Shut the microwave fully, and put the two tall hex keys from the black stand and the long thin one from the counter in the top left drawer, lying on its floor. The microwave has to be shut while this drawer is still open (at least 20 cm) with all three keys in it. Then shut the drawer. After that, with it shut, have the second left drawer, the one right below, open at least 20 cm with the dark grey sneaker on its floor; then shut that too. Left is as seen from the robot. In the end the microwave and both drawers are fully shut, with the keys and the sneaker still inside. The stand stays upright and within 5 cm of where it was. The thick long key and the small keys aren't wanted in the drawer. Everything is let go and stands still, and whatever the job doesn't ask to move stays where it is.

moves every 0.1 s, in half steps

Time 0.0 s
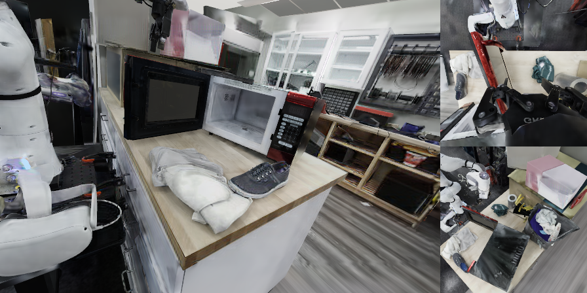C523 R432498441494598481440512579088e366431356

R511494464503500496478
R523490430507500491478
R532484395508498485460
R538480374512498480470
R535480366513498478460
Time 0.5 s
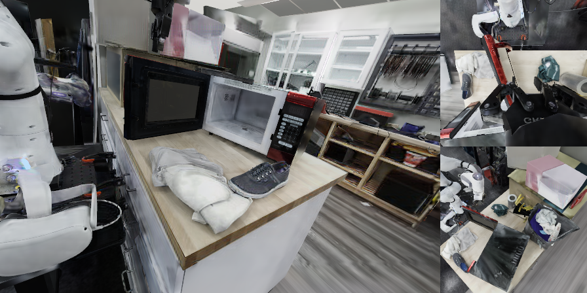C523 R437496429498599484441512580049e360433349

R532482365513496478469
R531486367513496478460
R531488369513496478467
R522496406510496483477
R510500442506496487487
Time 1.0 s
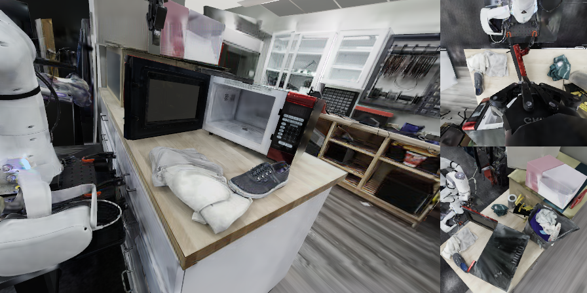C523 R442492408508599491442512580002e347438337

R504504473503496492500
R504506487499498494500
R509506493499498494500
R509504493
R507502493
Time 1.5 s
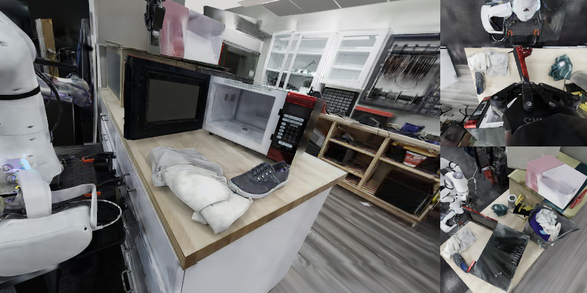C523 R443493407510599492441513580000e345440334

R503498494
R501496494
R499496496
hold
hold
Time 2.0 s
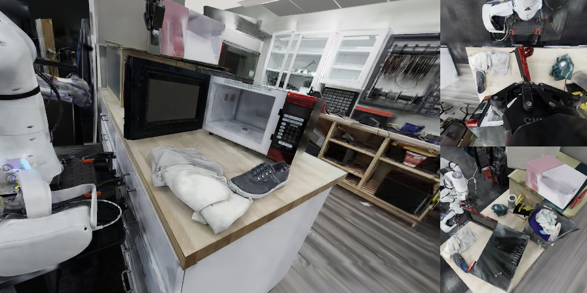C523 R443493406512599492441513580000e344440334

hold
hold
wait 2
R534512467507502507500
R566524435514502514500
R591538407521504519500
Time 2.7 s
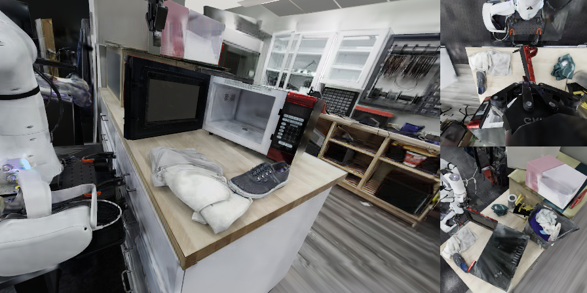C523 R448494400509599495441509580000e344440334

R599548398523504523500
R589568411521502521500
R576582431519502522500
R557610458517502518500
R541630474516502516500
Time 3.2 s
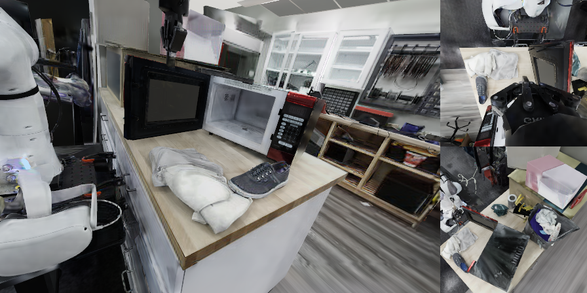C523 R462506383500600506443495582000e351438334

R527650488514502516500
R516660496514502514500
R512664498514502514500
R512666496514502514500
R513666494514504514500
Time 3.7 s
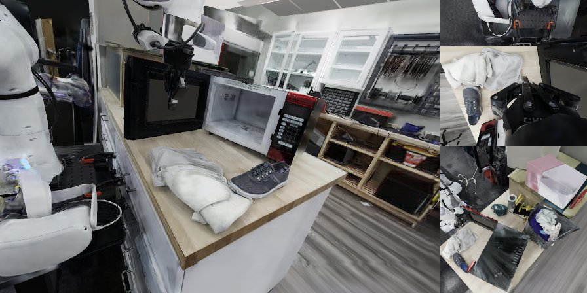C523 R467538379492599514443484581000e362434338

R515666494512504513500
R514618500508504511500
R511568507505502507500
R510526513503502506500
R508502515
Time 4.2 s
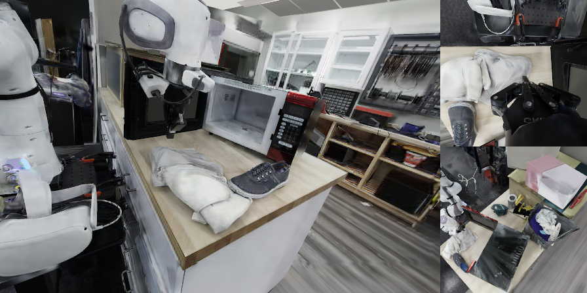C523 R467557377488598516444480581000e374432344

R508494515504504501500
R508492513504504501500
R508494511
R505496507
hold
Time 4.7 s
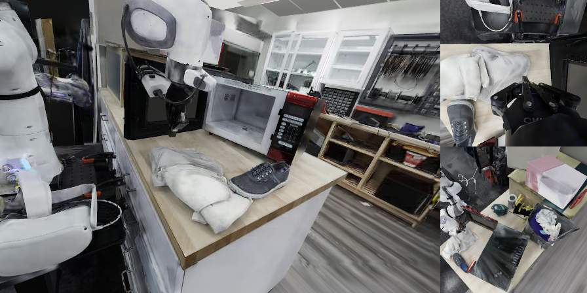C523 R469556379489598519445478581000e375432344

hold
hold
R498502498
hold
hold
hold
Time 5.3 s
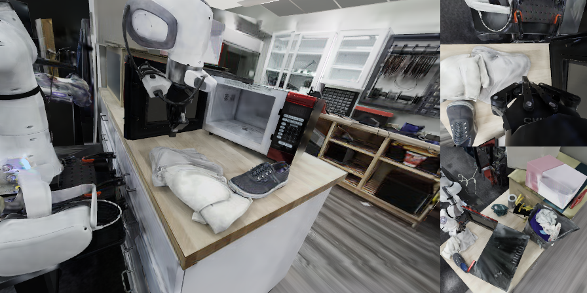C523 R469556379488598518446478581000e375432344

hold
hold
hold
R503524506
R509546509
R509562509
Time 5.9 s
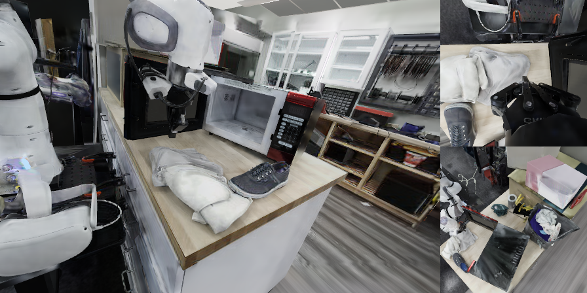C523 R468558380487597519447477582000e377432346

R510572503
R508568497
R505560495
R503548494
R501540496503496496500
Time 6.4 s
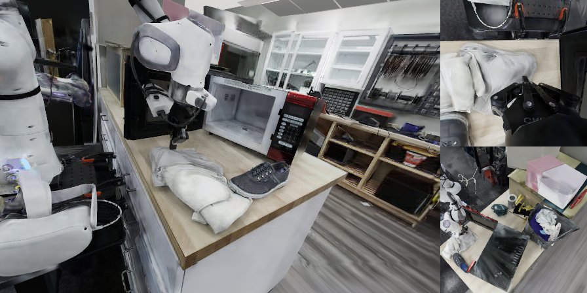C523 R469567380485597517447477582000e385432352

R501528496503496496500
R501518496503496496500
R496512488501498496500
R492512483
R482512474
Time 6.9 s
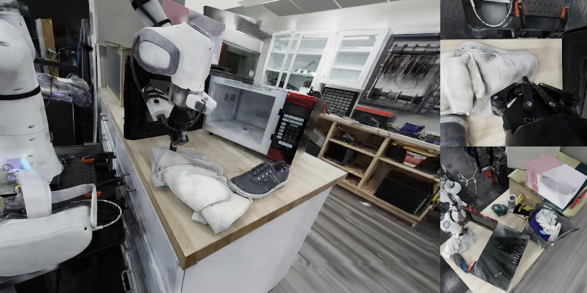C523 R470569380485597519448476582000e387432353

R475512465499496496500
R466512456499496494500
R459512449499496494500
R457510449501496494500
R460508455501496494500
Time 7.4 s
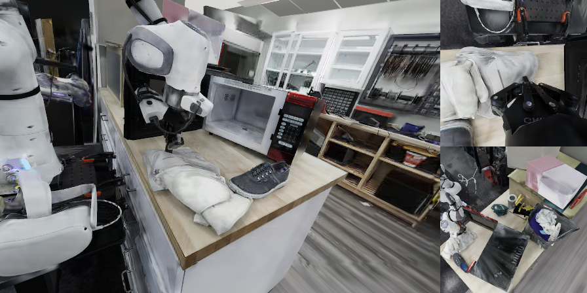C523 R467570375485597518448476582000e385432350

R467508466501494494500
R475506477501494494500
R480492485501494494500
R484478486499494494500
R484454486499494494500
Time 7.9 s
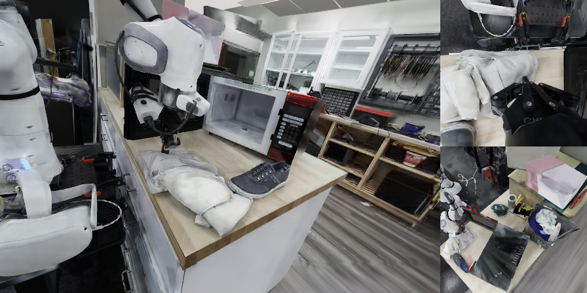C523 R465569373485597518447477582000e382432348

R484430488501496494500
R487418492
R489412493
R491436493
R491460493
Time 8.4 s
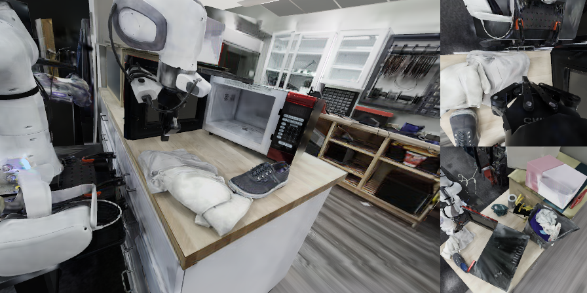C523 R465557373486597520446475581000e373432342

R491482491
R490494489
R492498489
R492498489
R493498491
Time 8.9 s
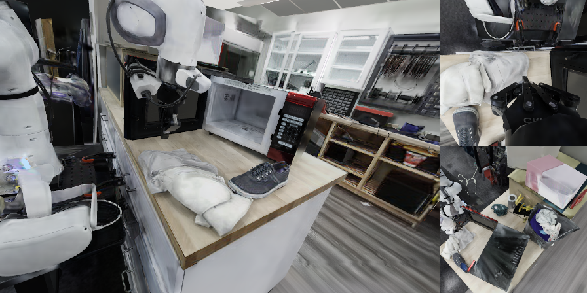C523 R464556372487597519446477581000e371432341

R491498495
R492500499
R494500501
R496500503
hold
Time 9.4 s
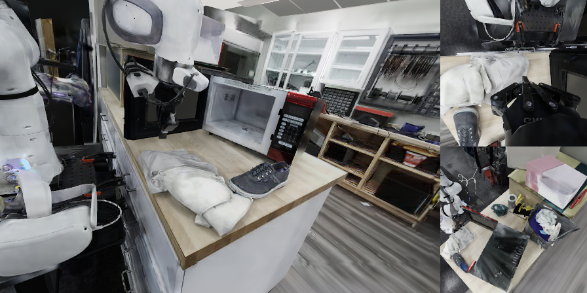C523 R463555372487597519445477581000e369433341

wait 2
R504502499
R504502499
R504502499
R504502499
R504502499
R504502499
R501446504493500495500
R497392508489500491500
R492338513486498488500
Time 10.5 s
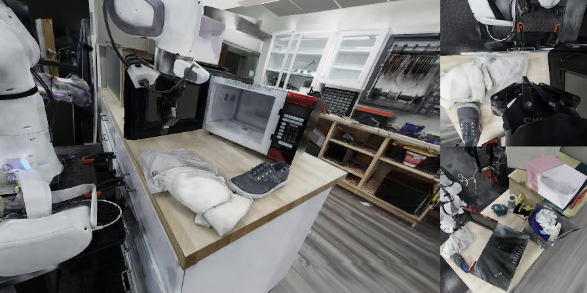C523 R463552372489598516445481581000e366433340

R486306514486498486500
R480298515486498484500
R474304516486498484500
R462328531484498486500
R454350548484498488500
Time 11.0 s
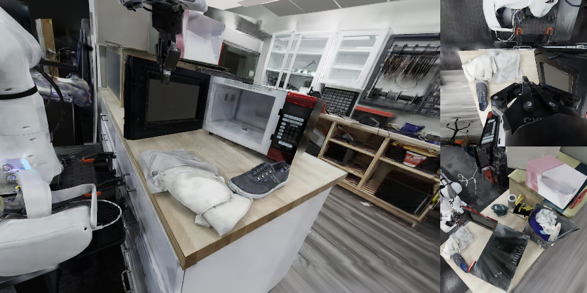C523 R461517377500600506442495582000e347439335

R440380577485498490500
R430402598485496492500
R419420620485496494500
R411428633487496494500
R403448636487498494500
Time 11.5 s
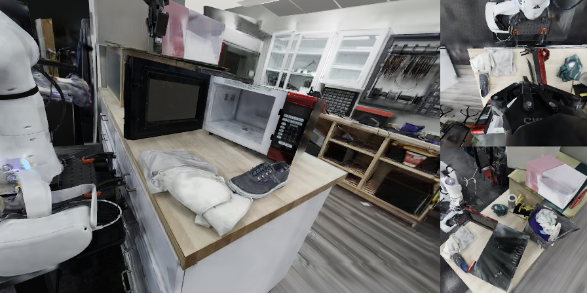C523 R449498394511599495442511581000e340442335

R398462631487498492500
R397502608487498490500
R401536588486500486500
R428578552486500488500
R455610522488500487500
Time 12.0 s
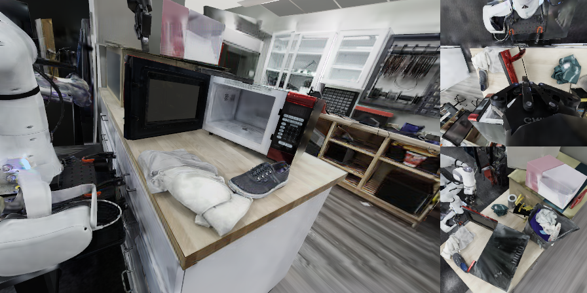C523 R432500415523596482445528579000e337443336

R488622498490500487500
R508622483492500487500
R528586468496498488500
R543550460499496492500
R563518445505494493500
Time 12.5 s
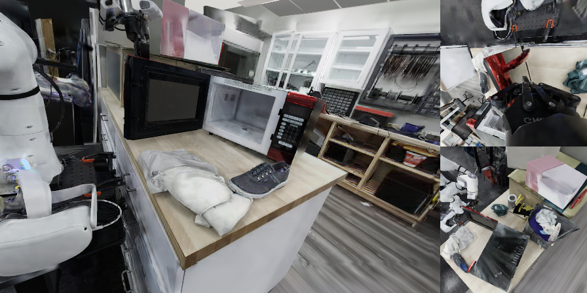C523 R435518411531592477449537578000e335444337

R580502437510492497500
R603498426514486496500
R619500422518482496500
R631502426518480496500
R636504433520478497500
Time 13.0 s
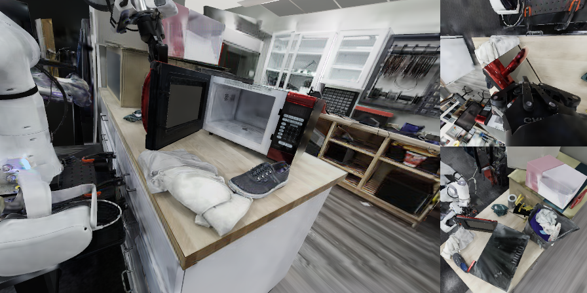C523 R457518397536592487446532578000e336444336

R641506449518478500500
R649510464518478502500
R659512481517478504500
R668510492515478504500
R676508507513478508500
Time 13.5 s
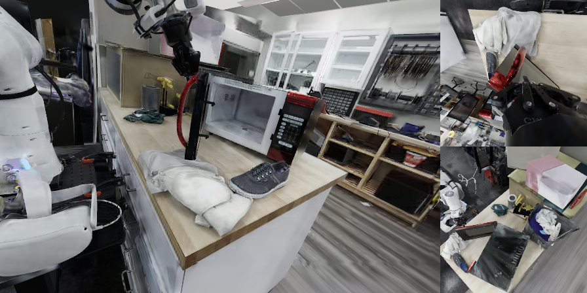C523 R482518389540592504438524575000e350437339

R679510523515478510500
R679512543516478512500
R681512555513476510500
R680514567513476510500
R679512575511476511500
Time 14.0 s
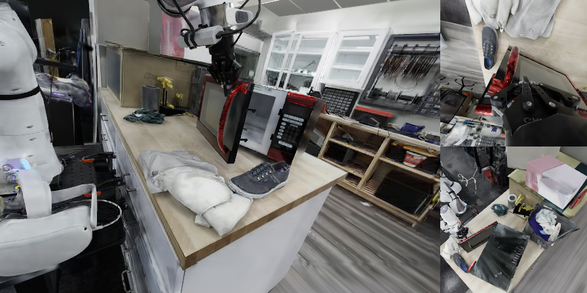C523 R510519395533592520428511569000e377432349

R660512578510478511500
R639512576506480511500
R612510572503482510500
R594506566503482508500
R572504557503484508500
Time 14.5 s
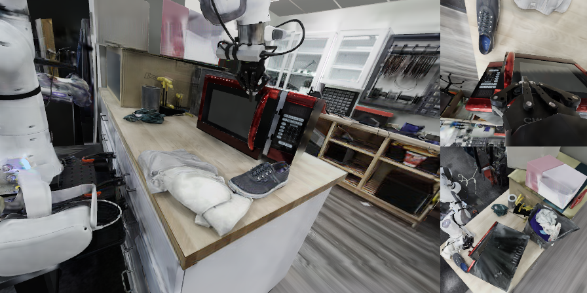C523 R530520406527592527422505563000e398435365

R559502551503486508500
R550502542503488508500
R543502539503488506500
R539502537503488506500
R535504538505488505500
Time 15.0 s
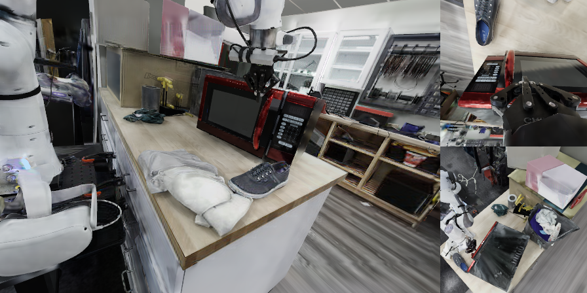C523 R537520411524593528420502560000e406438371

R534504540505490505500
R534504546504492503500
R534504546504494499500
R532504546504494497500
R532504544504494497500
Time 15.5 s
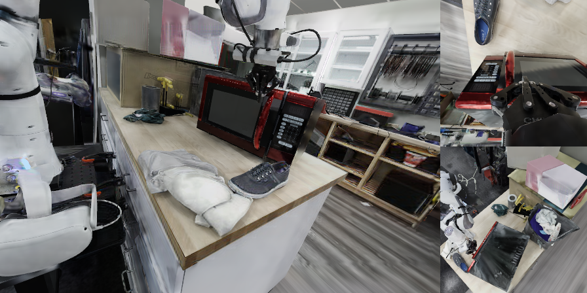C523 R538521412520594528419500559000e408440372

R530504542504494497500
R530504542504494497500
R530504540504494497500
R528504541504496497500
R527504539506496497500
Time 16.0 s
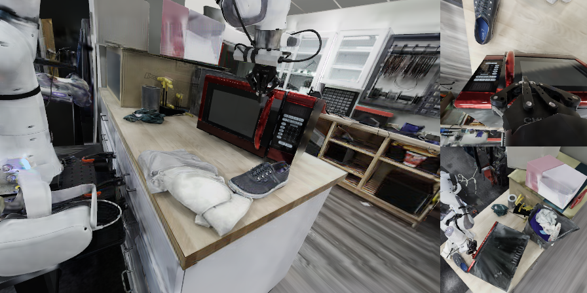C523 R538521413520594528419500558000e409440373

R527504539506496497500
R525504539506496497500
R525504539504496497500
R525504537504496497500
R525504537504496497500
R525504537504496497500
R525504537504496497500
R525504537504496497500
R523502533504496497500
R515502520
R510500515
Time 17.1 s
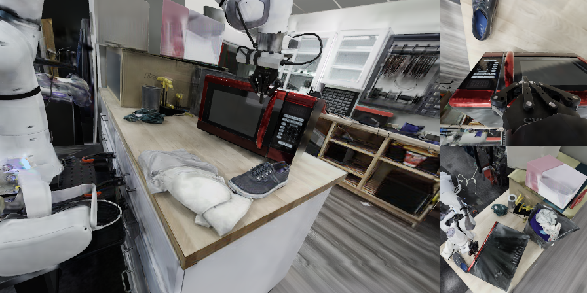C523 R541521415520593529418499558000e411441374

R508498515
R508498515
R508498515
R508498515
R508498515
R508498517
R508498517
R508498515
R508498517
R483498478
R456498439
R421506406498500502500
R381514379495502507500
R343526370486506516500
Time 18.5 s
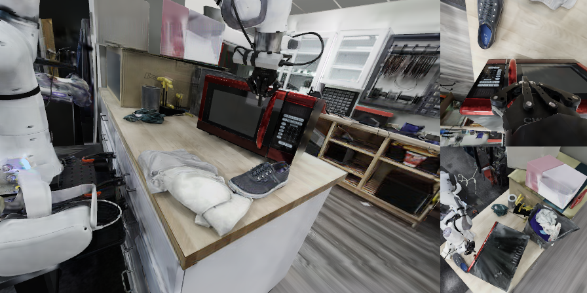C523 R538523408520594528419500559000e409440371

R316536375481508521500
R299548386477512527500
R290556393476514529500
R288560395474516532500
R289562397472516532500
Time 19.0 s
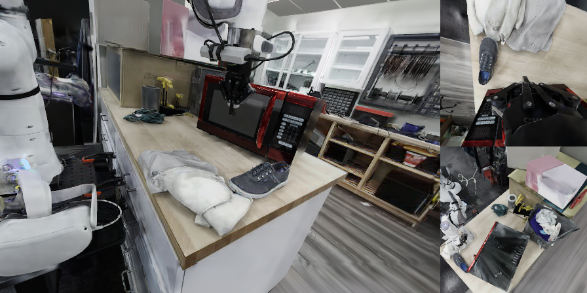C523 R513532387508599511424499565000e394433360

R291560397472516532500
R295560396472516532500
R296560396472516530500
R298560396472516530500
R298560396469516528500
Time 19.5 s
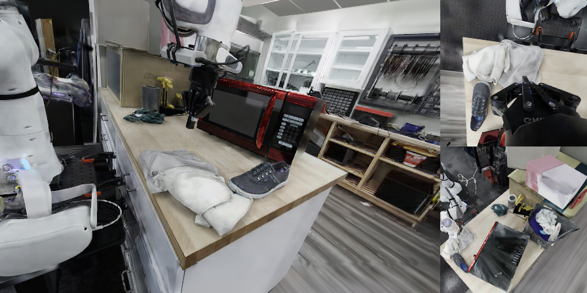C523 R480545368485598491433497574000e382431351

R301558397469516528500
R312562406471514526500
R325568412475512524500
R367586437482508517500
R402602459487504510500
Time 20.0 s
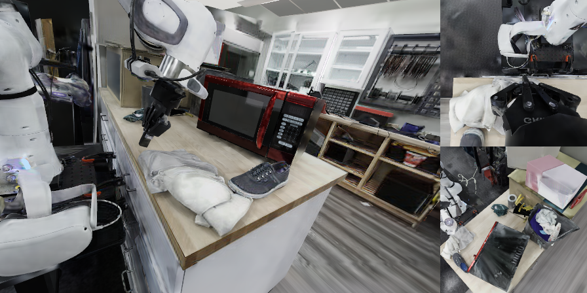C523 R455558353469592478440498580000e377431349

R437616478493502505500
R456628486494500503500
R468598488
R475560491
R486528504498500500500
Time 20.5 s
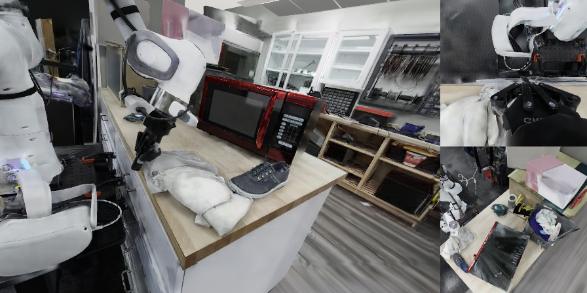C523 R452575352467591476440500580000e387432354

R496506519503500496500
R504498534507500491500
R508496543510500487500
R506498546510500487500
R504498544511500489500
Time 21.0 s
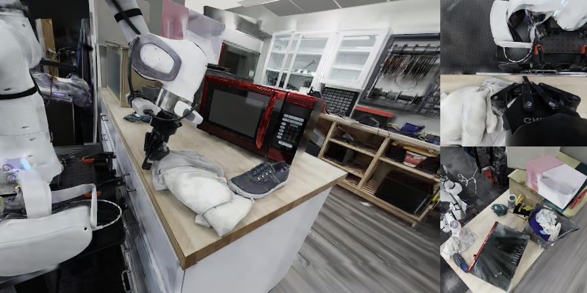C523 R457576358474594479440501580000e388432355

R497498537511502490500
R494498531509502491500
R489498522507500493500
R482498517505500495500
R471462508
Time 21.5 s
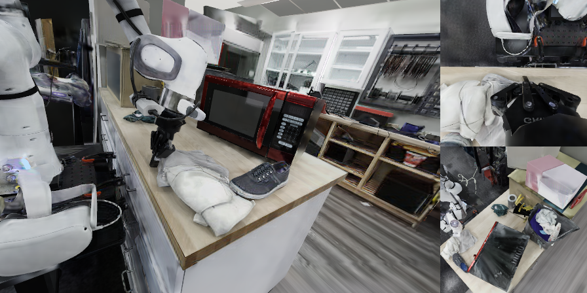C523 R461576362479596483440501580000e387432355

R462426501
R455392494
R448368489
R450398487
R453436484
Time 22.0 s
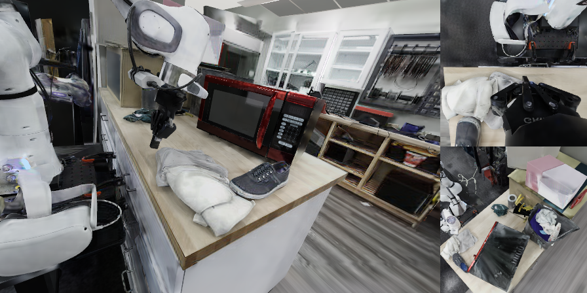C523 R460559363479597486441499581000e376431349

R455472484
R457496483
R457506483
R464506489
R475500493
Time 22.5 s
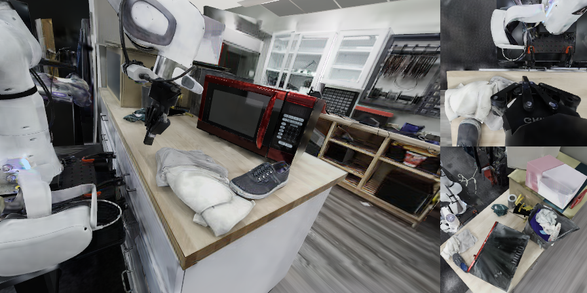C523 R456558361478596484440500580000e371432346

R486494498
R494494499
R500496500
hold
hold
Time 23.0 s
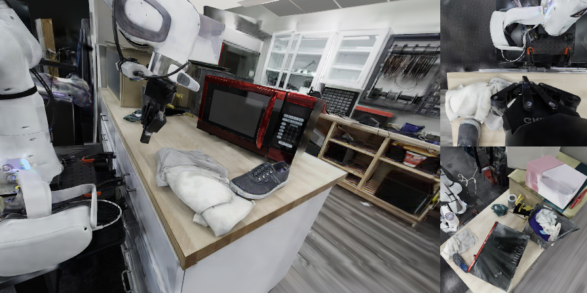C523 R454557361480597485440500580000e367432344

R504502499
R504502499
R504502499
R504502499
R504502499
R504502499
R504502499
R504502499
R504500499
R506498499
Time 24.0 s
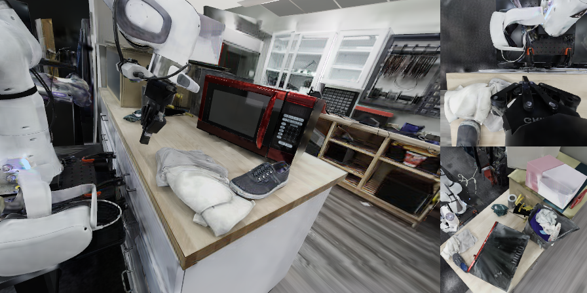C523 R454558361479596484440500580000e368432344

R506498501
R504498501
hold
hold
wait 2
R480498545489492495500
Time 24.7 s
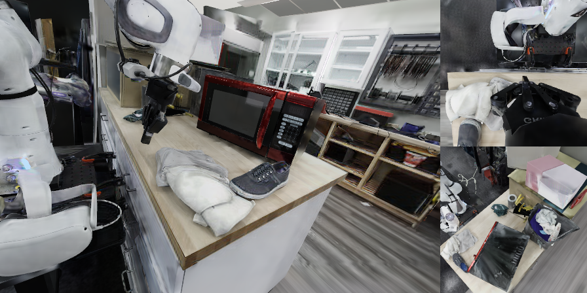C523 R455557361479596484440501580000e368432345

R462496592477482491500
R443494631466474484500
R429492649459470481500
R420492644461466477500
R419492632464464474500
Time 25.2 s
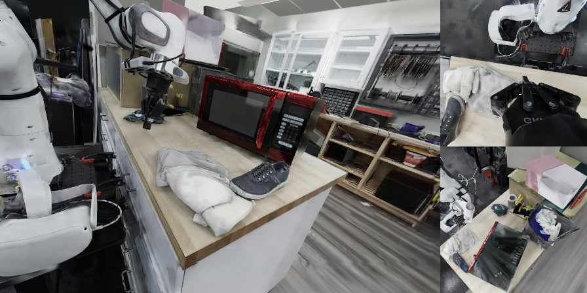C523 R445555387493592462428521566000e368431349

R414494624472460471514
R411496621475458467508
R403496620481452464512
R397494619485448462500
R393494619489444459515
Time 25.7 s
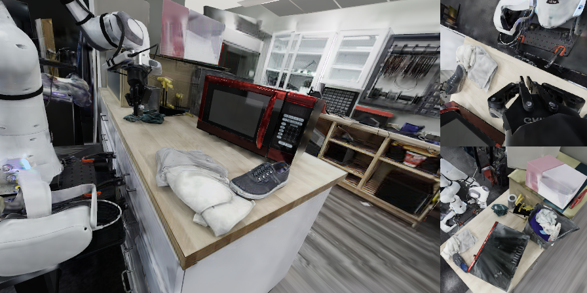C523 R426554414525585454419545538015e365431354

R393492619490442459509
R395494619494442458515
R397496619497442460508
R398502616499442464512
R398506614501442466505
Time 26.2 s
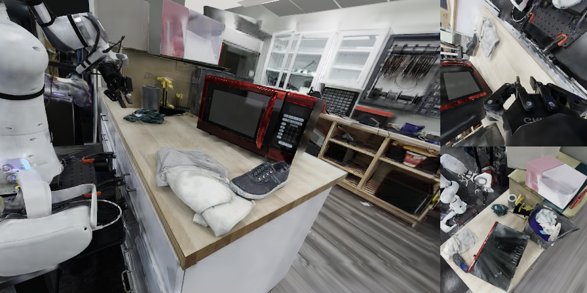C523 R405553437562573472425566506035e363432359

R398510610506440469500
R397514607510440470500
R396520599513440474500
R396522595517440476500
R395526589519438477500
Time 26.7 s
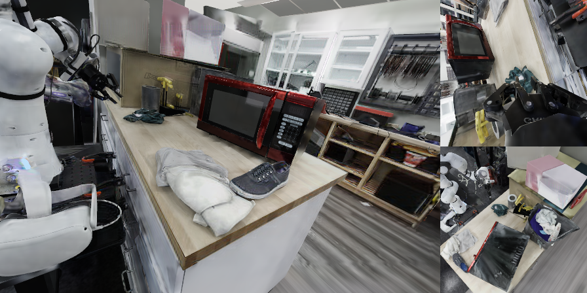C523 R388554455579561504440579486037e364432368

R395530587519438479500
R394536583520438483500
R392540583520440487500
R390550583521442491500
R388558584520442495500
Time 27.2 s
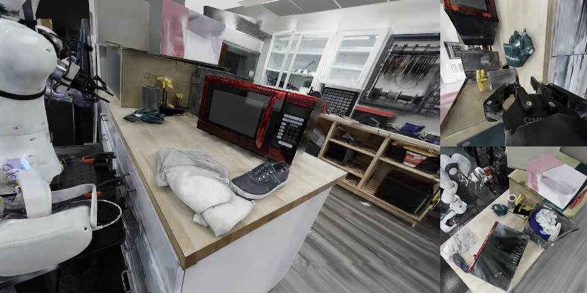C523 R369558472576547545458588478037e366435381

R386572584518444502500
R386582584517446508500
R388594585514450514500
R389602587513452519500
R389612587511452523500
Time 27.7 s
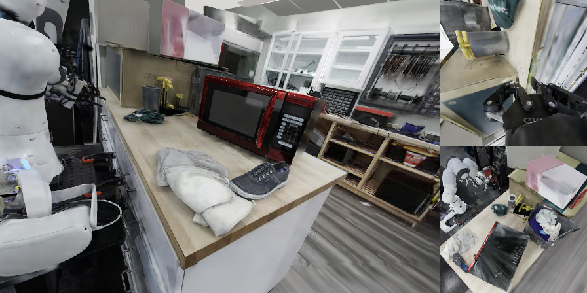C523 R346571491548540578464590476037e371445403

R387620588509454525500
R385628588508454529500
R380632587506454531500
R378636587504452532500
R378636587502452532500
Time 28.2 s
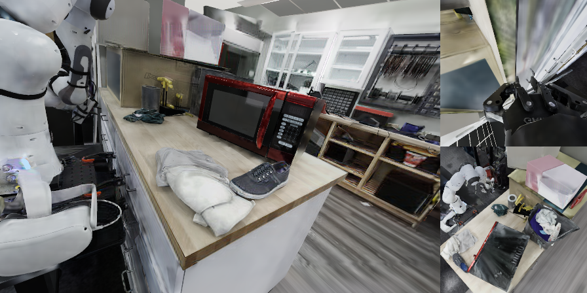C523 R327590509515537592457586472037e374463422

R411602558499466524500
R444568532496482515500
R465536507493490507500e488524514
R471512496495492505500
R475502491494492503500
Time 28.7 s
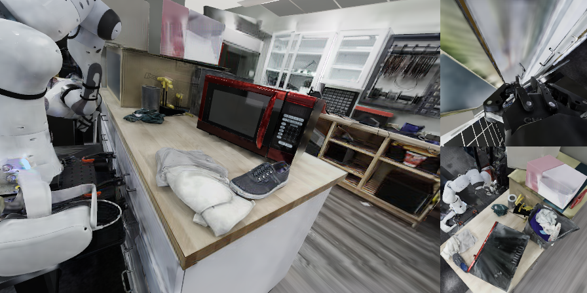C523 R320601516504538593454583468037e375475430

R480500488494492503500
R489498489496494503500
R497496492
R501494494
R503494496
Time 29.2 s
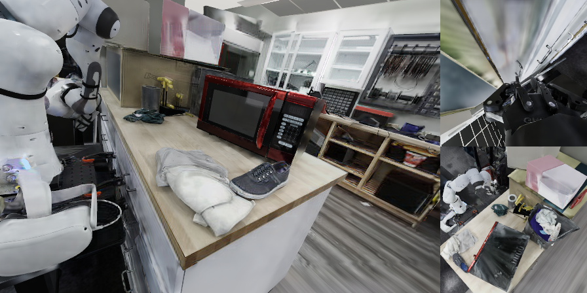C523 R317601516501539592453581465037e374474430

R501496494
R501498494
R501500492
R501500494
hold
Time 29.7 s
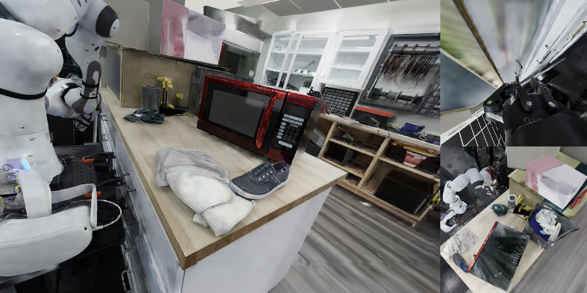C523 R317601515500540592454581465037e373474429

hold
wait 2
R502510528
R503522554
R502534578
R496548593e476564529
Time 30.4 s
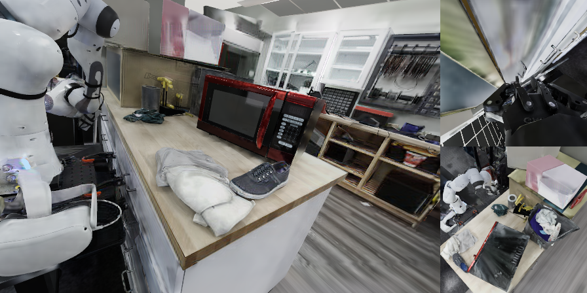C523 R319601520501538593454582467037e373475430

R492558590e470570532
R487562584
R484556565
R487552552
R491546536e480546517
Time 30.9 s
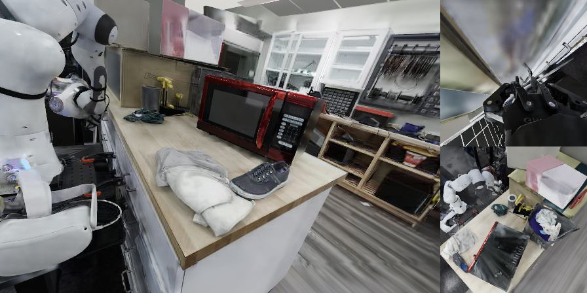C523 R319604531501537593454582467037e370481433

R493540523e483536512
R492534515
R491530509
R493530509496502501464
R495530509496502501464
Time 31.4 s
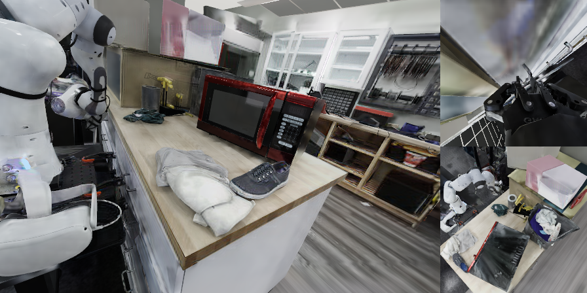C523 R318606533500538593454582467033e368482433

R497528506496502501468
R501520506498502498478
R503510508498502498488
R504502501498502498492
R504502501498502498491
R504502501498502498491
R504502501
R504502501
R504502501
R504502501
R495502495
R486502488
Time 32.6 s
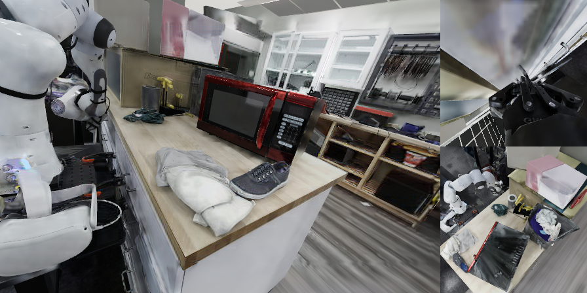C523 R318609533500539592454582466009e367484434

R464502473
R444502457
R415502435e442490488
R390502416e429488483
R363502397500494500491
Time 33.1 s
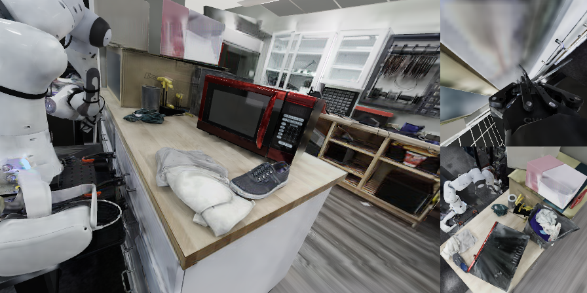C523 R314609531505539592452582468009e363484433

R348502385500492500491
R341502380498490500491
R343502382498490500491
R354502390498490500491
R368502401498492500491
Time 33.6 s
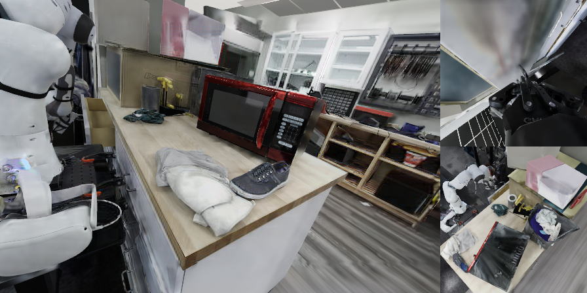C523 R290609512503539592453582467009e349484430

R390502418498494500491
R410502433
R437502452
R457502467
R473502479
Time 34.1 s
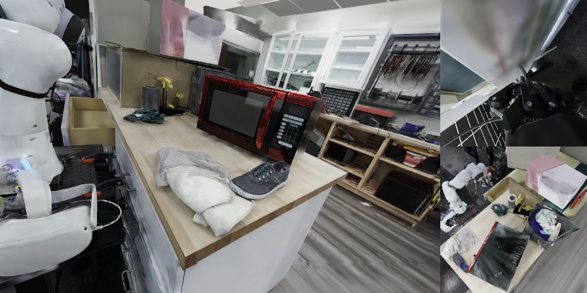C523 R275609502500539592452581465009e342485427

R482502486
R489502491
R491502493
R491502493
R491502493
R491502493
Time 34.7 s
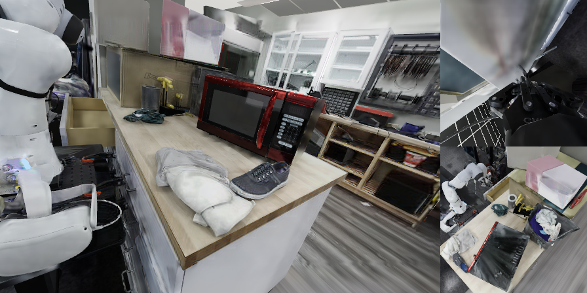C523 R274609501501539592453581466009e342485427

R491502493
R491502493
R491502493
R491502493
R491502493
R491502493
R491502493
R491502493
R495500495
R499496496
R499496496500498498532
R499496496500498498532
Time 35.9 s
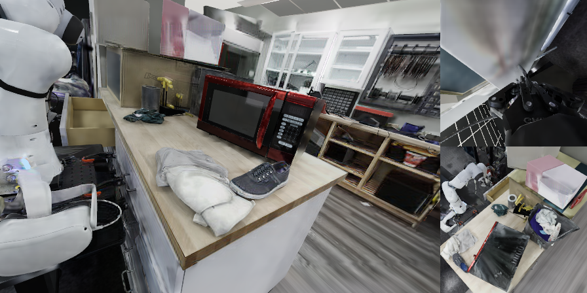C523 R274609501501539592453581466016e342485427

R499496496499498496530
R499494496501498496520
R502494498502498498510
R504492497
R506492499
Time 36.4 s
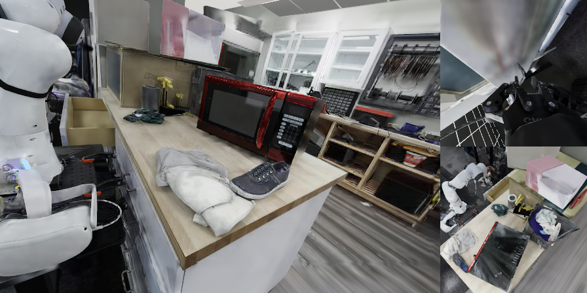C523 R273609501501540592454581465041e342486427

R506494499
R506494499
R504496497
R503498496
R503498494
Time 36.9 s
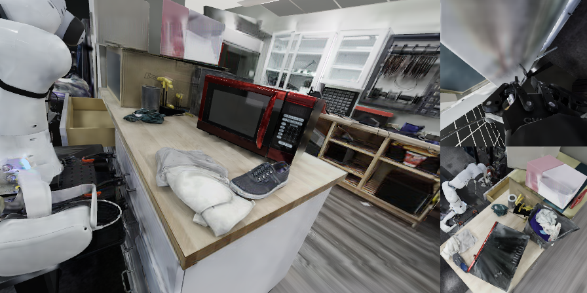C523 R274609501501539592454582466041e342486428

R501498496
R501486460
R502474423
R529448399503494494500
R558422389508488487500
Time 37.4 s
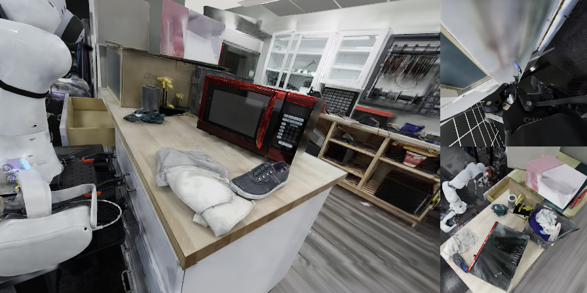C523 R274607491499538592457583465041e343482426

R597396396513480480500
R624376401519474473500
R637366407520470469500
R644364412522470467500
R646368428515478464500
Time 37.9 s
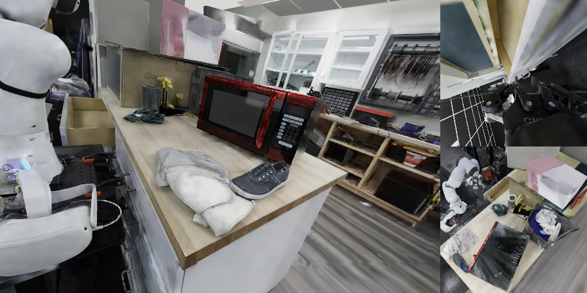C523 R293591473490530595478592468041e348461415

R645372440513486460500
R642380463504502457500
R642390477498516454500
R641398495492532453500
R636402506487540451500
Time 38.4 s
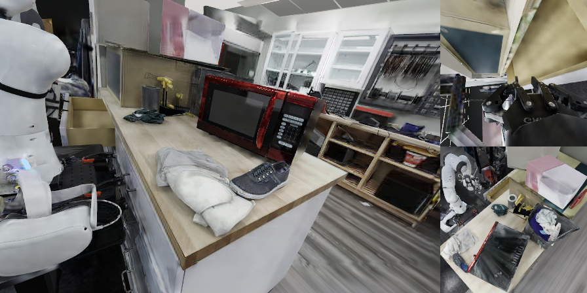C523 R320575467506531595506595469041e356442394

R635408512484546454500
R631414515482548456500
R631420515479550462500
R631428515476552469500
R631432515471552478500
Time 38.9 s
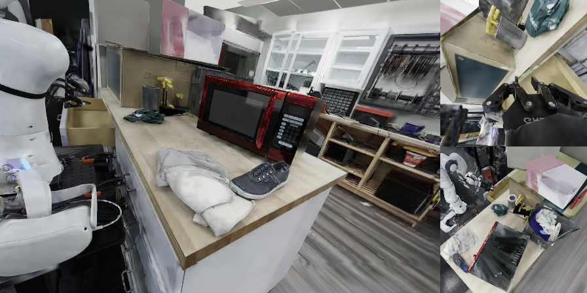C523 R348562469545533583522586454041e361434377

R627434517468552486500
R622434522467552496500
R620434522466554504500
R618436523466554515506
R618440523466554521506
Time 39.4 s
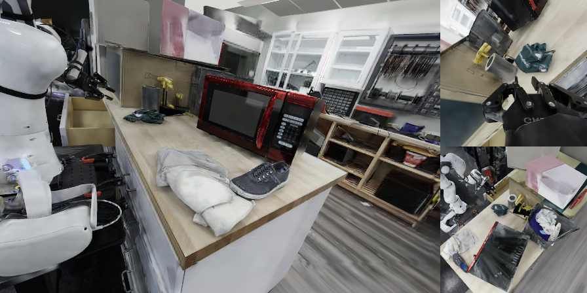C523 R376552469574543552508571430045e365432368

R616442525465556529507
R617444527466556535500
R613444531469556538500
R610444538471554540500
R603442545473548542505
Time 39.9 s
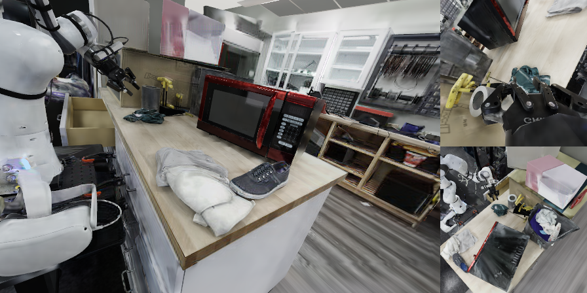C523 R403542469577563510469550419050e370431367

R594444554475544542505
R580446570482538547506
R569448582486534548500
R557446597493526553500
R549442609497520557500
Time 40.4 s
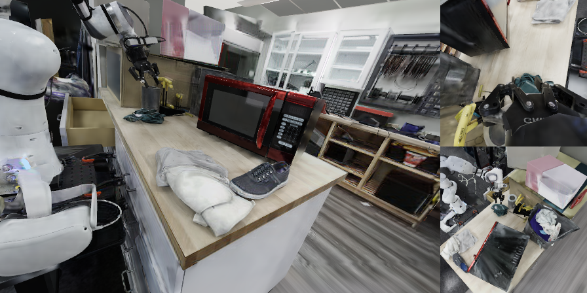C523 R421533476556581485441527424057e376433375

R536438622506512562500
R528432633512508563500
R515428645521500566500
R506424655525496569500
R501422659530494571500
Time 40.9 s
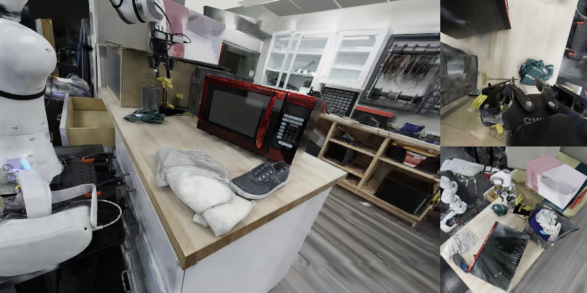C523 R426522494519598490432506427057e384437386

R502418663532492572500
R502418667534490572500
R504416669536490572500
R502436635527492551500
R501456599518494530500
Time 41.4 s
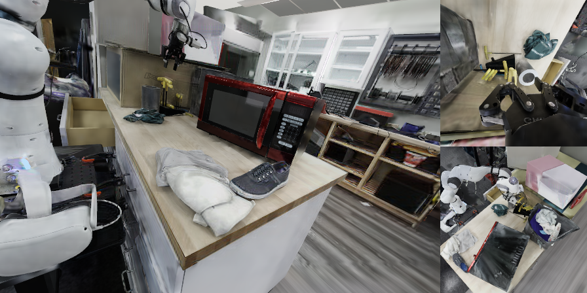C523 R428512514479598506435490425057e395445399

R495472567512496515500
R485474550509498507500
R483470541509498505500
R486468534509500505500
R494472527508500503500
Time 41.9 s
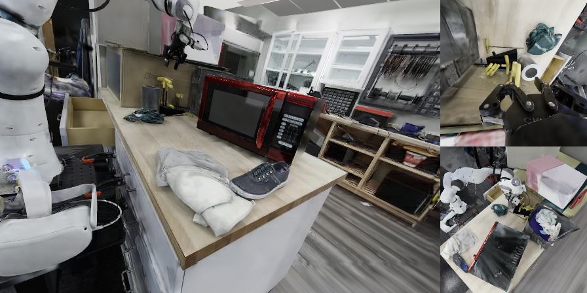C523 R426510520475596508437490423057e397449404

R499480520
R502490512
R501498506
hold
hold
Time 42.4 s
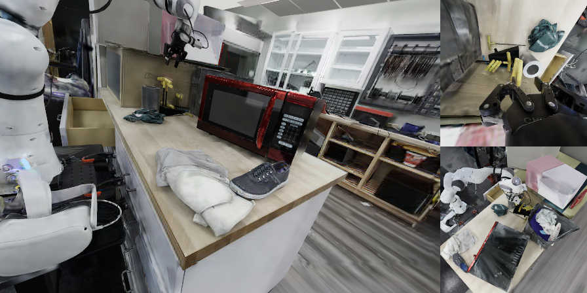C523 R426508522474596510437491423057e398450405

hold
hold
hold
hold
hold
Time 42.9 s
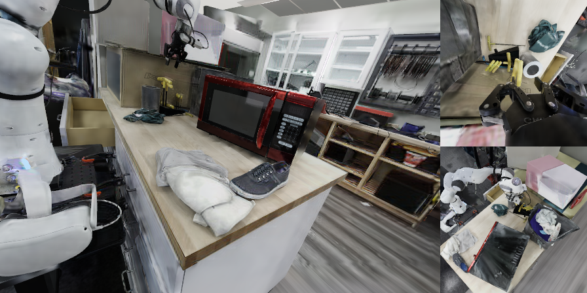C523 R426508522474596510437491423057e398450405

hold
R492526501
R484552504
R479578509
R475594509
R475594507
R474586505
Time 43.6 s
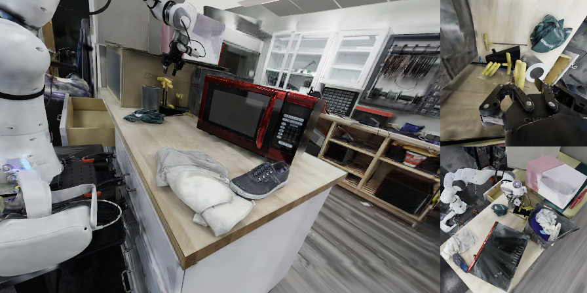C523 R423521524474596509437490423057e397451406

R478566503
R482550502
R486532500
R490524499
R492516499
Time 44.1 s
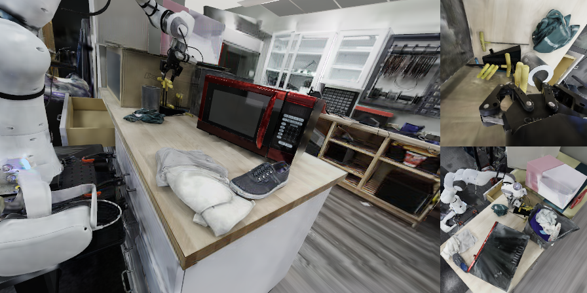C523 R421529524474596509436490424057e397451407

R492512499
R492508499
R492506499
R494504497
R497502494
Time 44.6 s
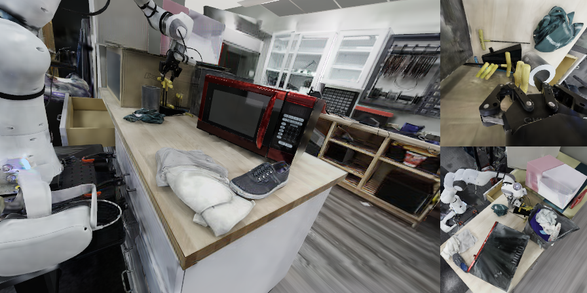C523 R420531525474596510437491423057e397451407

R503498492
R505496491
R503494494
R501496496
hold
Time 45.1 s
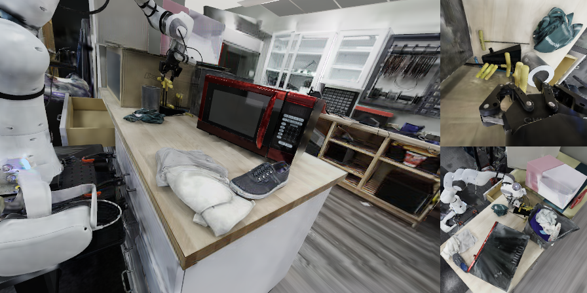C523 R421530524474596510437491423057e397450405

hold
hold
hold
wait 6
R500500502500502500460
R500500502500502500460
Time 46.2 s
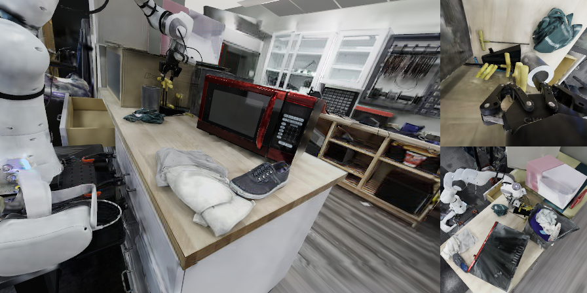C523 R420530524474596510437491423048e397450405

R500500502498502500460
R500500502498502500460
R500500502498502500468
R500500502498502500478
R500500502498500500480
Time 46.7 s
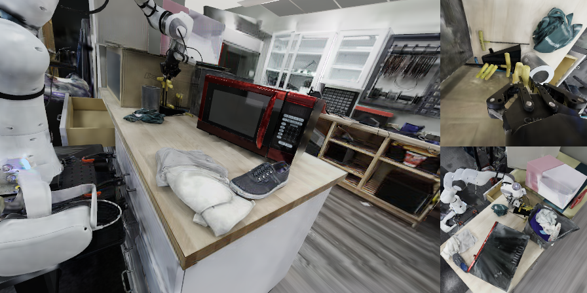C523 R420530524474596510437491423020e397450405

R500500502500500500480
R500500502500500500480
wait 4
R498468502
R498438500
R498408500
R498388498
R497382494500500498490
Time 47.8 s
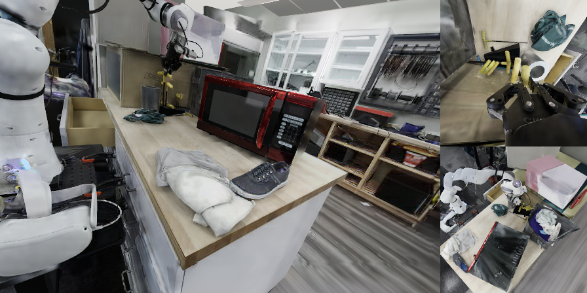C523 R421520524475596510436491423020e396450405

R497384490
R494418469491508481490
R491454449483514466490
R485486429475520451490
R475504417472524443490
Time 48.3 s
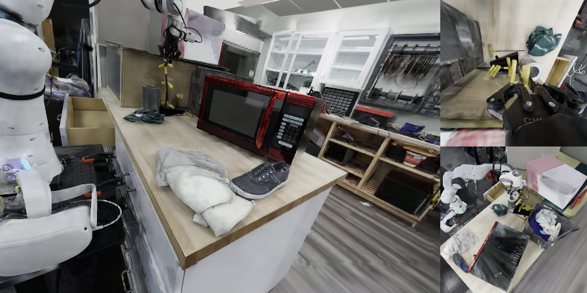C523 R421509520494600502429498429020e392447403

R467512404472524441490
R466512394476524443490
R441506387485524448490
R420500382494522452490
R387494376504518457490
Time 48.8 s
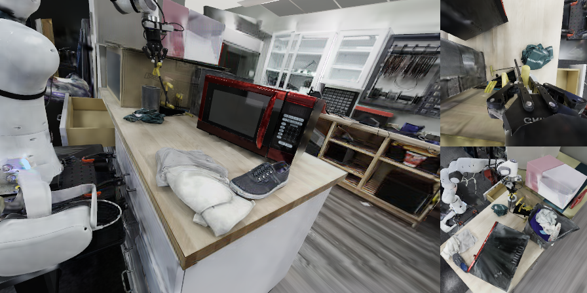C523 R410512507529595488421516440020e381441396

R366490371513514460490
R354492370519510463490
R352496370522508465490
R358508372524504467490
R364518375526500468490
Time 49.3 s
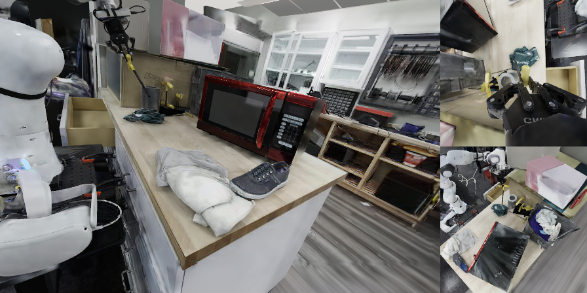C523 R379511489549587494424539449020e371434378

R371530378526494470490
R373538382529488474490
R378550385529480478490
R380556387532476480490
R386566388532470482490
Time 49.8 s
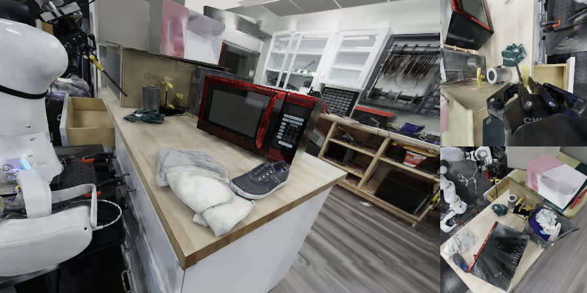C523 R349520471561578513436559451020e365431363

R389570392530466484490
R402578402528466486490
R416582414525466489490
R437590436519470493490
R452596454516472496490
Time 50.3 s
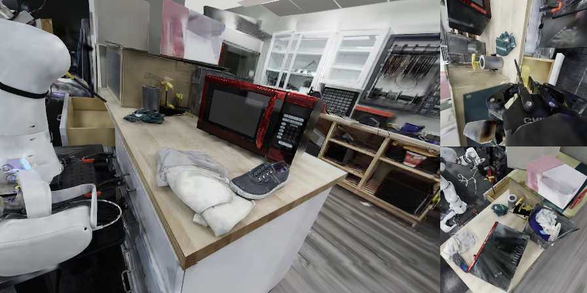C523 R328534456561570536450570449020e363432356

R469608476508474501490
R478618489503476504490
R497630504495480507490
R508636515491482509490
R518636526489484511490
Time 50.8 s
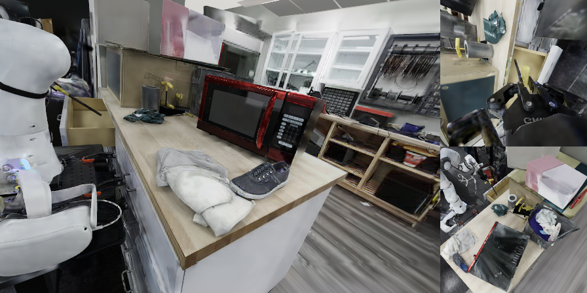C523 R321554454553570548457571444020e360432365

R525632535490486513490
R530618546494488513490
R531606552498490512490
R533586564504492512490
R530570575510494511490
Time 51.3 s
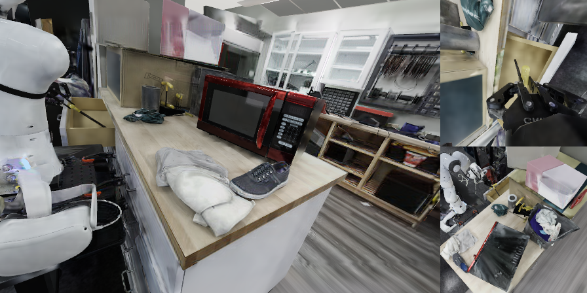C523 R326576466542573553457568441020e360437386

R530554587514496512490
R529546593516498512490e523536584
R531544595516498512490e525538581
R531544597518498512490
R528546589514500512490
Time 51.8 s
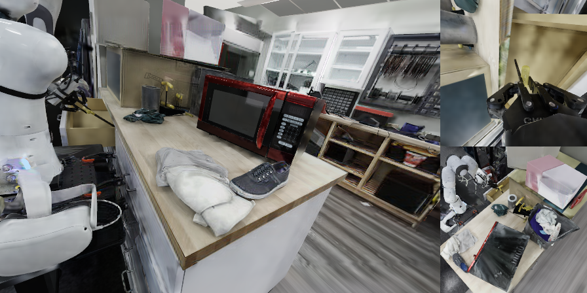C523 R332584484536569563453572449020e363444400

R527550583512500513490
R523558564502502514490
R520566546492502515490
R518572530482504517490
R515580518476504517490
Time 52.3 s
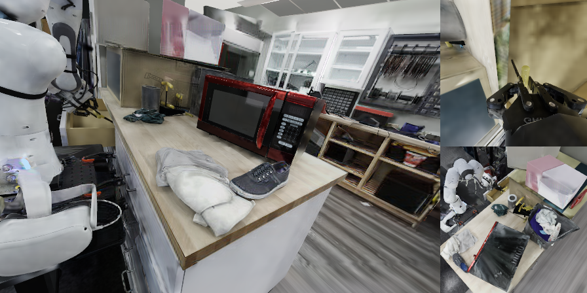C523 R335592497532570564447569452021e366452411

R515590510472504518490
R517596506470502516490
R519598504470502514490
R518596502471502512490
R516592500471504510490
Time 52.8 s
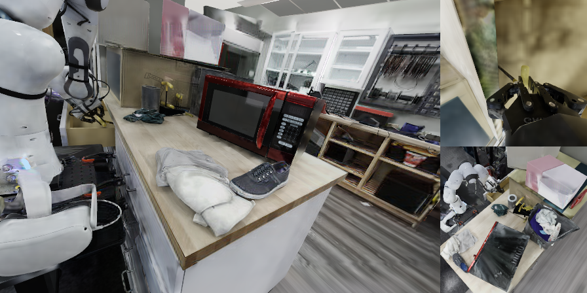C523 R338603501528578557441561446021e370459419

R514590498473504510490
R507570493477502507490
R503548490483500506490
R498530486487500506490
R498516486488498504490
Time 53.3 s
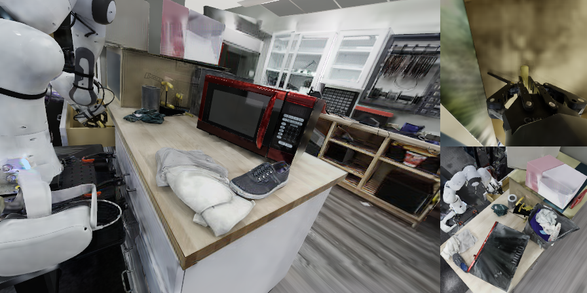C523 R340613502528582550438555444021e373467425

R498510484490498503490
R500506484490498503490
R500506486492498503490
R500504488
R501502490
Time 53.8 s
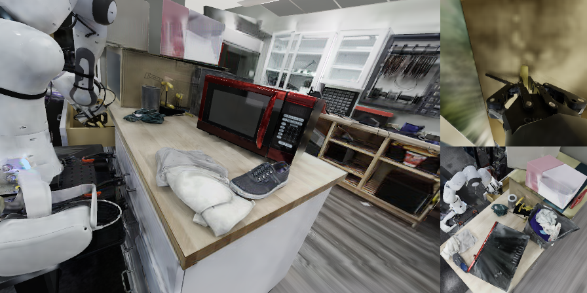C523 R340614501526585547438551441020e373467425

R501500492
R501500494
R501500494
R503500494
R501498496
R502498498
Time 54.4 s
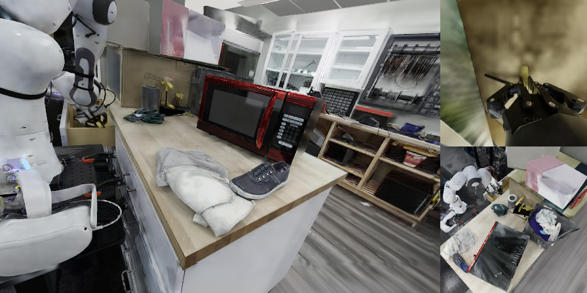C523 R340615501525585546438551441020e373467425

hold
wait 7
R502496500500500498514
R502496500500500498512
R502496500500500498512
R502496502502500498505
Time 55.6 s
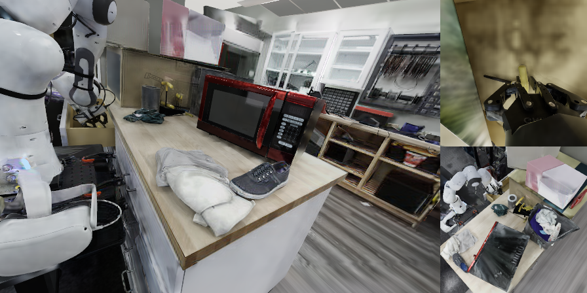C523 R340615500526585546438550440033e373467425

R501494506
R501494506
R501494506
R501496504
hold
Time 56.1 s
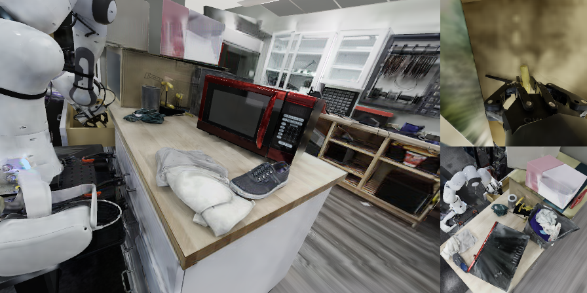C523 R340614500526585546438551441033e373466425

hold
hold
R489468481
R481436464
R491402445500500498500
R505378433499500494500
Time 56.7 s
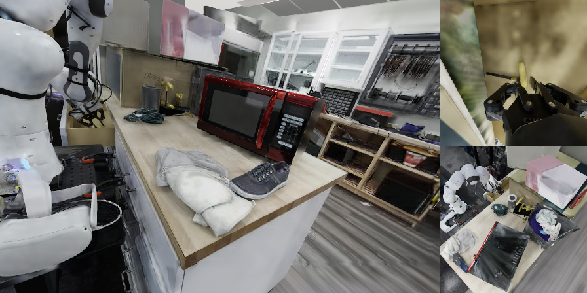C523 R337608496526585546438551441033e372460420

R528366426501502490500
R546362421500502488500
R563364425498504488500
R572368432499508490500
R584372448499514494500
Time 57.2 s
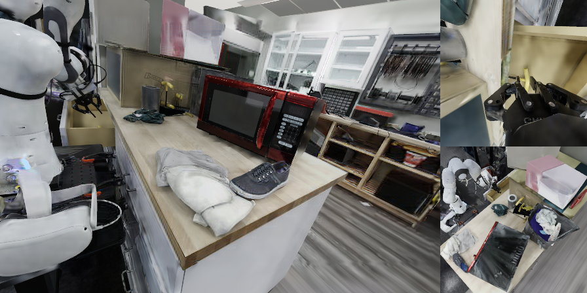C523 R344585485534583544439555443033e371443399

R590378464498518498500
R596384479498522502500
R602388491499526504500
R603392502499526506500
R604394510499526508500
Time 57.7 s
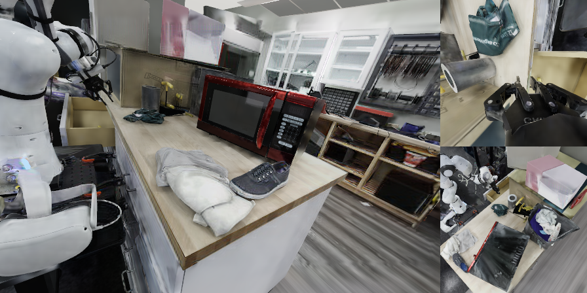C523 R363564481542584534430554453033e370433378

R608398522498524512500
R611402530498524516500
R612406542497522521505
R614408553497520523505
R614410570496516527510
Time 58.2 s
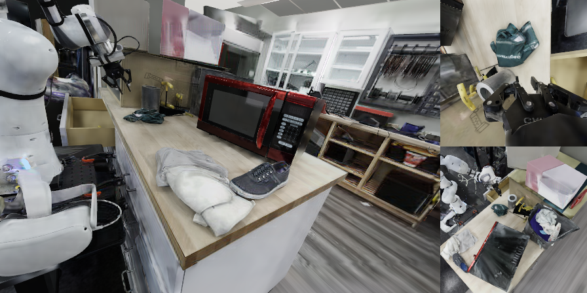C523 R384547484536590525417543464039e371431367

R616414581494514531507
R620418595495512535512
R621424605493510539507
R622432613493508541511
R623438621491504541506
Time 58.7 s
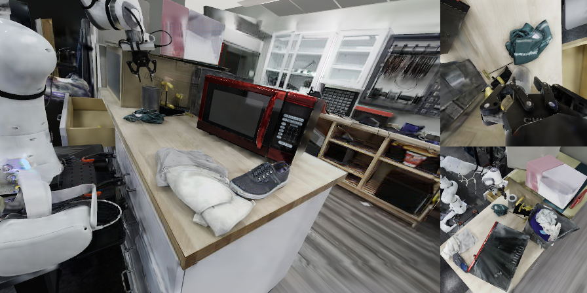C523 R403532494518596519407524471053e375432369

R615448624493494539509
R608452627495486537500
R592462627497470535500
R579468627500458530500
R564480621502448528500
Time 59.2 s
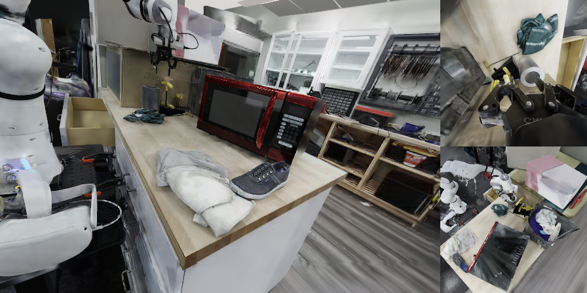C523 R420520510491598516410499457063e386438387

R556490616505444524500
R542516603505454520500
R534536590506464515500
R522564572503478510500
R512582559503488506500
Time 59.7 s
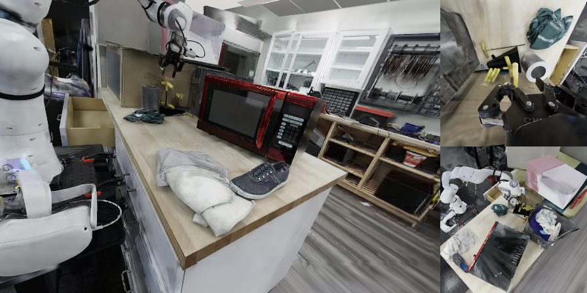C523 R422524522478597512424491436063e395447401

R510576545503496504500
R513564541
R519550536506500501500
R520542532506502499500
R522532527506502499500
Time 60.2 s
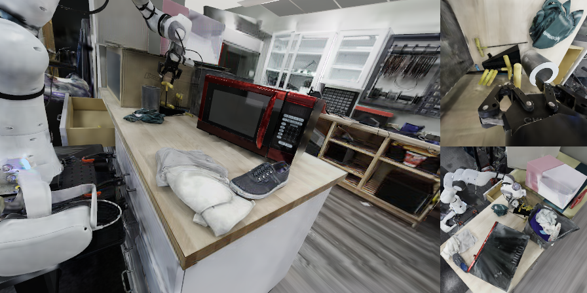C523 R420533525476596511425489434063e397450405

R523524523506502499500
R523518521506502499500
R525516521506502499500
R525516521506502499500
R525516521506502499500
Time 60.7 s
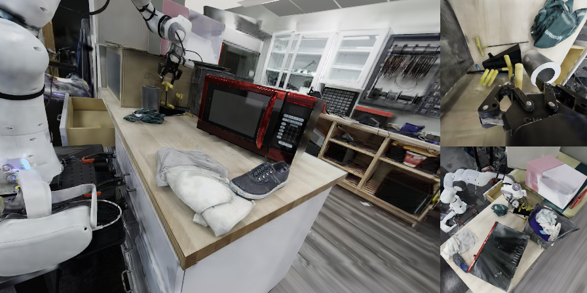C523 R420534526476596512425489434063e397451406

R522514517
R516510514
R508504511
R503498508
R499494506
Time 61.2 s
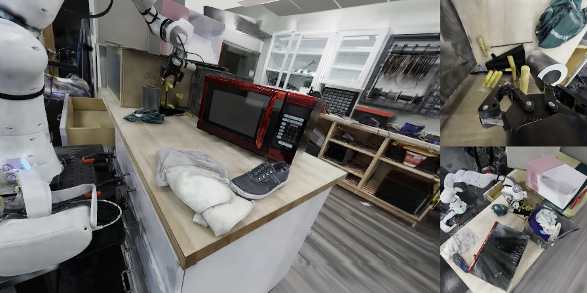C523 R423536527476596514425490435063e399452407

R498494502
hold
hold
R499502496
R499502496
R499502496
R499502496
R499500496
R499500496
R499500496
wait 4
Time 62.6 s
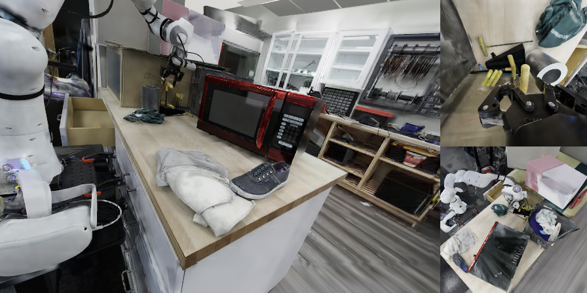C523 R423536528476596514425490435063e399452407

R502498498500502498460
R502498498500502498460
R502498498500502498460
R502498498500500498460
R502498498500500498462
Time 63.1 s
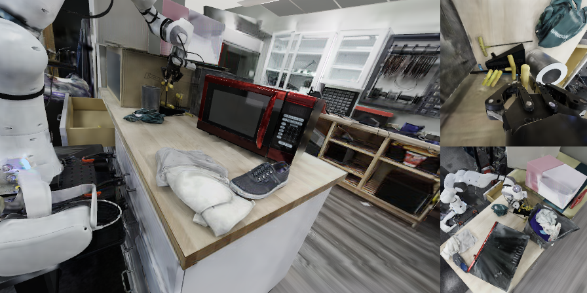C523 R423536528476596514425490435024e399452407

R502498498500500498472
R502498498500500498480
R502498498500500498481
R500498498500500498481
hold
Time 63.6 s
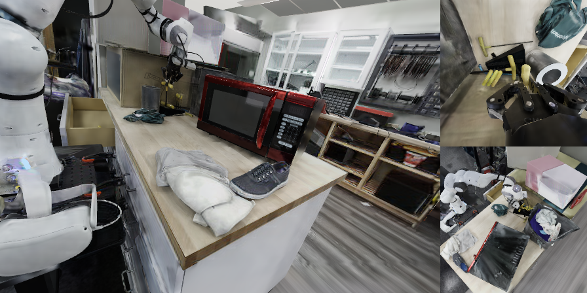C523 R423536528476596514425491435020e399452407

hold
hold
hold
R502468498
R500436498
R500408498
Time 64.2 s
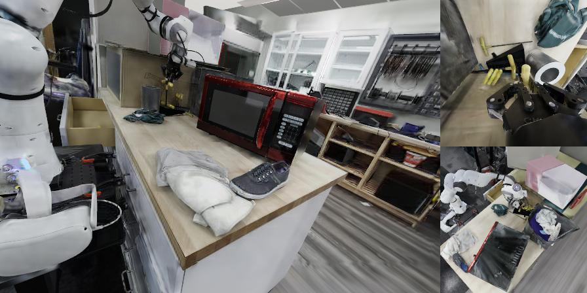C523 R423532528477596514425491435020e398451406

R500392498
R497392496
R497398496498502500490
R493432479490512487490
R487462461480520474490
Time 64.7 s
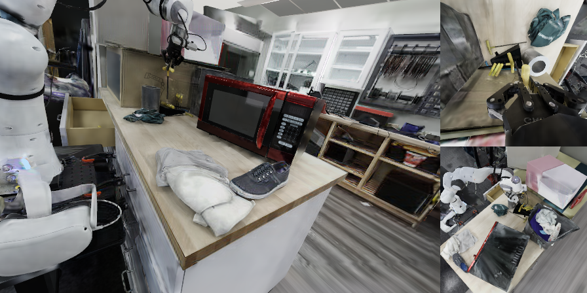C523 R423514525480597513423493437020e396449403

R476488443473528463490
R468504430468534456490
R459510417470534454490
R452510410472532453490
R423508403484526454490
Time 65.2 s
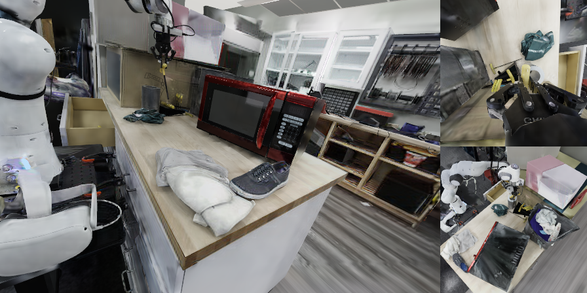C523 R418512515510599495411507454020e387444400

R400504398494518452490
R371502392504510453490
R352500391510504452490
R344506390516498455490
R344512392520494457490
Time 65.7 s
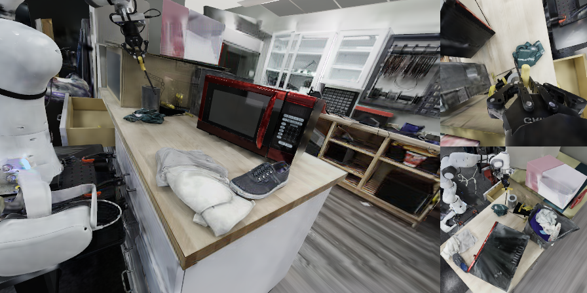C523 R391511497542590493415537463020e374435383

R353526393525488460490
R359536396527484464490
R365550397530478470490
R369558398533474473490
R374570400536470479490
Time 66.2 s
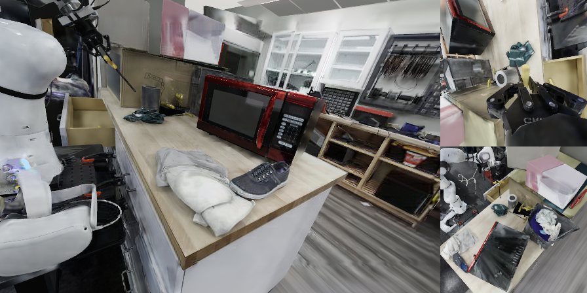C523 R361517479560579513429561463020e367431364

R378576401538466481490
R387580410534466485490
R394584417533466488490
R406586434526466495490
R414590447522468497490
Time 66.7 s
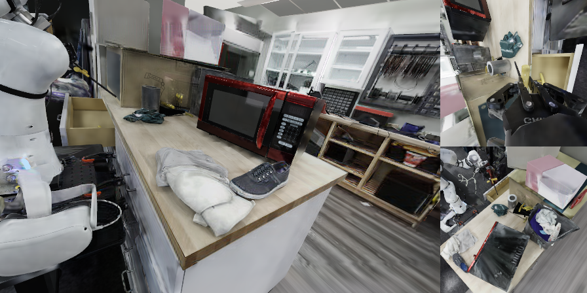C523 R341531464562568539442574465020e364432352

R427594463514470502490
R434598474509472505490
R440608490501474510490
R445616497496478513490
R452620504492480513490
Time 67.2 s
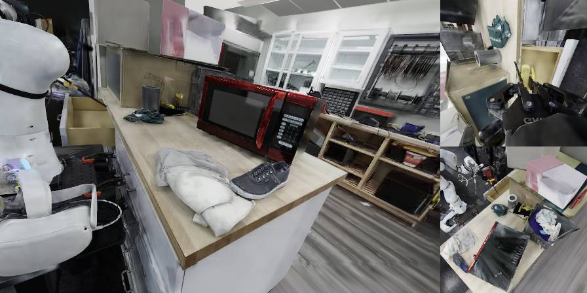C523 R330548458553565555447576462020e362432355

R457622510490480513490
R468618516490482513490
R479616521490482513490
R494608529493484511490
R507602535495486511490
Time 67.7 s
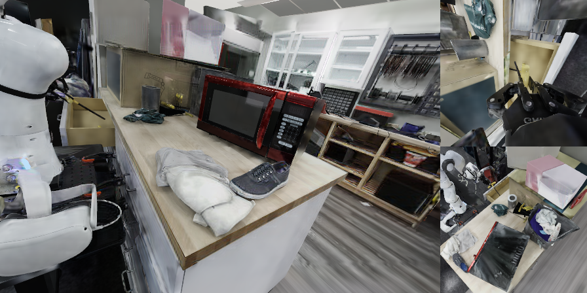C523 R328568462542568561449573454020e361434374

R522594543497490508490
R533588550497492508490
R538582557499492508490
R540580561501492508490
R543580563501492506490
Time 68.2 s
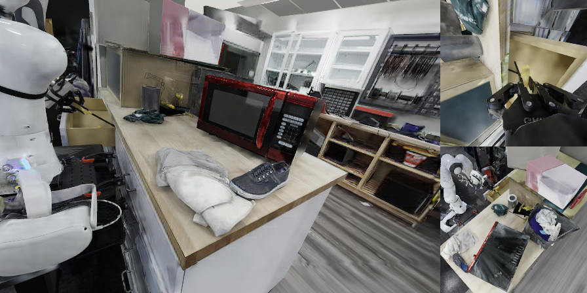C523 R337580470538566565451574454020e363438388

R545580563501494506490
R538582556495496509490e541550597
R533584548489498511490e545552593
R521586538480502517490
R512588529475504522490
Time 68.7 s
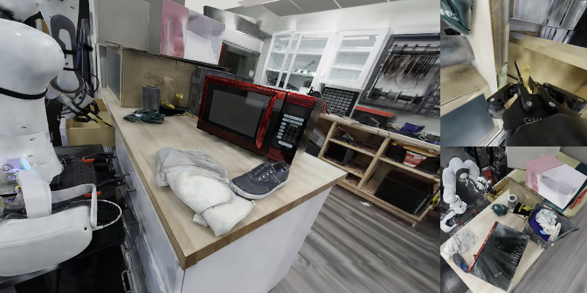C523 R348592478534568565450572452020e369444402

R501586520471504524490
R495588511467504525490
R489594495463504525490
R484600486461504525490
R477602479459504526490
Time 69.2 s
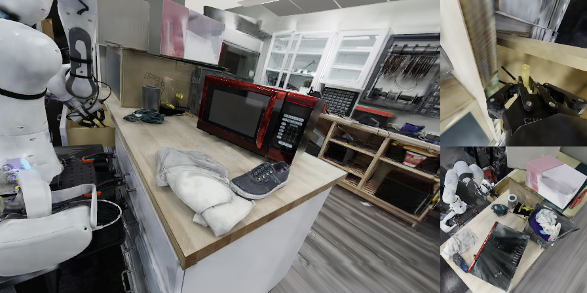C523 R350603480527581553440557444021e375450411

R473600475459504526490
R473580481468502520490
R474560487478502517490
R477542493483500512490
R477528495487500510490
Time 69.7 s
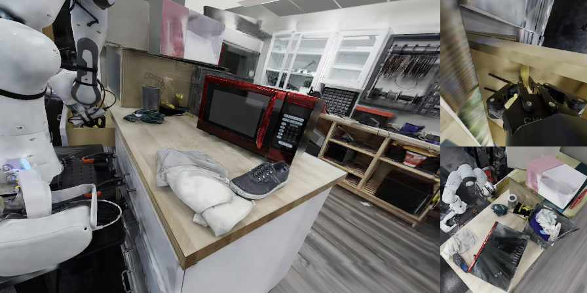C523 R350612478522588543435546439021e379456416

R479520497489500510490
R479518497491498507490
R483516496493498507490
R487514496495498505490
R489512495
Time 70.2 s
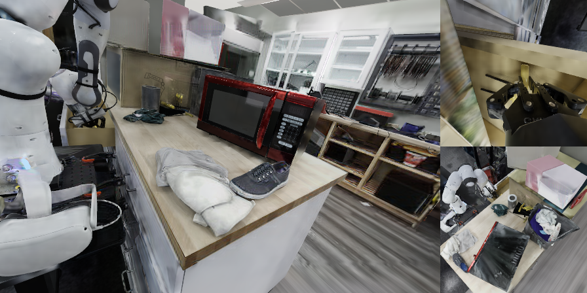C523 R348614478519590540434542438021e380458418

R491508495
R493504495
R496500497
R498496498
R502496500
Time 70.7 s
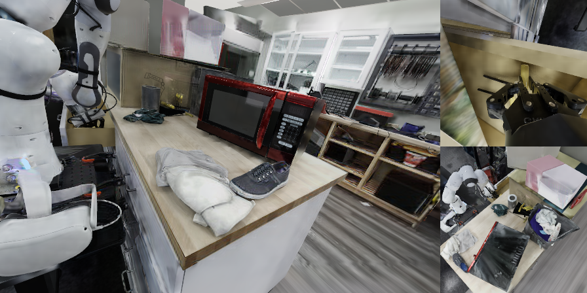C523 R346615478518590539434540436021e380459419

R504496499
R506496501
R506496501
R506496501
R506496501
R506496501
R506496501500502498514
R506496501500502498512
R504496501500502498512
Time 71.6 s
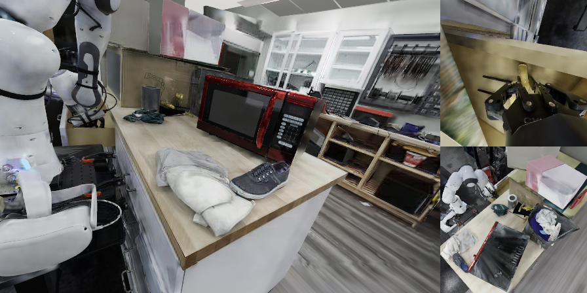C523 R346615477518591538433540437028e380459419

R504494501
R502494502
R502494502
R502494502
R502494502
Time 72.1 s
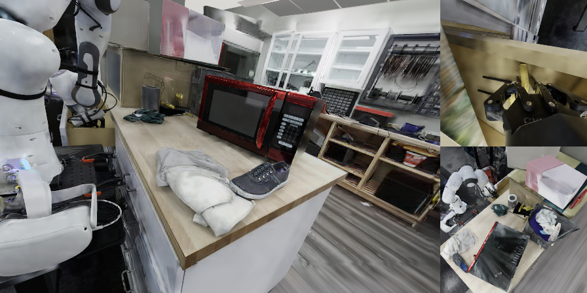C523 R347615477518591538433540437033e380459419

R502494502
R502496500
R500496500
R497460492
R496424484
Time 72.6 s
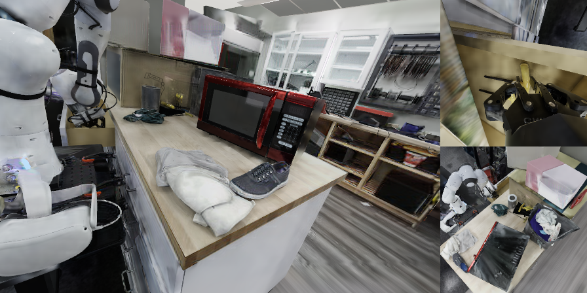C523 R347613478519591538433540437033e380457417

R504388481505502495500
R513362480509504495500
R528350480513506490500
R536348479515506490500
R544350482515510490500
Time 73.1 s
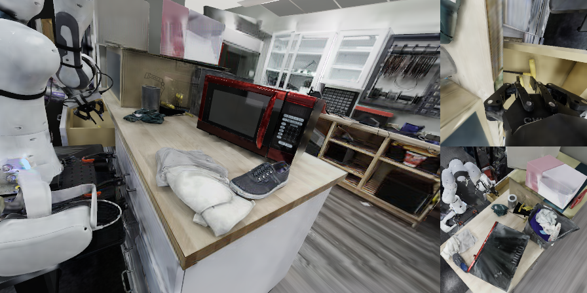C523 R349593477525588541433547442033e376444401

R550354483515512492500
R561360492514518496500
R570364499516522500500
R584370511517530506500
R595376518518534512500
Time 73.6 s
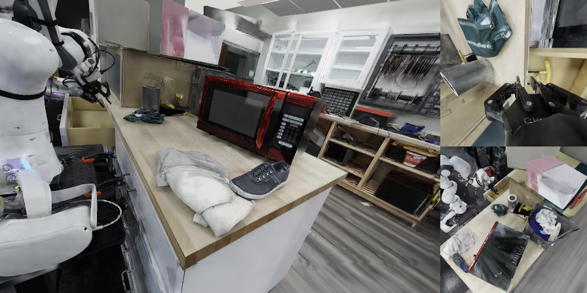C523 R362566477536582544427554459033e370433374

R608388526517540518500
R615398531515544524500
R624416536514546528500
R626430538514548532500
R635448543513550537494
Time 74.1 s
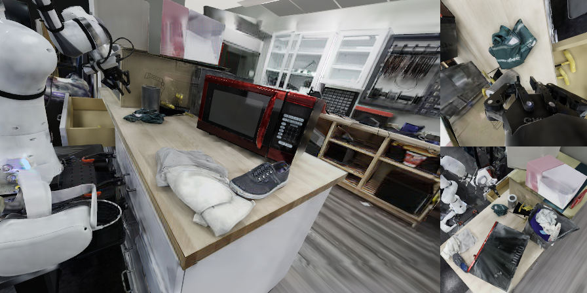C523 R386549481538585538411544490032e369431361

R640458550511552539494
R643470562510552541494
R642480570509550539500
R639498586509548537500
R636514599509548535500
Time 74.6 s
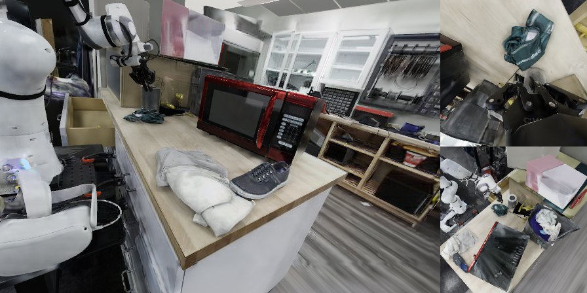C523 R410542486528590532405522522025e374431363

R631534618510546533500
R629548632512544531500
R623564649514542528500
R620574662515540524500
R619582670515540524500
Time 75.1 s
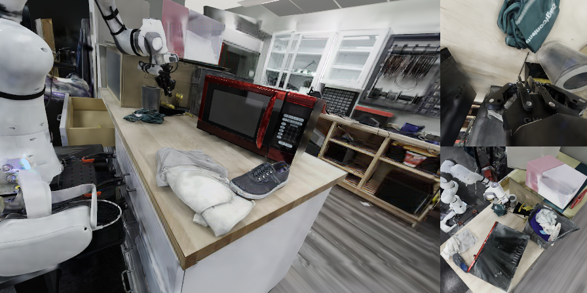C523 R433547505518593533415498552025e386437385

R620586674517542522500
R591570635512530517500
R559552597509518509500
R532532562506510503500
R515516540504506501500
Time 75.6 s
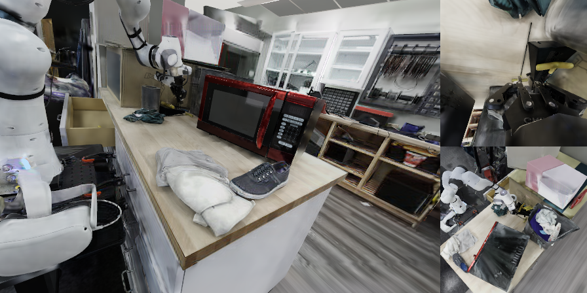C523 R444556521515592535423489563025e395446401

R512508529504504501500
R511510523
R513514519
R510516513
R507512509
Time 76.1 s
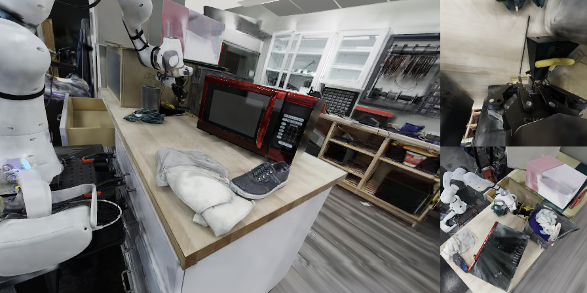C523 R445557524515592536424487564025e396448403

R503506506
hold
R500496498
R499494496
R499496494
R499496494
R499496494
R499496494
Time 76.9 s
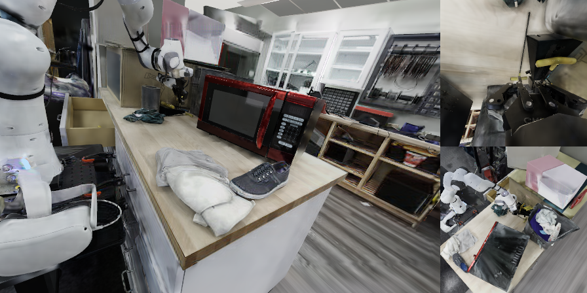C523 R446558525515592537424487564025e397449404

R499496494
R499496494
R499498494
R497498494
R497500494
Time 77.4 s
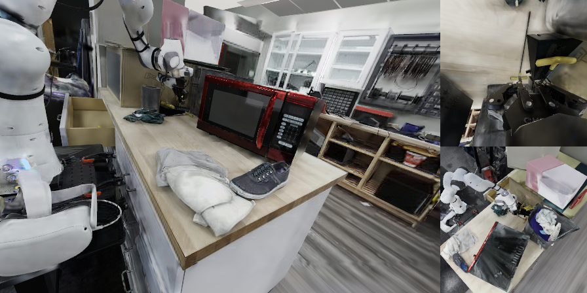C523 R446557525515592537424487564025e397449404

R497502494
R497502494
R497502494
R497502494
hold
hold
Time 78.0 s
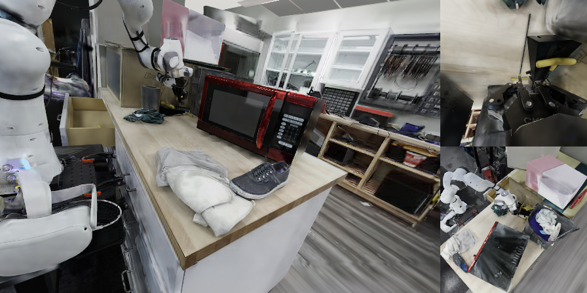C523 R446557524515592537424487564025e397449404

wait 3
R504522512
R509542519
R512560529
R515574536
R518572542
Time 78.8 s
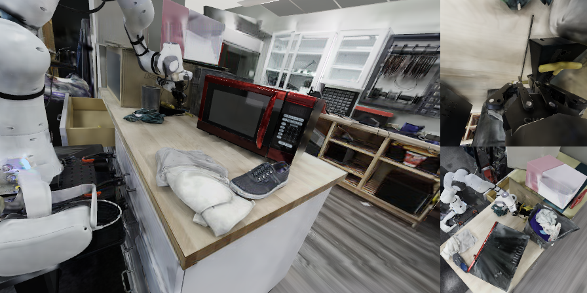C523 R445564524515592535424488564025e398451406

R520566548
R520556548
R520550548
R520542544
R517538540
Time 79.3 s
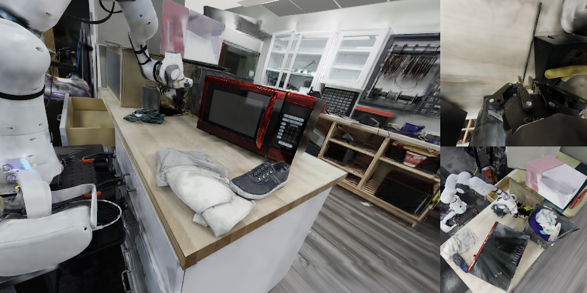C523 R447572527515592535424488564025e400456411

R517534538
R517530536
R514524532
R514518530
R512514527
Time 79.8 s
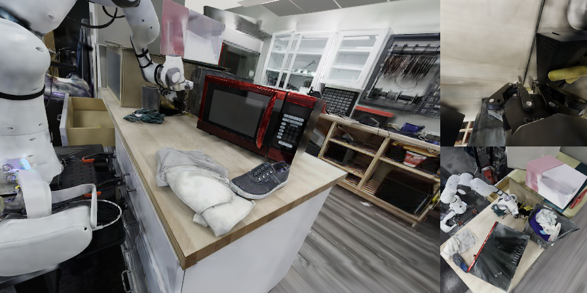C523 R447575529515592536424487564025e401459413

R511512525
R511512523
R511512523
R509512521
R506512515
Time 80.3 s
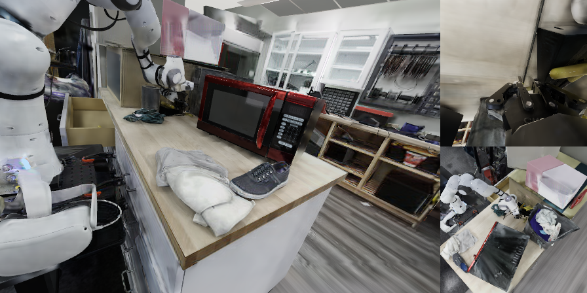C523 R449576531515592536424487564025e402461414

R503508510
R503502504
hold
R500494498
R497496496
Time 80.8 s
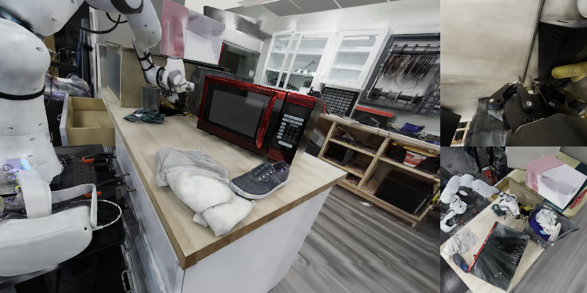C523 R449577533515592537424487564025e403462415

R497498494
R497498494
R497498494
R497498494
R497498494
R497498494
R497502494
R496504497
R496508497
R496510497
R496510497
R496510497
R496508499
R496508499
R498506498
R498506498
R498506498
R498506500
R498506500
R498506500
R498506500
R498506500
R498506500
R498506500
R498506500498500500476
R498506500498500500476
R498506498498500500480
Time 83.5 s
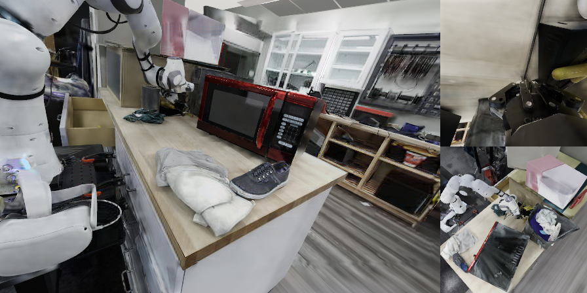C523 R449577532515592537424487564008e403462415

R498504498498500500490
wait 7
R501486496
R503470494
R506434483
R509398475
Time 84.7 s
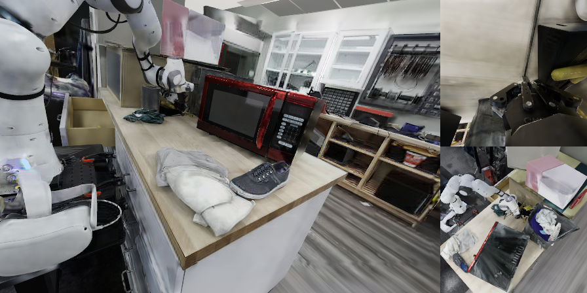C523 R449577532515592536424488564004e402461414

R507364463497492496497
R504340451497484492497
R493332430494464485497
R483336416489450477497
R475342406486440474497
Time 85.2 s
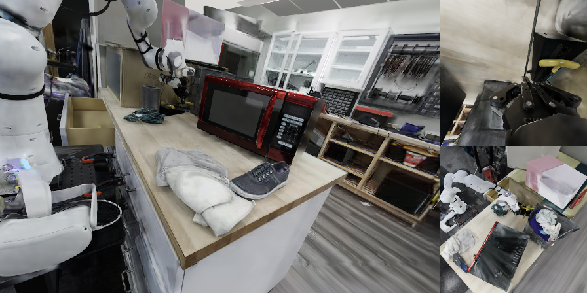C523 R447555526516593534414496551004e399450404

R471346401484434472497
R467352402484434470497
R467354402484434468497
R449368408485436464497
R434382414487440461497
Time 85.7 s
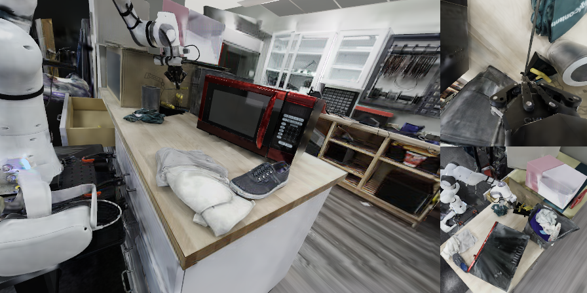C523 R440534513519593530402516512004e390438387

R405406424489446459497
R384424429492452455497
R359442438494456452497
R345454444497460450497
R344466448502466453497
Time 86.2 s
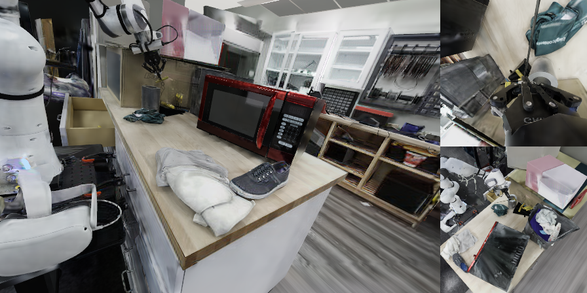C523 R414526505535588531411542481004e377432374

R350476449506470457497
R364492449509474462497
R376502450510476468497
R389520452511480476497
R395532455514480482497
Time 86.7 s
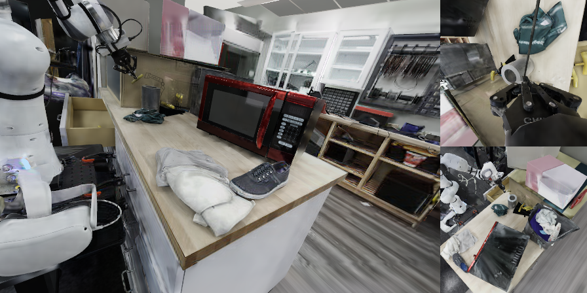C523 R386532497547580539426559467004e367431366

R403550456517484488497
R409564456517486494497
R412572457516486498497
R412578461516488502497
R409582472513488510497
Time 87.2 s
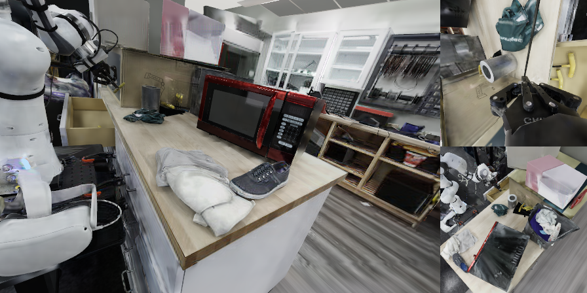C523 R369546488547574548432565466004e365432365

R407584482510490517497
R405584497506494527497
R402584509501496536497
R397582528496498547497
R393578545493498555497
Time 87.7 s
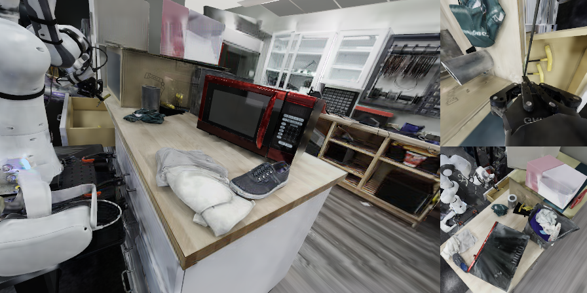C523 R350566483531580551423553464004e370434379

R389574559491500566497
R390576569487502572497
R397576574484502575497
R399578578484502575497
R413582572486496560497
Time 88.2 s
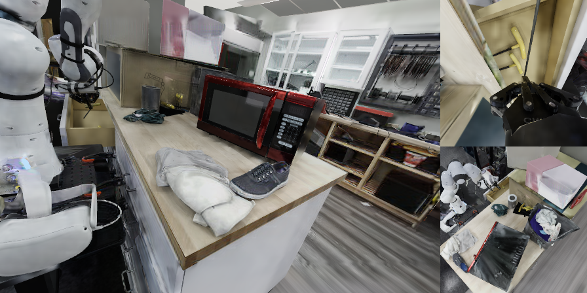C523 R330582489497590542409515461004e383445402

R424586567488490546497
R439590559490482530497
R449588555492476517497
R457586554495472509497
R459584554497470506497
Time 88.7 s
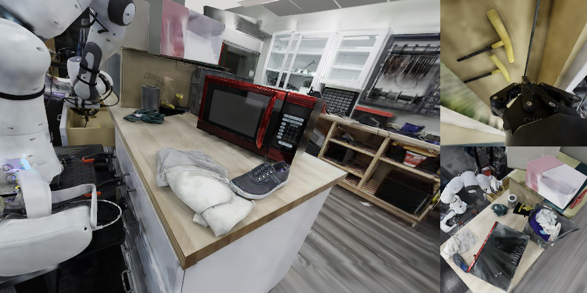C523 R321602493480593532413498451004e393465421

R465580553499472504497
R471576552498474502497
R481558551502482502497
R488540550504490501497
R496514547506496501497
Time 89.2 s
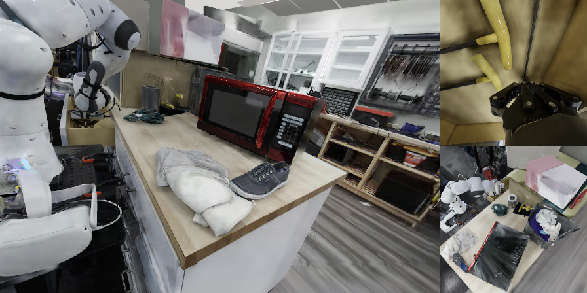C523 R317617494476594525420495441004e394480430

R500494542506498501497
R503488538508498499497
R505488536506498499497
R506488533506498499497
R506488533506498499497
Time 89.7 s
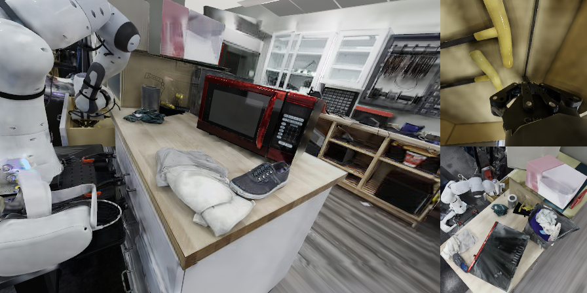C523 R316618497475593526420496440004e393481431

R506488529
R503488520
R499490510
R498492502
R497494496
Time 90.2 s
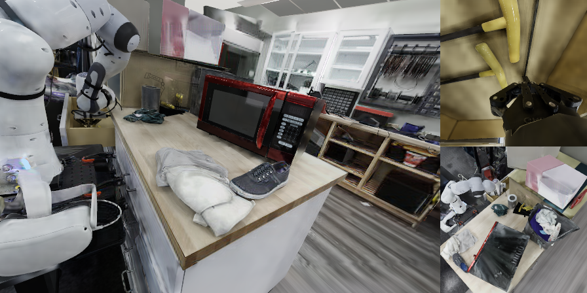C523 R316617500476593528420497440004e393482431

R499494496
R499496496
R501496496
R503498496
R503498496
R503498496
R501498496
R501498496
R501498496
R501496496500500500519
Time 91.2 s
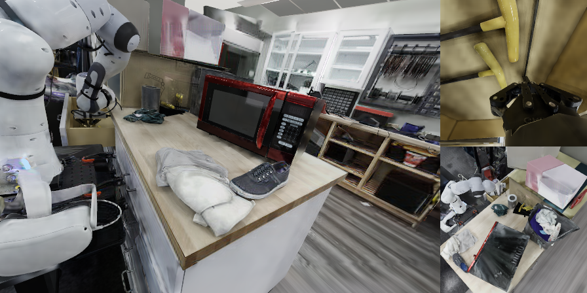C523 R316617500475593528420497440005e393482431

R502496498500500500519
R504496497500500500516
R504498499500500500507
R504498499
hold
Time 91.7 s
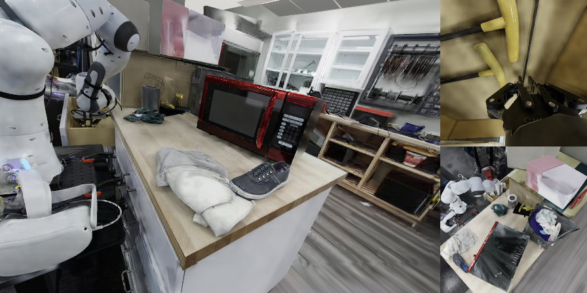C523 R316617500475593528421497439023e393481431

hold
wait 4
R510464487500500498500
R519428475
R536406453506496483500
R552396435512492466500
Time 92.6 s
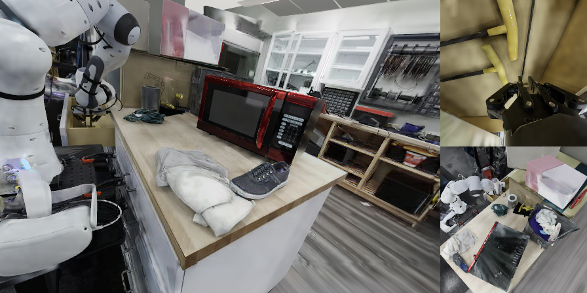C523 R318611498475593528421496439023e394476428

R556398420518488453500
R553402414523488444500
R524404424533488445500
R498408436542488450500
R458412455555488456491
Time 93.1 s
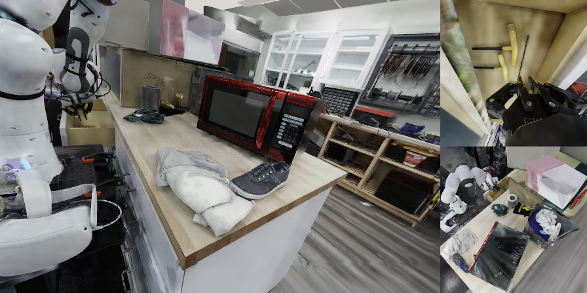C523 R323595482499592539432528433022e382452412

R427414469561486462491
R402416479568486467488
R389416485571484472495
R382418490570482477491
R380422490568480479495
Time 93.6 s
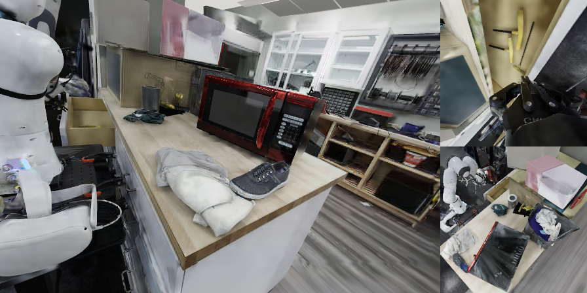C523 R307583475513569571450566444005e364445403

R387452499562482484494
R394484504555484489500
R409546516542490496500
R423600526531494502500
R433642539523500505500
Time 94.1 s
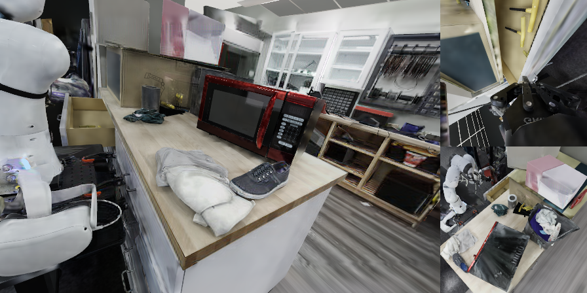C523 R295580472512544589463585463000e352450406

R436668547519502506500
R450642549513502508500
R462604549507502509500
R478558547505502509500
R486522546505500509500
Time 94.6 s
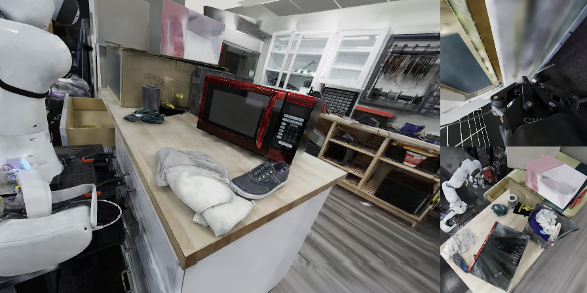C523 R294602479515539591463587468000e344471421

R489504540507498509500
R490502534505498509500
R497504535503496510500
R507504539503498510500
R523504549503498510500
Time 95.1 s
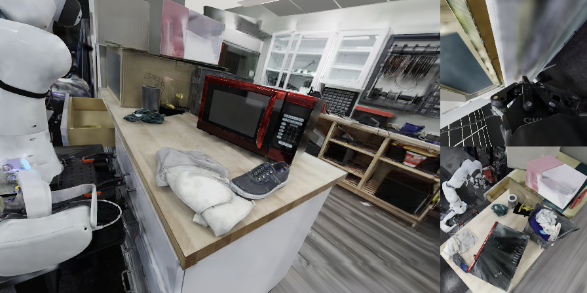C523 R296603482514538591464588469000e345472422

R538502557503500510500
R553500566503500510500
R564498570503500510500
R575498575503500508500
R579496576503500508500
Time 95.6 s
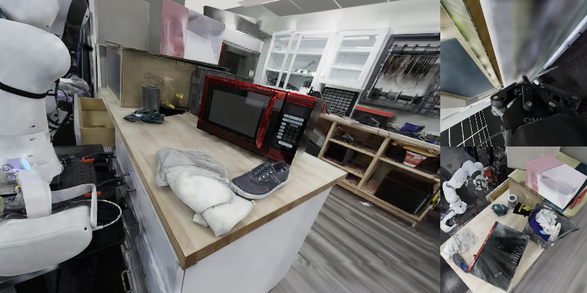C523 R306603491513538591463588469000e351471424

R583496578503500508500
R583496578503500510500
R581496578503500510500
R581496576503500508500
R575496575503500508500
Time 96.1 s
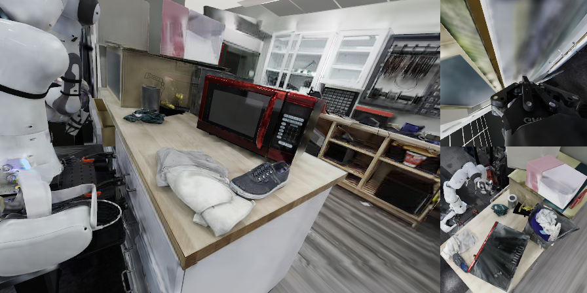C523 R323603503514538591463587469000e359469425

R570496573503498508500
R560498569503498508500
R553498566503498508500
R540498557503498508500
R527498551503498510500
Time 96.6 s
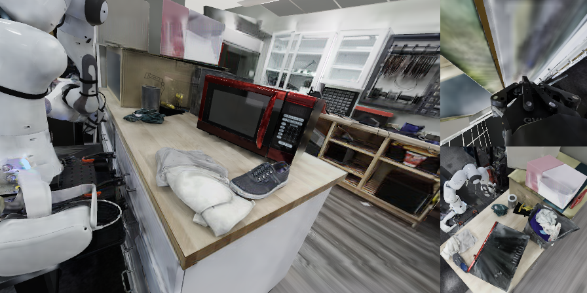C523 R337603512515539591463588469000e365468425

R514500543503496510500
R503500536503496510500e495508505
R494500529505496507500e490508503
R494498529505498507500
R494498529505498507500
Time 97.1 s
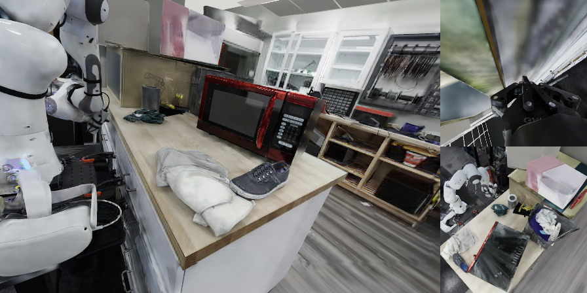C523 R339603513514539591462587468000e366468425

R494498529505498507500
R494498529505498505500
R494498529505498505500
R496498527505498505500
R497500525
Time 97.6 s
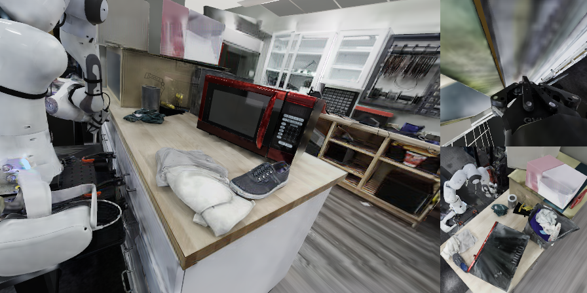C523 R338603514512539591461586468000e365468425

R499500522
R503502520
R502502518
R504502518
R504502516
R504502516
R504502516
R504502516
R504502516
R504502516
R504502516
R504502516
R481522494504502499514
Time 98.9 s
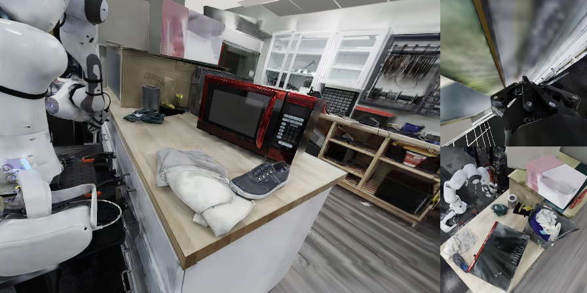C523 R337603515511539591460586468002e365468426

R460540471504500499511
R439568468502500502516
R425594466501498506507
R415620481499496508513
R413636499500494512507e446626546
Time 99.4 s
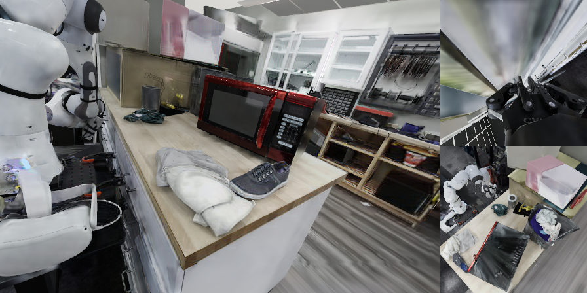C523 R331611512509538592460586468022e361475429

R411648514500494514512e445640542
R410652522500490514507
R424642536500492512507
R442632548497492510500
R461596538497496506500e469598510
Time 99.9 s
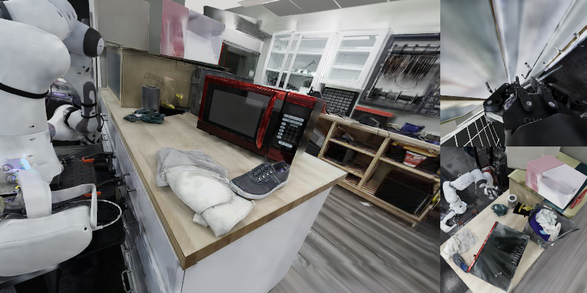C523 R320634519504538592455583467036e354497435

R470564520497496506500e472564502
R468540500497496504500
R464526487497496504500
R467522482497496504500
R473524479
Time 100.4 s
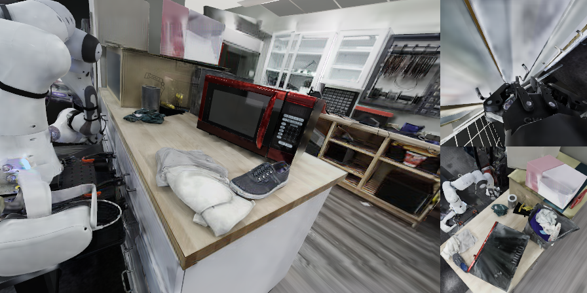C523 R319637523502538592455583467036e351502435

R481522480
R488516485
R493510493
R498502500
R500496502
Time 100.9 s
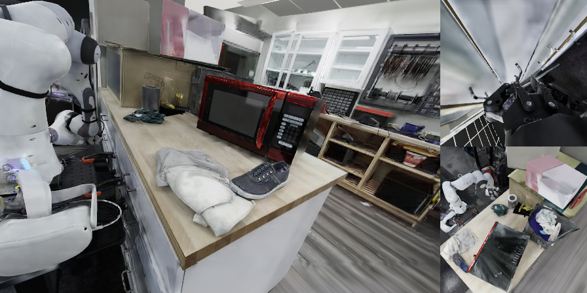C523 R316641520501540592454582465036e350504435

R500496502
R500496500
hold
hold
R504498499
R504498499
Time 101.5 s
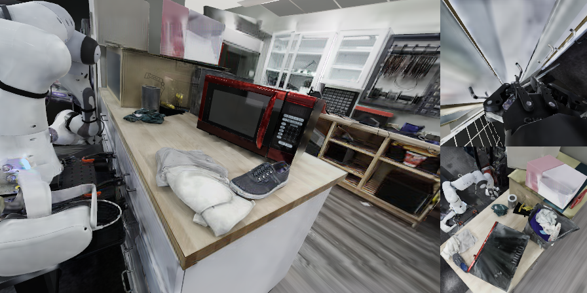C523 R316641520501539592454582465036e350504435

R504498499
hold
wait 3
R501508522
R502518548
R503524566
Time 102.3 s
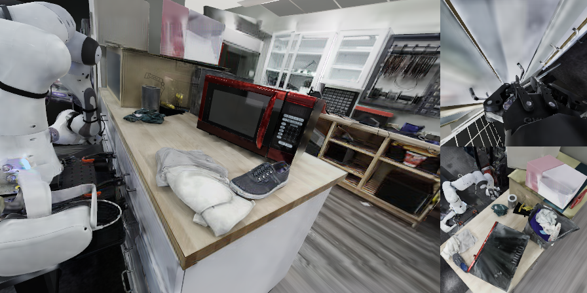C523 R316640523501539592453582466036e351505435

R502532572e477556495
R500534563e467554492
R496532549
R488524532
R486518518
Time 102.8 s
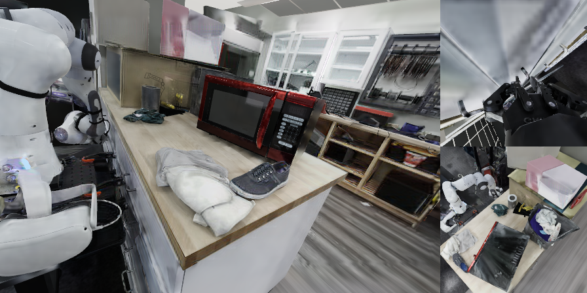C523 R318643532500539592455582465036e350511435

R489514511
R493512509
R497510508498504500464
R497508506498504500464
R495506505500502500468
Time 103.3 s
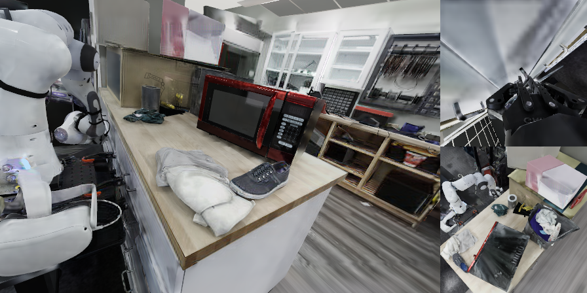C523 R317644532501539592455582465018e349512435

R494504503500500500478
R498504502500500500488
R502496502500500500491e494496499
R502496502500500500491
R502496502500500500491
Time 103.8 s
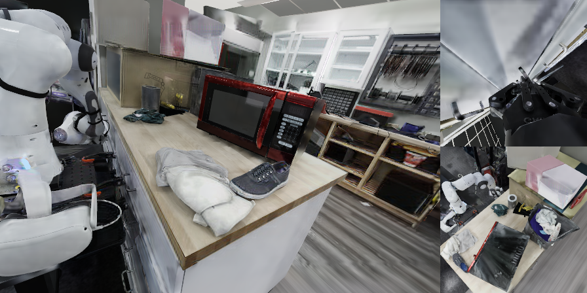C523 R317645532501539592455582466009e347513434

R502496502
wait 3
R493496493
R482496486
R462496471
R442496455e455488482
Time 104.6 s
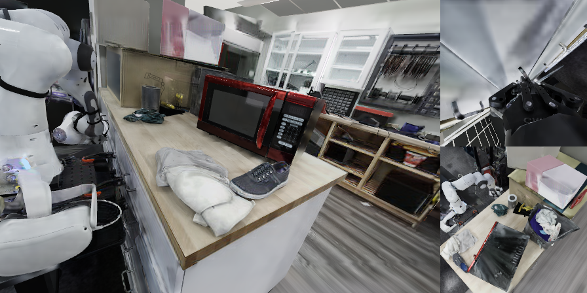C523 R316645532502539592454582466009e345512434

R415496435e442486475
R390496418
R368496403500494500491
R355496392498492500491
R350498389498490500491
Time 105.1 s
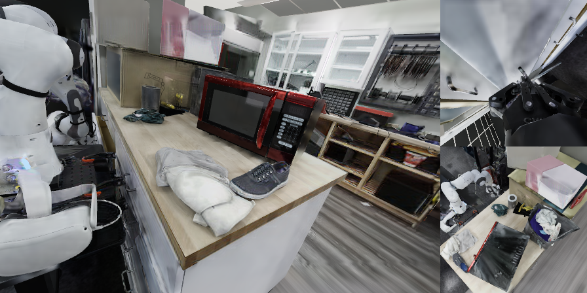C523 R303645522505538592453582468009e336512429

R350498391498490500491
R361498397498490498491
R372498406498492498491
R393498421498494498491
R413498435
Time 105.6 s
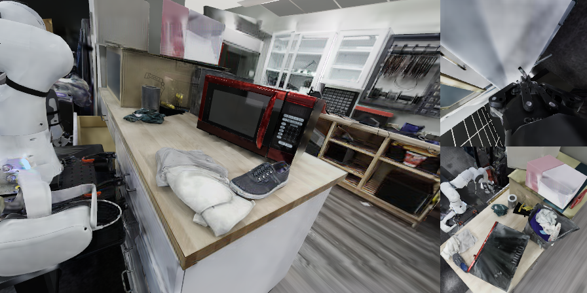C523 R280645505502540592453581466009e326512424

R437498454
R458498469
R476498483
R487498492
R494498497
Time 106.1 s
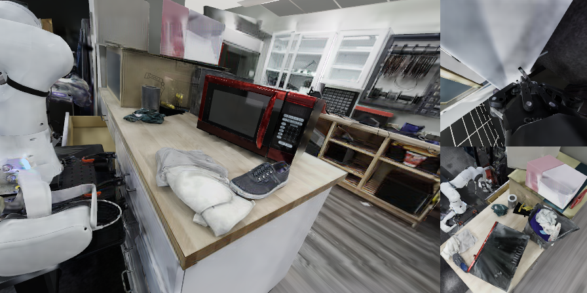C523 R273645499500540592452581465009e323512421

R496498499
R496498499
R496498499
R496498499
R496498499
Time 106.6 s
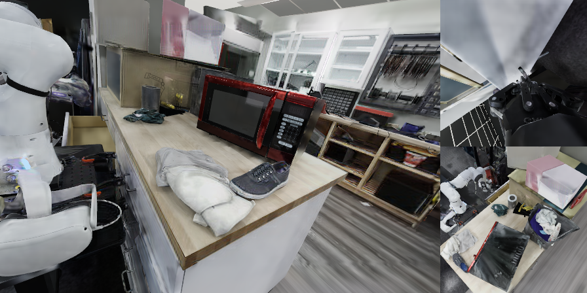C523 R273645499502539592454582466009e324513421

R496498499
R496498499
R496498499
R496498499
R496498499
R496498499
R496498499
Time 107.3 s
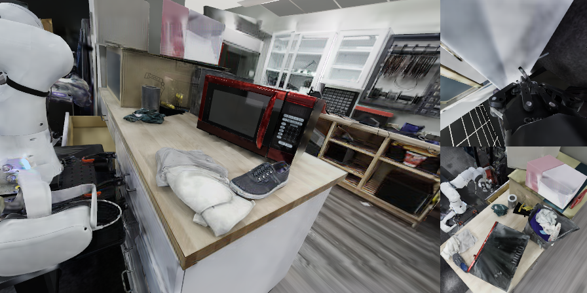C523 R272645499502539592454582466009e324513422

R496498499500498500532
R496498499500498500532
R498498498500498500530
R506500503500500500520
R513502504500500500510
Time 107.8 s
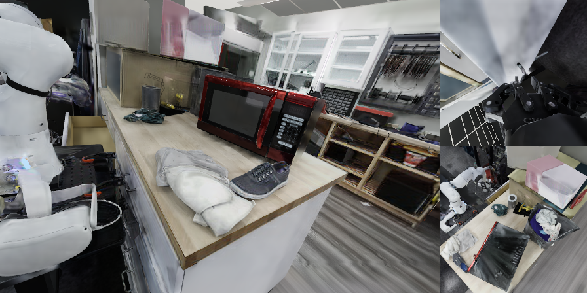C523 R270644498501540592454582465040e324513422

R515502506
R513502504
R510502503
R506500499
R504500497
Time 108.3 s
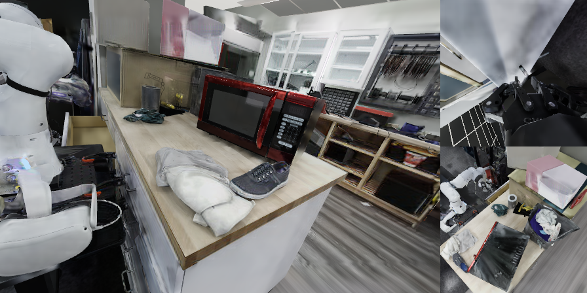C523 R272644500502539592455583466041e324513422

R501500496
R501500496
hold
R507484463
R511470428
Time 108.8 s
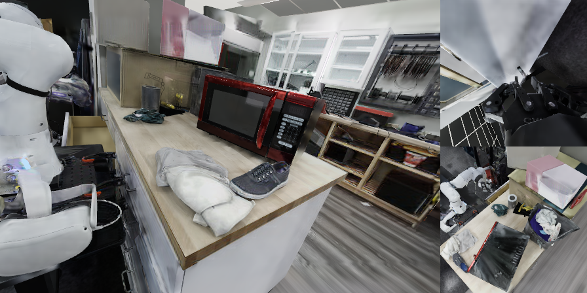C523 R272645497501540591454582465041e324512422

R526448406495506495500
R539424396492510489500
R559406401487518481500
R579394409483522476500
R590388415478524471500
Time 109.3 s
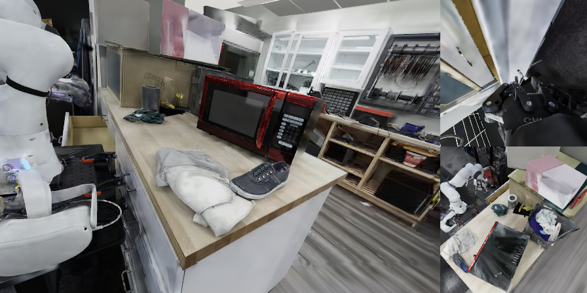C523 R279637481511548587456581461041e324498420

R598388418476524469500
R604390420474526469500
R608394419472528469500
R617396422470532474500
R623396425469536476500
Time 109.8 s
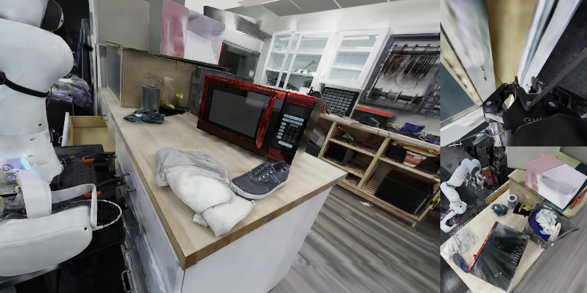C523 R297622467534559573460580455041e332478418

R634396432467542480500
R641396435465546482500
R647398438464550487500
R649398438464552489500
R649398438464552491500
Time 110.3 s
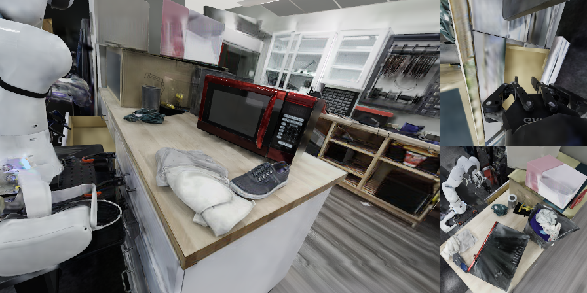C523 R325606456560566544452575453041e346460413

R647398438464552491500
R643398437465552493500
R641398437465554493500
R639398435465554493500
R639398437465554493500
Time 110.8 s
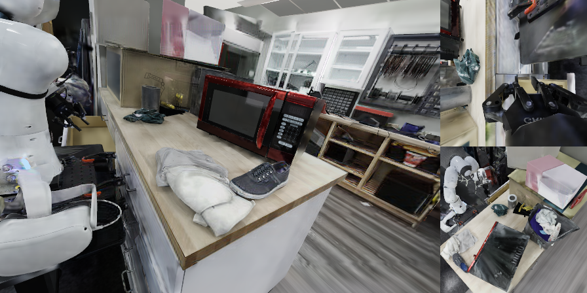C523 R351592447573568508441569458041e360448405

R639398435467552492500
R637400435467552494500
R639404435469552498500
R639408435472552504500
R641416435479552509500
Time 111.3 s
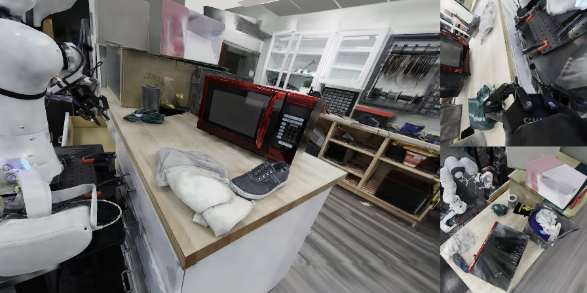C523 R383576436570563466429564471041e370439393

R640420433483552512500
R640426433490552517508
R638430433497550523508
R638438433504550528514
R637446437512548533508
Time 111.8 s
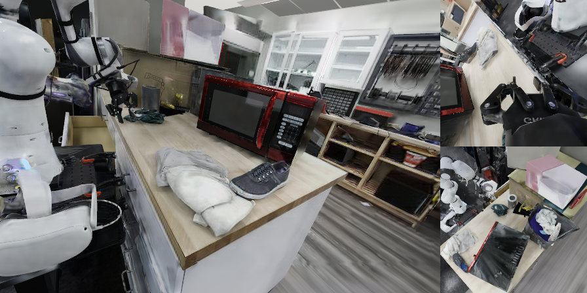C523 R414565425548567443418556496054e377434380

R637456439521548536514
R638464443527548539508
R638468445531546538514
R641470449535544538507
R643468455537540533514
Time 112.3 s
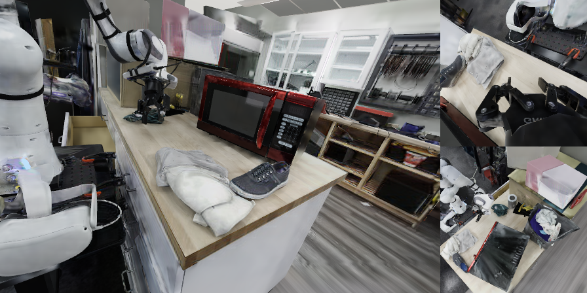C523 R444560410514583446413536533075e382432367

R646466460536538529507
R648466462537534523513
R653468464537530519506
R656470461536526511505
R660472461535524507500
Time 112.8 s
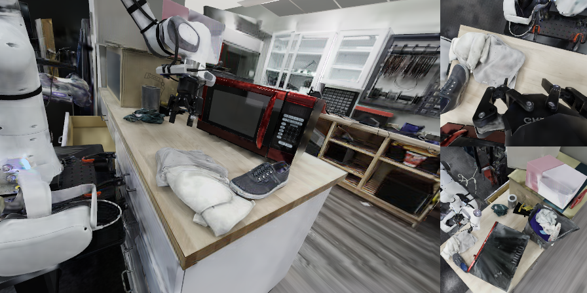C523 R473554397495594467421517559088e388432363

R662474456534520499500
R665472454536518495500
R667472448535514487500
R666470446534512483500
R668468441534510479500
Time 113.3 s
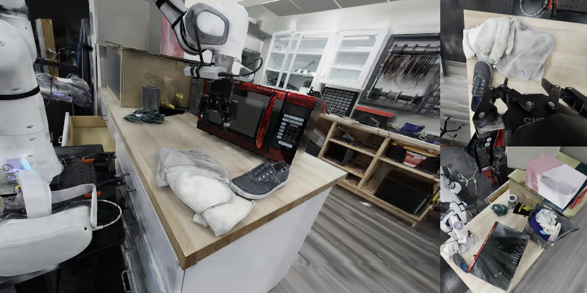C523 R502549382500599489432508573088e396434363

R668466441533510475500
R672466441533510475500
R673468439531508474500
R676468440531508474500e595540503
R680470440531508474500e602548496
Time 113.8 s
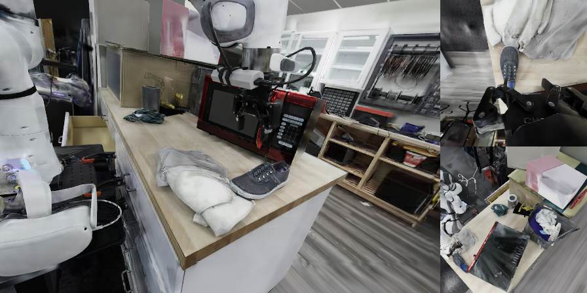C523 R528542366516598508441504581088e405437362

R633482468522502481500
R589494498515496490500
R552500527507494495500
R534500544506492497500
R526496543506492497500
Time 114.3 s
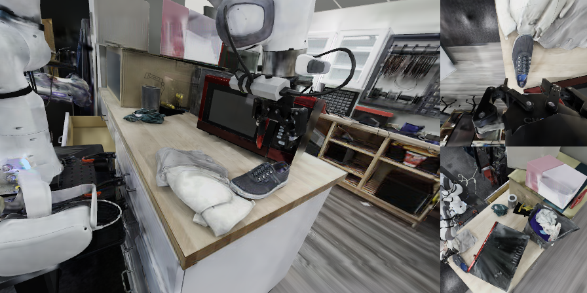C523 R542540359524596514444502583088e414441361

R523496537506492499500
R518498526504494499500
R512502513
R503502504
hold
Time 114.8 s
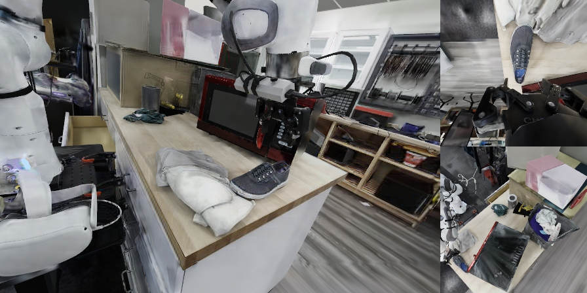C523 R545540363525595516442501582088e415442362

R496498499
R494498501
R496498501
R496498503
R496498503
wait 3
R507534505
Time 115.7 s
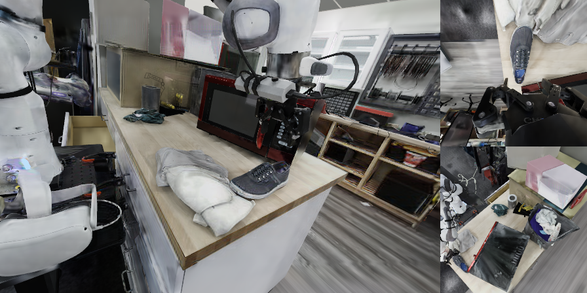C523 R545540363524596517442500581088e416443362

R518570512500498500500
R526600515
R536618511
R540616509
R541606509
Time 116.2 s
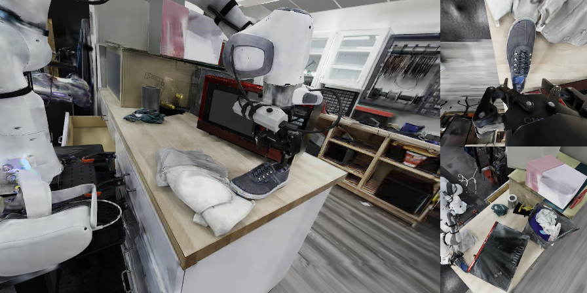C523 R546557366522596518441498581088e423448364

R541588507
R541576507497498494500
R537560503497498494500
R533550502
R526532499
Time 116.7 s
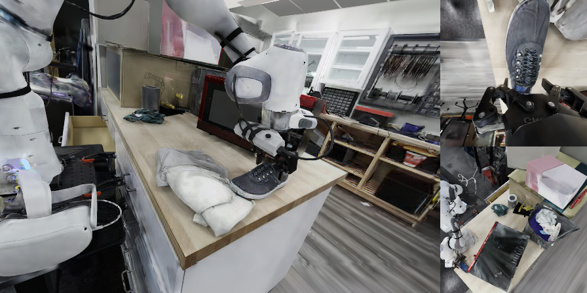C523 R550569368521596518440498580088e431454366

R522518497
R520508495
R518504496
R516504496
R512506496
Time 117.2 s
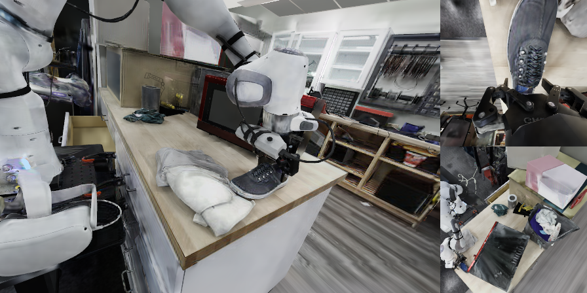C523 R552570368523596518440499580088e432455366

R506506497
R504506499
hold
hold
hold
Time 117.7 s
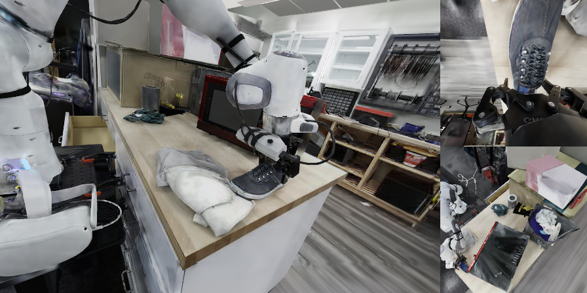C523 R553571368524596517440501580088e433456366

hold
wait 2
R498498500500500500460
R498498500500500500460
R498498500500500500460
R498498500500500500460
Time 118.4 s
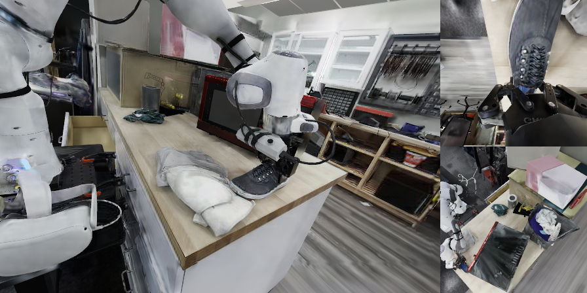C523 R553571368524596517440501580063e433456366

R498498498500500500460
R498500498500500500460
R498500498500500500460
R498498498500500500460
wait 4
R498476498
R496454499
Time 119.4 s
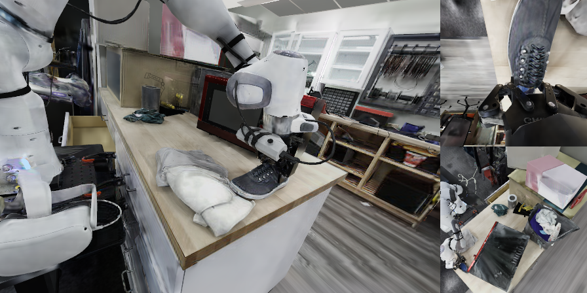C523 R553571368524596517440500580062e433456366

R492408501
R484368504
R456354516497494506490
R429358528493490511490
R382396550488482518490
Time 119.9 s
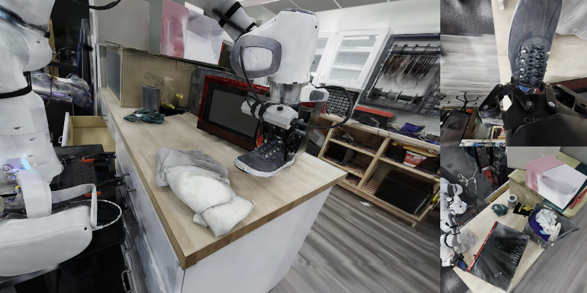C523 R550551370523596518436501577062e424448365

R343434565483474522490
R312466575479468525490
R297480580477464525490
R290482576477462525490
R290478574477462525490
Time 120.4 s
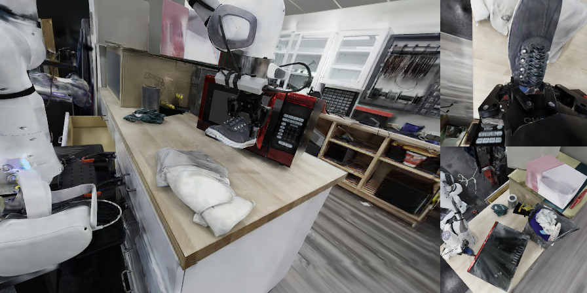C523 R521545386505599510419498559061e406438365

R291474570477460523490
R295472568477460521490
R299474565478462519490
R302476561480462517490
R304480556482462515490
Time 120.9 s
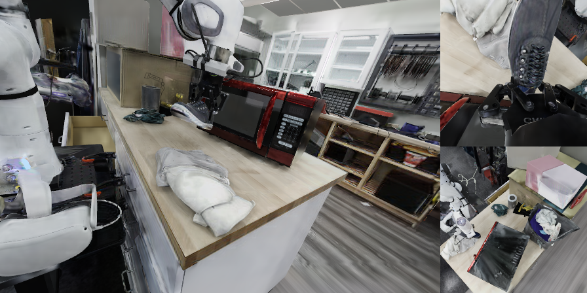C523 R485543403489599498406490534061e389432361

R305482554483462512490
R307484550485462510490
R309484548487462510490
R310486545489462508490
R312488545493462507490
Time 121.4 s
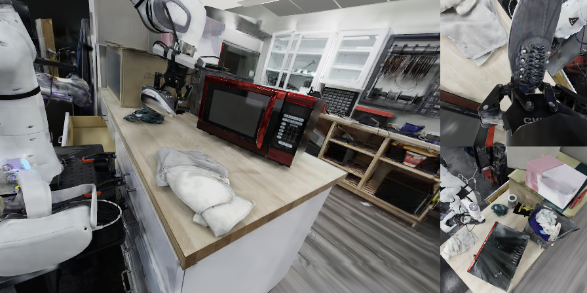C523 R450542417482598487402483507062e375431356

R313492547497462506490
R311492549499462506490
R313494549499462506490
R315496549501462508490
R321502548501464508490
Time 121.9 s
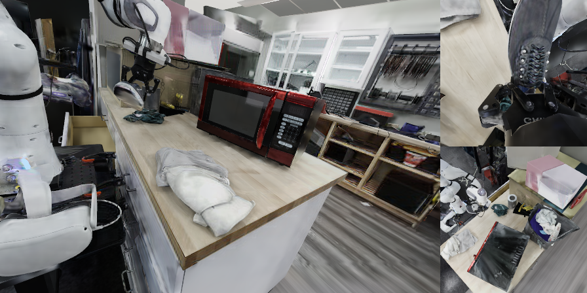C523 R414543430481597482405478480062e366431350

R325510548501466508490
R333524546501468506490
R339536550503470506490
R350552554504474503490
R355566560506478503490
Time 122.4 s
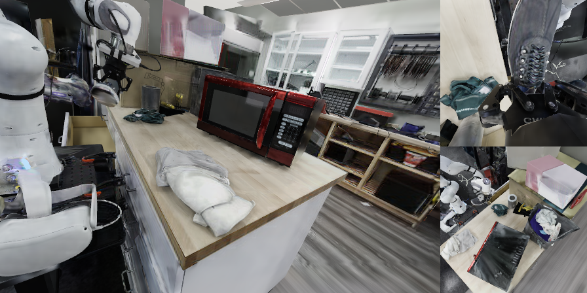C523 R382550440481596480413474458062e364432351

R361584561504482503490
R363596563505484505490
R367612562505488505490
R369622564505490505490
R369628564505492505490
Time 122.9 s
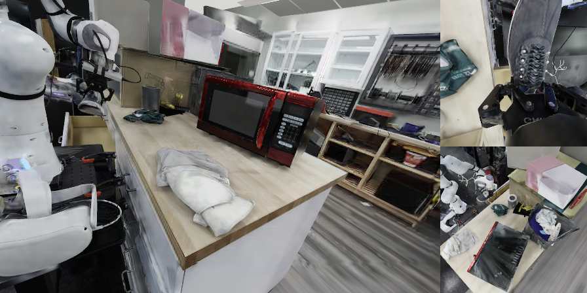C523 R359566449482597484420476446062e368431364

R366630566505492505490
R362630571505494505490
R363632575505492505490
R363636577505492505490
R363640577505492505490
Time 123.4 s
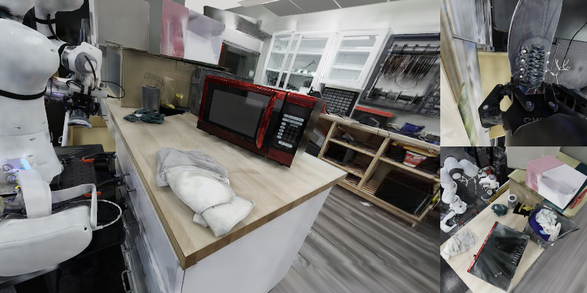C523 R336589459481598488425478438062e373439393

R382640586509492505490
R404642598514494502490
R441638617522494501490
R469634631530496498490
R490630640536496497490
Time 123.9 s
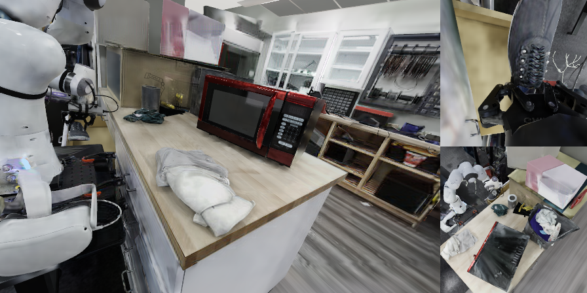C523 R319614477478598502430486430062e368460420

R501628643540496497490
R498626621534496497490
R493626600526494499490
R487624570516494498490
R485620550510496499490
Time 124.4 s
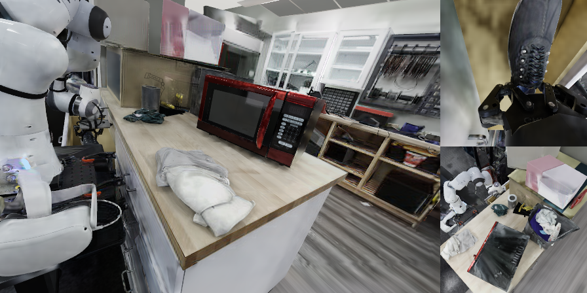C523 R320635495478596518430498428062e364481432

R486598534506496497490
R489576526504496497490
R490546519
R494524517
R496510513503496496490
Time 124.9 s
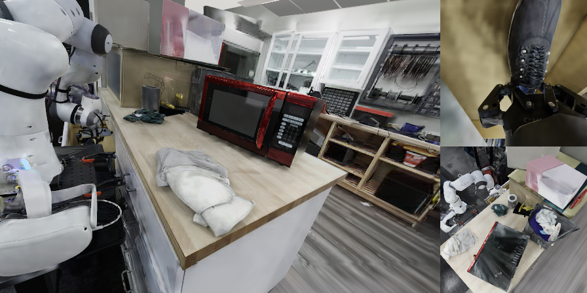C523 R319646497478596519430498428062e362493436

R497506508
R497506504
R498506502
R498506502
R498506502
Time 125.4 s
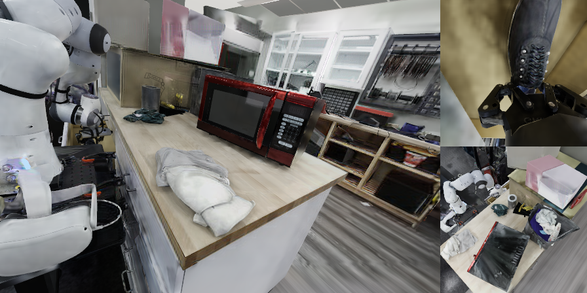C523 R318646498479596520432500426062e361493436

R498504502
R500504500
hold
hold
hold
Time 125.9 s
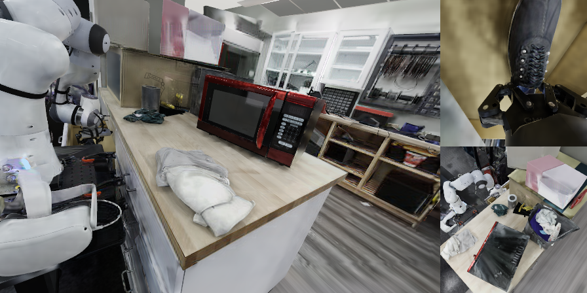C523 R318647498479596520432501427062e360494436

hold
hold
R500498500500500502517
R500498500500500502517
R500498500500500502517
R500500498500500502510
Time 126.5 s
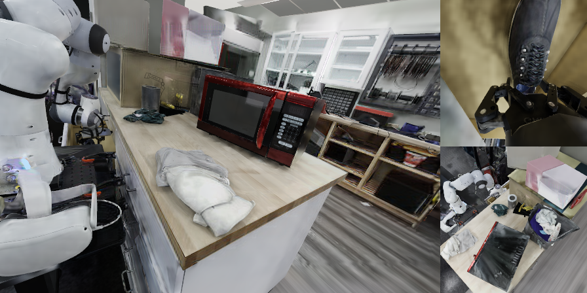C523 R318646499479596520432501427078e360494436

hold
hold
R499500496
R497500494
R499502494
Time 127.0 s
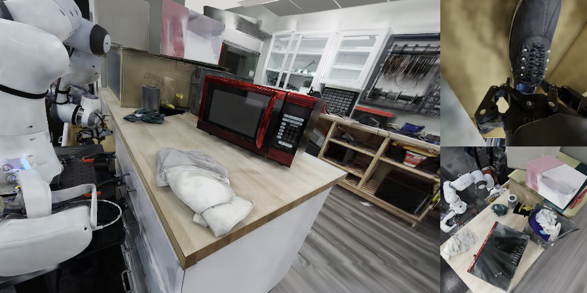C523 R318646499479596520431500427079e361494436

R499502494
R501502496
R506458485
R511414476
R519384449501506492492
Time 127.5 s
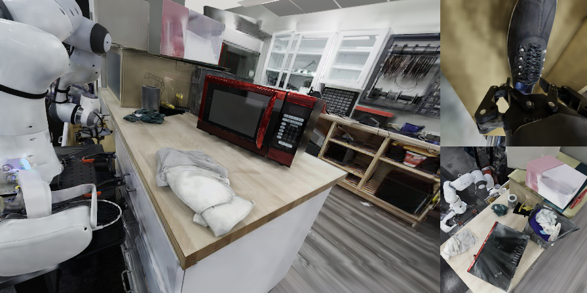C523 R318643498478595521431500427078e360490434

R530362423500510486492
R539364386503520477480
R546370359504528469486
R530386345506530467474
R510396345506528467484
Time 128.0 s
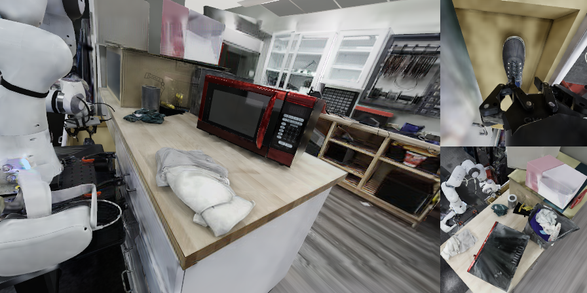C523 R323627481491597524426510434056e347470422

R467416359504520471469
R435434374501514474478
R407458389495508476470
R388472402493504477480
R410506431496504470476
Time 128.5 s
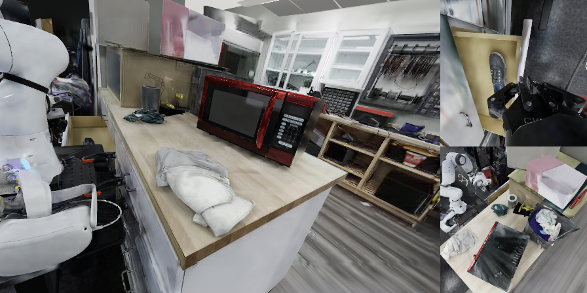C523 R311619455511597523426523437016e318462389

R434536458501504464485
R480584499510508452495
R512620531517508443500e382688415
R525600549516506455500e413660453
R524566557514504472500
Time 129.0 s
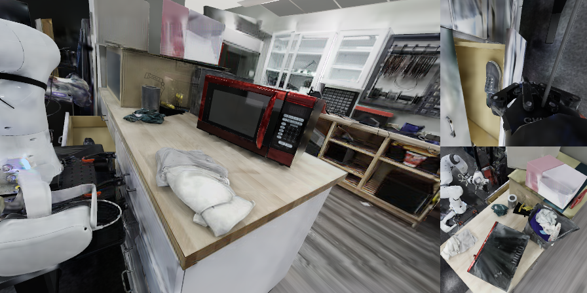C523 R308633447538589524435544439001e300480369

R520528556510502487500
R511498549505504495500
R501484540
R499482534
R509482539
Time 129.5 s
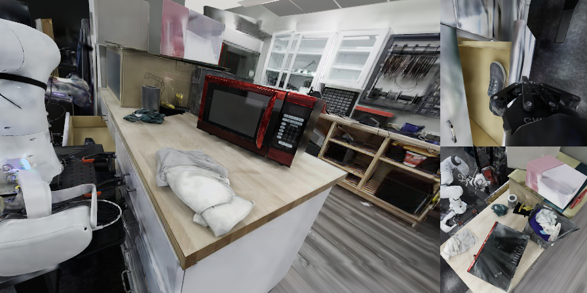C523 R313637452542587526436549441001e297488370

R518482544
R529482553502500500500
R538482559
R551482568506498497500
R562484574507498495500
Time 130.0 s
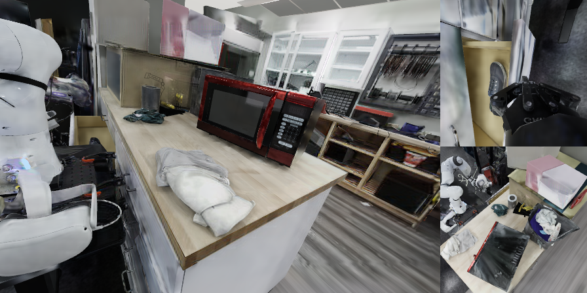C523 R319636457543587525436549441001e298489375

R574484583511498490500
R582484588513498488500
R589482593513498488500
R592482597512498486500e503536540
R594482596512498486500
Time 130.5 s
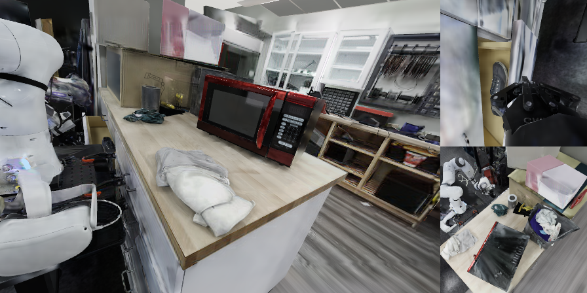C523 R332636467547583529439555443001e298493380

R594482596512498486500
R587484595513500488500
R583486592513498488500
R570486586511498490500
R561488579509498493500
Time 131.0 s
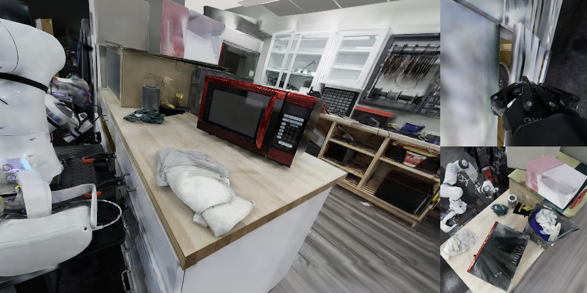C523 R351636480554578533443562447001e300500388

R545488569505498495500
R534488562
R521488552
R510488547
R501488538
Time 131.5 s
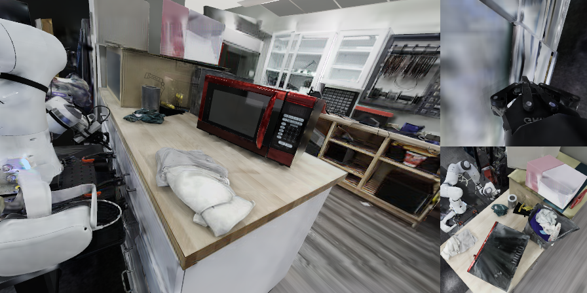C523 R358636484555577533444563447001e301503393

R500500500500500500500
R500500500
hold
R497496504
R493494509
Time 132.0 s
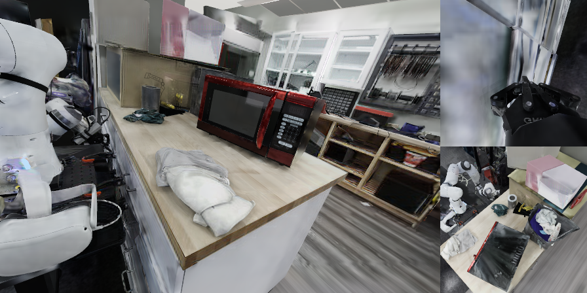C523 R359638482556576532445563446001e301503393

R492490513
R492490513
R491490511
R493492511
R493492509
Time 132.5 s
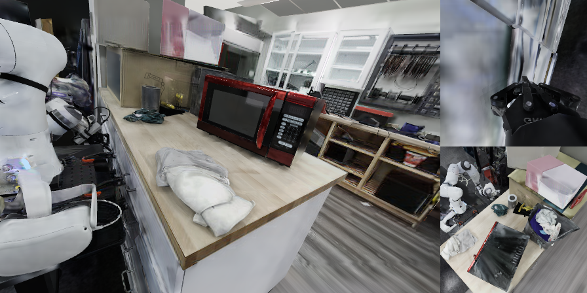C523 R359637483555576533444563446001e301503393

R495492507
R497494506
R498496502
hold
hold
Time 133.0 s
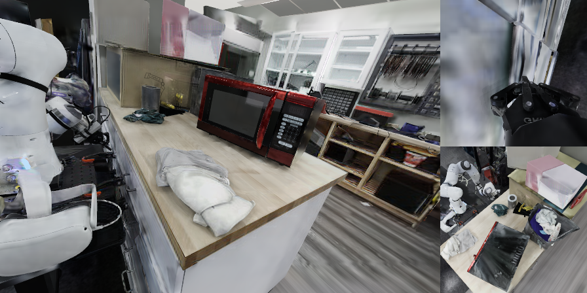C523 R358636484555577534444563447001e301502393

hold
hold
R483484478498500498525
R464466456498500498525
R447450438498500498540
R439438419498500498536
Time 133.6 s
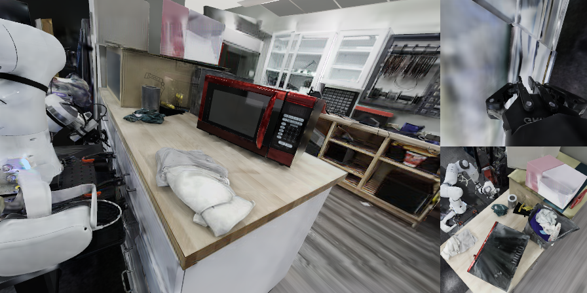C523 R354633482555576534444564447028e300500389

R452452426498502498527
R472468441498502500518
R493482461498502500507
R507492477
R510496485
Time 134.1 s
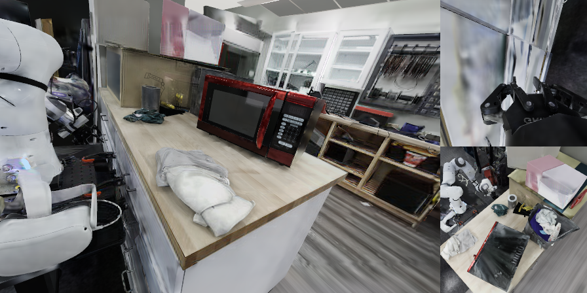C523 R349628475555576534444564447050e298494381

R504498485
R498498486
R494498489
R493500491
R495502493
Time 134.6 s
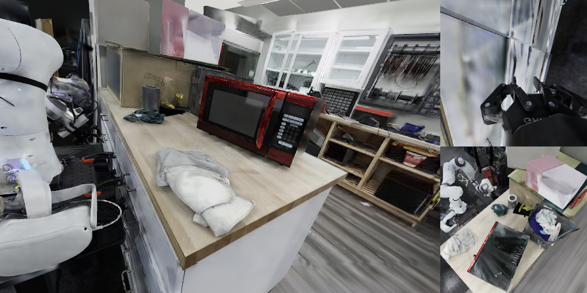C523 R349627474555577533444563447050e298493380

R495502495
R497504496
hold
hold
hold
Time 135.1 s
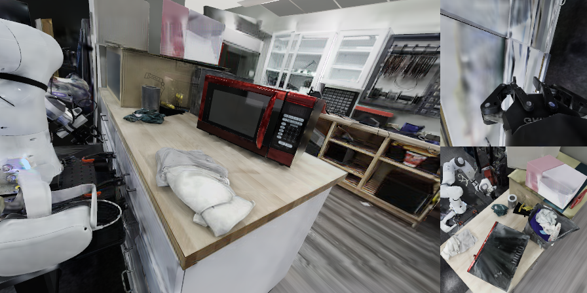C523 R348628473555577533444563447050e298493380

hold
hold
hold
hold
hold
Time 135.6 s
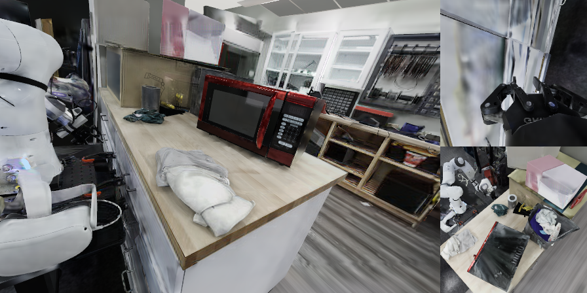C523 R348628473555577533444563447050e298493380

hold
hold
hold
hold
hold
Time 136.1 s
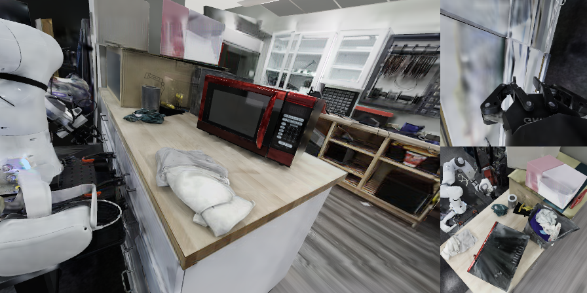C523 R348628473555577533444563446050e298493380

done
